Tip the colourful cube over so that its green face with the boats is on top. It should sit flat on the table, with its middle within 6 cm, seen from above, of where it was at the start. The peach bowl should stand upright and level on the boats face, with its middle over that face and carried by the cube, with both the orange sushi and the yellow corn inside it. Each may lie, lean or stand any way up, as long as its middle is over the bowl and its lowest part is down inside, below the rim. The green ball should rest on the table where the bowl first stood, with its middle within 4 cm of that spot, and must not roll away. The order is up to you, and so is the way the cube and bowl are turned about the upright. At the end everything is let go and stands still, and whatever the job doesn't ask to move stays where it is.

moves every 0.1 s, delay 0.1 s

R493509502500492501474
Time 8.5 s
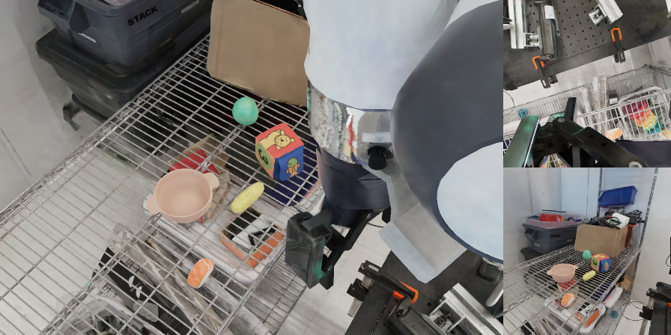C553 R525603301511599490421503438089e623527251

R486518503499485501474
R479528505499478501476
R475534507499474501486
R474536508500473501500
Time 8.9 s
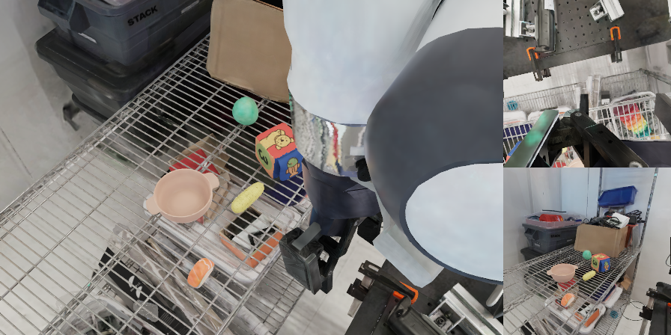C553 R521607301511599491430501428065e620526253

R474536509500472502500
R474534509500472502500
R475533510500471502500
R475533510500471502500
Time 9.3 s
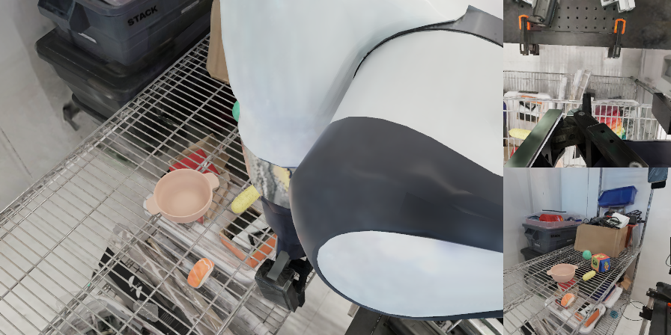C553 R514618303511599492452499412063e613525259

R475533510500471502500
R474533510500471502500
R474532511500471502500
R473532511500471502500
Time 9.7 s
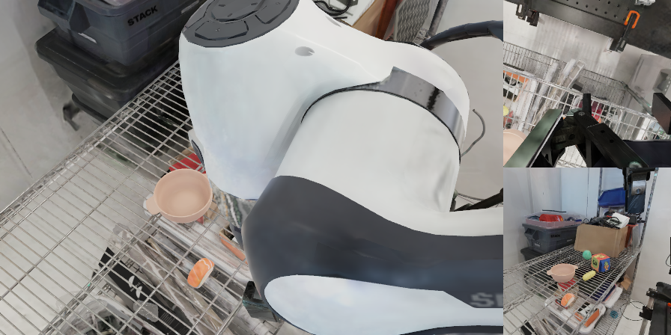C553 R507628305511599495479497402063e605524264

R472531511500471502500
R471531511500472502500
R469530511500472502500
R469530512500471502500
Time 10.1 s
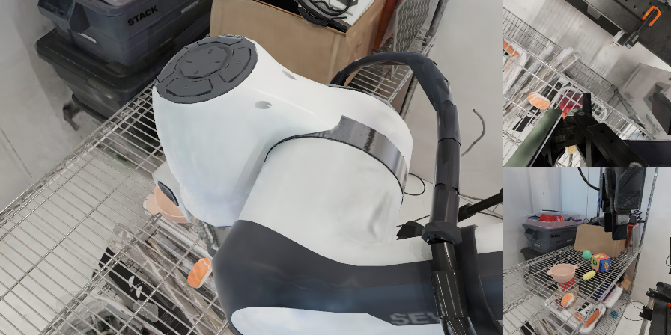C553 R501639306510599497506496400063e597525268

R468530512500471502500
R468531512500471502500
R468531512500471502500
R467531512499471503500
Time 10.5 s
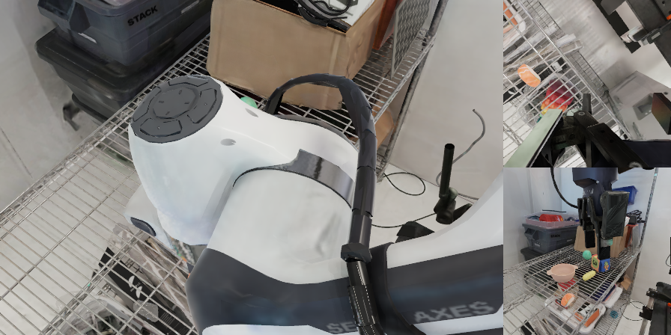C553 R494648308509600498534495406063e588527273

R467531512499471503500
R467531511500471502500
R467531511500471502500
R466532510500471502500
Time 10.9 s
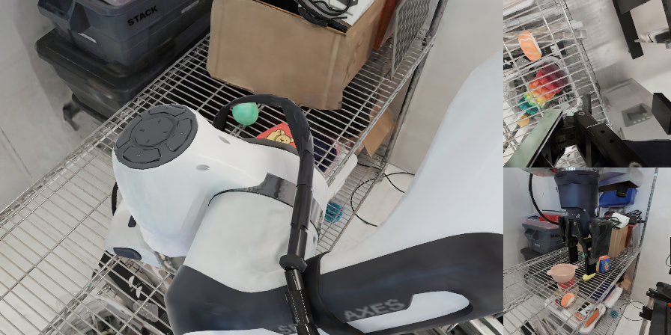C553 R487658311507600499559495419063e579531278

R465532510500472503500
R465532510500472503500
R466532511500471503500
R465534511499472503500
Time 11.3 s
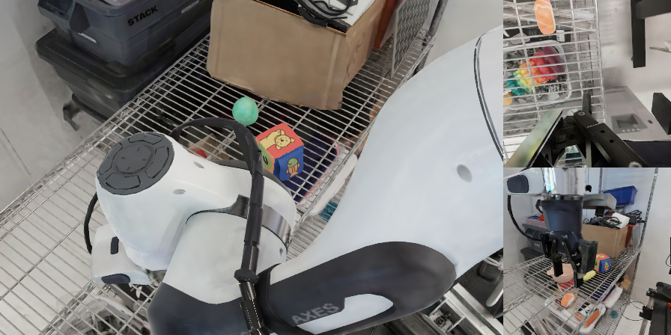C553 R479668312506600500579496439063e570536282

R463537512499473503500
R468530511499479502500
R469531511500479503500
R471529510500478503500
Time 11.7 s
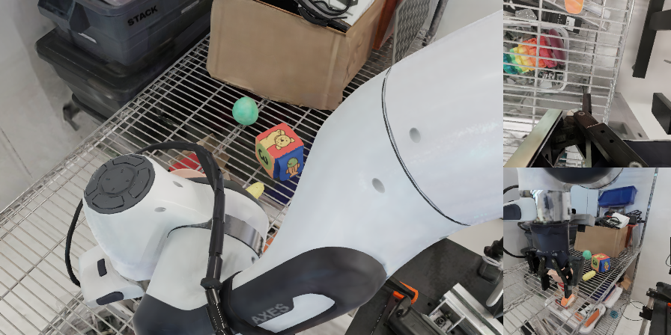C553 R472678314504600500591496460063e562542287

R476521509500482503500
R480519508499480503500
R483517507499478503500
R486512507499482503500
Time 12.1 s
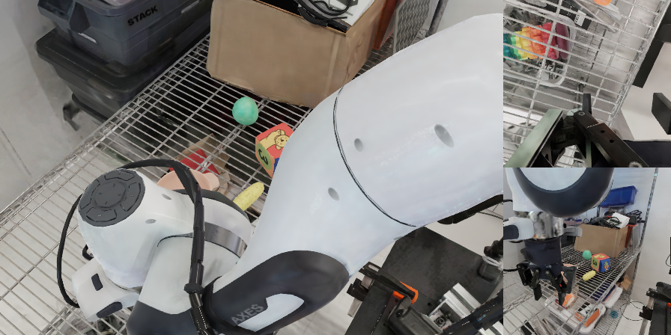C553 R468685315503600500598497478063e557548291

R489512506500488502500
R490512505500493502500
R491511504500495502500
R492511504500496502500
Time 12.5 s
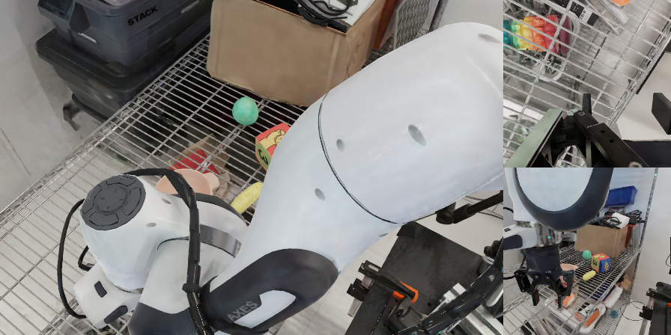C553 R466689316502600500599498489063e555551293

R492510504500497502500
R493510505500497502500
R493509505501498502500
R493507505501498502500
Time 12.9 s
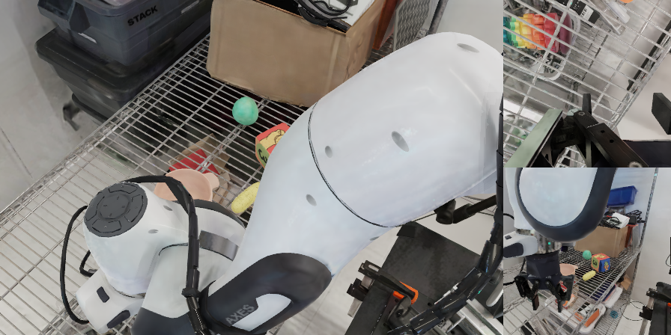C553 R466693316502600499600498491063e554553294

R493504506
R493502506
R493500506
R493499506
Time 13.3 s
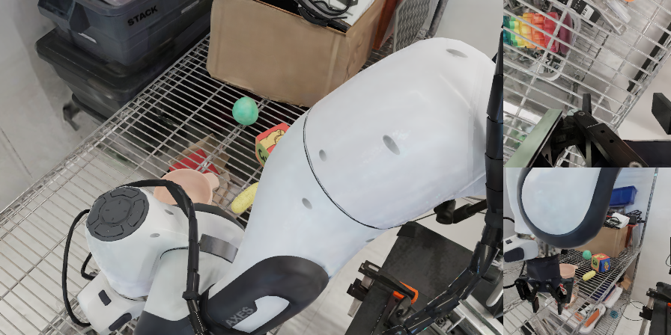C553 R466694315502600499600498491063e553554295

R493499506
R494499506
R495500505
R497501503
R498501501
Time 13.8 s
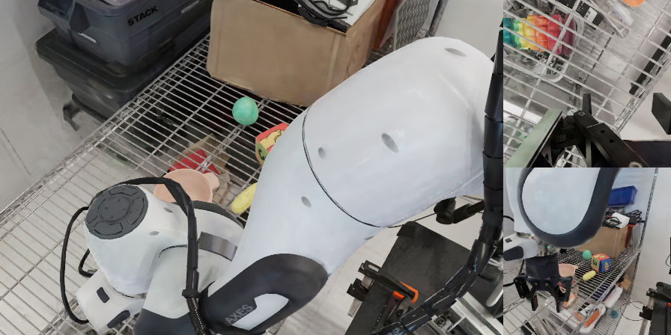C553 R465694317501600500600499492063e553554295

hold
hold
hold
hold
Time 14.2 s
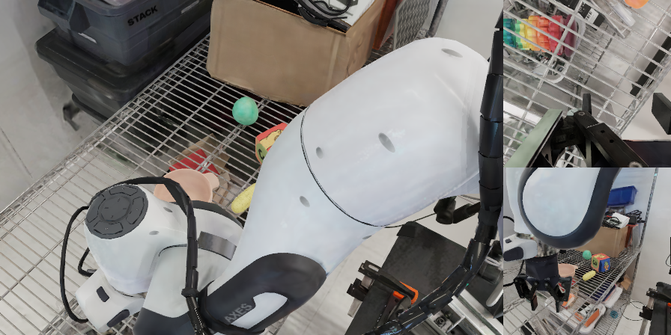C553 R464695317500600500600500492063e553554295

hold
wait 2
R506499512500506500500
R510499524500512500500
R515499537500518500500
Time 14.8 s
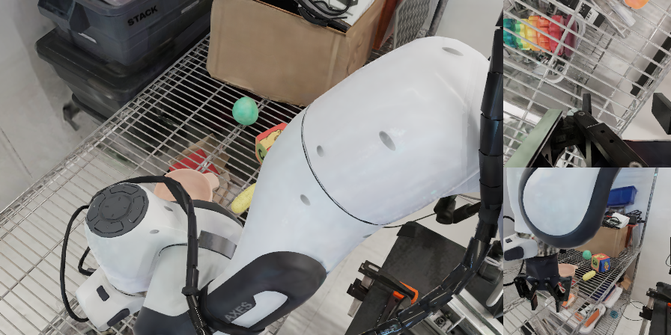C553 R465695318500600500600500491063e553554296

R518498544500523500500
R514498534499520500500
R512497529499519500500
R510497524499518500500
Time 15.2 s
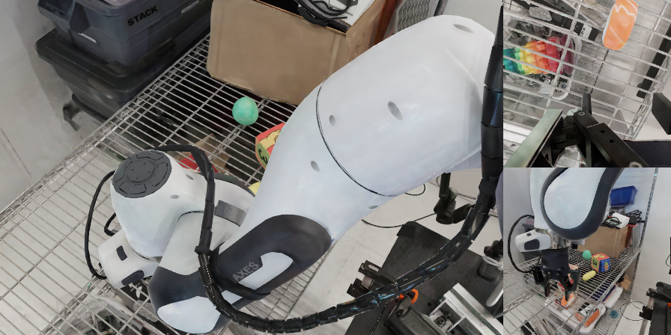C553 R470695331500600500597500474063e555554300

R509497522500518500500
R508497519500515500500
R507497516500513500500
R506497513500512500500
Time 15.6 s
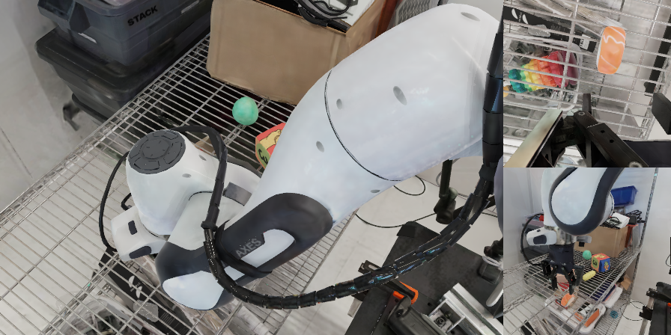C553 R473695338500600500592500461063e556554301

R505497511500511500500
R504497509499510500500
R504497508499509500500
R504498508499509500500
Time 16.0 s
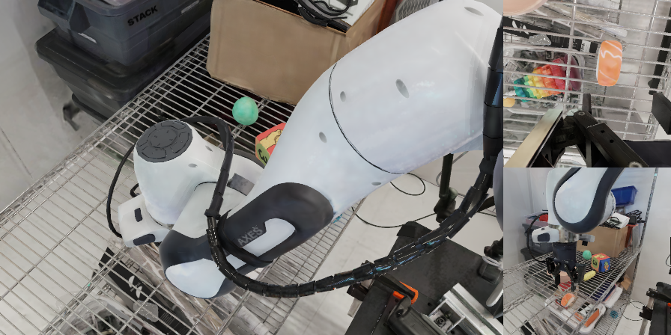C553 R474694341500600500589500455063e557554302

R504498508500509499500
R504498507500508499500
R502498504500506499500
R502498501499505499500
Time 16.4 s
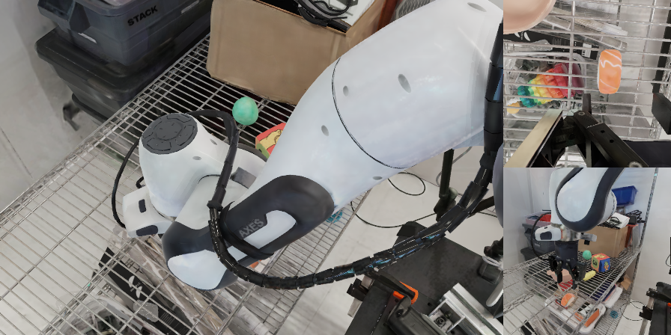C553 R475694344500600500587500451063e557554303

R501499499499504499500
R501499499499504499500
R501499499499504499500
R501499499499504499500
R502499499500503499500
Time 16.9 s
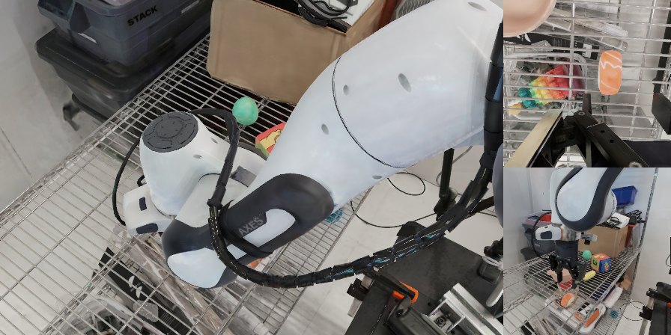C553 R475694344500600500586500449063e557554303

R502499499
R501499498
R501499498
R501499498
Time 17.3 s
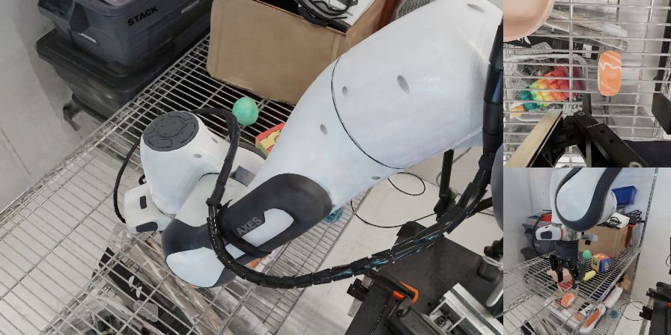C553 R475694344500600500585500447063e557555303

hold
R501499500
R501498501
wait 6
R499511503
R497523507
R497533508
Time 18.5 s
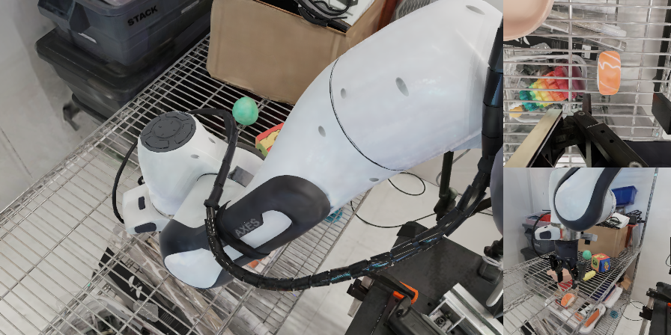C553 R475694344501600500585499447063e556555302

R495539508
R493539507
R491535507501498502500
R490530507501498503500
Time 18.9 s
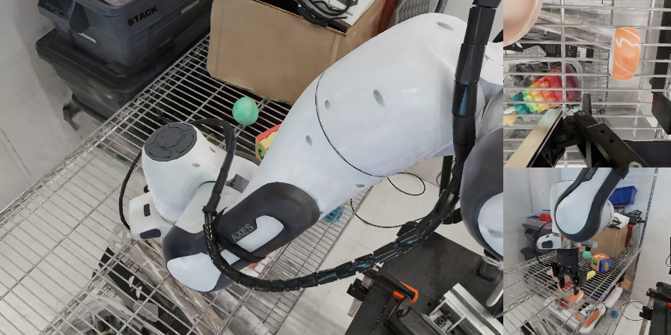C553 R477702345503600498584497446063e554559304

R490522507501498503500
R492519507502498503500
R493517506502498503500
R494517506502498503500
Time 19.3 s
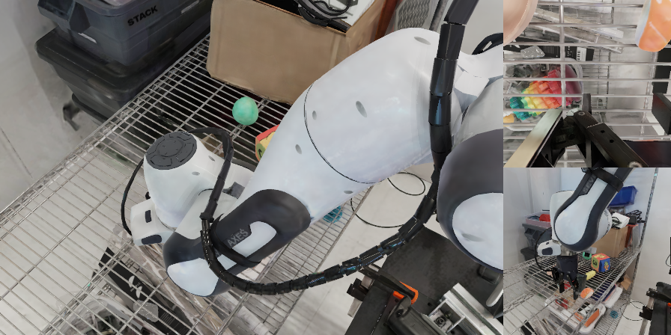C553 R476707345503600498584496446063e552563306

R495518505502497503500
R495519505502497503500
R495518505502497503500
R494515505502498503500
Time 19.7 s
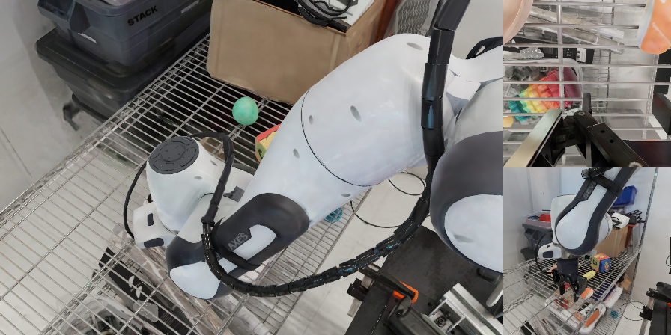C553 R477709345503600498584496446063e552564306

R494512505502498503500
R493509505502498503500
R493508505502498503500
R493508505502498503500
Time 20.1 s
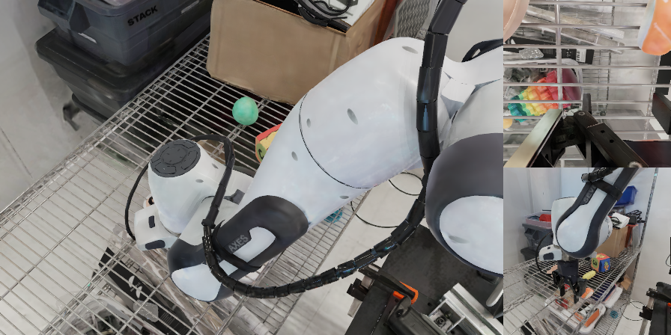C553 R477710345502600498584497446063e551565307

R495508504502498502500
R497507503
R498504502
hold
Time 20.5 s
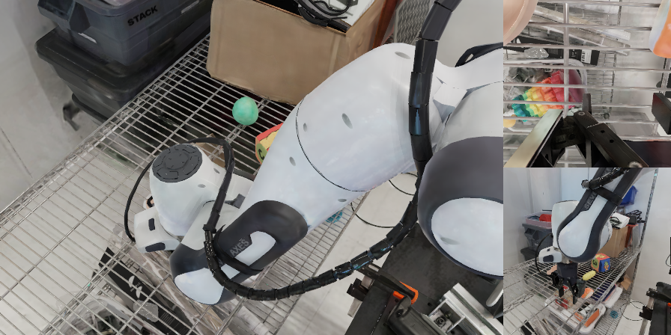C553 R476713346501600500585499448063e550566307

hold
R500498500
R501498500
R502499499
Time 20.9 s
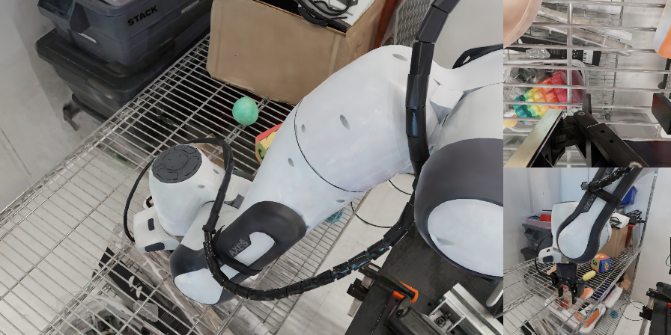C553 R475713346500600500585500448063e551566307

R502499499
R502499499
R502499499
R502499499
R502499499
R502499499
R502499499
R502499499
R502499499
R502499499
R502499499
R502499499
R504484498
R506470496
R518455504499504500500
R530445511499509499500
R540456519498511499500
R545472523498512499500
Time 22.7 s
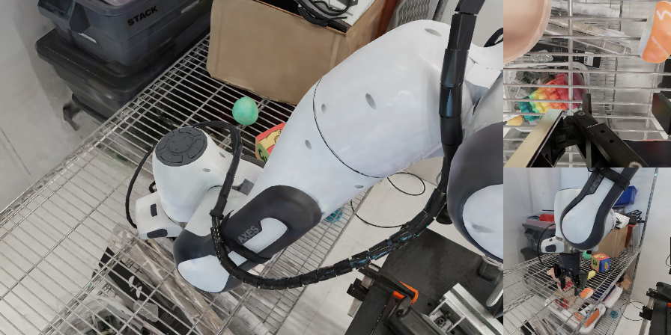C553 R478703349500600501584501445063e555560306

R546487523498512500500
R532497513497509500500
R519512505498508501500
R508521498498506501500
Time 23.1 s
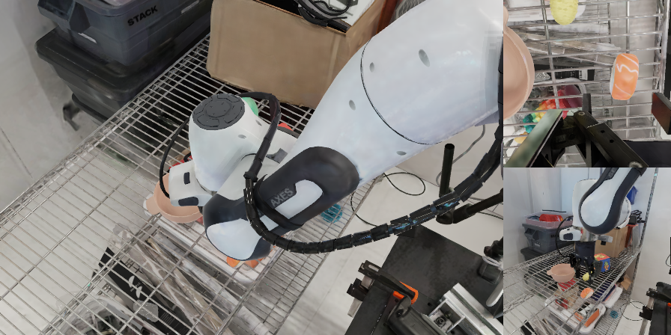C553 R492698357502600501578499438063e562554307

R502527496499506502500
R499529497499506502500
R498528500499506503500
R496521501500505502500
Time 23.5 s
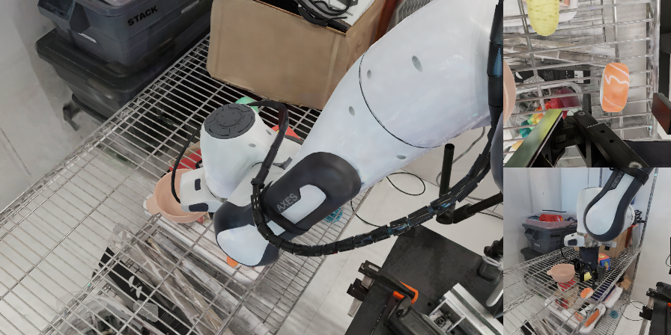C553 R495704356502600500576498435063e561555309

R494518501500504502500
R493515501500503502500
R492514501500502503500
R492515501500502503500
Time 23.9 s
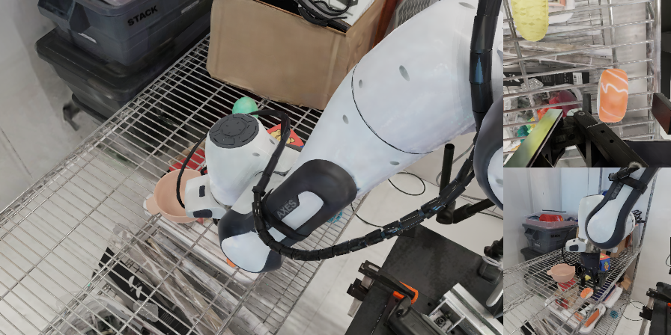C553 R496708355502600499575498434063e560558310

R492515501500502502500
R493516502500502502500
R492513502500502502500
R491510503501502502500
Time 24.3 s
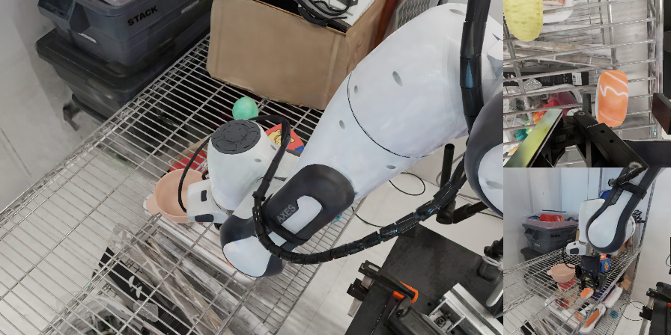C553 R497710355502600499575498433063e559559311

R491508504501502502500
R490506504501502502500
R491506504501502502500
R491506504501502502500
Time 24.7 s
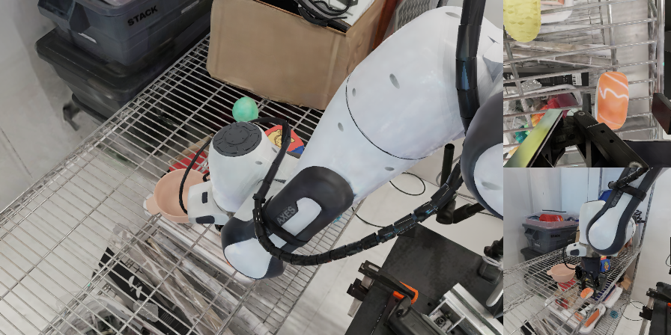C553 R497711355502600499575498433063e559560311

R492506503
R493505502
R495503502
R497501501
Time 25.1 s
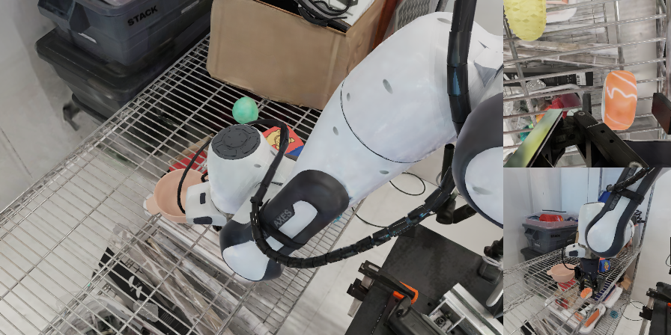C553 R495713355501600500574499432063e558561311

hold
hold
hold
R501499499
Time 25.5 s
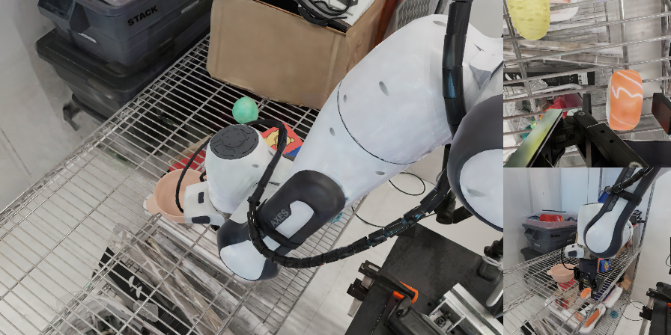C553 R494713356500600500573500432063e557562311

R501499499
R501499499
R501499499
R501499499
R501499499
R501499499
R501499499
R501499499
R501499499
R501499499
R501499499
R501499499
R501499499499500500460
R502499499499500500460
R502499499499500500460
R502499499499500500460
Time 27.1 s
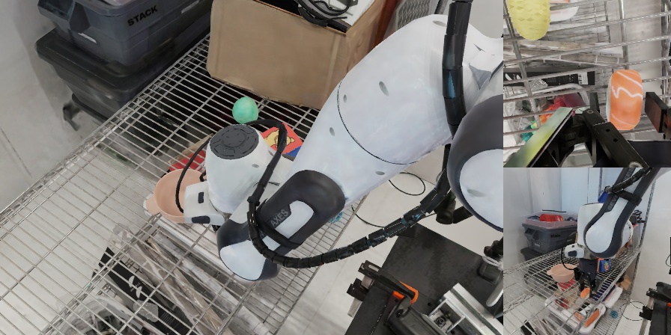C553 R494713356500600500573500432045e557562311

R502499499499500500460
R502499499500500500470
R502499499500499500473
R502499499500499500473
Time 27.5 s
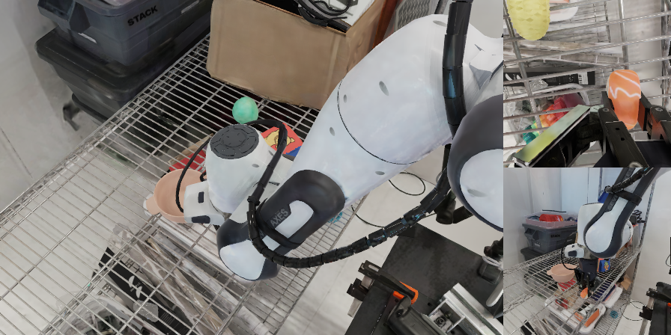C553 R494713356500600500573500432027e557562311

R501499500500499500473
hold
hold
hold
hold
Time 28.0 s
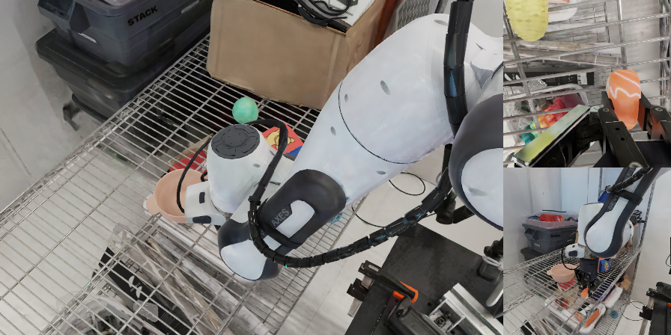C553 R494713356500600500573500432027e558561311

R501487499
R502474498
R500456501501502501490
R497441504502504502490
R488447513502504502490
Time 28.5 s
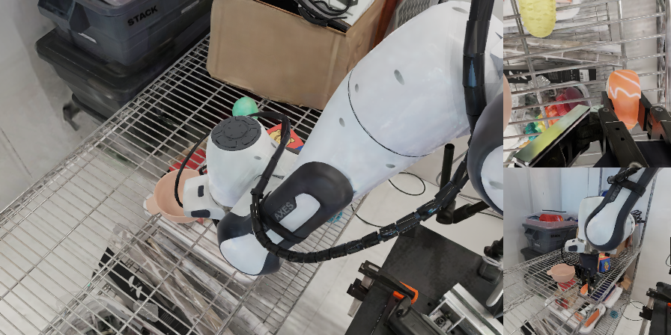C553 R493706356499600501573501432027e560558310

R480459520502505501490
R475474523501506501490
R467486528501506501490
R462493532501506501490
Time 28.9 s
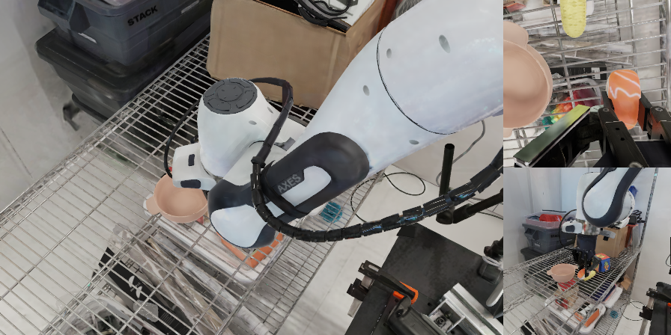C553 R489692362496600504572505431027e564551307

R459498535501506501490
R456500538501506501490
R455502539501506501490
R455502539501506501490
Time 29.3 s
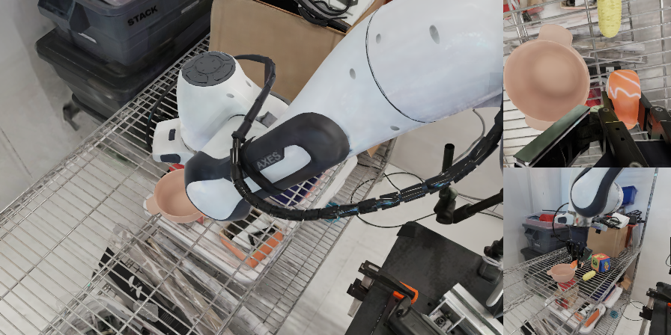C553 R481687371495600506570508429027e562555309

R455503540501506502490
R454504541502506502490
R456505540502507502490
R462522534502507502490
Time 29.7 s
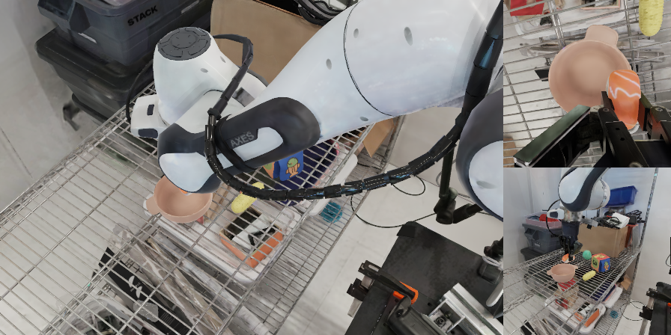C553 R471684381493599508568510427027e558562312

R469539527502507502490
R474550521503506502490
R480553515502505501490
R482548512503504502490
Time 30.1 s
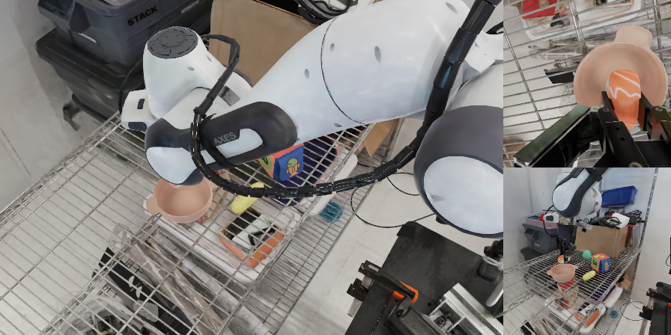C553 R466690387492599508565512425027e555571316

R484540510504504502490
R485533509504504501490
R486527508504503501490
R487523508504503501490
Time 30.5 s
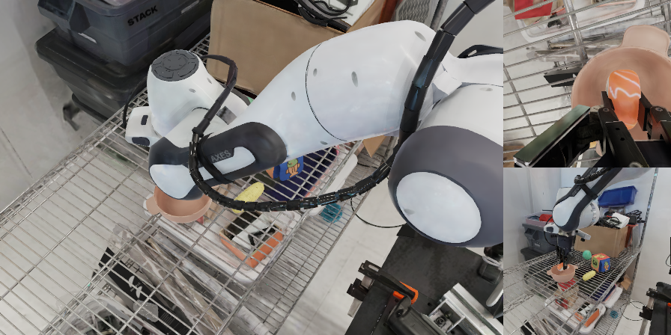C553 R465700388491599508563512424027e552579318

R488521508504502501490
R489520508504502501490
R489520507504502501490
R489520507504502501490
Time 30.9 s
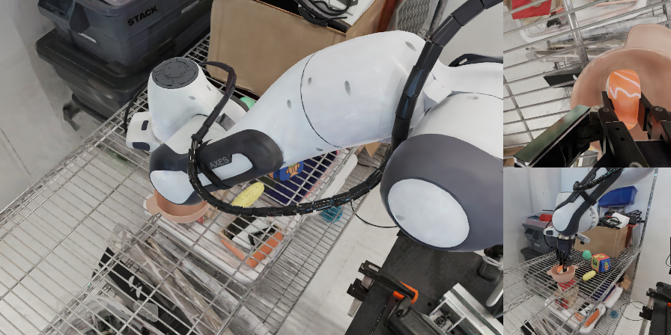C553 R464704388491599508563512423027e551581319

R490519507504502501490
R490516507504502501490
R490514507504502500490
R490512506504502500490
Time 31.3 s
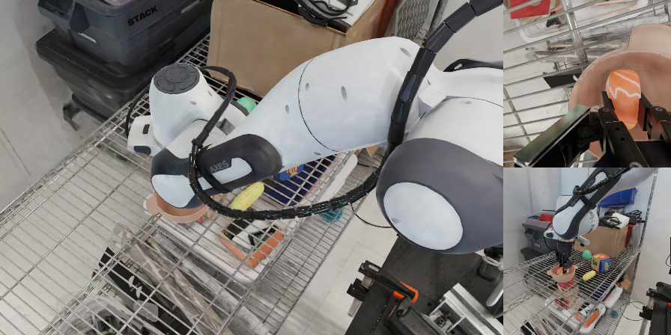C553 R464706388491599508563512423027e551583319

R490510506504502500490
R491510506504502500490
R491510506504502500490
R492510505503501500490
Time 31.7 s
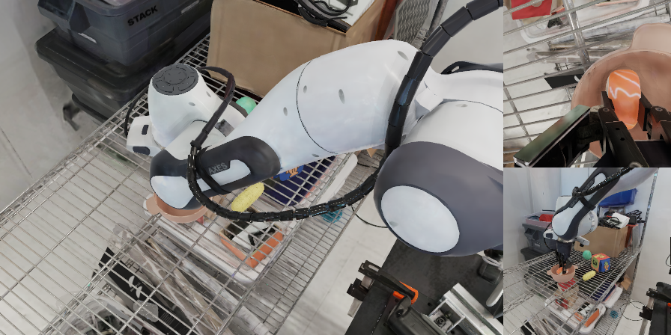C553 R463707389491599509563513423027e550584319

R494508504
R496505503
R499501503
R501498502
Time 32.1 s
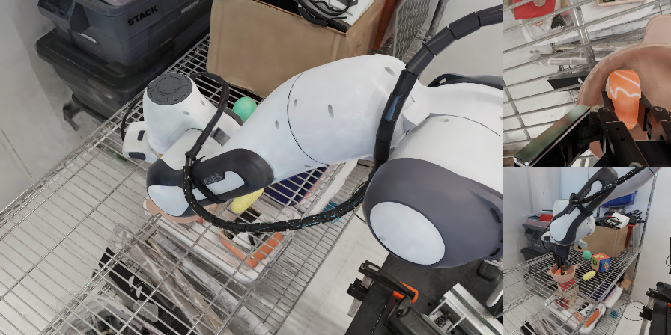C553 R461710389491599511562515423027e549588318

R501497501
R502497499
R502498498
R502499498
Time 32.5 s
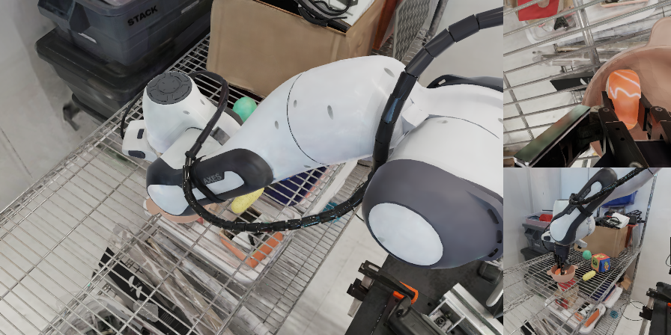C553 R461709391491599512562515423027e549588318

R502499498
R502499498
R502499498
R503499498
R503499498
R503499498
R502499498
R502499497
R502499497
R501499497
R501498498
R501498499
hold
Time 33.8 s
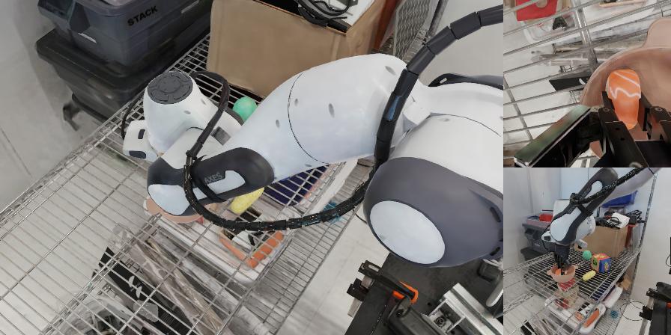C553 R461709390491599512562515423027e549588318

hold
hold
hold
hold
R499501500500500500514
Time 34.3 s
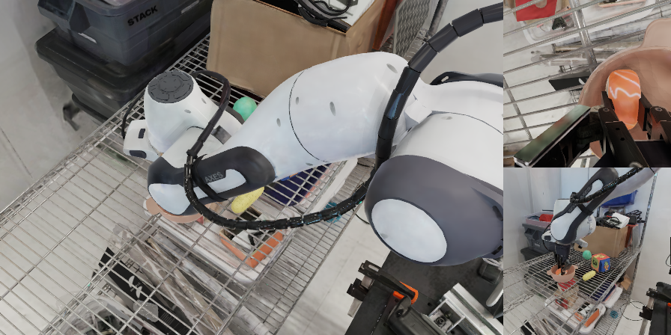C553 R462709390491599511562515423027e549587318

R499501500500500500513
R499501500500500500513
R500501500500500500506
hold
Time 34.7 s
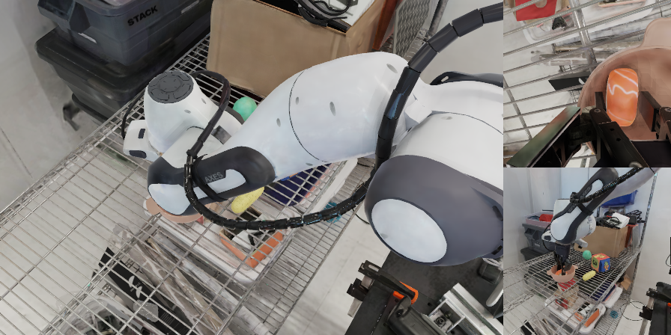C553 R461709390491599511562515423040e549587318

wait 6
R499490501
R499479501
R502460501499499499500
R506444499498497498500
R523449498496496496500
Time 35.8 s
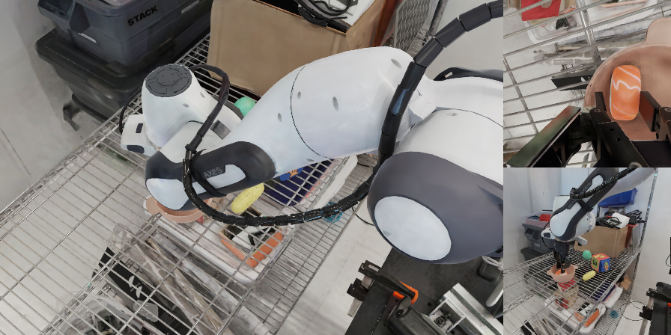C553 R461704391490599512562515423040e550584318

R538460496495495495500
R544476495495495495500
R549491494495495496500
R551500492495495496500
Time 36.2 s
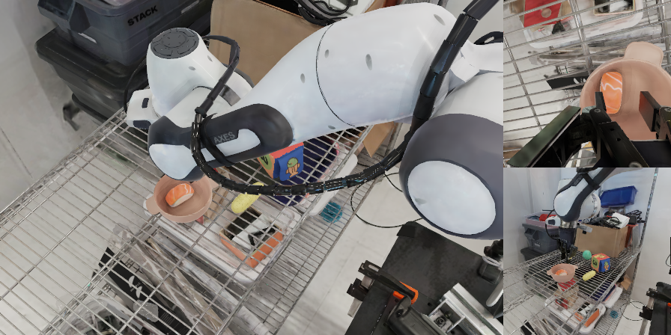C553 R469692392494599508566510425040e555574318

R548503492496495497500
R545504493496496497500
R540502494497496498500
R534501495498496499500
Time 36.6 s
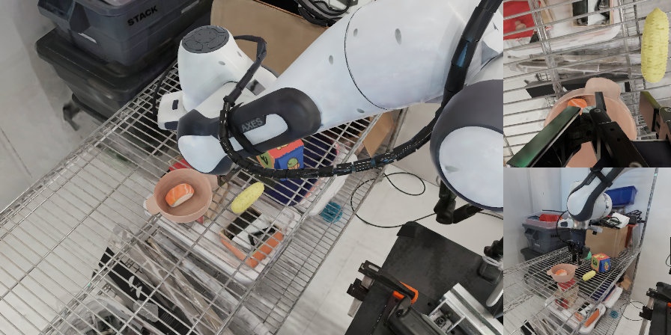C553 R483695390498600503569503428040e560569320

R528499497499497500500
R519498498
R514498499500498501500
R511498499
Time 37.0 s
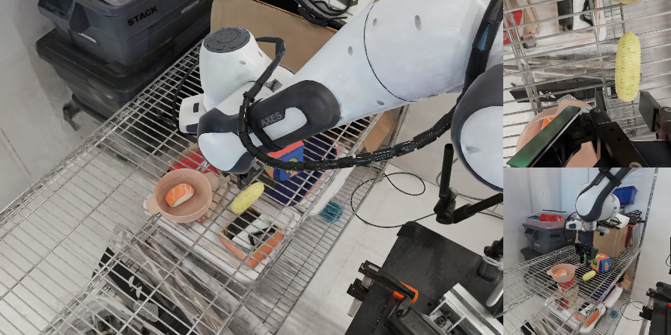C553 R492696389501600500571499430040e564565320

R510498500
R509498502501498502500
R509498502
R508498503
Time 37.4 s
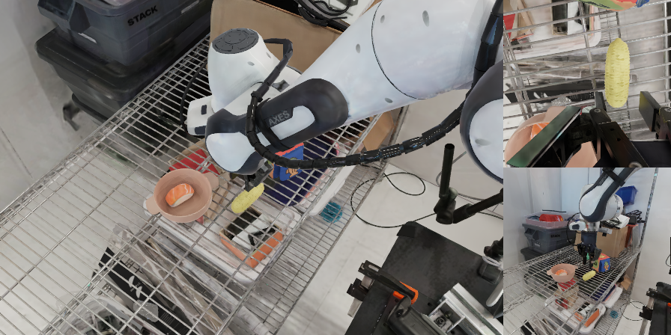C553 R496696388501600499572498431040e565564320

R508498503501499501500
R505497503
R502496503
R500496502
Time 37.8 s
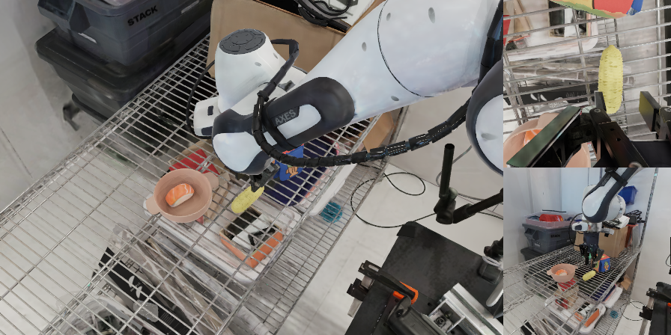C553 R498697388502600498572497431040e566563320

R499496502
R499497502
R499498502
hold
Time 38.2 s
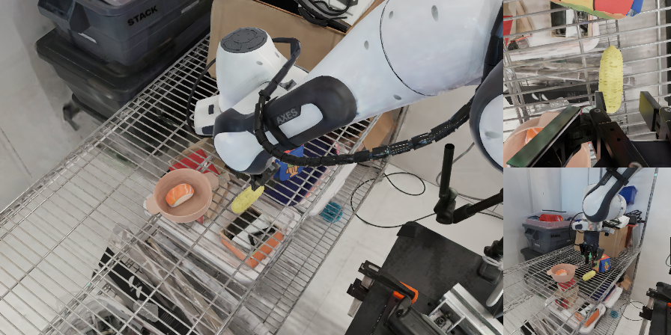C553 R498696388501600499573499431040e566562320

hold
hold
hold
hold
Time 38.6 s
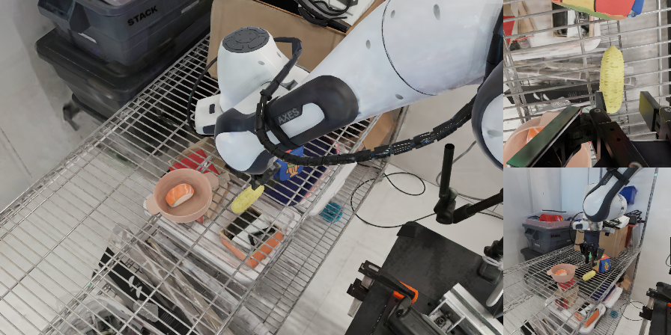C553 R498696389501600500573499431040e567562320

R498512501500500500513
R496523502500500500513
R496533502500500500511
R496537502
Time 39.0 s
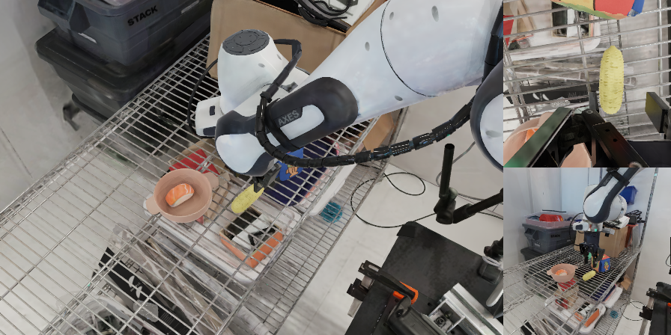C553 R498697388501600500573499432052e566563321

R495536503
R494531505
R494525508
R494520509
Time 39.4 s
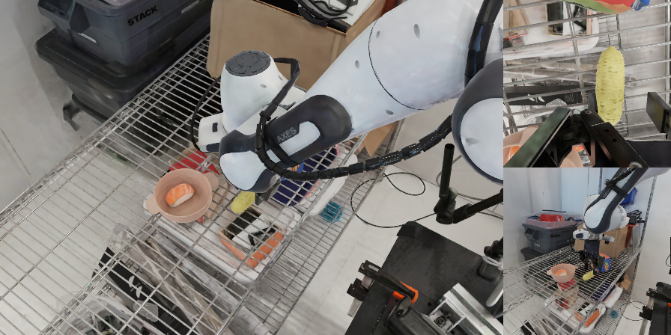C553 R499706387500600499573499432053e565567323

R494517509
R495516508
R496517508
R496517507
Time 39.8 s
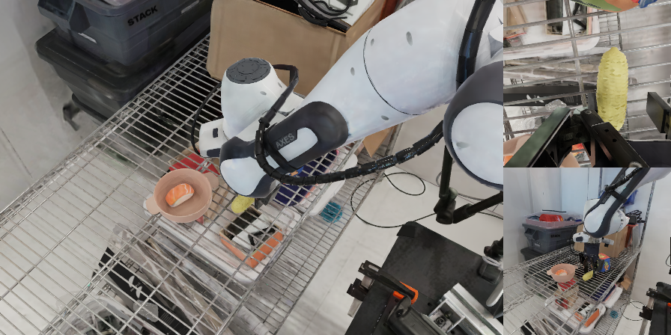C553 R499709386500600499574499432053e564569323

R496516508
R496513508
R496510509
R496508509
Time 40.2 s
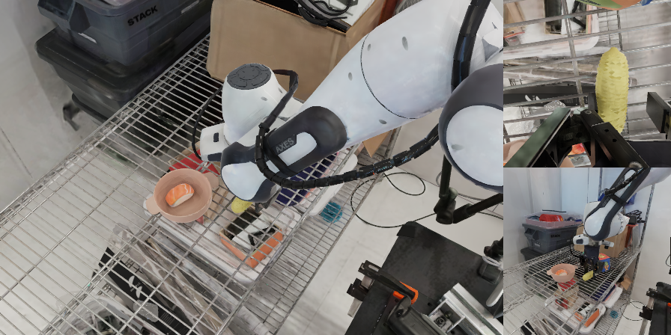C553 R499712386500600499574499432053e564571324

R496507509
R496507509
R496507508
R497506505
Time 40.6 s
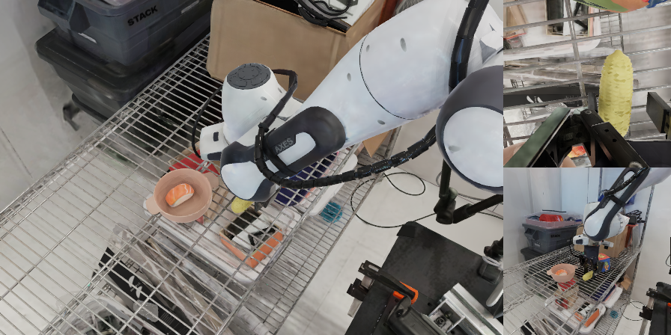C553 R498712387500600499574500432053e564572324

R498504502
hold
hold
R501497499
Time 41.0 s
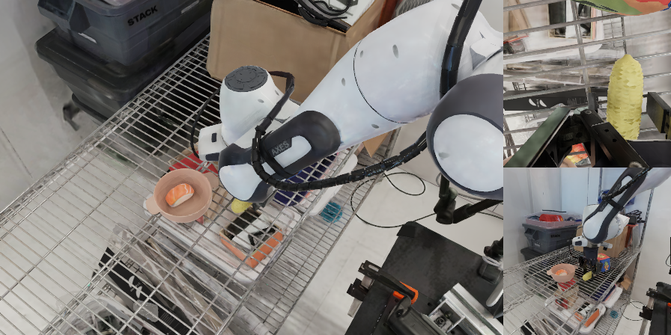C553 R497714389500600500573500432053e563574325

R502497499
R503498499
R503498498
R503498498
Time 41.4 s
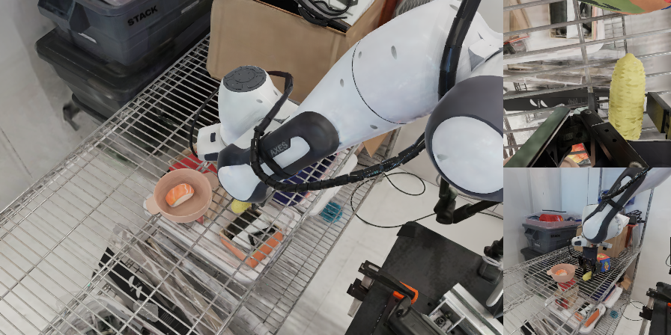C553 R497714389500600500573500431053e562574325

R502498498
R502498498
R501498498
R501497499
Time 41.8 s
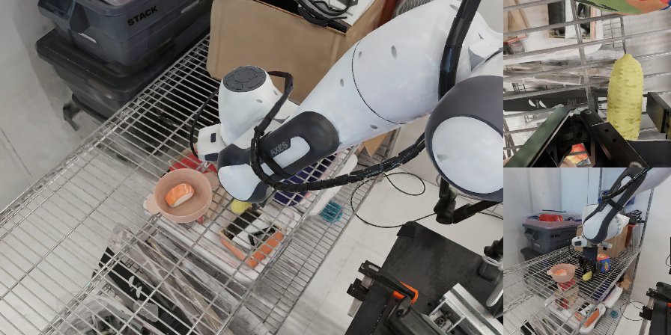C553 R498714388501600500573499431053e562574325

R501497499
R501498499
R501499499
hold
R501500498
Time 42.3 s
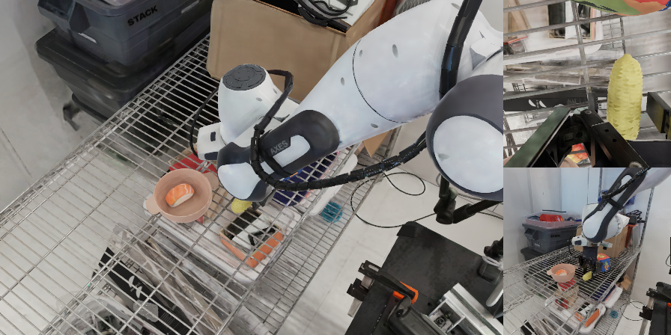C553 R498713389501600500573499431053e562574325

R501500498
R501500498499500501460
R501500498499500501460
R501500498499500501460
R500500499500500501460
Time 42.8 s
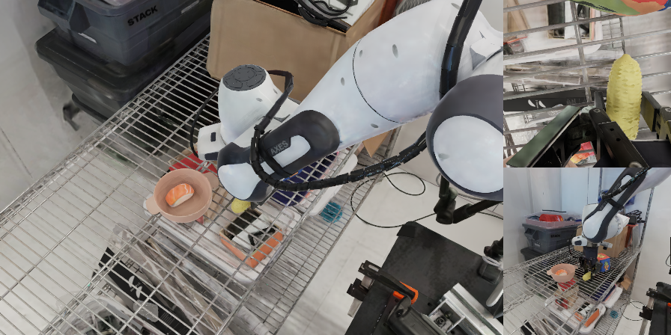C553 R498714388501600500573499431036e562574325

R499499499500500501470
R499499499500500501478
R499500500500500501480
R499500501500500501480
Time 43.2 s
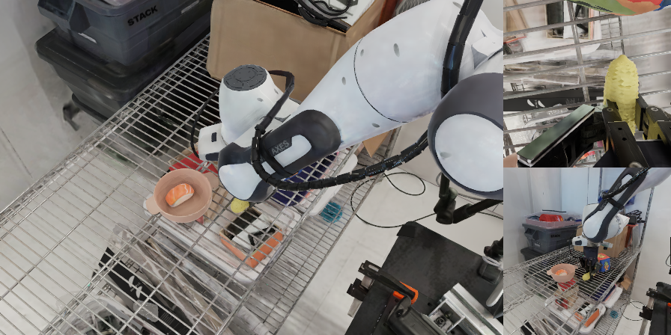C553 R498713388501600499573499431021e563573325

R499501501500500501480
hold
hold
R498501501
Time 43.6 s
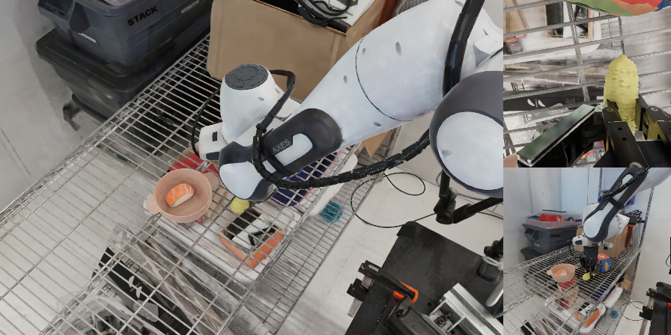C553 R498713388500600499572499431021e563572325

hold
R500488500
R501475499
R499456497502501501490
R497440494502503502490
R483437489503504502490
R471440485502505502490
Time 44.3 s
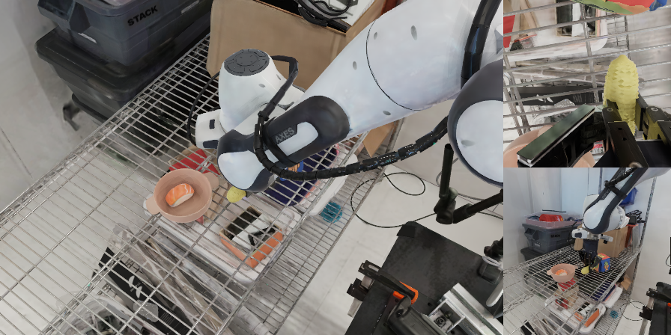C553 R496703389497600502572503431021e565567322

R459449482501506501490
R451457481501506500490
R448471484501507500490
R448482488502507501490
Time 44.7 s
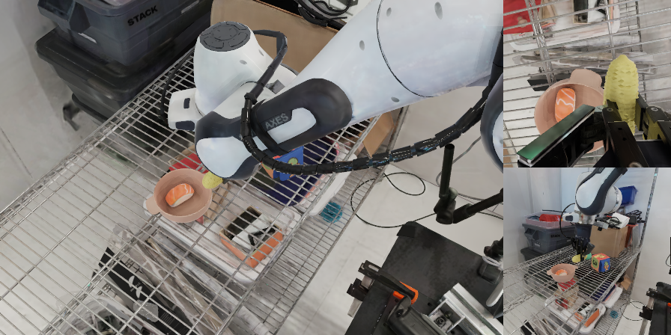C553 R483686385493600506570509429021e565559316

R454491493502507501490
R465513499502507500490
R474533503502507500490
R481545507502506500490
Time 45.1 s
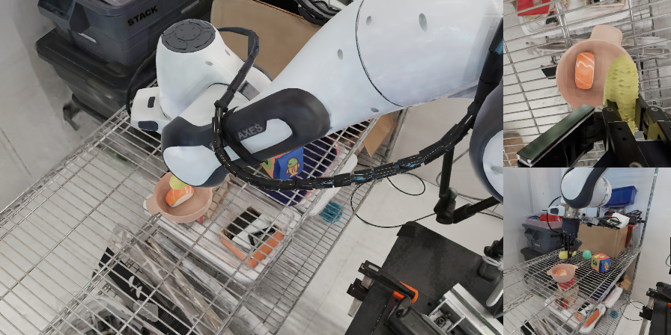C553 R471682380491599508566512426021e560561313

R485549509503505500490
R488546511504504500490
R489538511504504500490
R490530511504503500490
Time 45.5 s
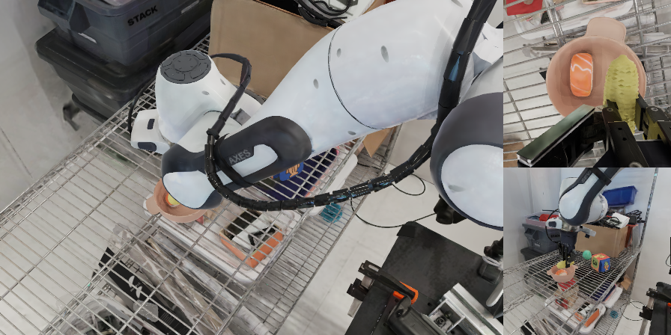C553 R469695380490599508564512424021e556567315

R490524510503503500490
R491517510503502500490
R491515510503502499490
R492514510503502499490
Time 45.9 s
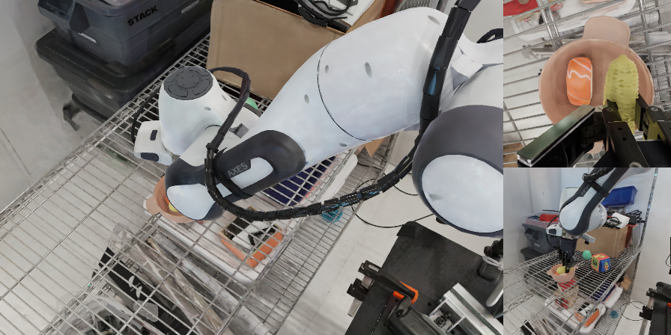C553 R469701380490599508563513423021e555571316

R492515509503502499490
R492516509504501499490
R492517509504501499490
R492516509503501499490
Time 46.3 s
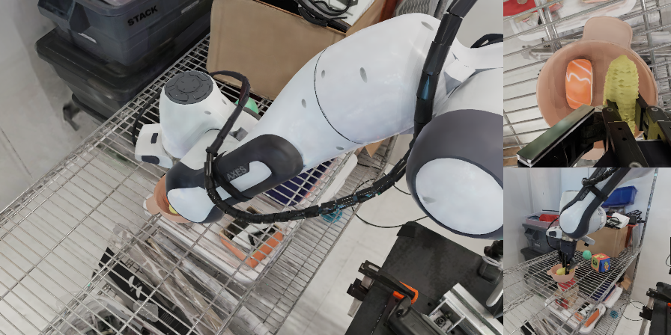C553 R468703380490599509563513423021e554573317

R493512508503502499490
R493509509503502499490
R493507509503501499490
R493506509503501499490
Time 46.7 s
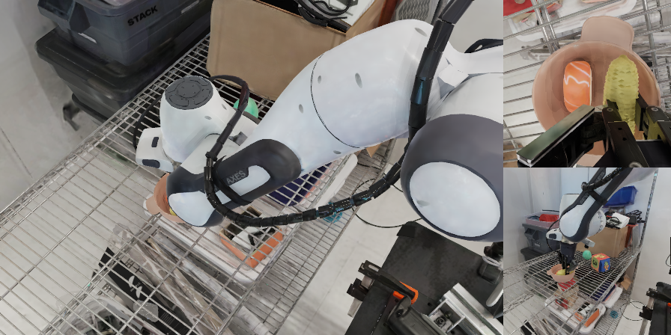C553 R468705380490599509562513423021e554575317

R493506508503501499490
R494506507503501499490
R495505504
R497503503
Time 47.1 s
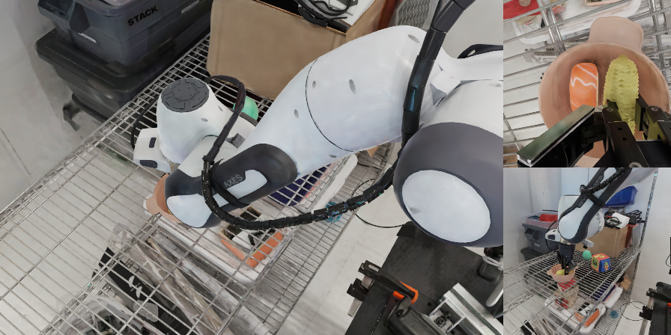C553 R467706382490599511562515423021e552576317

hold
hold
R502498500
R502498499
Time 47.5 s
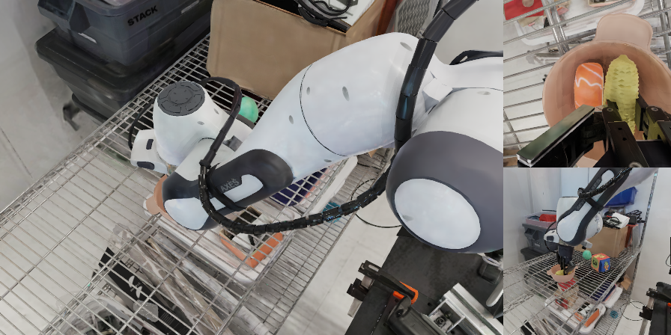C553 R466707383490599512562515423021e551578317

R502499498
R502499498
R502499498
R502499498
R502499498
R502499498
R502499498
R502499498
R502499498
R502499498
R502499498
R502499498
R502498498
R502498498
R501498499
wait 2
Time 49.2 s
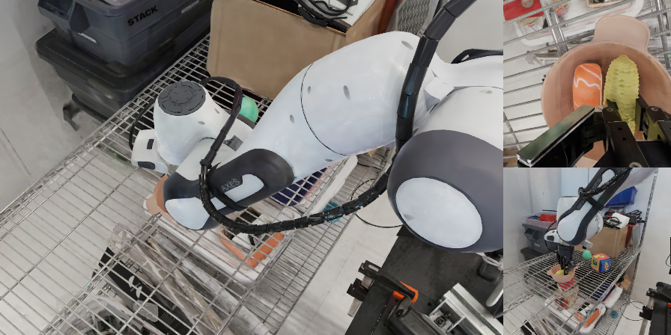C553 R467707382491599512562515423021e552577317

hold
hold
hold
R500500500500500500518
R500500500500500500518
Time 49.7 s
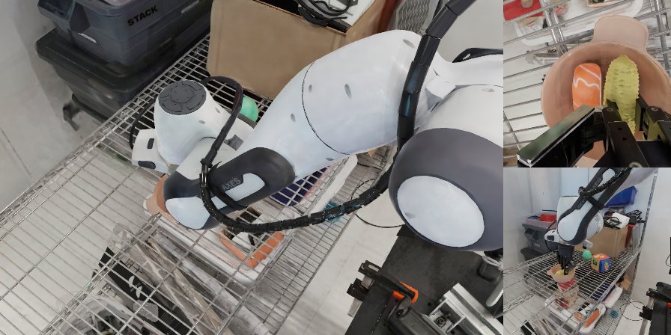C553 R467706382491599512562515423021e552577317

R500500500500500500518
R500500500500500500511
hold
hold
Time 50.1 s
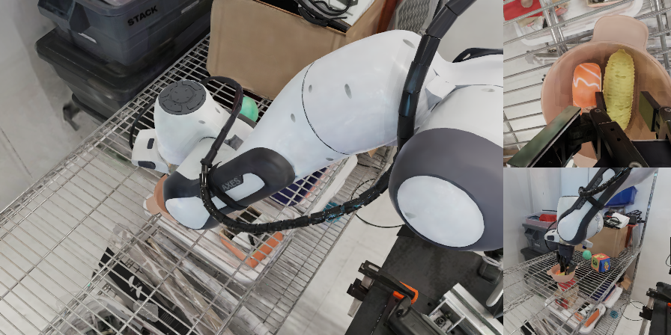C553 R467706382491599512562515423039e552577317

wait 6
R500488500
R500476500
R506458504496501502500
R512445507493501503500
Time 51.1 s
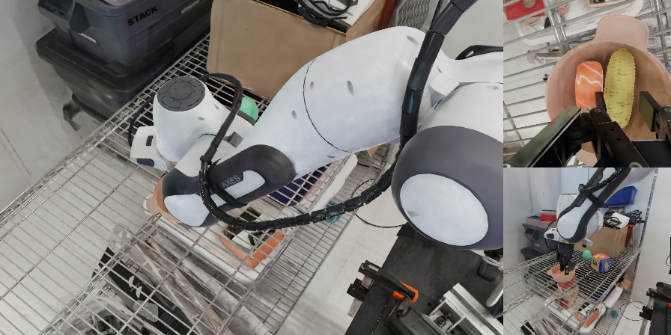C553 R466703383490599512562515423039e553575317

R524451515492501504500
R534462520491501504500
R537477520492500504500
R537489520492500504500
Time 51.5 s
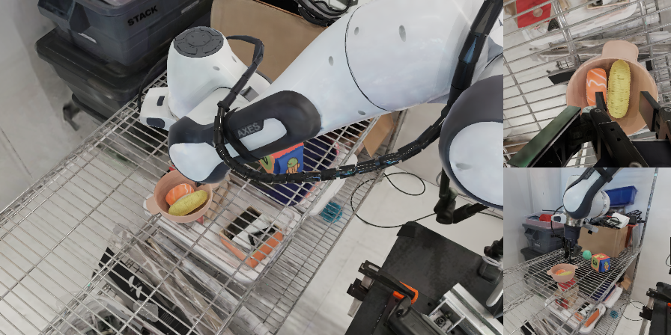C553 R473689388488599506559512420039e561567319

R536495520492500504500
R533496520492500504500
R533495521493500505500
R533494523493500505500
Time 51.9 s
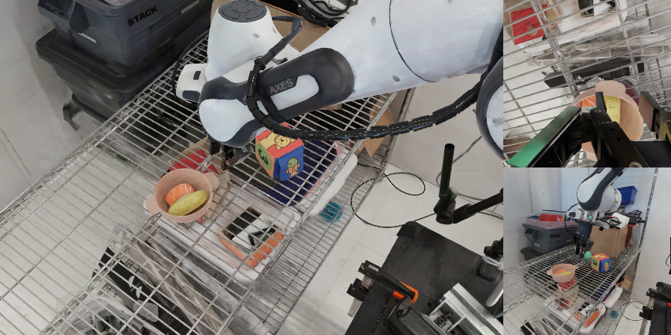C553 R485686396485599499558508419039e569564323

R532494522493500505500
R532493523493500505500
R532493524493500505500
R530493525493500505500
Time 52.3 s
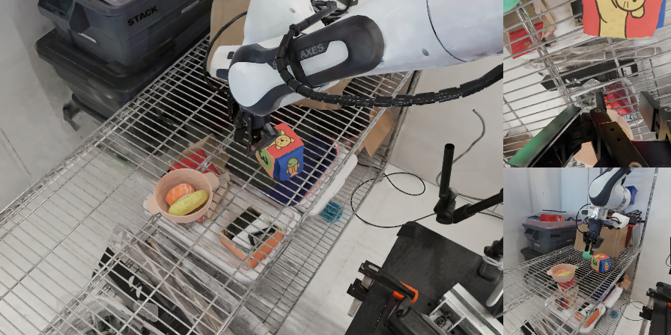C553 R498685403483598493557505418039e577563327

R527493526494500506500
R522494526494500506500
R517496523495499505500
R511498521496499505500
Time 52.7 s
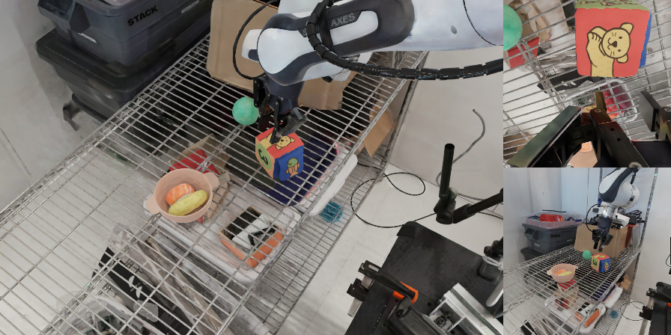C553 R509683409480597488556501417039e583563330

R506501519497499505500
R499503515498500505500
R496508513497500505500
R494511511497500505500
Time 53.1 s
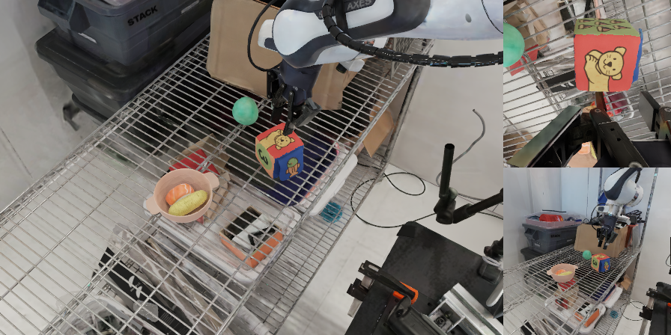C553 R515681412480597486556500417039e586563331

R493513511497500505500
R494514512497500505500
R494514513497500505500
R494514513497500505500
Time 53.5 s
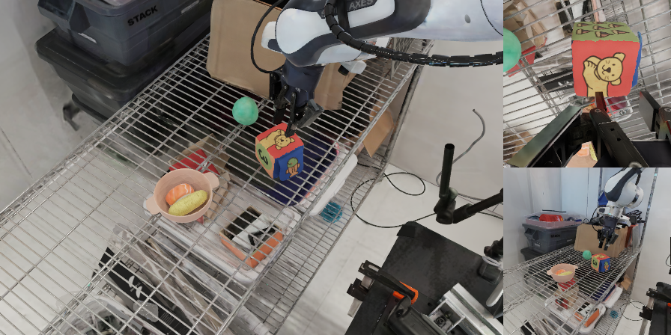C553 R516683412479596484556498417039e587565332

R493512512498500505500
R492509511499500505500
R491507510499500505500
R490505510499500505500
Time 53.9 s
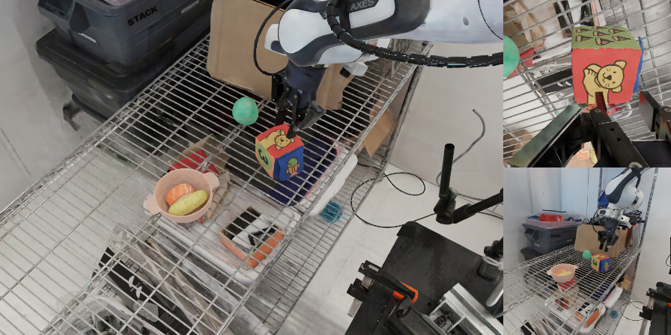C553 R517685413478596482556498417039e587567334

R490505510499500504500
R491505509499500504500
R493505509500500503500
R495504507
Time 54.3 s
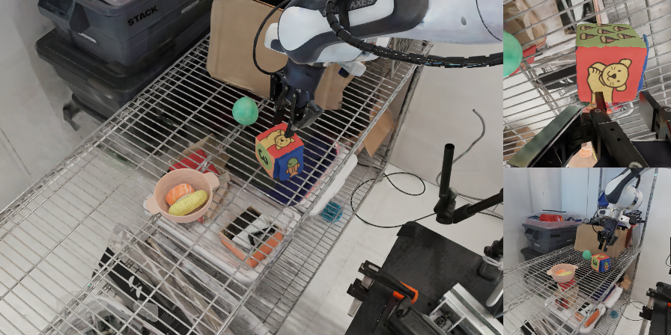C553 R515686414476595482556498417039e587568334

R497502504
R498500502
hold
R500498499
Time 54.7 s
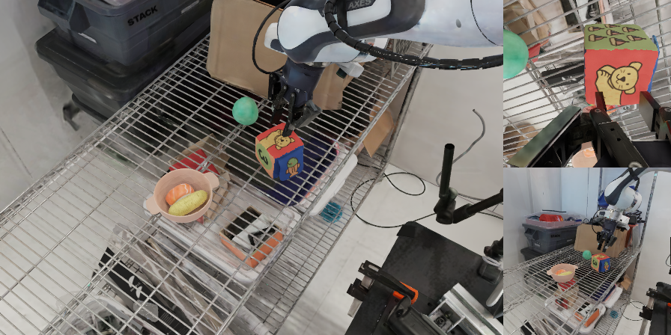C553 R515687416474595482556499417039e587570335

R500499498
R501499498
R501499498
R502499499
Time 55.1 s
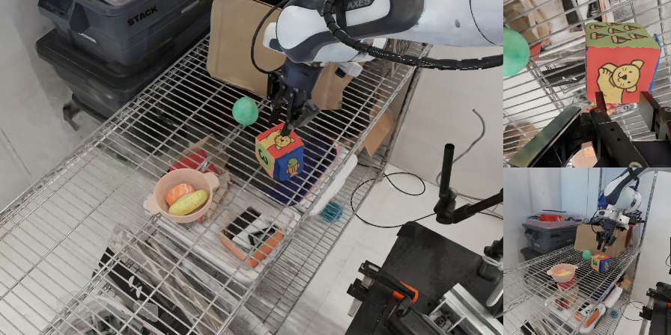C553 R514687416474595482556500417039e586570335

R503499499
R503499499
R503499499
R503499499
R503499499
R502499499
R502499498
R501499498
R501500498
R501500498
R501500498
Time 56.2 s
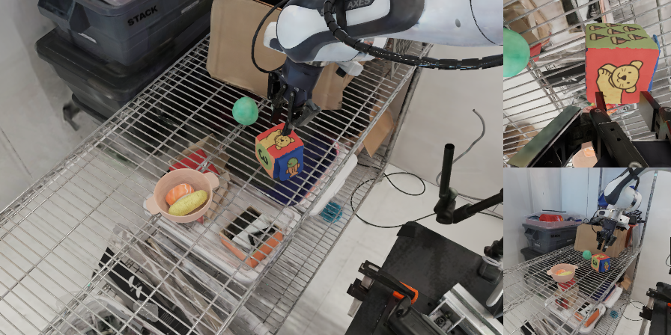C553 R514686416474595482556500417039e586570335

hold
hold
hold
hold
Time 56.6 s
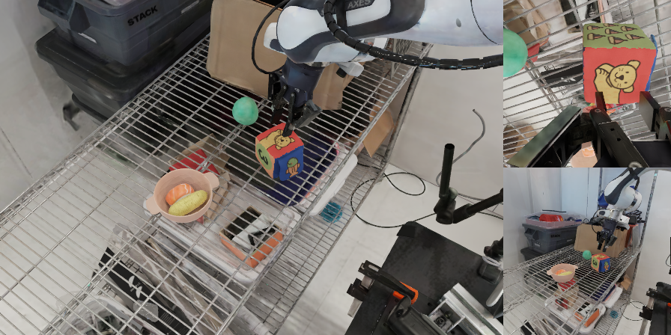C553 R515686415475595482556499417039e586570335

hold
R498507501498501503540
R496514502497501505540
R496519502496502506540
R496522503496501507538
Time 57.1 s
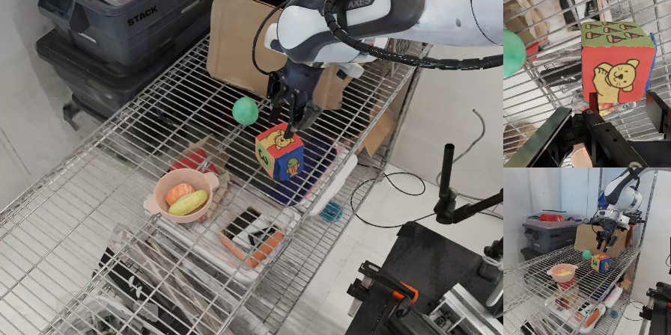C553 R514687414474595481555498416056e587570335

R495522505496500508529
R493516507498500507520
R492513508499500507511
R491511509499500508500
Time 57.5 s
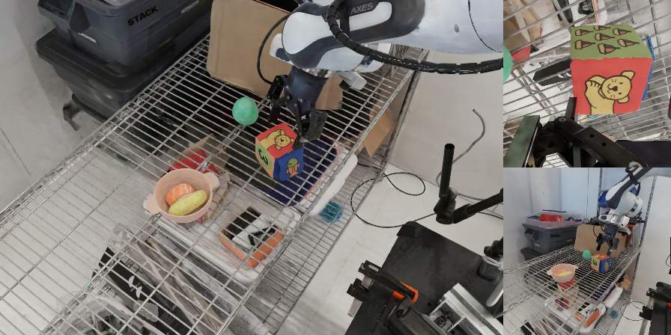C553 R516692413471593477553496415088e588573337

R490512509499500508500
R491513510499500509500
R492513511499500508500
R491511511500500507500
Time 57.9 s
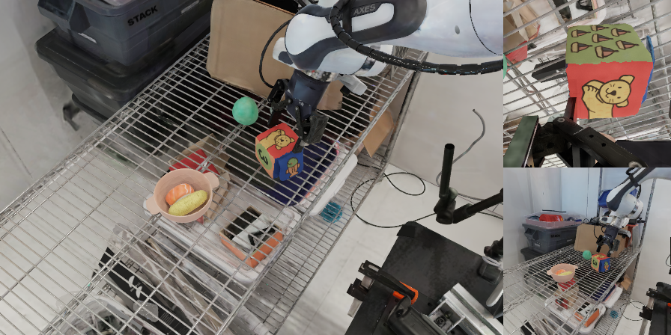C553 R516694412468592475553495415089e589574338

R491508512501500506500
R490505511501499506500
R490504512502499506500
R490504512502499506500
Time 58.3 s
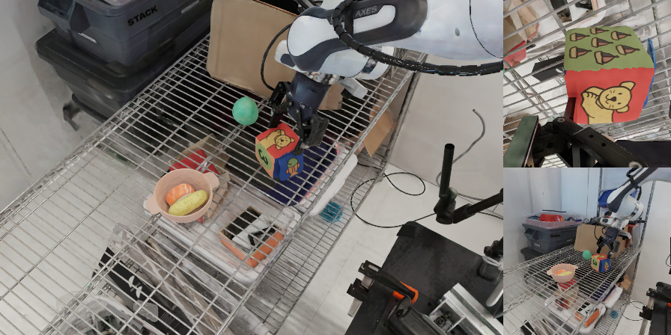C553 R516696412467591475552495415089e589575339

R491504512502499505500
R493505511501500504500
R495505508501500503500
R497503505
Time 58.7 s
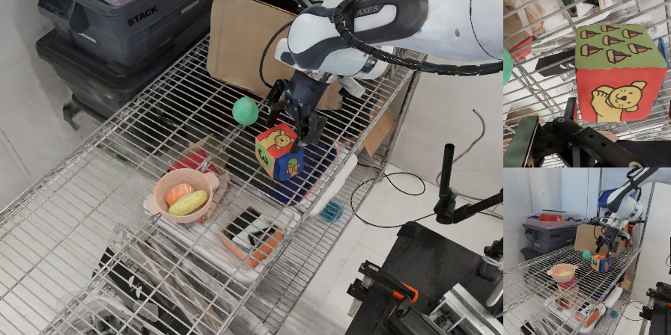C553 R514696414464590475553498415089e590577340

R498501502
hold
R500498498
R501498498
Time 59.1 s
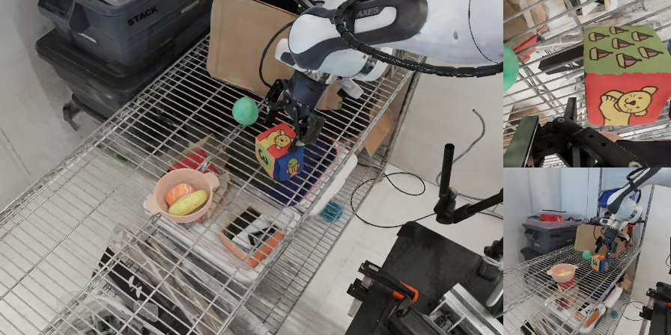C553 R513697415462589476553499415089e590579340

R502499498
R502499498
R502499498
R502499498
R502499498
R502499498
R502499498
R502499498
R502499498
R502499498
R502500498
R502500498
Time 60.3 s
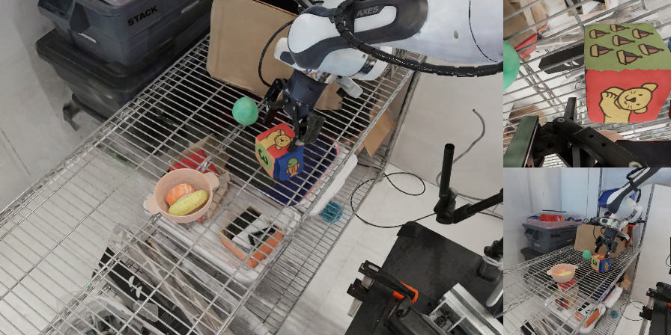C553 R513696415462589476553500415089e590579340

R502501499
R502501500
hold
hold
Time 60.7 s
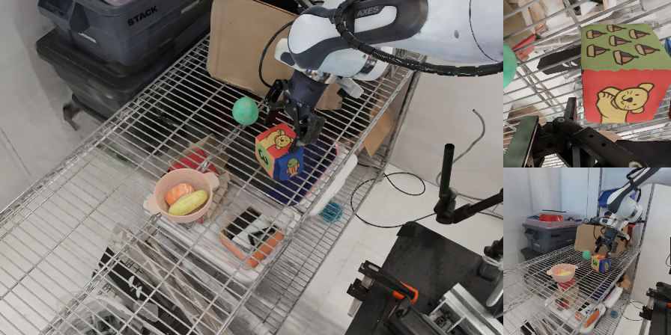C553 R514696415463590476553499415089e590578340

hold
R499505501
R499509502
R498512502
R497512503
R497514503
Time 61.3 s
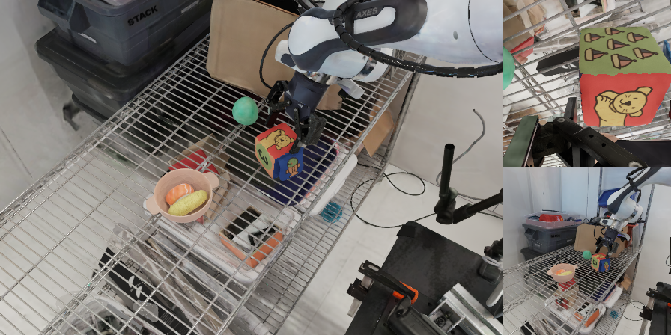C553 R514697414464590476553499415089e590579340

R497515503
R498516503
R498516503
R497514503
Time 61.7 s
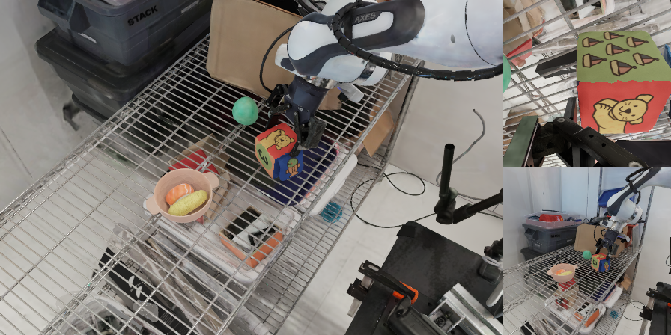C553 R514700414464590476553498415089e590580340

R497511503
R496508504
R496506504
R496506504
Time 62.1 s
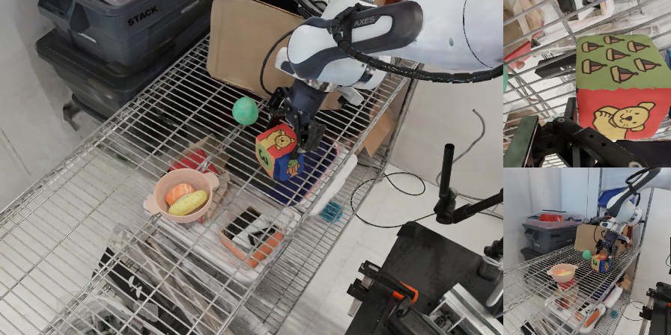C553 R514701414464590476553498415089e589581341

R496506504
R496506504
R496504504
R496502504
R497500504
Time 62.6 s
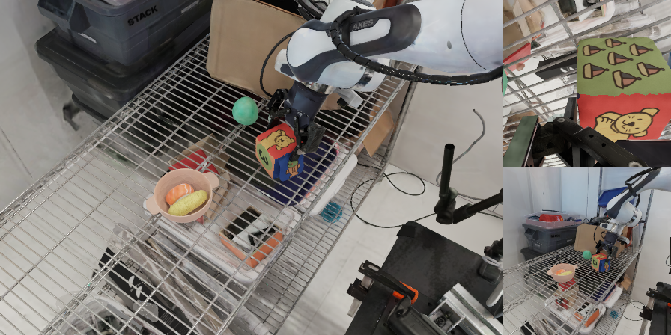C553 R514703414464590476553498415089e589582341

R498499502
R499498500
R499499499
R500499498
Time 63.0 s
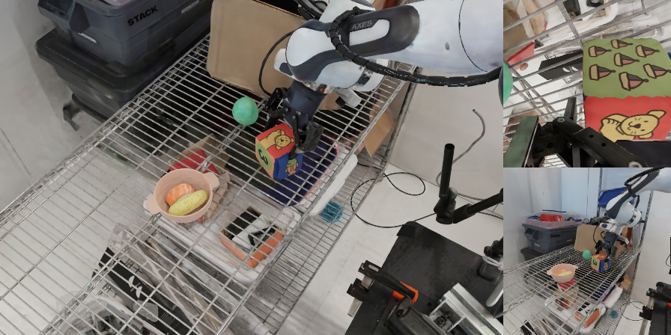C553 R513703415463590477553499415089e589583341

R501499498
R501499498
R502499499
R502499499
R502499499
R502499499
R501499498
R501499498
R501500498
R501500498
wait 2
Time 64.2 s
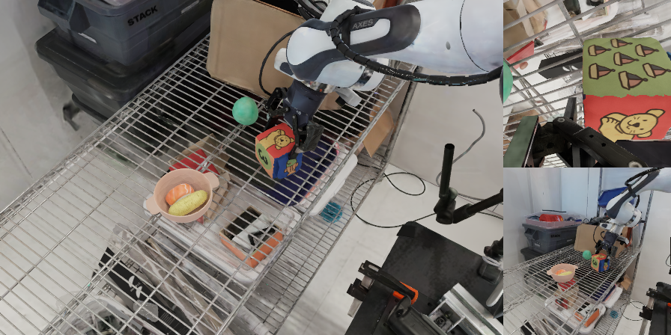C553 R514703415463590476553499415089e589583341

hold
hold
R500500499500500500460
R500500499500500500460
R500500499500500500460
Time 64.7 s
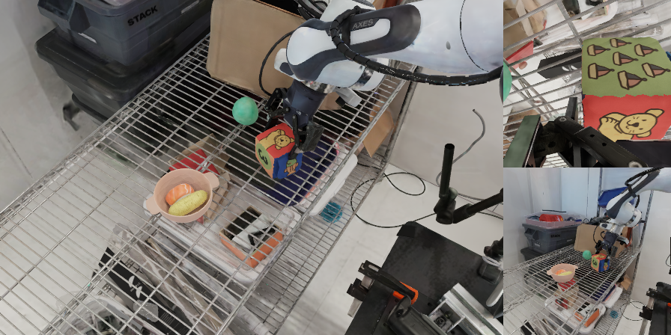C553 R514703415463590476553499415082e589583341

R500500500500500500460
R501500500500500500460
R501500500500500500460
R501500500500500500460
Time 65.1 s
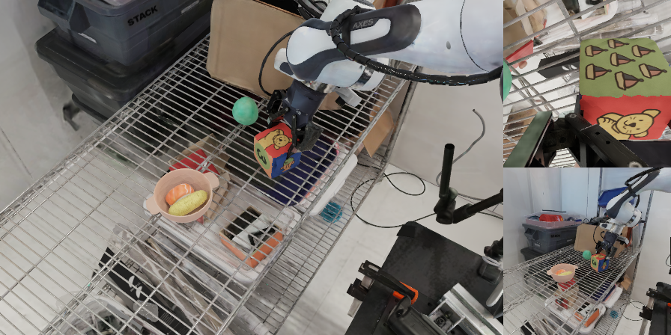C553 R513703415463590476553499415074e589583341

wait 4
R500496498503498496490
R500491497505496492490
R500488494509494487490
R500486492512492483490
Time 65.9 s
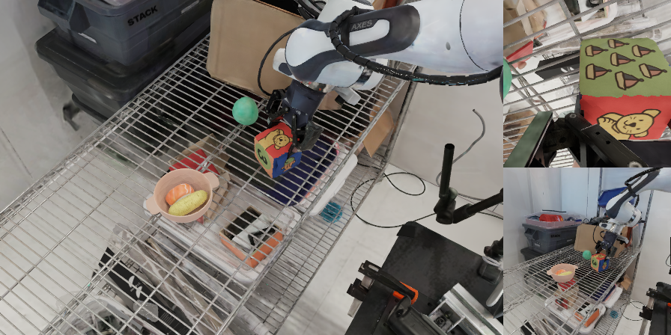C553 R514702415466591477556500417074e588582341

R501485492515492480490
R501485492517492479490
R502486494519493480490
R503487495520493482490
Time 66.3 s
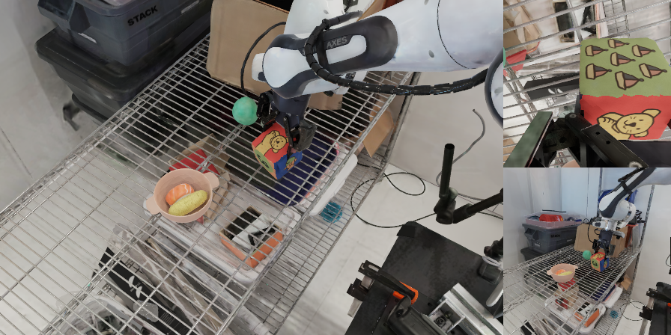C553 R513700412485598484565498424074e581576336

R504488495520493483490
R504488495520493484490
R504489495521493485490
R502489494521493486490
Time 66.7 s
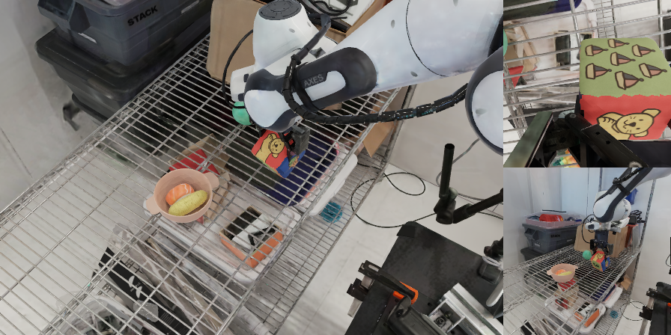C553 R514699410505600501573497431074e572571329

R502490493522492487490
R501491493522492488490
R500492493522492489490
R499492492522492490490
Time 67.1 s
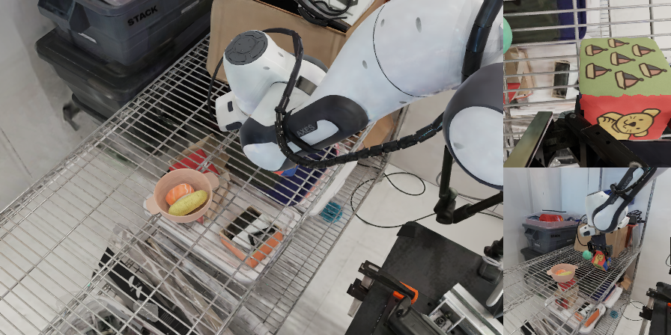C553 R515699409521595521579496439074e564567322

R498493492522491491490
R497494492522491491490
R497496492522491492490
R496499492522491493490
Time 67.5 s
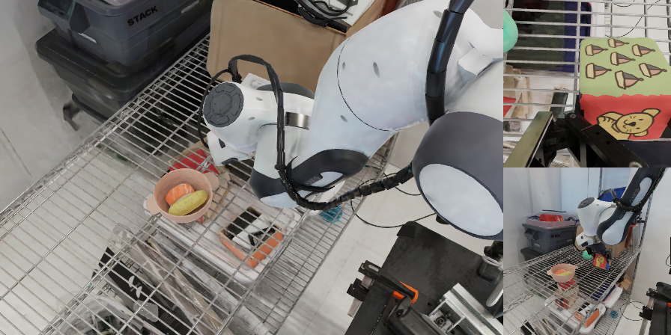C553 R516699407531585543585495447074e555567313

R495503493522490495490
R494506494522490495490
R493508494523489496490
R492509495523489496490
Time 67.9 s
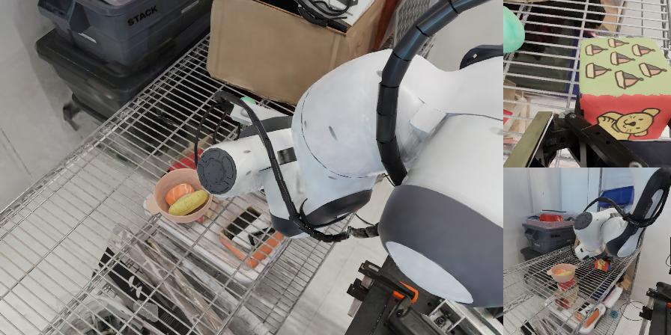C553 R518700405535570563589495456074e546569303

R490506496516492499490
R490506497515493500490
R490504499514493500490
R492502500515493500490
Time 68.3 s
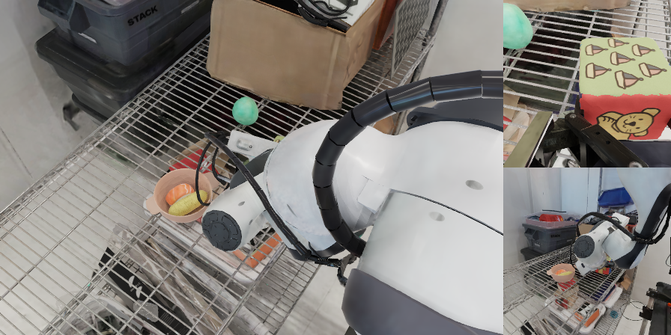C553 R518703403533556576593496463074e538576294

R492501500512495501490
R491502499509497501490
R491502499507497502490
R490502500506498502490
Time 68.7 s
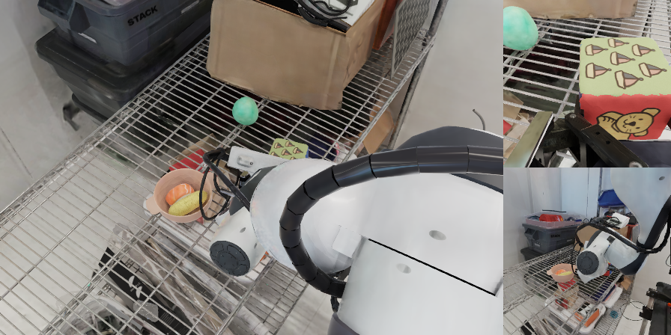C553 R519705403531548582594496467074e534581289

R490501501505498503490
R489500501504499503490
R489500501503499504490
R489500501503499504490
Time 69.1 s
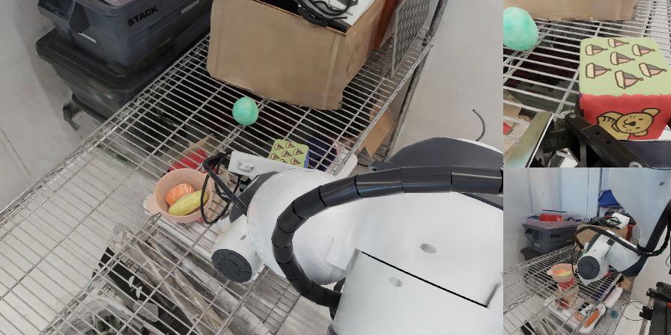C553 R519706403530545584595496468074e533583288

R489499501503499504490
R488500501502499503490
R489500500502499503490
R491500500
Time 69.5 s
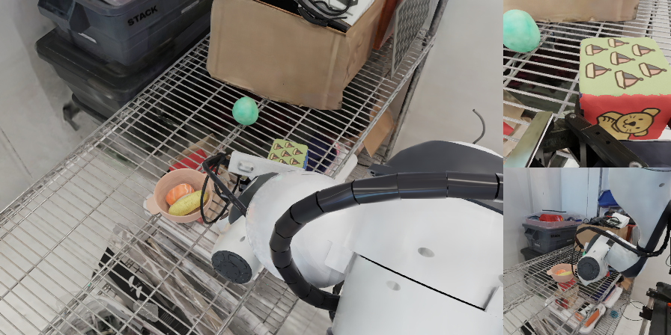C553 R518706403529545585595498468074e533583287

R495500500
R498500500
hold
hold
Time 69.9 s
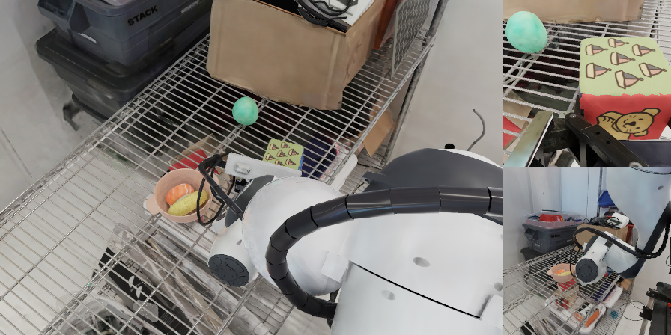C553 R516706403528544585595500469074e532585286

hold
R501500500499500500515
R501500500499500500515
R501500500499500500515
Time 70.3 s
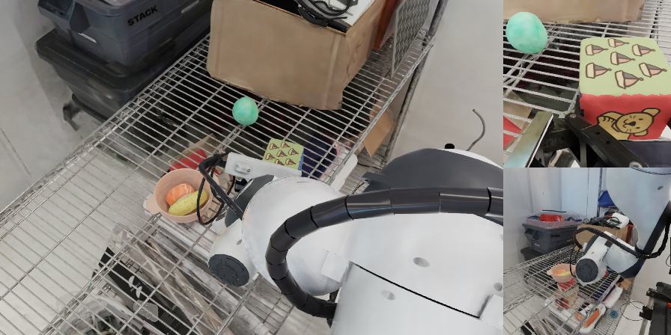C553 R516706403528544585595500469077e532585286

R501500500499500500509
hold
hold
hold
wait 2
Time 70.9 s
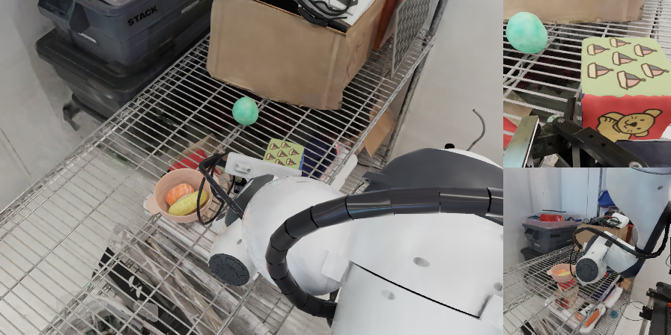C553 R516706403528544585595500469089e532584286

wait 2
R499489493
R498479488
R497464478499500500500
R498451470497501501500
R498452468492504505500
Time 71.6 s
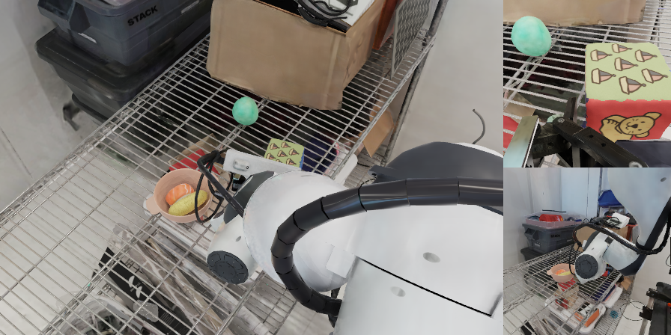C553 R514702402527545585595501469089e533580286

R500458469488507509500
R500469471483509512500
R497480472480510514500
R491488472479511514500
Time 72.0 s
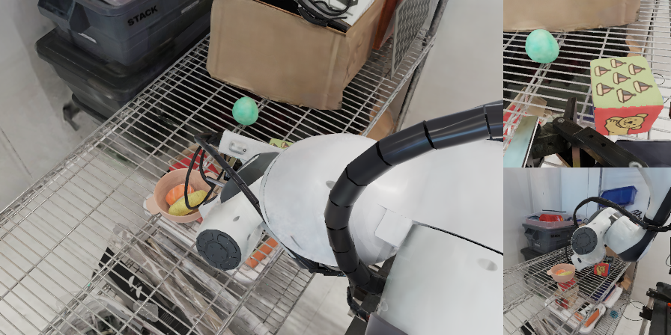C553 R511691396526555579593508465089e539567285

R485492472479510515500
R477497471479510515500
R472500470479509515500
R469504471479509515500
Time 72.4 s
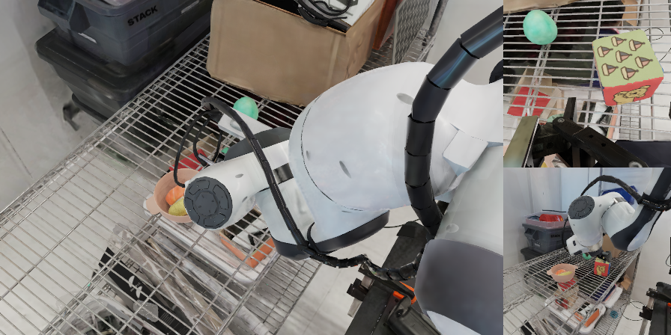C553 R505688390522573565587515453089e547558291

R467505474480509515500
R466507477480509514500
R466508478480509514500
R466509478480509515500
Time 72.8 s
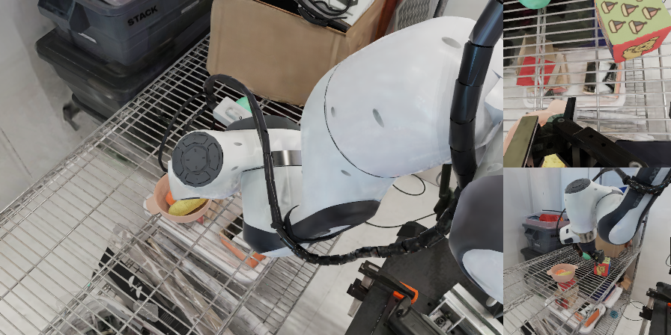C553 R495689383514587548579519442089e553555297

R466509479481508515500
R476508483486506510500
R478508484487505509500
R478509483487505508500
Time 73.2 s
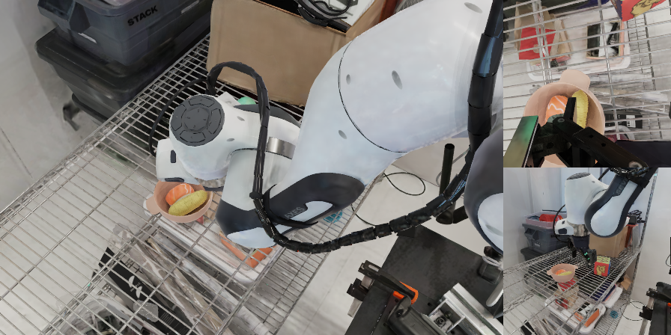C553 R487689379504594533571521433089e556555303

R478510483487505508500
R482511486490503506500
R484512488491503505500
R485514488491502504500
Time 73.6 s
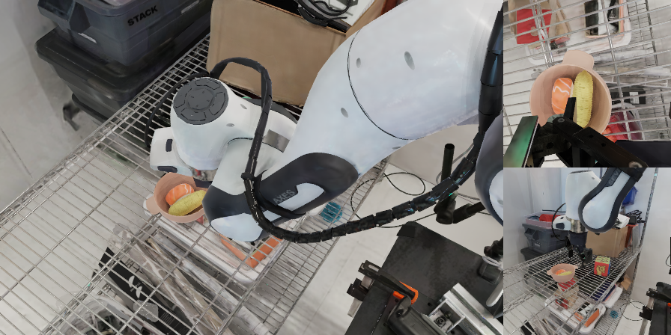C553 R482689377497597525566520428089e559555306

R485514488491502504500
R486514489492502504500
R487514489492502504500
R486514489492502504500
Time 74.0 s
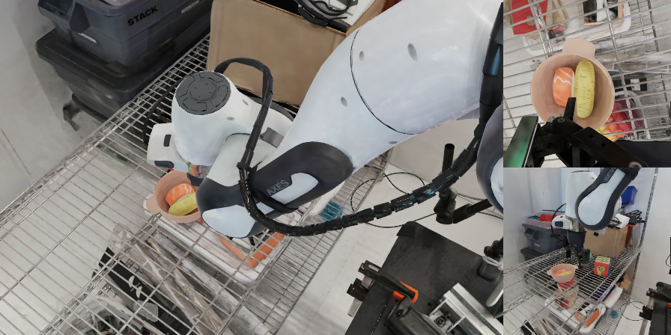C553 R479689375493598519564519425089e560556308

R487513489493502503500
R490513491494501502500
R492512492495500501500
R494512492496500501500
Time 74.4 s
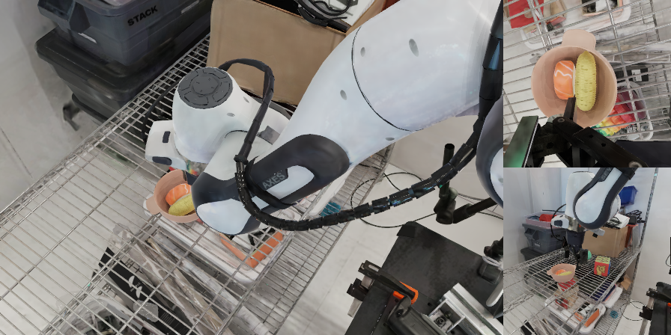C553 R476690374490598516562519424089e560557310

R495512492496500500500
R495512492496500500500
R496511493
R497508496
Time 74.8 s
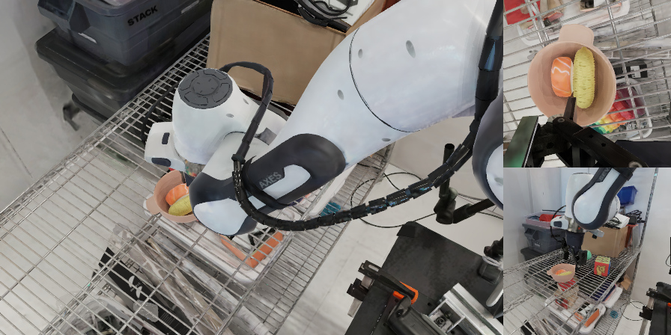C553 R475691373489598514561518423089e560558311

R499504498
hold
R502498500
R502497500
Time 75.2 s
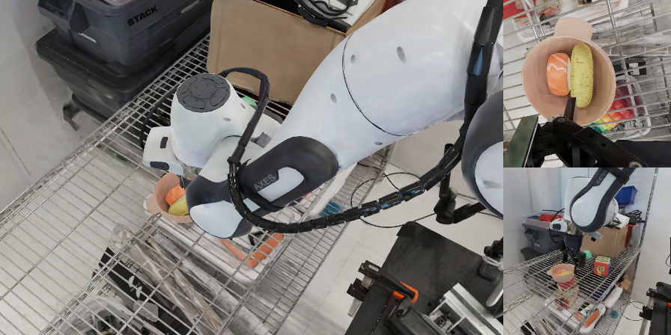C553 R474693373489599513561517423089e559560311

R503498499
R503498499
R503498498
R502498498
R502498499
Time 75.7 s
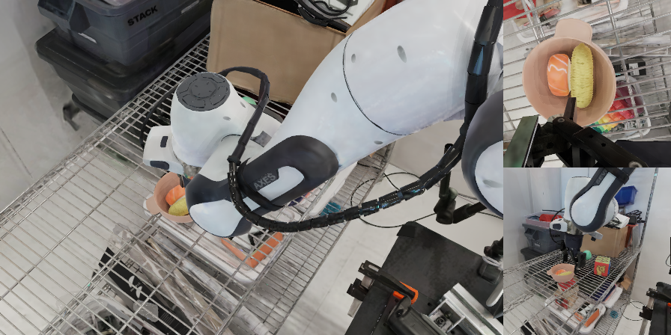C553 R475693373489599512561517423089e559560311

R501498499
R501497500
R501498500
R501498500
hold
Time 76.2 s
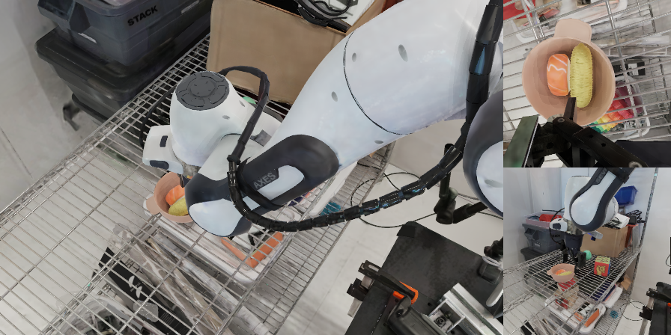C553 R475693373489599512561516423089e559560311

hold
hold
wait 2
R500506500500500500460
R498510502501500500460
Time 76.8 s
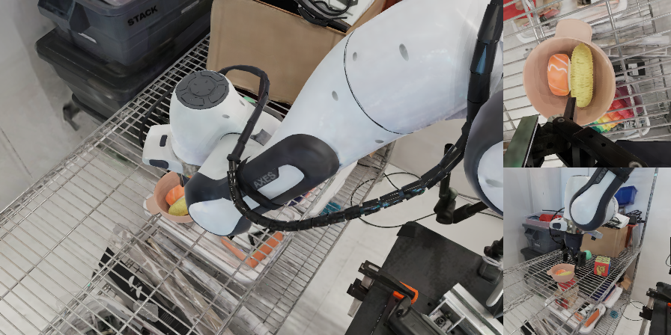C553 R475693373489599512561516423088e559560311

R497515503501500500460
R496520504501500500464
R494526506501500500474
R492529508501500501483
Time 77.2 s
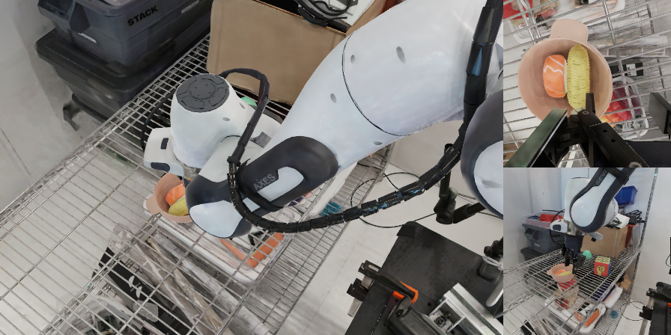C553 R475695372490599512562515423052e559560312

R490528510502500501493
R489526512
R488522512503500502500
R488519511503499503500
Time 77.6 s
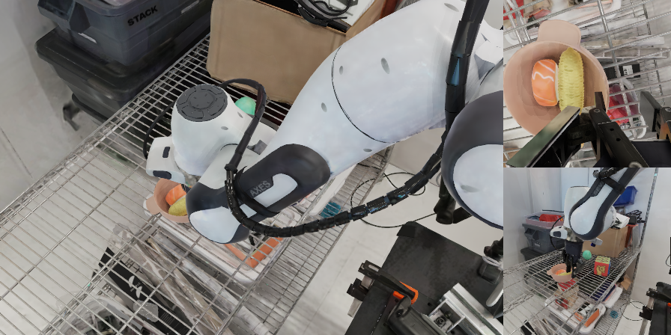C553 R476701372492599510561513422041e557564313

R489517510503499503500
R491517510503499502500
R492517509504499502500
R492516509504499502500
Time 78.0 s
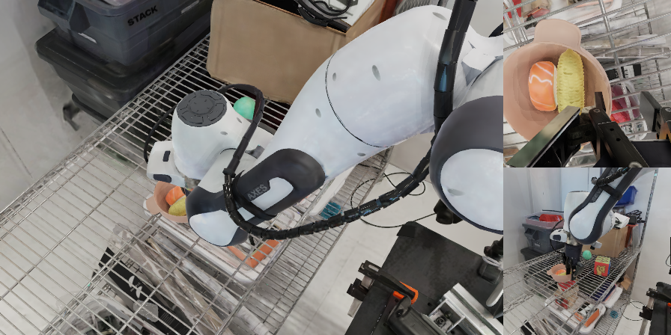C553 R475704372491599510561513422041e556567314

R491514509504499502500
R491511509504499502500
R491509509504499502500
R491507509504499502500
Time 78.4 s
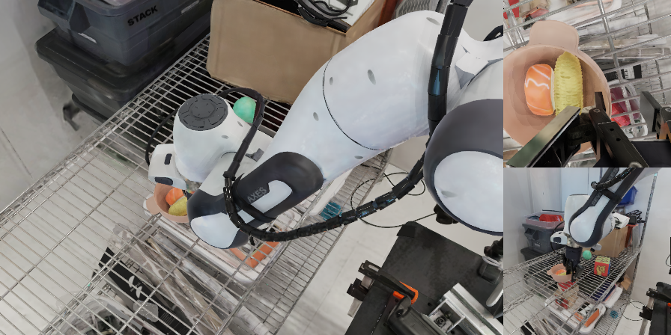C553 R475706372491599510561513422041e556568315

R491507509504499502500
R491507509504499502500
R493507507503499502500
R495506504
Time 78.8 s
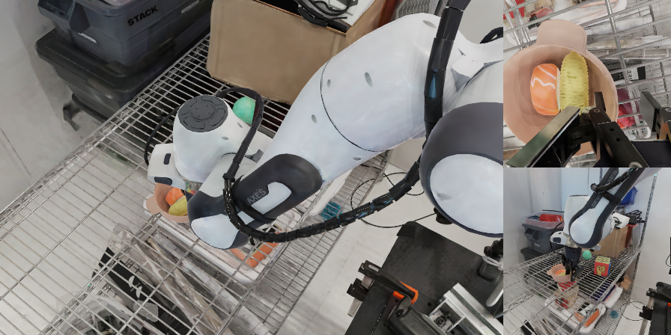C553 R474706374490599511562515423041e555569315

R497504502
hold
hold
R500497500
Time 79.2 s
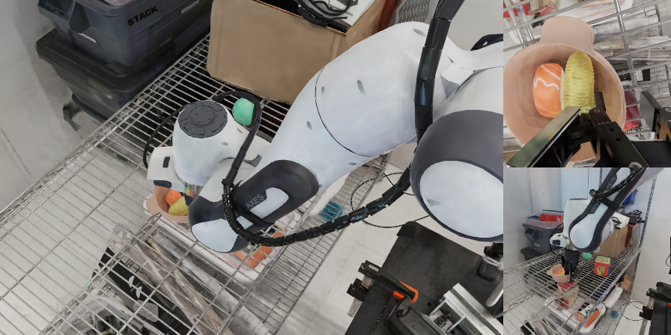C553 R473708375489599513562517424041e554571315

R501498499
R502498499
R502499498
R502499498
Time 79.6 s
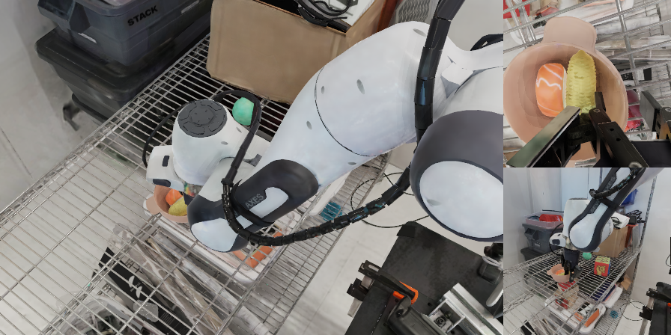C553 R473708375489599513562517423041e554571315

R502499498
R502499498
R502499498
R502499498
R502499498
R502499498
R502499498
R502499498
R502499499
R501498499
R501498499
R501498499
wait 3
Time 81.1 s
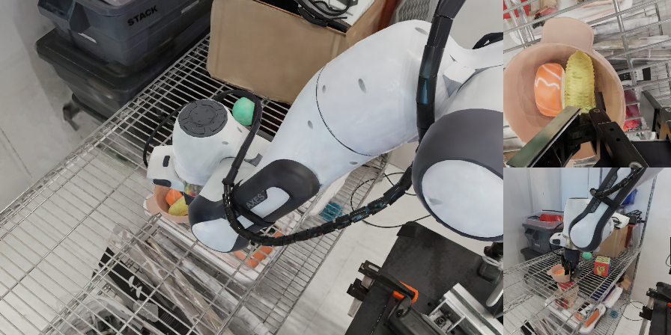C553 R473708375489599513562517423041e554570315

hold
hold
R500500500500500500460
R500500500500500500460
R500500500500500500463
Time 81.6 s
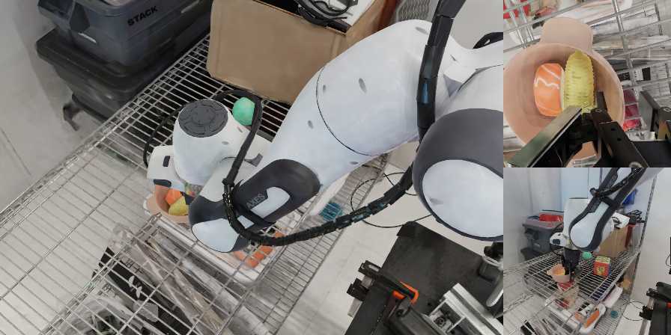C553 R473707374489599513562517423033e554570315

R500500500500500500472
R500500500500500500482
R500500500500500500491
hold
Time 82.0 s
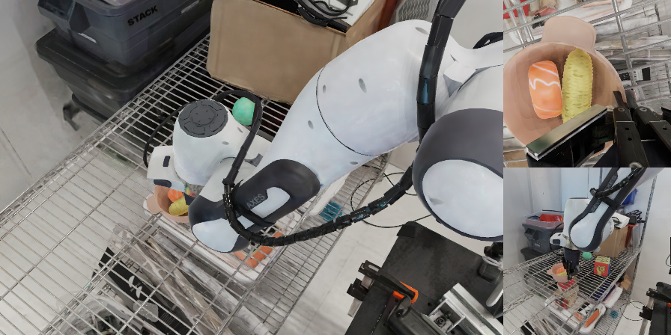C553 R473708374489599513562517423005e554570315

hold
hold
hold
hold
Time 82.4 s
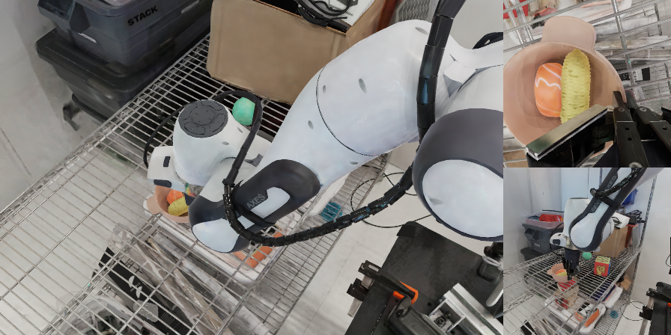C553 R473708374489599513562517423004e555570315

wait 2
R499485501
R499471501
R506451503
R514436503
R535436508
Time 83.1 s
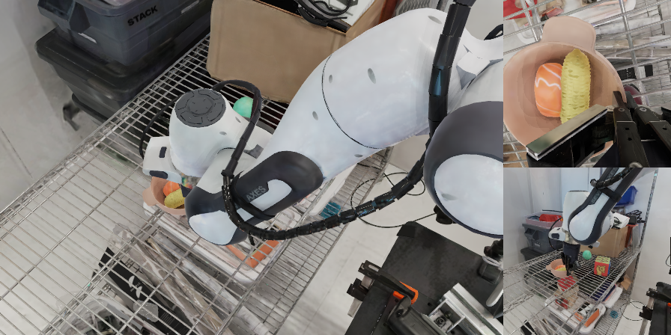C553 R472700376488598514562518423004e557566314

R552443513
R560458514
R559471512498499499496
R553479508497498499496
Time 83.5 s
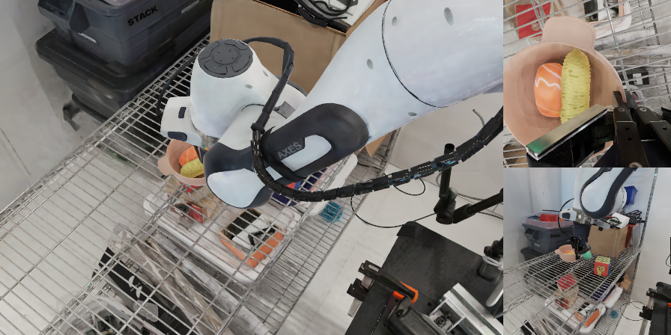C553 R484683382489598516560519422004e566553312

R535486501497498500496
R532486502497498501496
R532484504497498501496
R537481508498498501496
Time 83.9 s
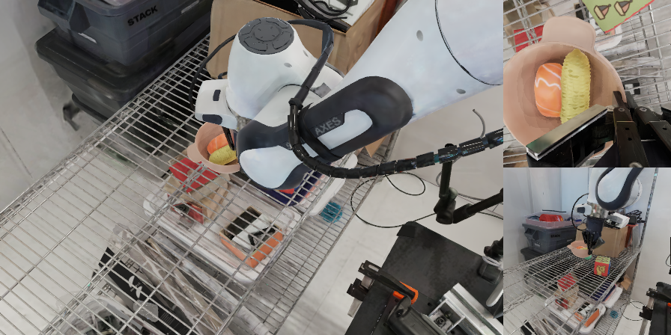C553 R497678385491598515560517422004e574547310

R531484507
R532483508
R533482508498498501496
R537481509498498501496
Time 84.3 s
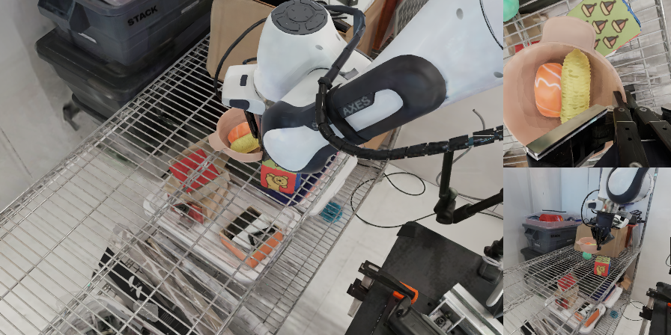C553 R508674388491598515560517422004e580543309

R530484507498498501496
R531495508498498501496
R532507508498498502496
R533514509498498502496
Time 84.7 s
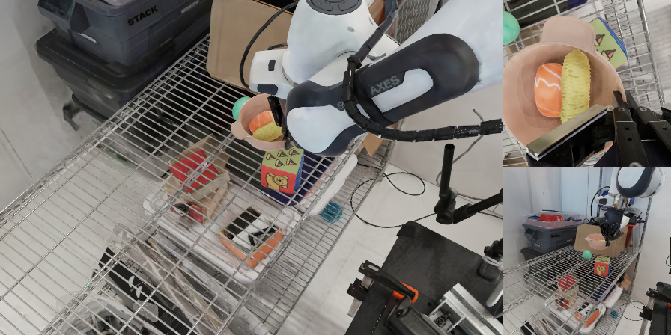C553 R518670392491599515560517422004e585540307

R523524508499498502496
R510528507500498503496
R499530505500498503496
R494530505500497503496
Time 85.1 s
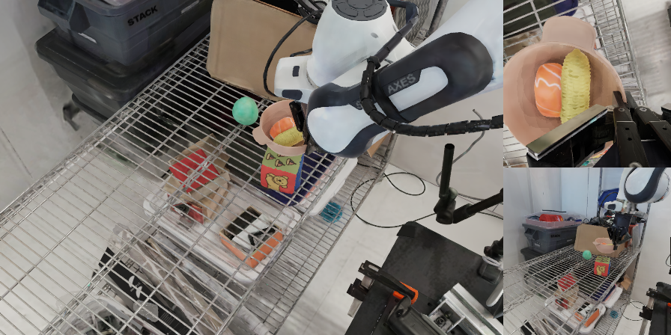C553 R527676392492599512560514422004e587541309

R494527508501498503496
R495522510502498503496
R495516511502498503496
R496514511502498502496
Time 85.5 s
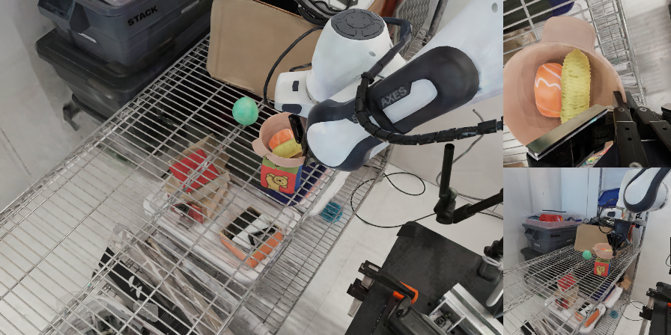C553 R527683391491599511560514421004e586543312

R495513511502497502496
R495513511502497502496
R495514511502498502496
R495514512502498502496
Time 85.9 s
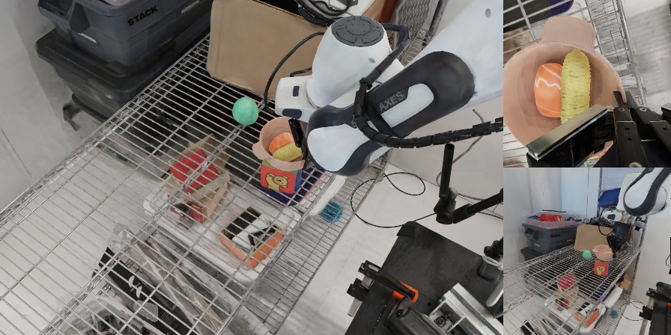C553 R527685391491599511560514421004e585545314

R495512512502498502496
R495509512503498502496
R494506513503498501496
R494505512502498501496
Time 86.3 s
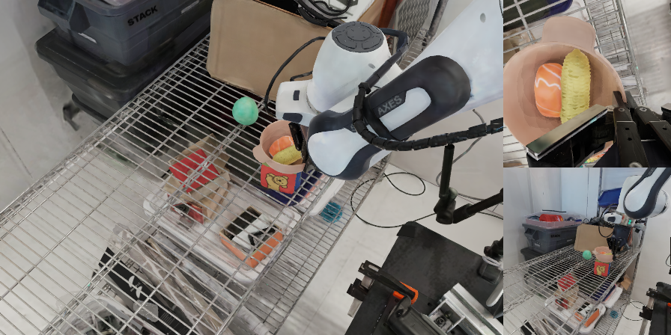C553 R527687391491599511560514422004e585546315

R494504512502498501496
R494504511502498502496
R494504511502498502496
R496505508
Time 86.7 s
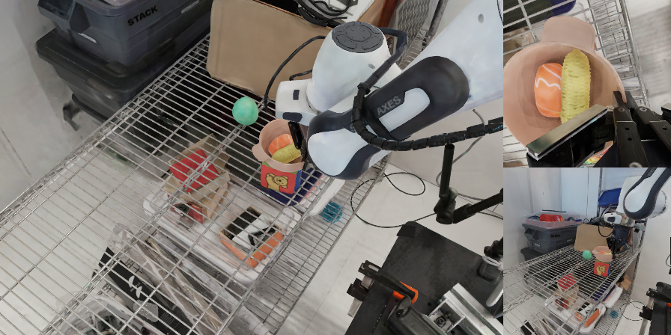C553 R527687392490599512561516422004e584546315

R497504505
R498502502
hold
R499498499
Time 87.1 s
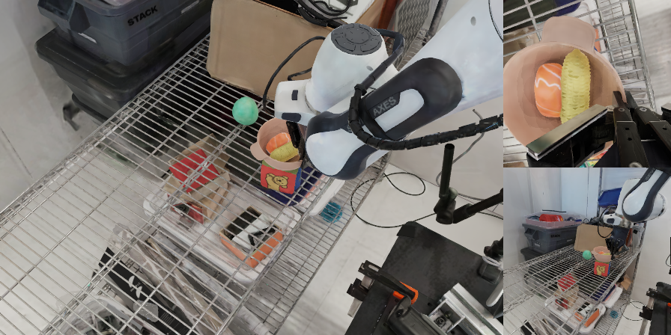C553 R526689394489599513562517423004e584548317

R500498498
R501498498
R501498498
R501498498
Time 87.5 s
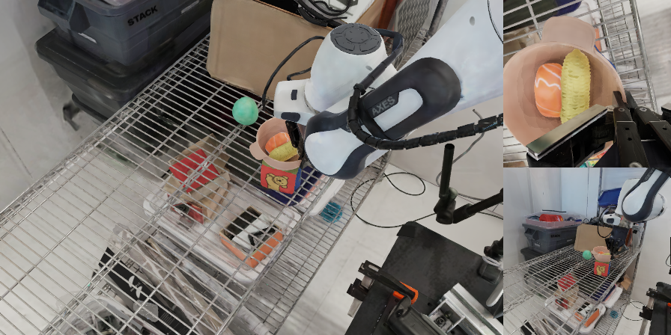C553 R525689394489599513562517423004e584548317

R501498498
R501498498
R501498498
R501498498
R501498498
R501498498
R501499498
R501499498
R501500498
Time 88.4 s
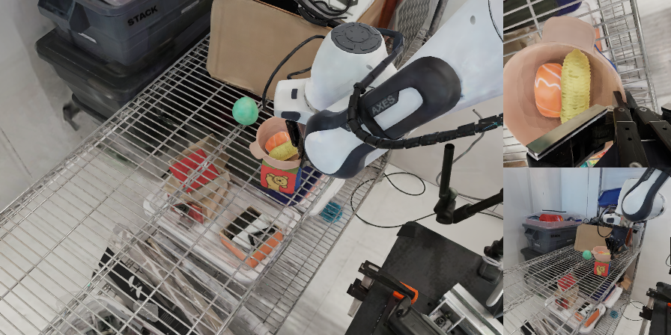C553 R525688394489598513562517423004e584548317

R502500498
R501500498500500499536
R501500498500500499536
R501500499500500499534
R502500500500500499525
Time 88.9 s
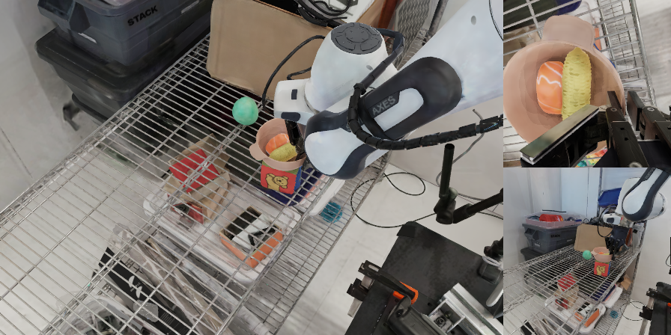C553 R525688394489598513562517423020e584547316

R502501500500501499516
R502501501500501499507
hold
hold
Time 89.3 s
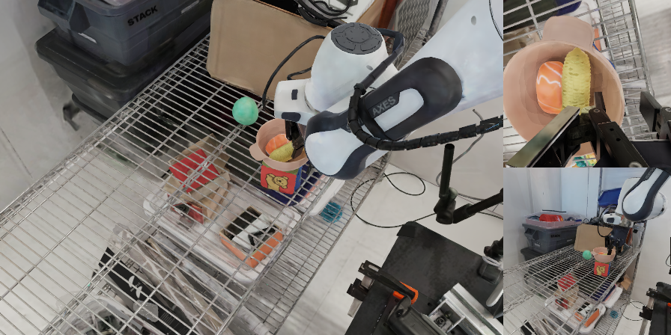C553 R526688394489599513562517423041e584547316

hold
hold
hold
hold
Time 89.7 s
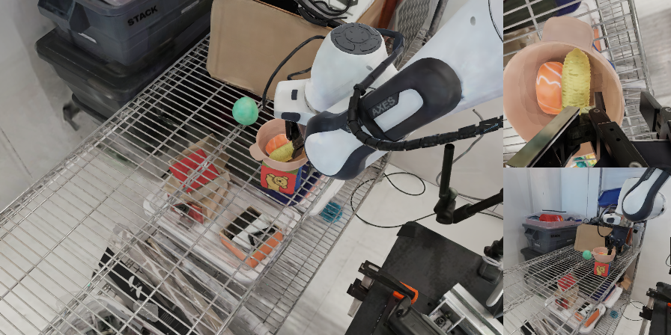C553 R526688394489599513562517423041e583547316

hold
R503490497
R505478495
R506458493502497499500
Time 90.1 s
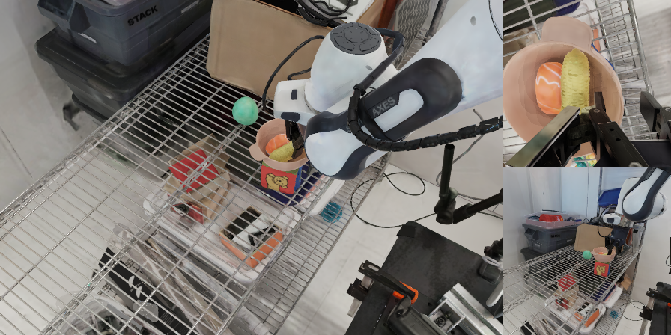C553 R526688394490599513561517423041e584546315

R507442491504495499500
R499447503506492498500
R491459515507490498500
R486475523507490498500
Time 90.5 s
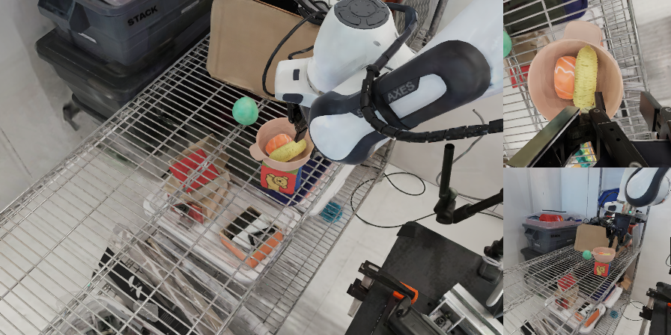C553 R526674395491598518564519426041e586541309

R479492532506490498500
R474503539506491497500
R471509545505491497500
R468514549505491498500
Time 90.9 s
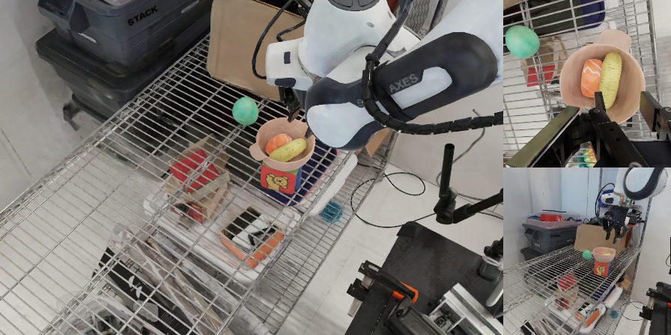C553 R522667401492597524570523432041e586540308

R466516551505491498500
R467516551505491498500
R466516552506491498500
R466515552506491498500
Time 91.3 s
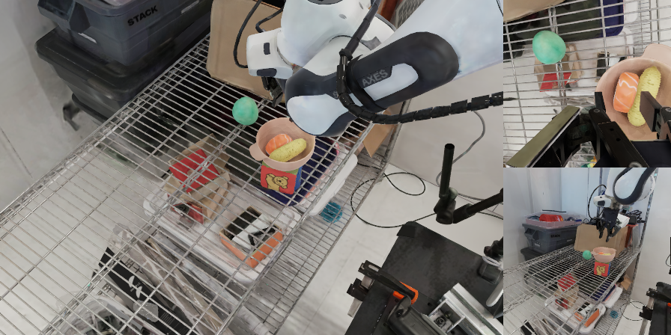C553 R515669413492595529575525438041e581547315

R466515551506491497500
R466517551506491497500
R466519552506491497500
R467521551506491498500
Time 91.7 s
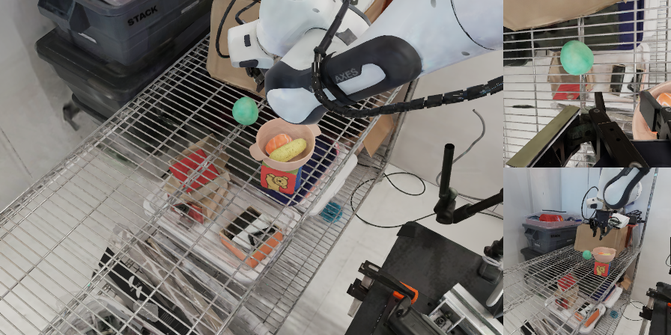C553 R508670425493594534579526445041e576556321

R471529546507491498500
R475535540507491498500
R479537533506491498500
R480534529506491498500
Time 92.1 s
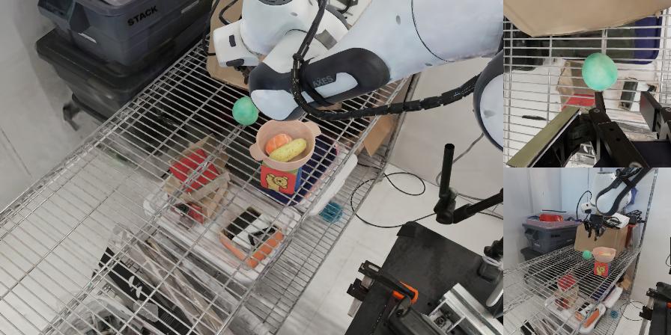C553 R502676436494592539583526451041e571566326

R483526524505493500500
R485523520505494501500
R488521515504494501500
R490520513504494501500
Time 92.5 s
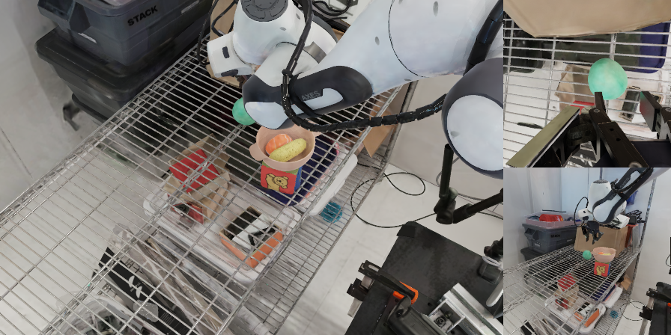C553 R500682440495591542586525456041e568574329

R491519511504495502500
R492519510504495502500
R492519509503495502500
R493519508503496502500
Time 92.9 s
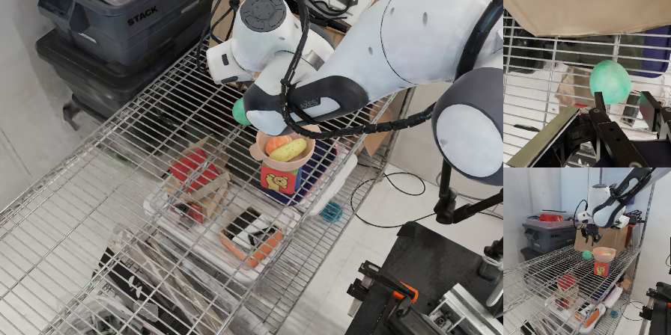C553 R499685441494590543587526458041e567577330

R492516508503496502500
R493513508502496502500
R493511507502497502500
R493509507502497502500
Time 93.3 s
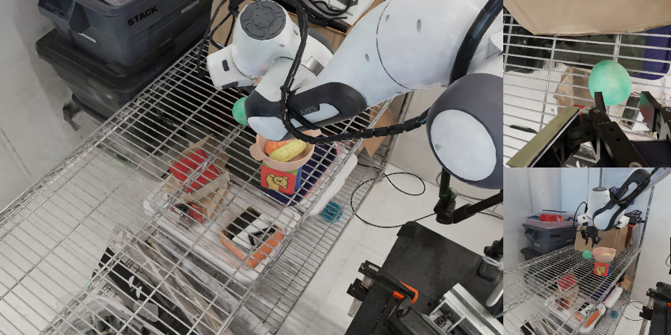C553 R499688441494590544588526460041e567579330

R493509507502497502500
R493509507502497502500
R495509506501498502500
R497507504
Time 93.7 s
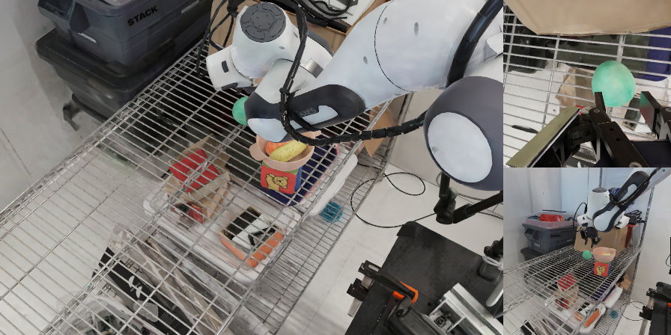C553 R498689442493589545588527461041e566580330

R498503503
hold
R500498501
R501498500
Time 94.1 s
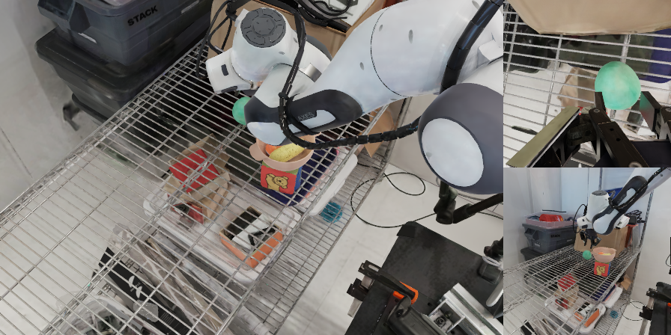C553 R497690443492588546588528463041e566582331

R501499498
R501500498
R501500497
R500500497
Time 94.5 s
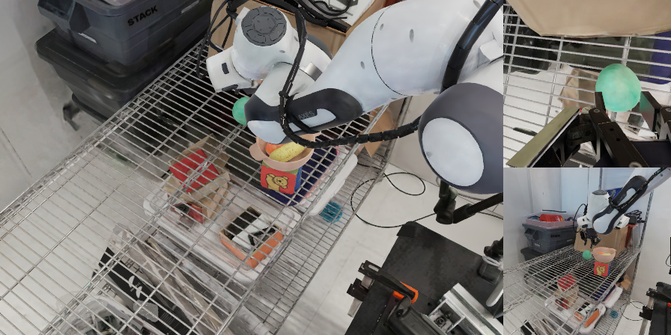C553 R497690444492588546588528462041e566582331

R500500497
R500500497
R501500497
R501500497
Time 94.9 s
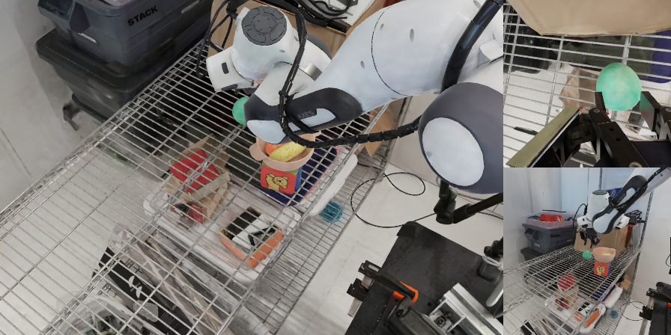C553 R497690444491588546588528462041e566582331

R502500498
R502500498
R502500498
R502500498
R501500498
R501499498
R501499498
R501499499
R501498499
R500503501500500500540
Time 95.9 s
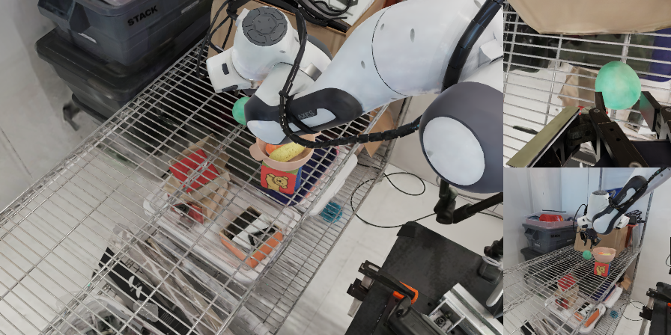C553 R497690443491589545588528462041e566582331

R499508504500500500540
R498514506500500500540
R497518508500500500536
R495522510500500500527
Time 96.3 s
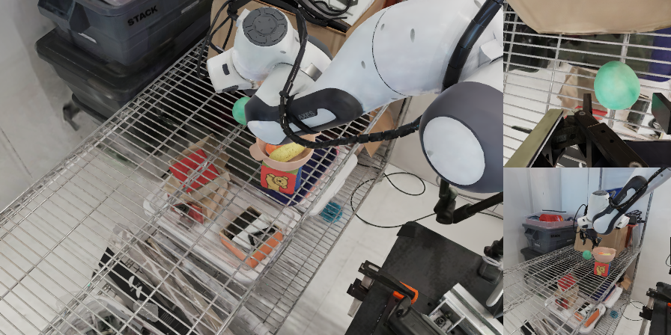C553 R497691443491589545588528462066e566583332

R493523513501500500519
R492528516501500500509
R491531518
R491532519
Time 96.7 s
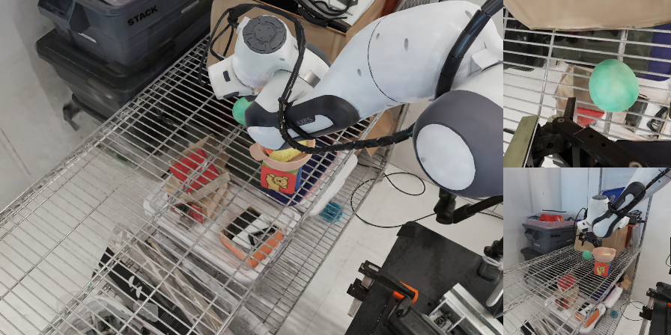C553 R498696444492589544589527462089e566587333

R491530518
R492523517
R493520515
R493516513
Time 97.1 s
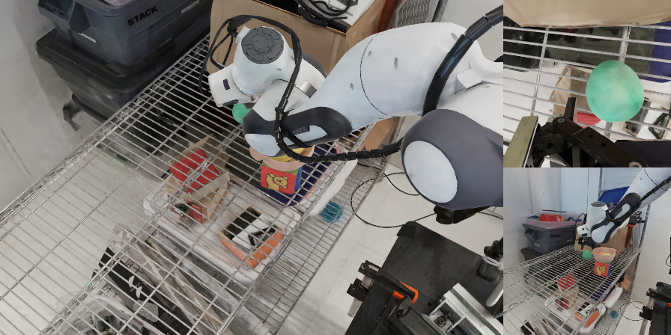C553 R497703446492589544589527462089e565595334

R494515511
R494515510
R495516510
R495516509
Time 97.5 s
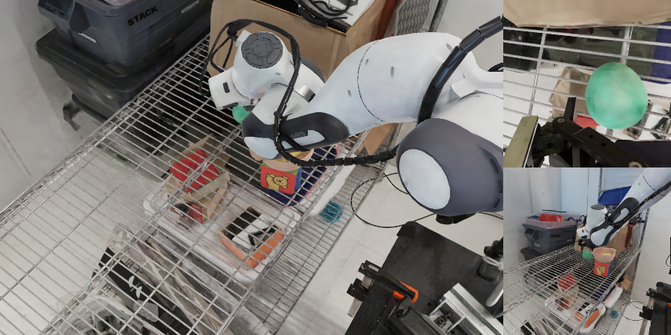C553 R497706447492589544588527462089e565598334

R495514509
R495511508
R495508508
R495506507
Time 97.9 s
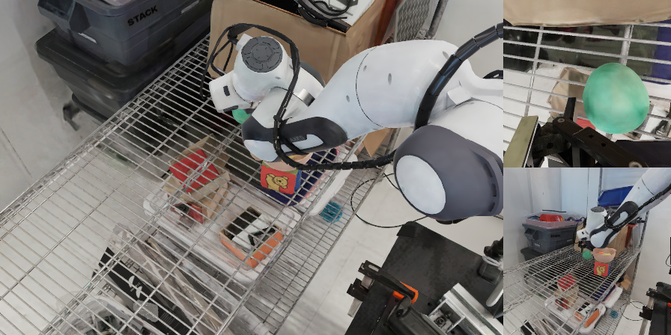C553 R497709447492589544588527462089e565601335

R495505507
R495506506
R495504507
R495500508
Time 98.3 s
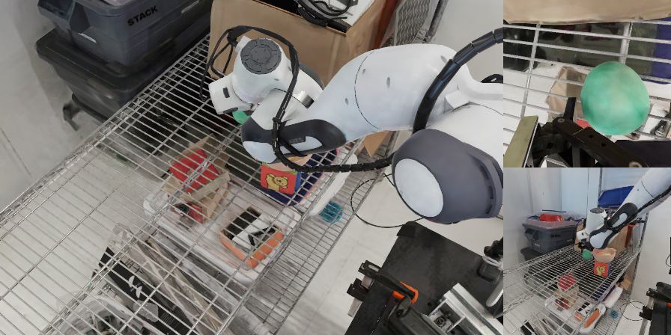C553 R497711447492590544589526462089e565603335

R495495508
R496492506
R498493503
R499496500
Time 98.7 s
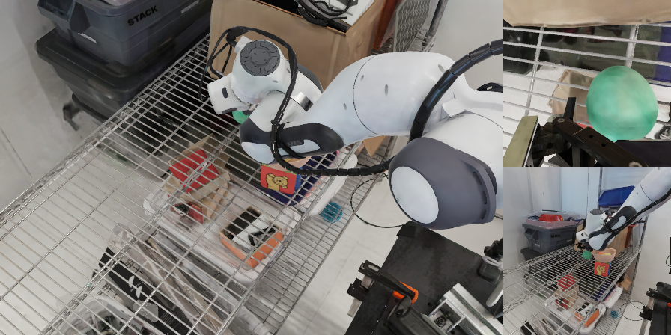C553 R496711449492589545588528462089e565606335

hold
R501500498
R501500498
R501500498
R501500498
R501500498
R501500498
R501500498
R501500498
R501500498
R501500498
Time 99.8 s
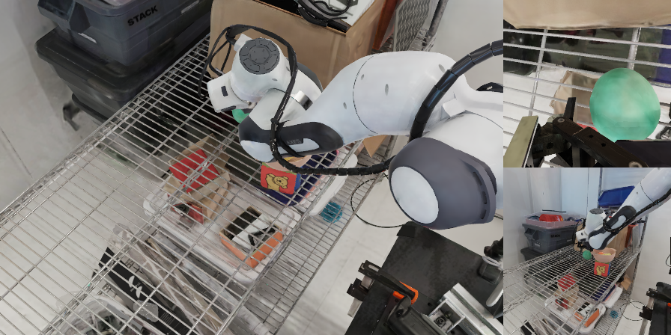C553 R496710450492589545588528462089e565606335

hold
hold
R500498499
R500498500
R500498500
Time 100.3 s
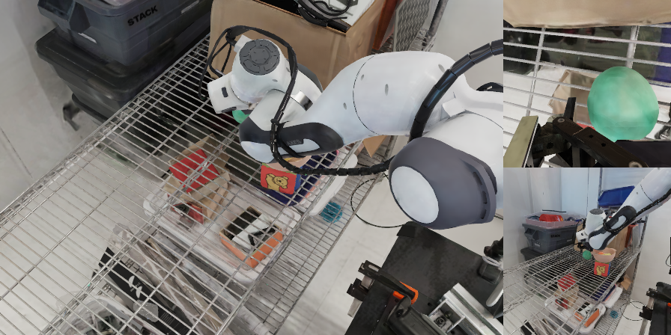C553 R496711449492589545588527462089e565606335

hold
hold
hold
hold
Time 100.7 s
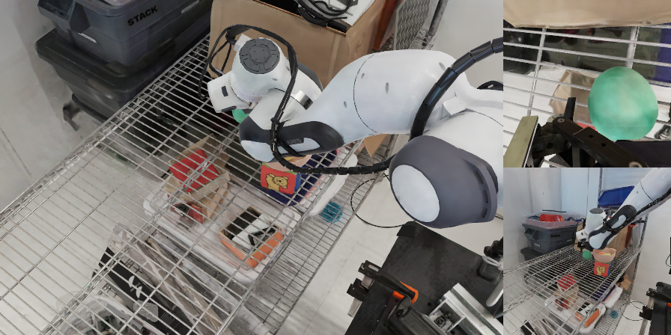C553 R496710449492589545588527462089e565605335

hold
R499500500501500501460
R499500500501500501460
R499499501501500501460
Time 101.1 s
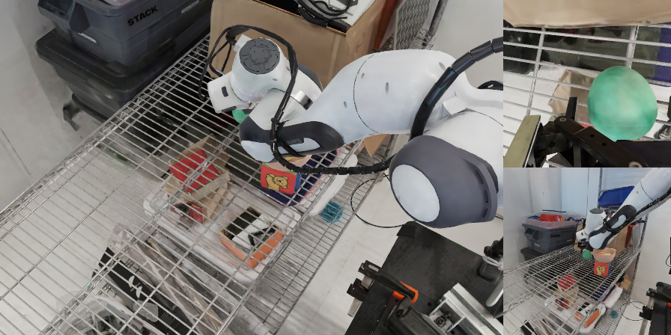C553 R496710449492589545588527462082e565605335

R499499501501500501460
R499499501501500501460
R500500501501500500460
R501500501500500500460
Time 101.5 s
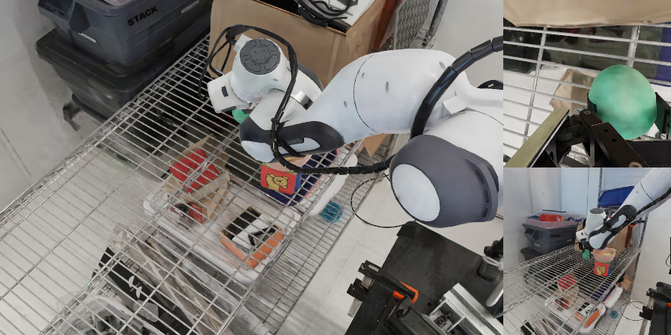C553 R496710449491589545588528463054e565605335

R501500501500500500460
R501500501500500500460
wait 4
R501486501
R501471501
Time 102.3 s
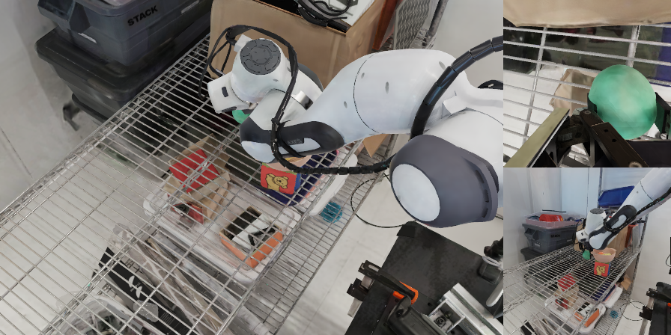C553 R496710449491589545588528463054e565604335

R488467493
R477469484
R467477475
R462489468
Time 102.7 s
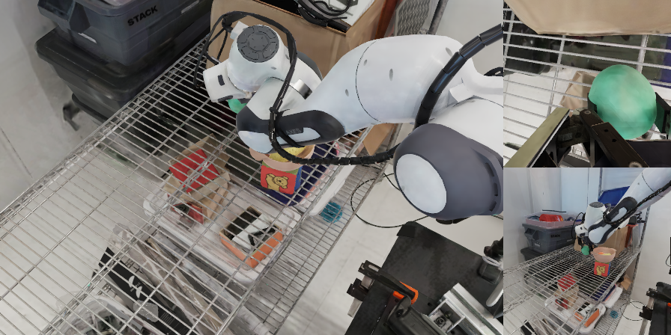C553 R492701449489588547588530464054e564600334

R461497465498502498490
R462501467498502498490
R474502477499502497490
R479501477500502497490
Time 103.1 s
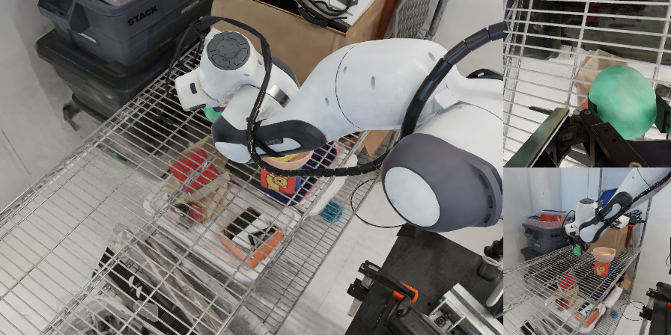C553 R479699439488588545588530464054e559597330

R481499475500503497490
R479499468501503497490
R485499473500502497490
R489499467500502497490
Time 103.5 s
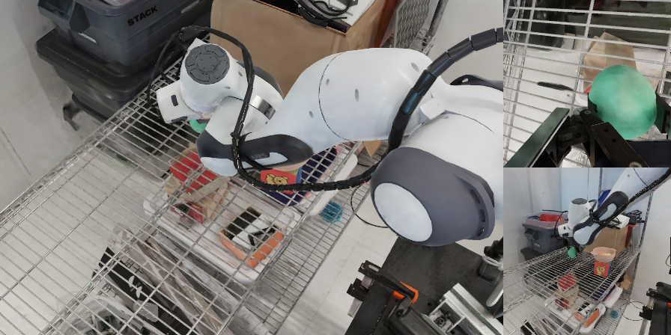C553 R471700432488588545588530464054e555597327

R493498463500502497490
R495498457501502497490
R496497465
R498496461
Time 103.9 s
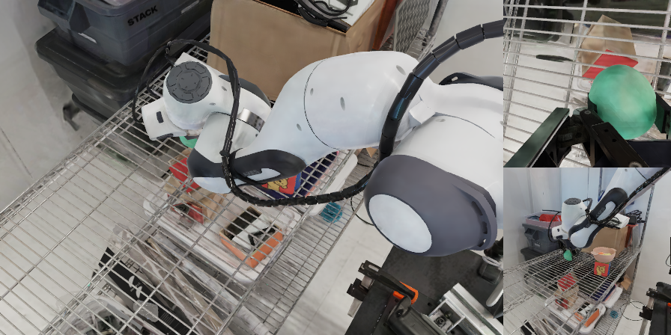C553 R467701421490589545588529463054e552592323

R500496459
R501496454
R501496462
R501496460
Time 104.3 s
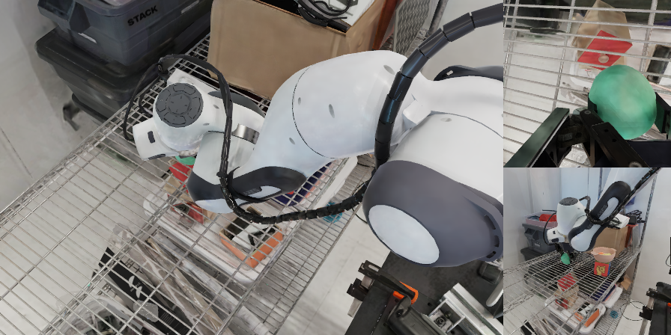C553 R465701410491589545588528462054e549585317

R501496458
R501497454
R501497461
R501503466
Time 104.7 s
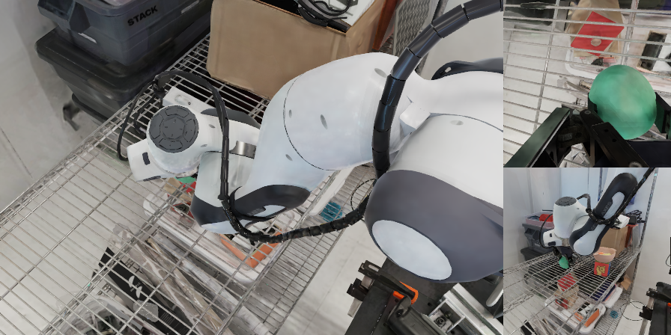C553 R465701398491589545588528462054e547579312

R500507472
R500511477
R498511480
R497509484
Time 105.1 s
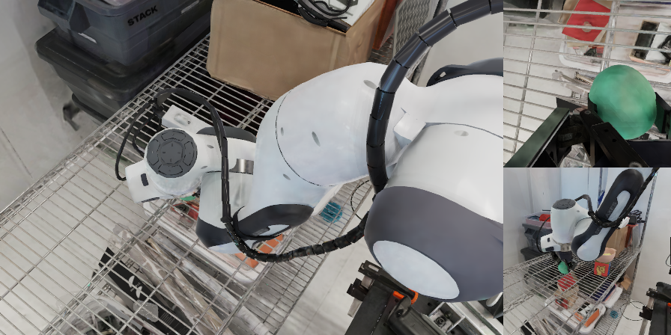C553 R466704390492589545588527461054e545576308

R495506489
R494506494
R494507497
R493508499
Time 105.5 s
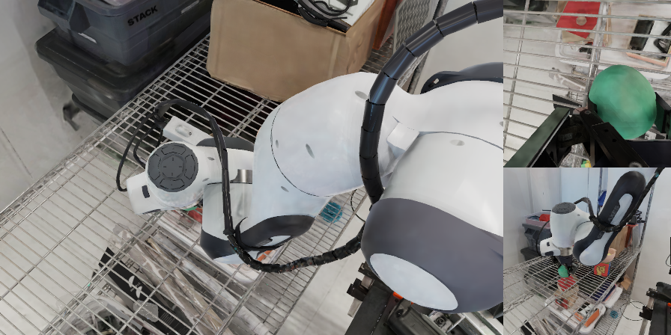C553 R466706386492589545588527461054e544576306

R492510500
R491512500
R491512500
R490510501
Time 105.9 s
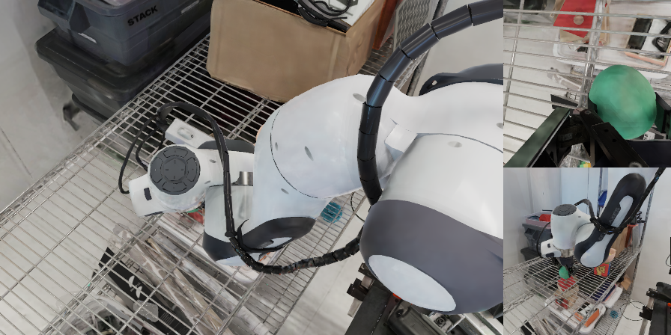C553 R467708386493589544588527461054e544577306

R489507502
R488505502
R488504502
R488504502
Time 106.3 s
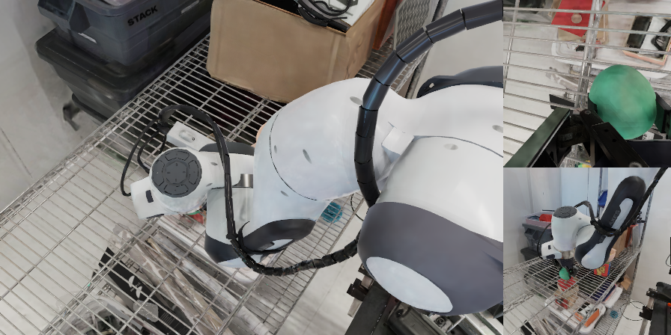C553 R468709386493589544588527461054e543578306

R489504503
R490503503
R494502503
R497501503
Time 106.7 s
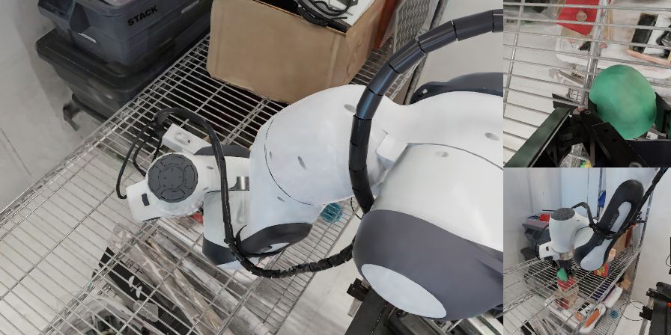C553 R465710386492589546588528462054e542579306

R499500502
hold
hold
R502499499
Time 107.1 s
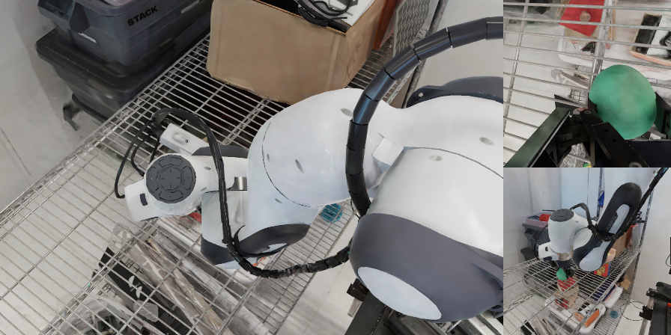C553 R464710386491588546588529463054e542581306

R502499499
R502499499
R502499499
R502499499
R502499499
R502499499
R502499499
R502499499
R502499499
R502499499
R502499499
R502499499
R502499499499500500536
R502499499499500500536
R502499499499500500536
R501499498499500500528
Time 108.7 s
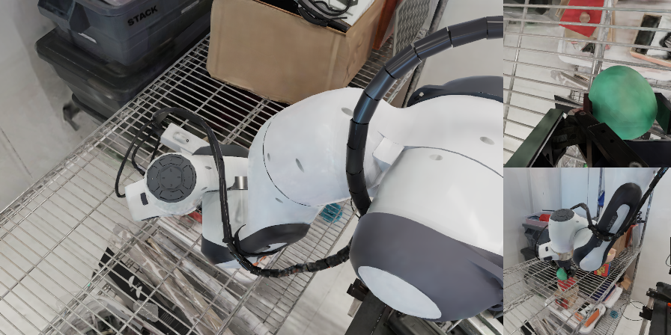C553 R464710387491588546588529462066e542580306

R500500497499500500519
R500500498499499500510
hold
hold
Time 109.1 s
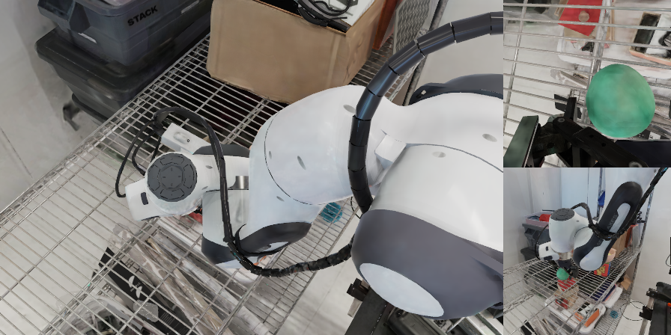C553 R465710386491589546588529462089e542580306

hold
hold
hold
hold
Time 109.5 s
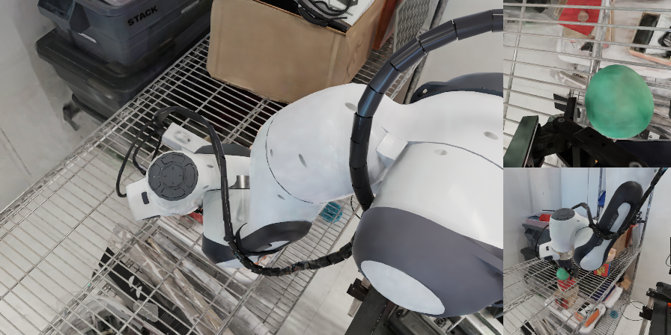C553 R465710386491589545588528462089e543580306

hold
R502491494
R504481488
R507468482
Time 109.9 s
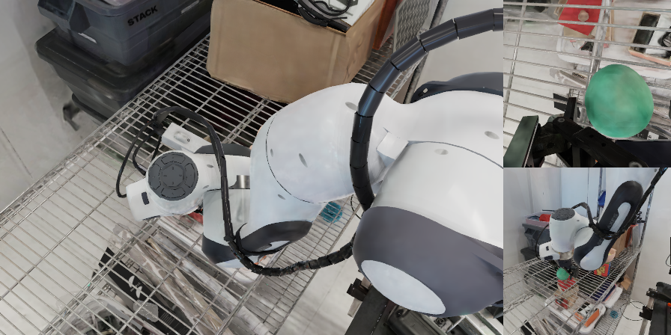C553 R465709386491589545588528463089e543579306

R509458478
R511445476
R514437476
R516439479
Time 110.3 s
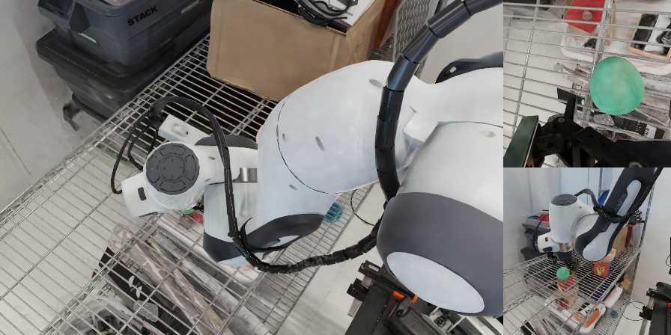C553 R465698381489589545589529464089e546569303

R517445482501502498500
R514464487501502498500
R511482491
R508495495
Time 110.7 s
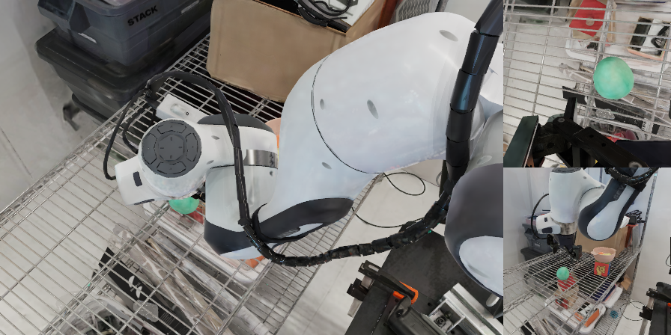C553 R467682377489588545588530463089e552557299

R506502498
R503503500
R501501501
R500500502
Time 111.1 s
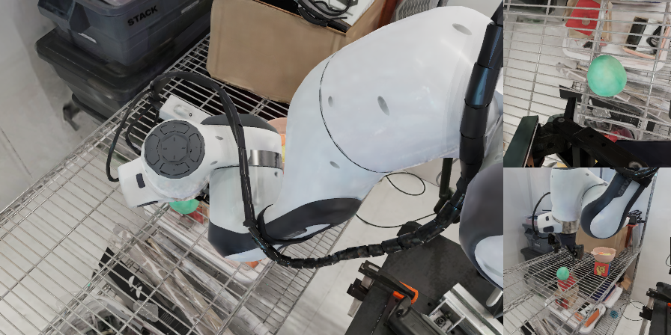C553 R469682375490589545588529463089e553555298

R499499503
R499499503
R499499503
R498499503
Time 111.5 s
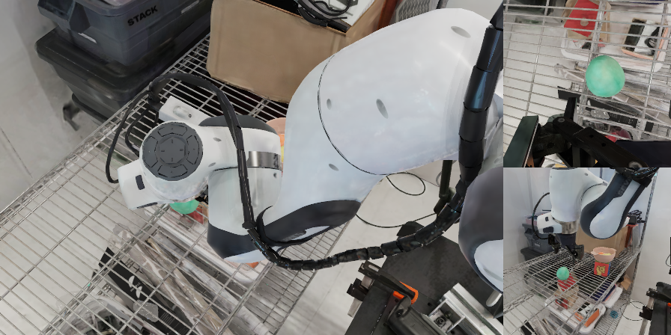C553 R469682375491589545589528463089e553555297

R498499502
R498500502
R498500502
R498500501
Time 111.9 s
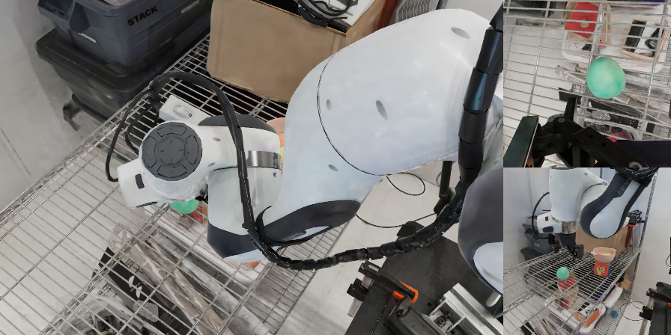C553 R469682376491588546588528462089e553555297

hold
hold
hold
R500502500
R500502500
R500502500
R500502500
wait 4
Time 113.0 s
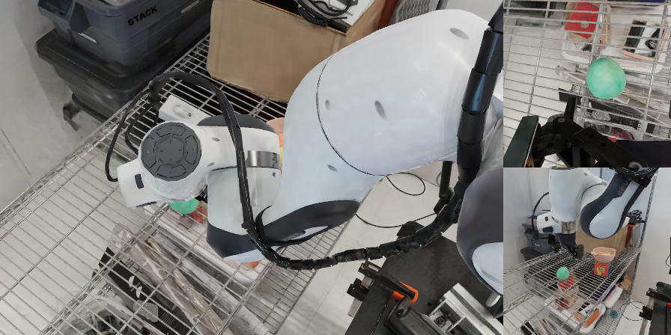C553 R469682376491588546588528462089e553555297

hold
hold
hold
hold
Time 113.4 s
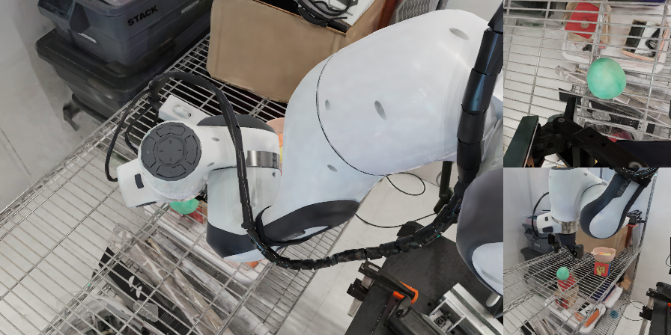C553 R469682376491588546588528462089e553555297

hold
hold
hold
hold
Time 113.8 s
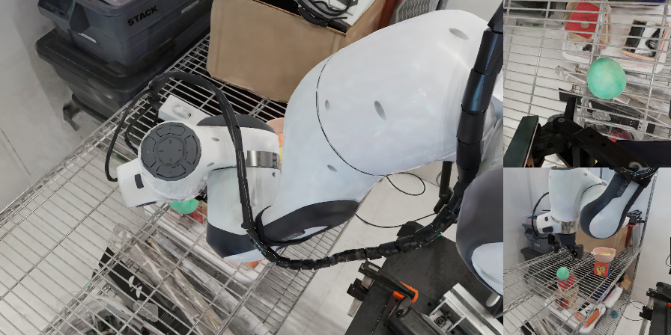C553 R469682376491588546588528462089e553555297

hold
hold
hold
hold
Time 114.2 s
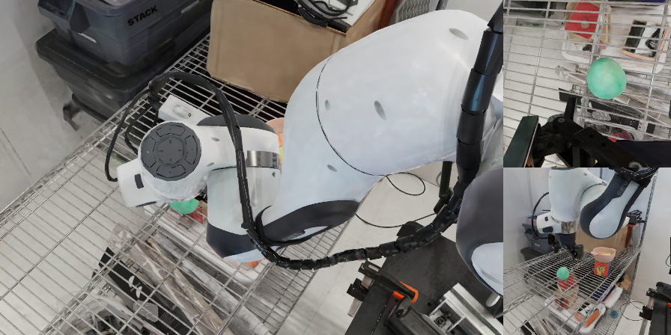C553 R469682376491588546588528462089e553555297

done
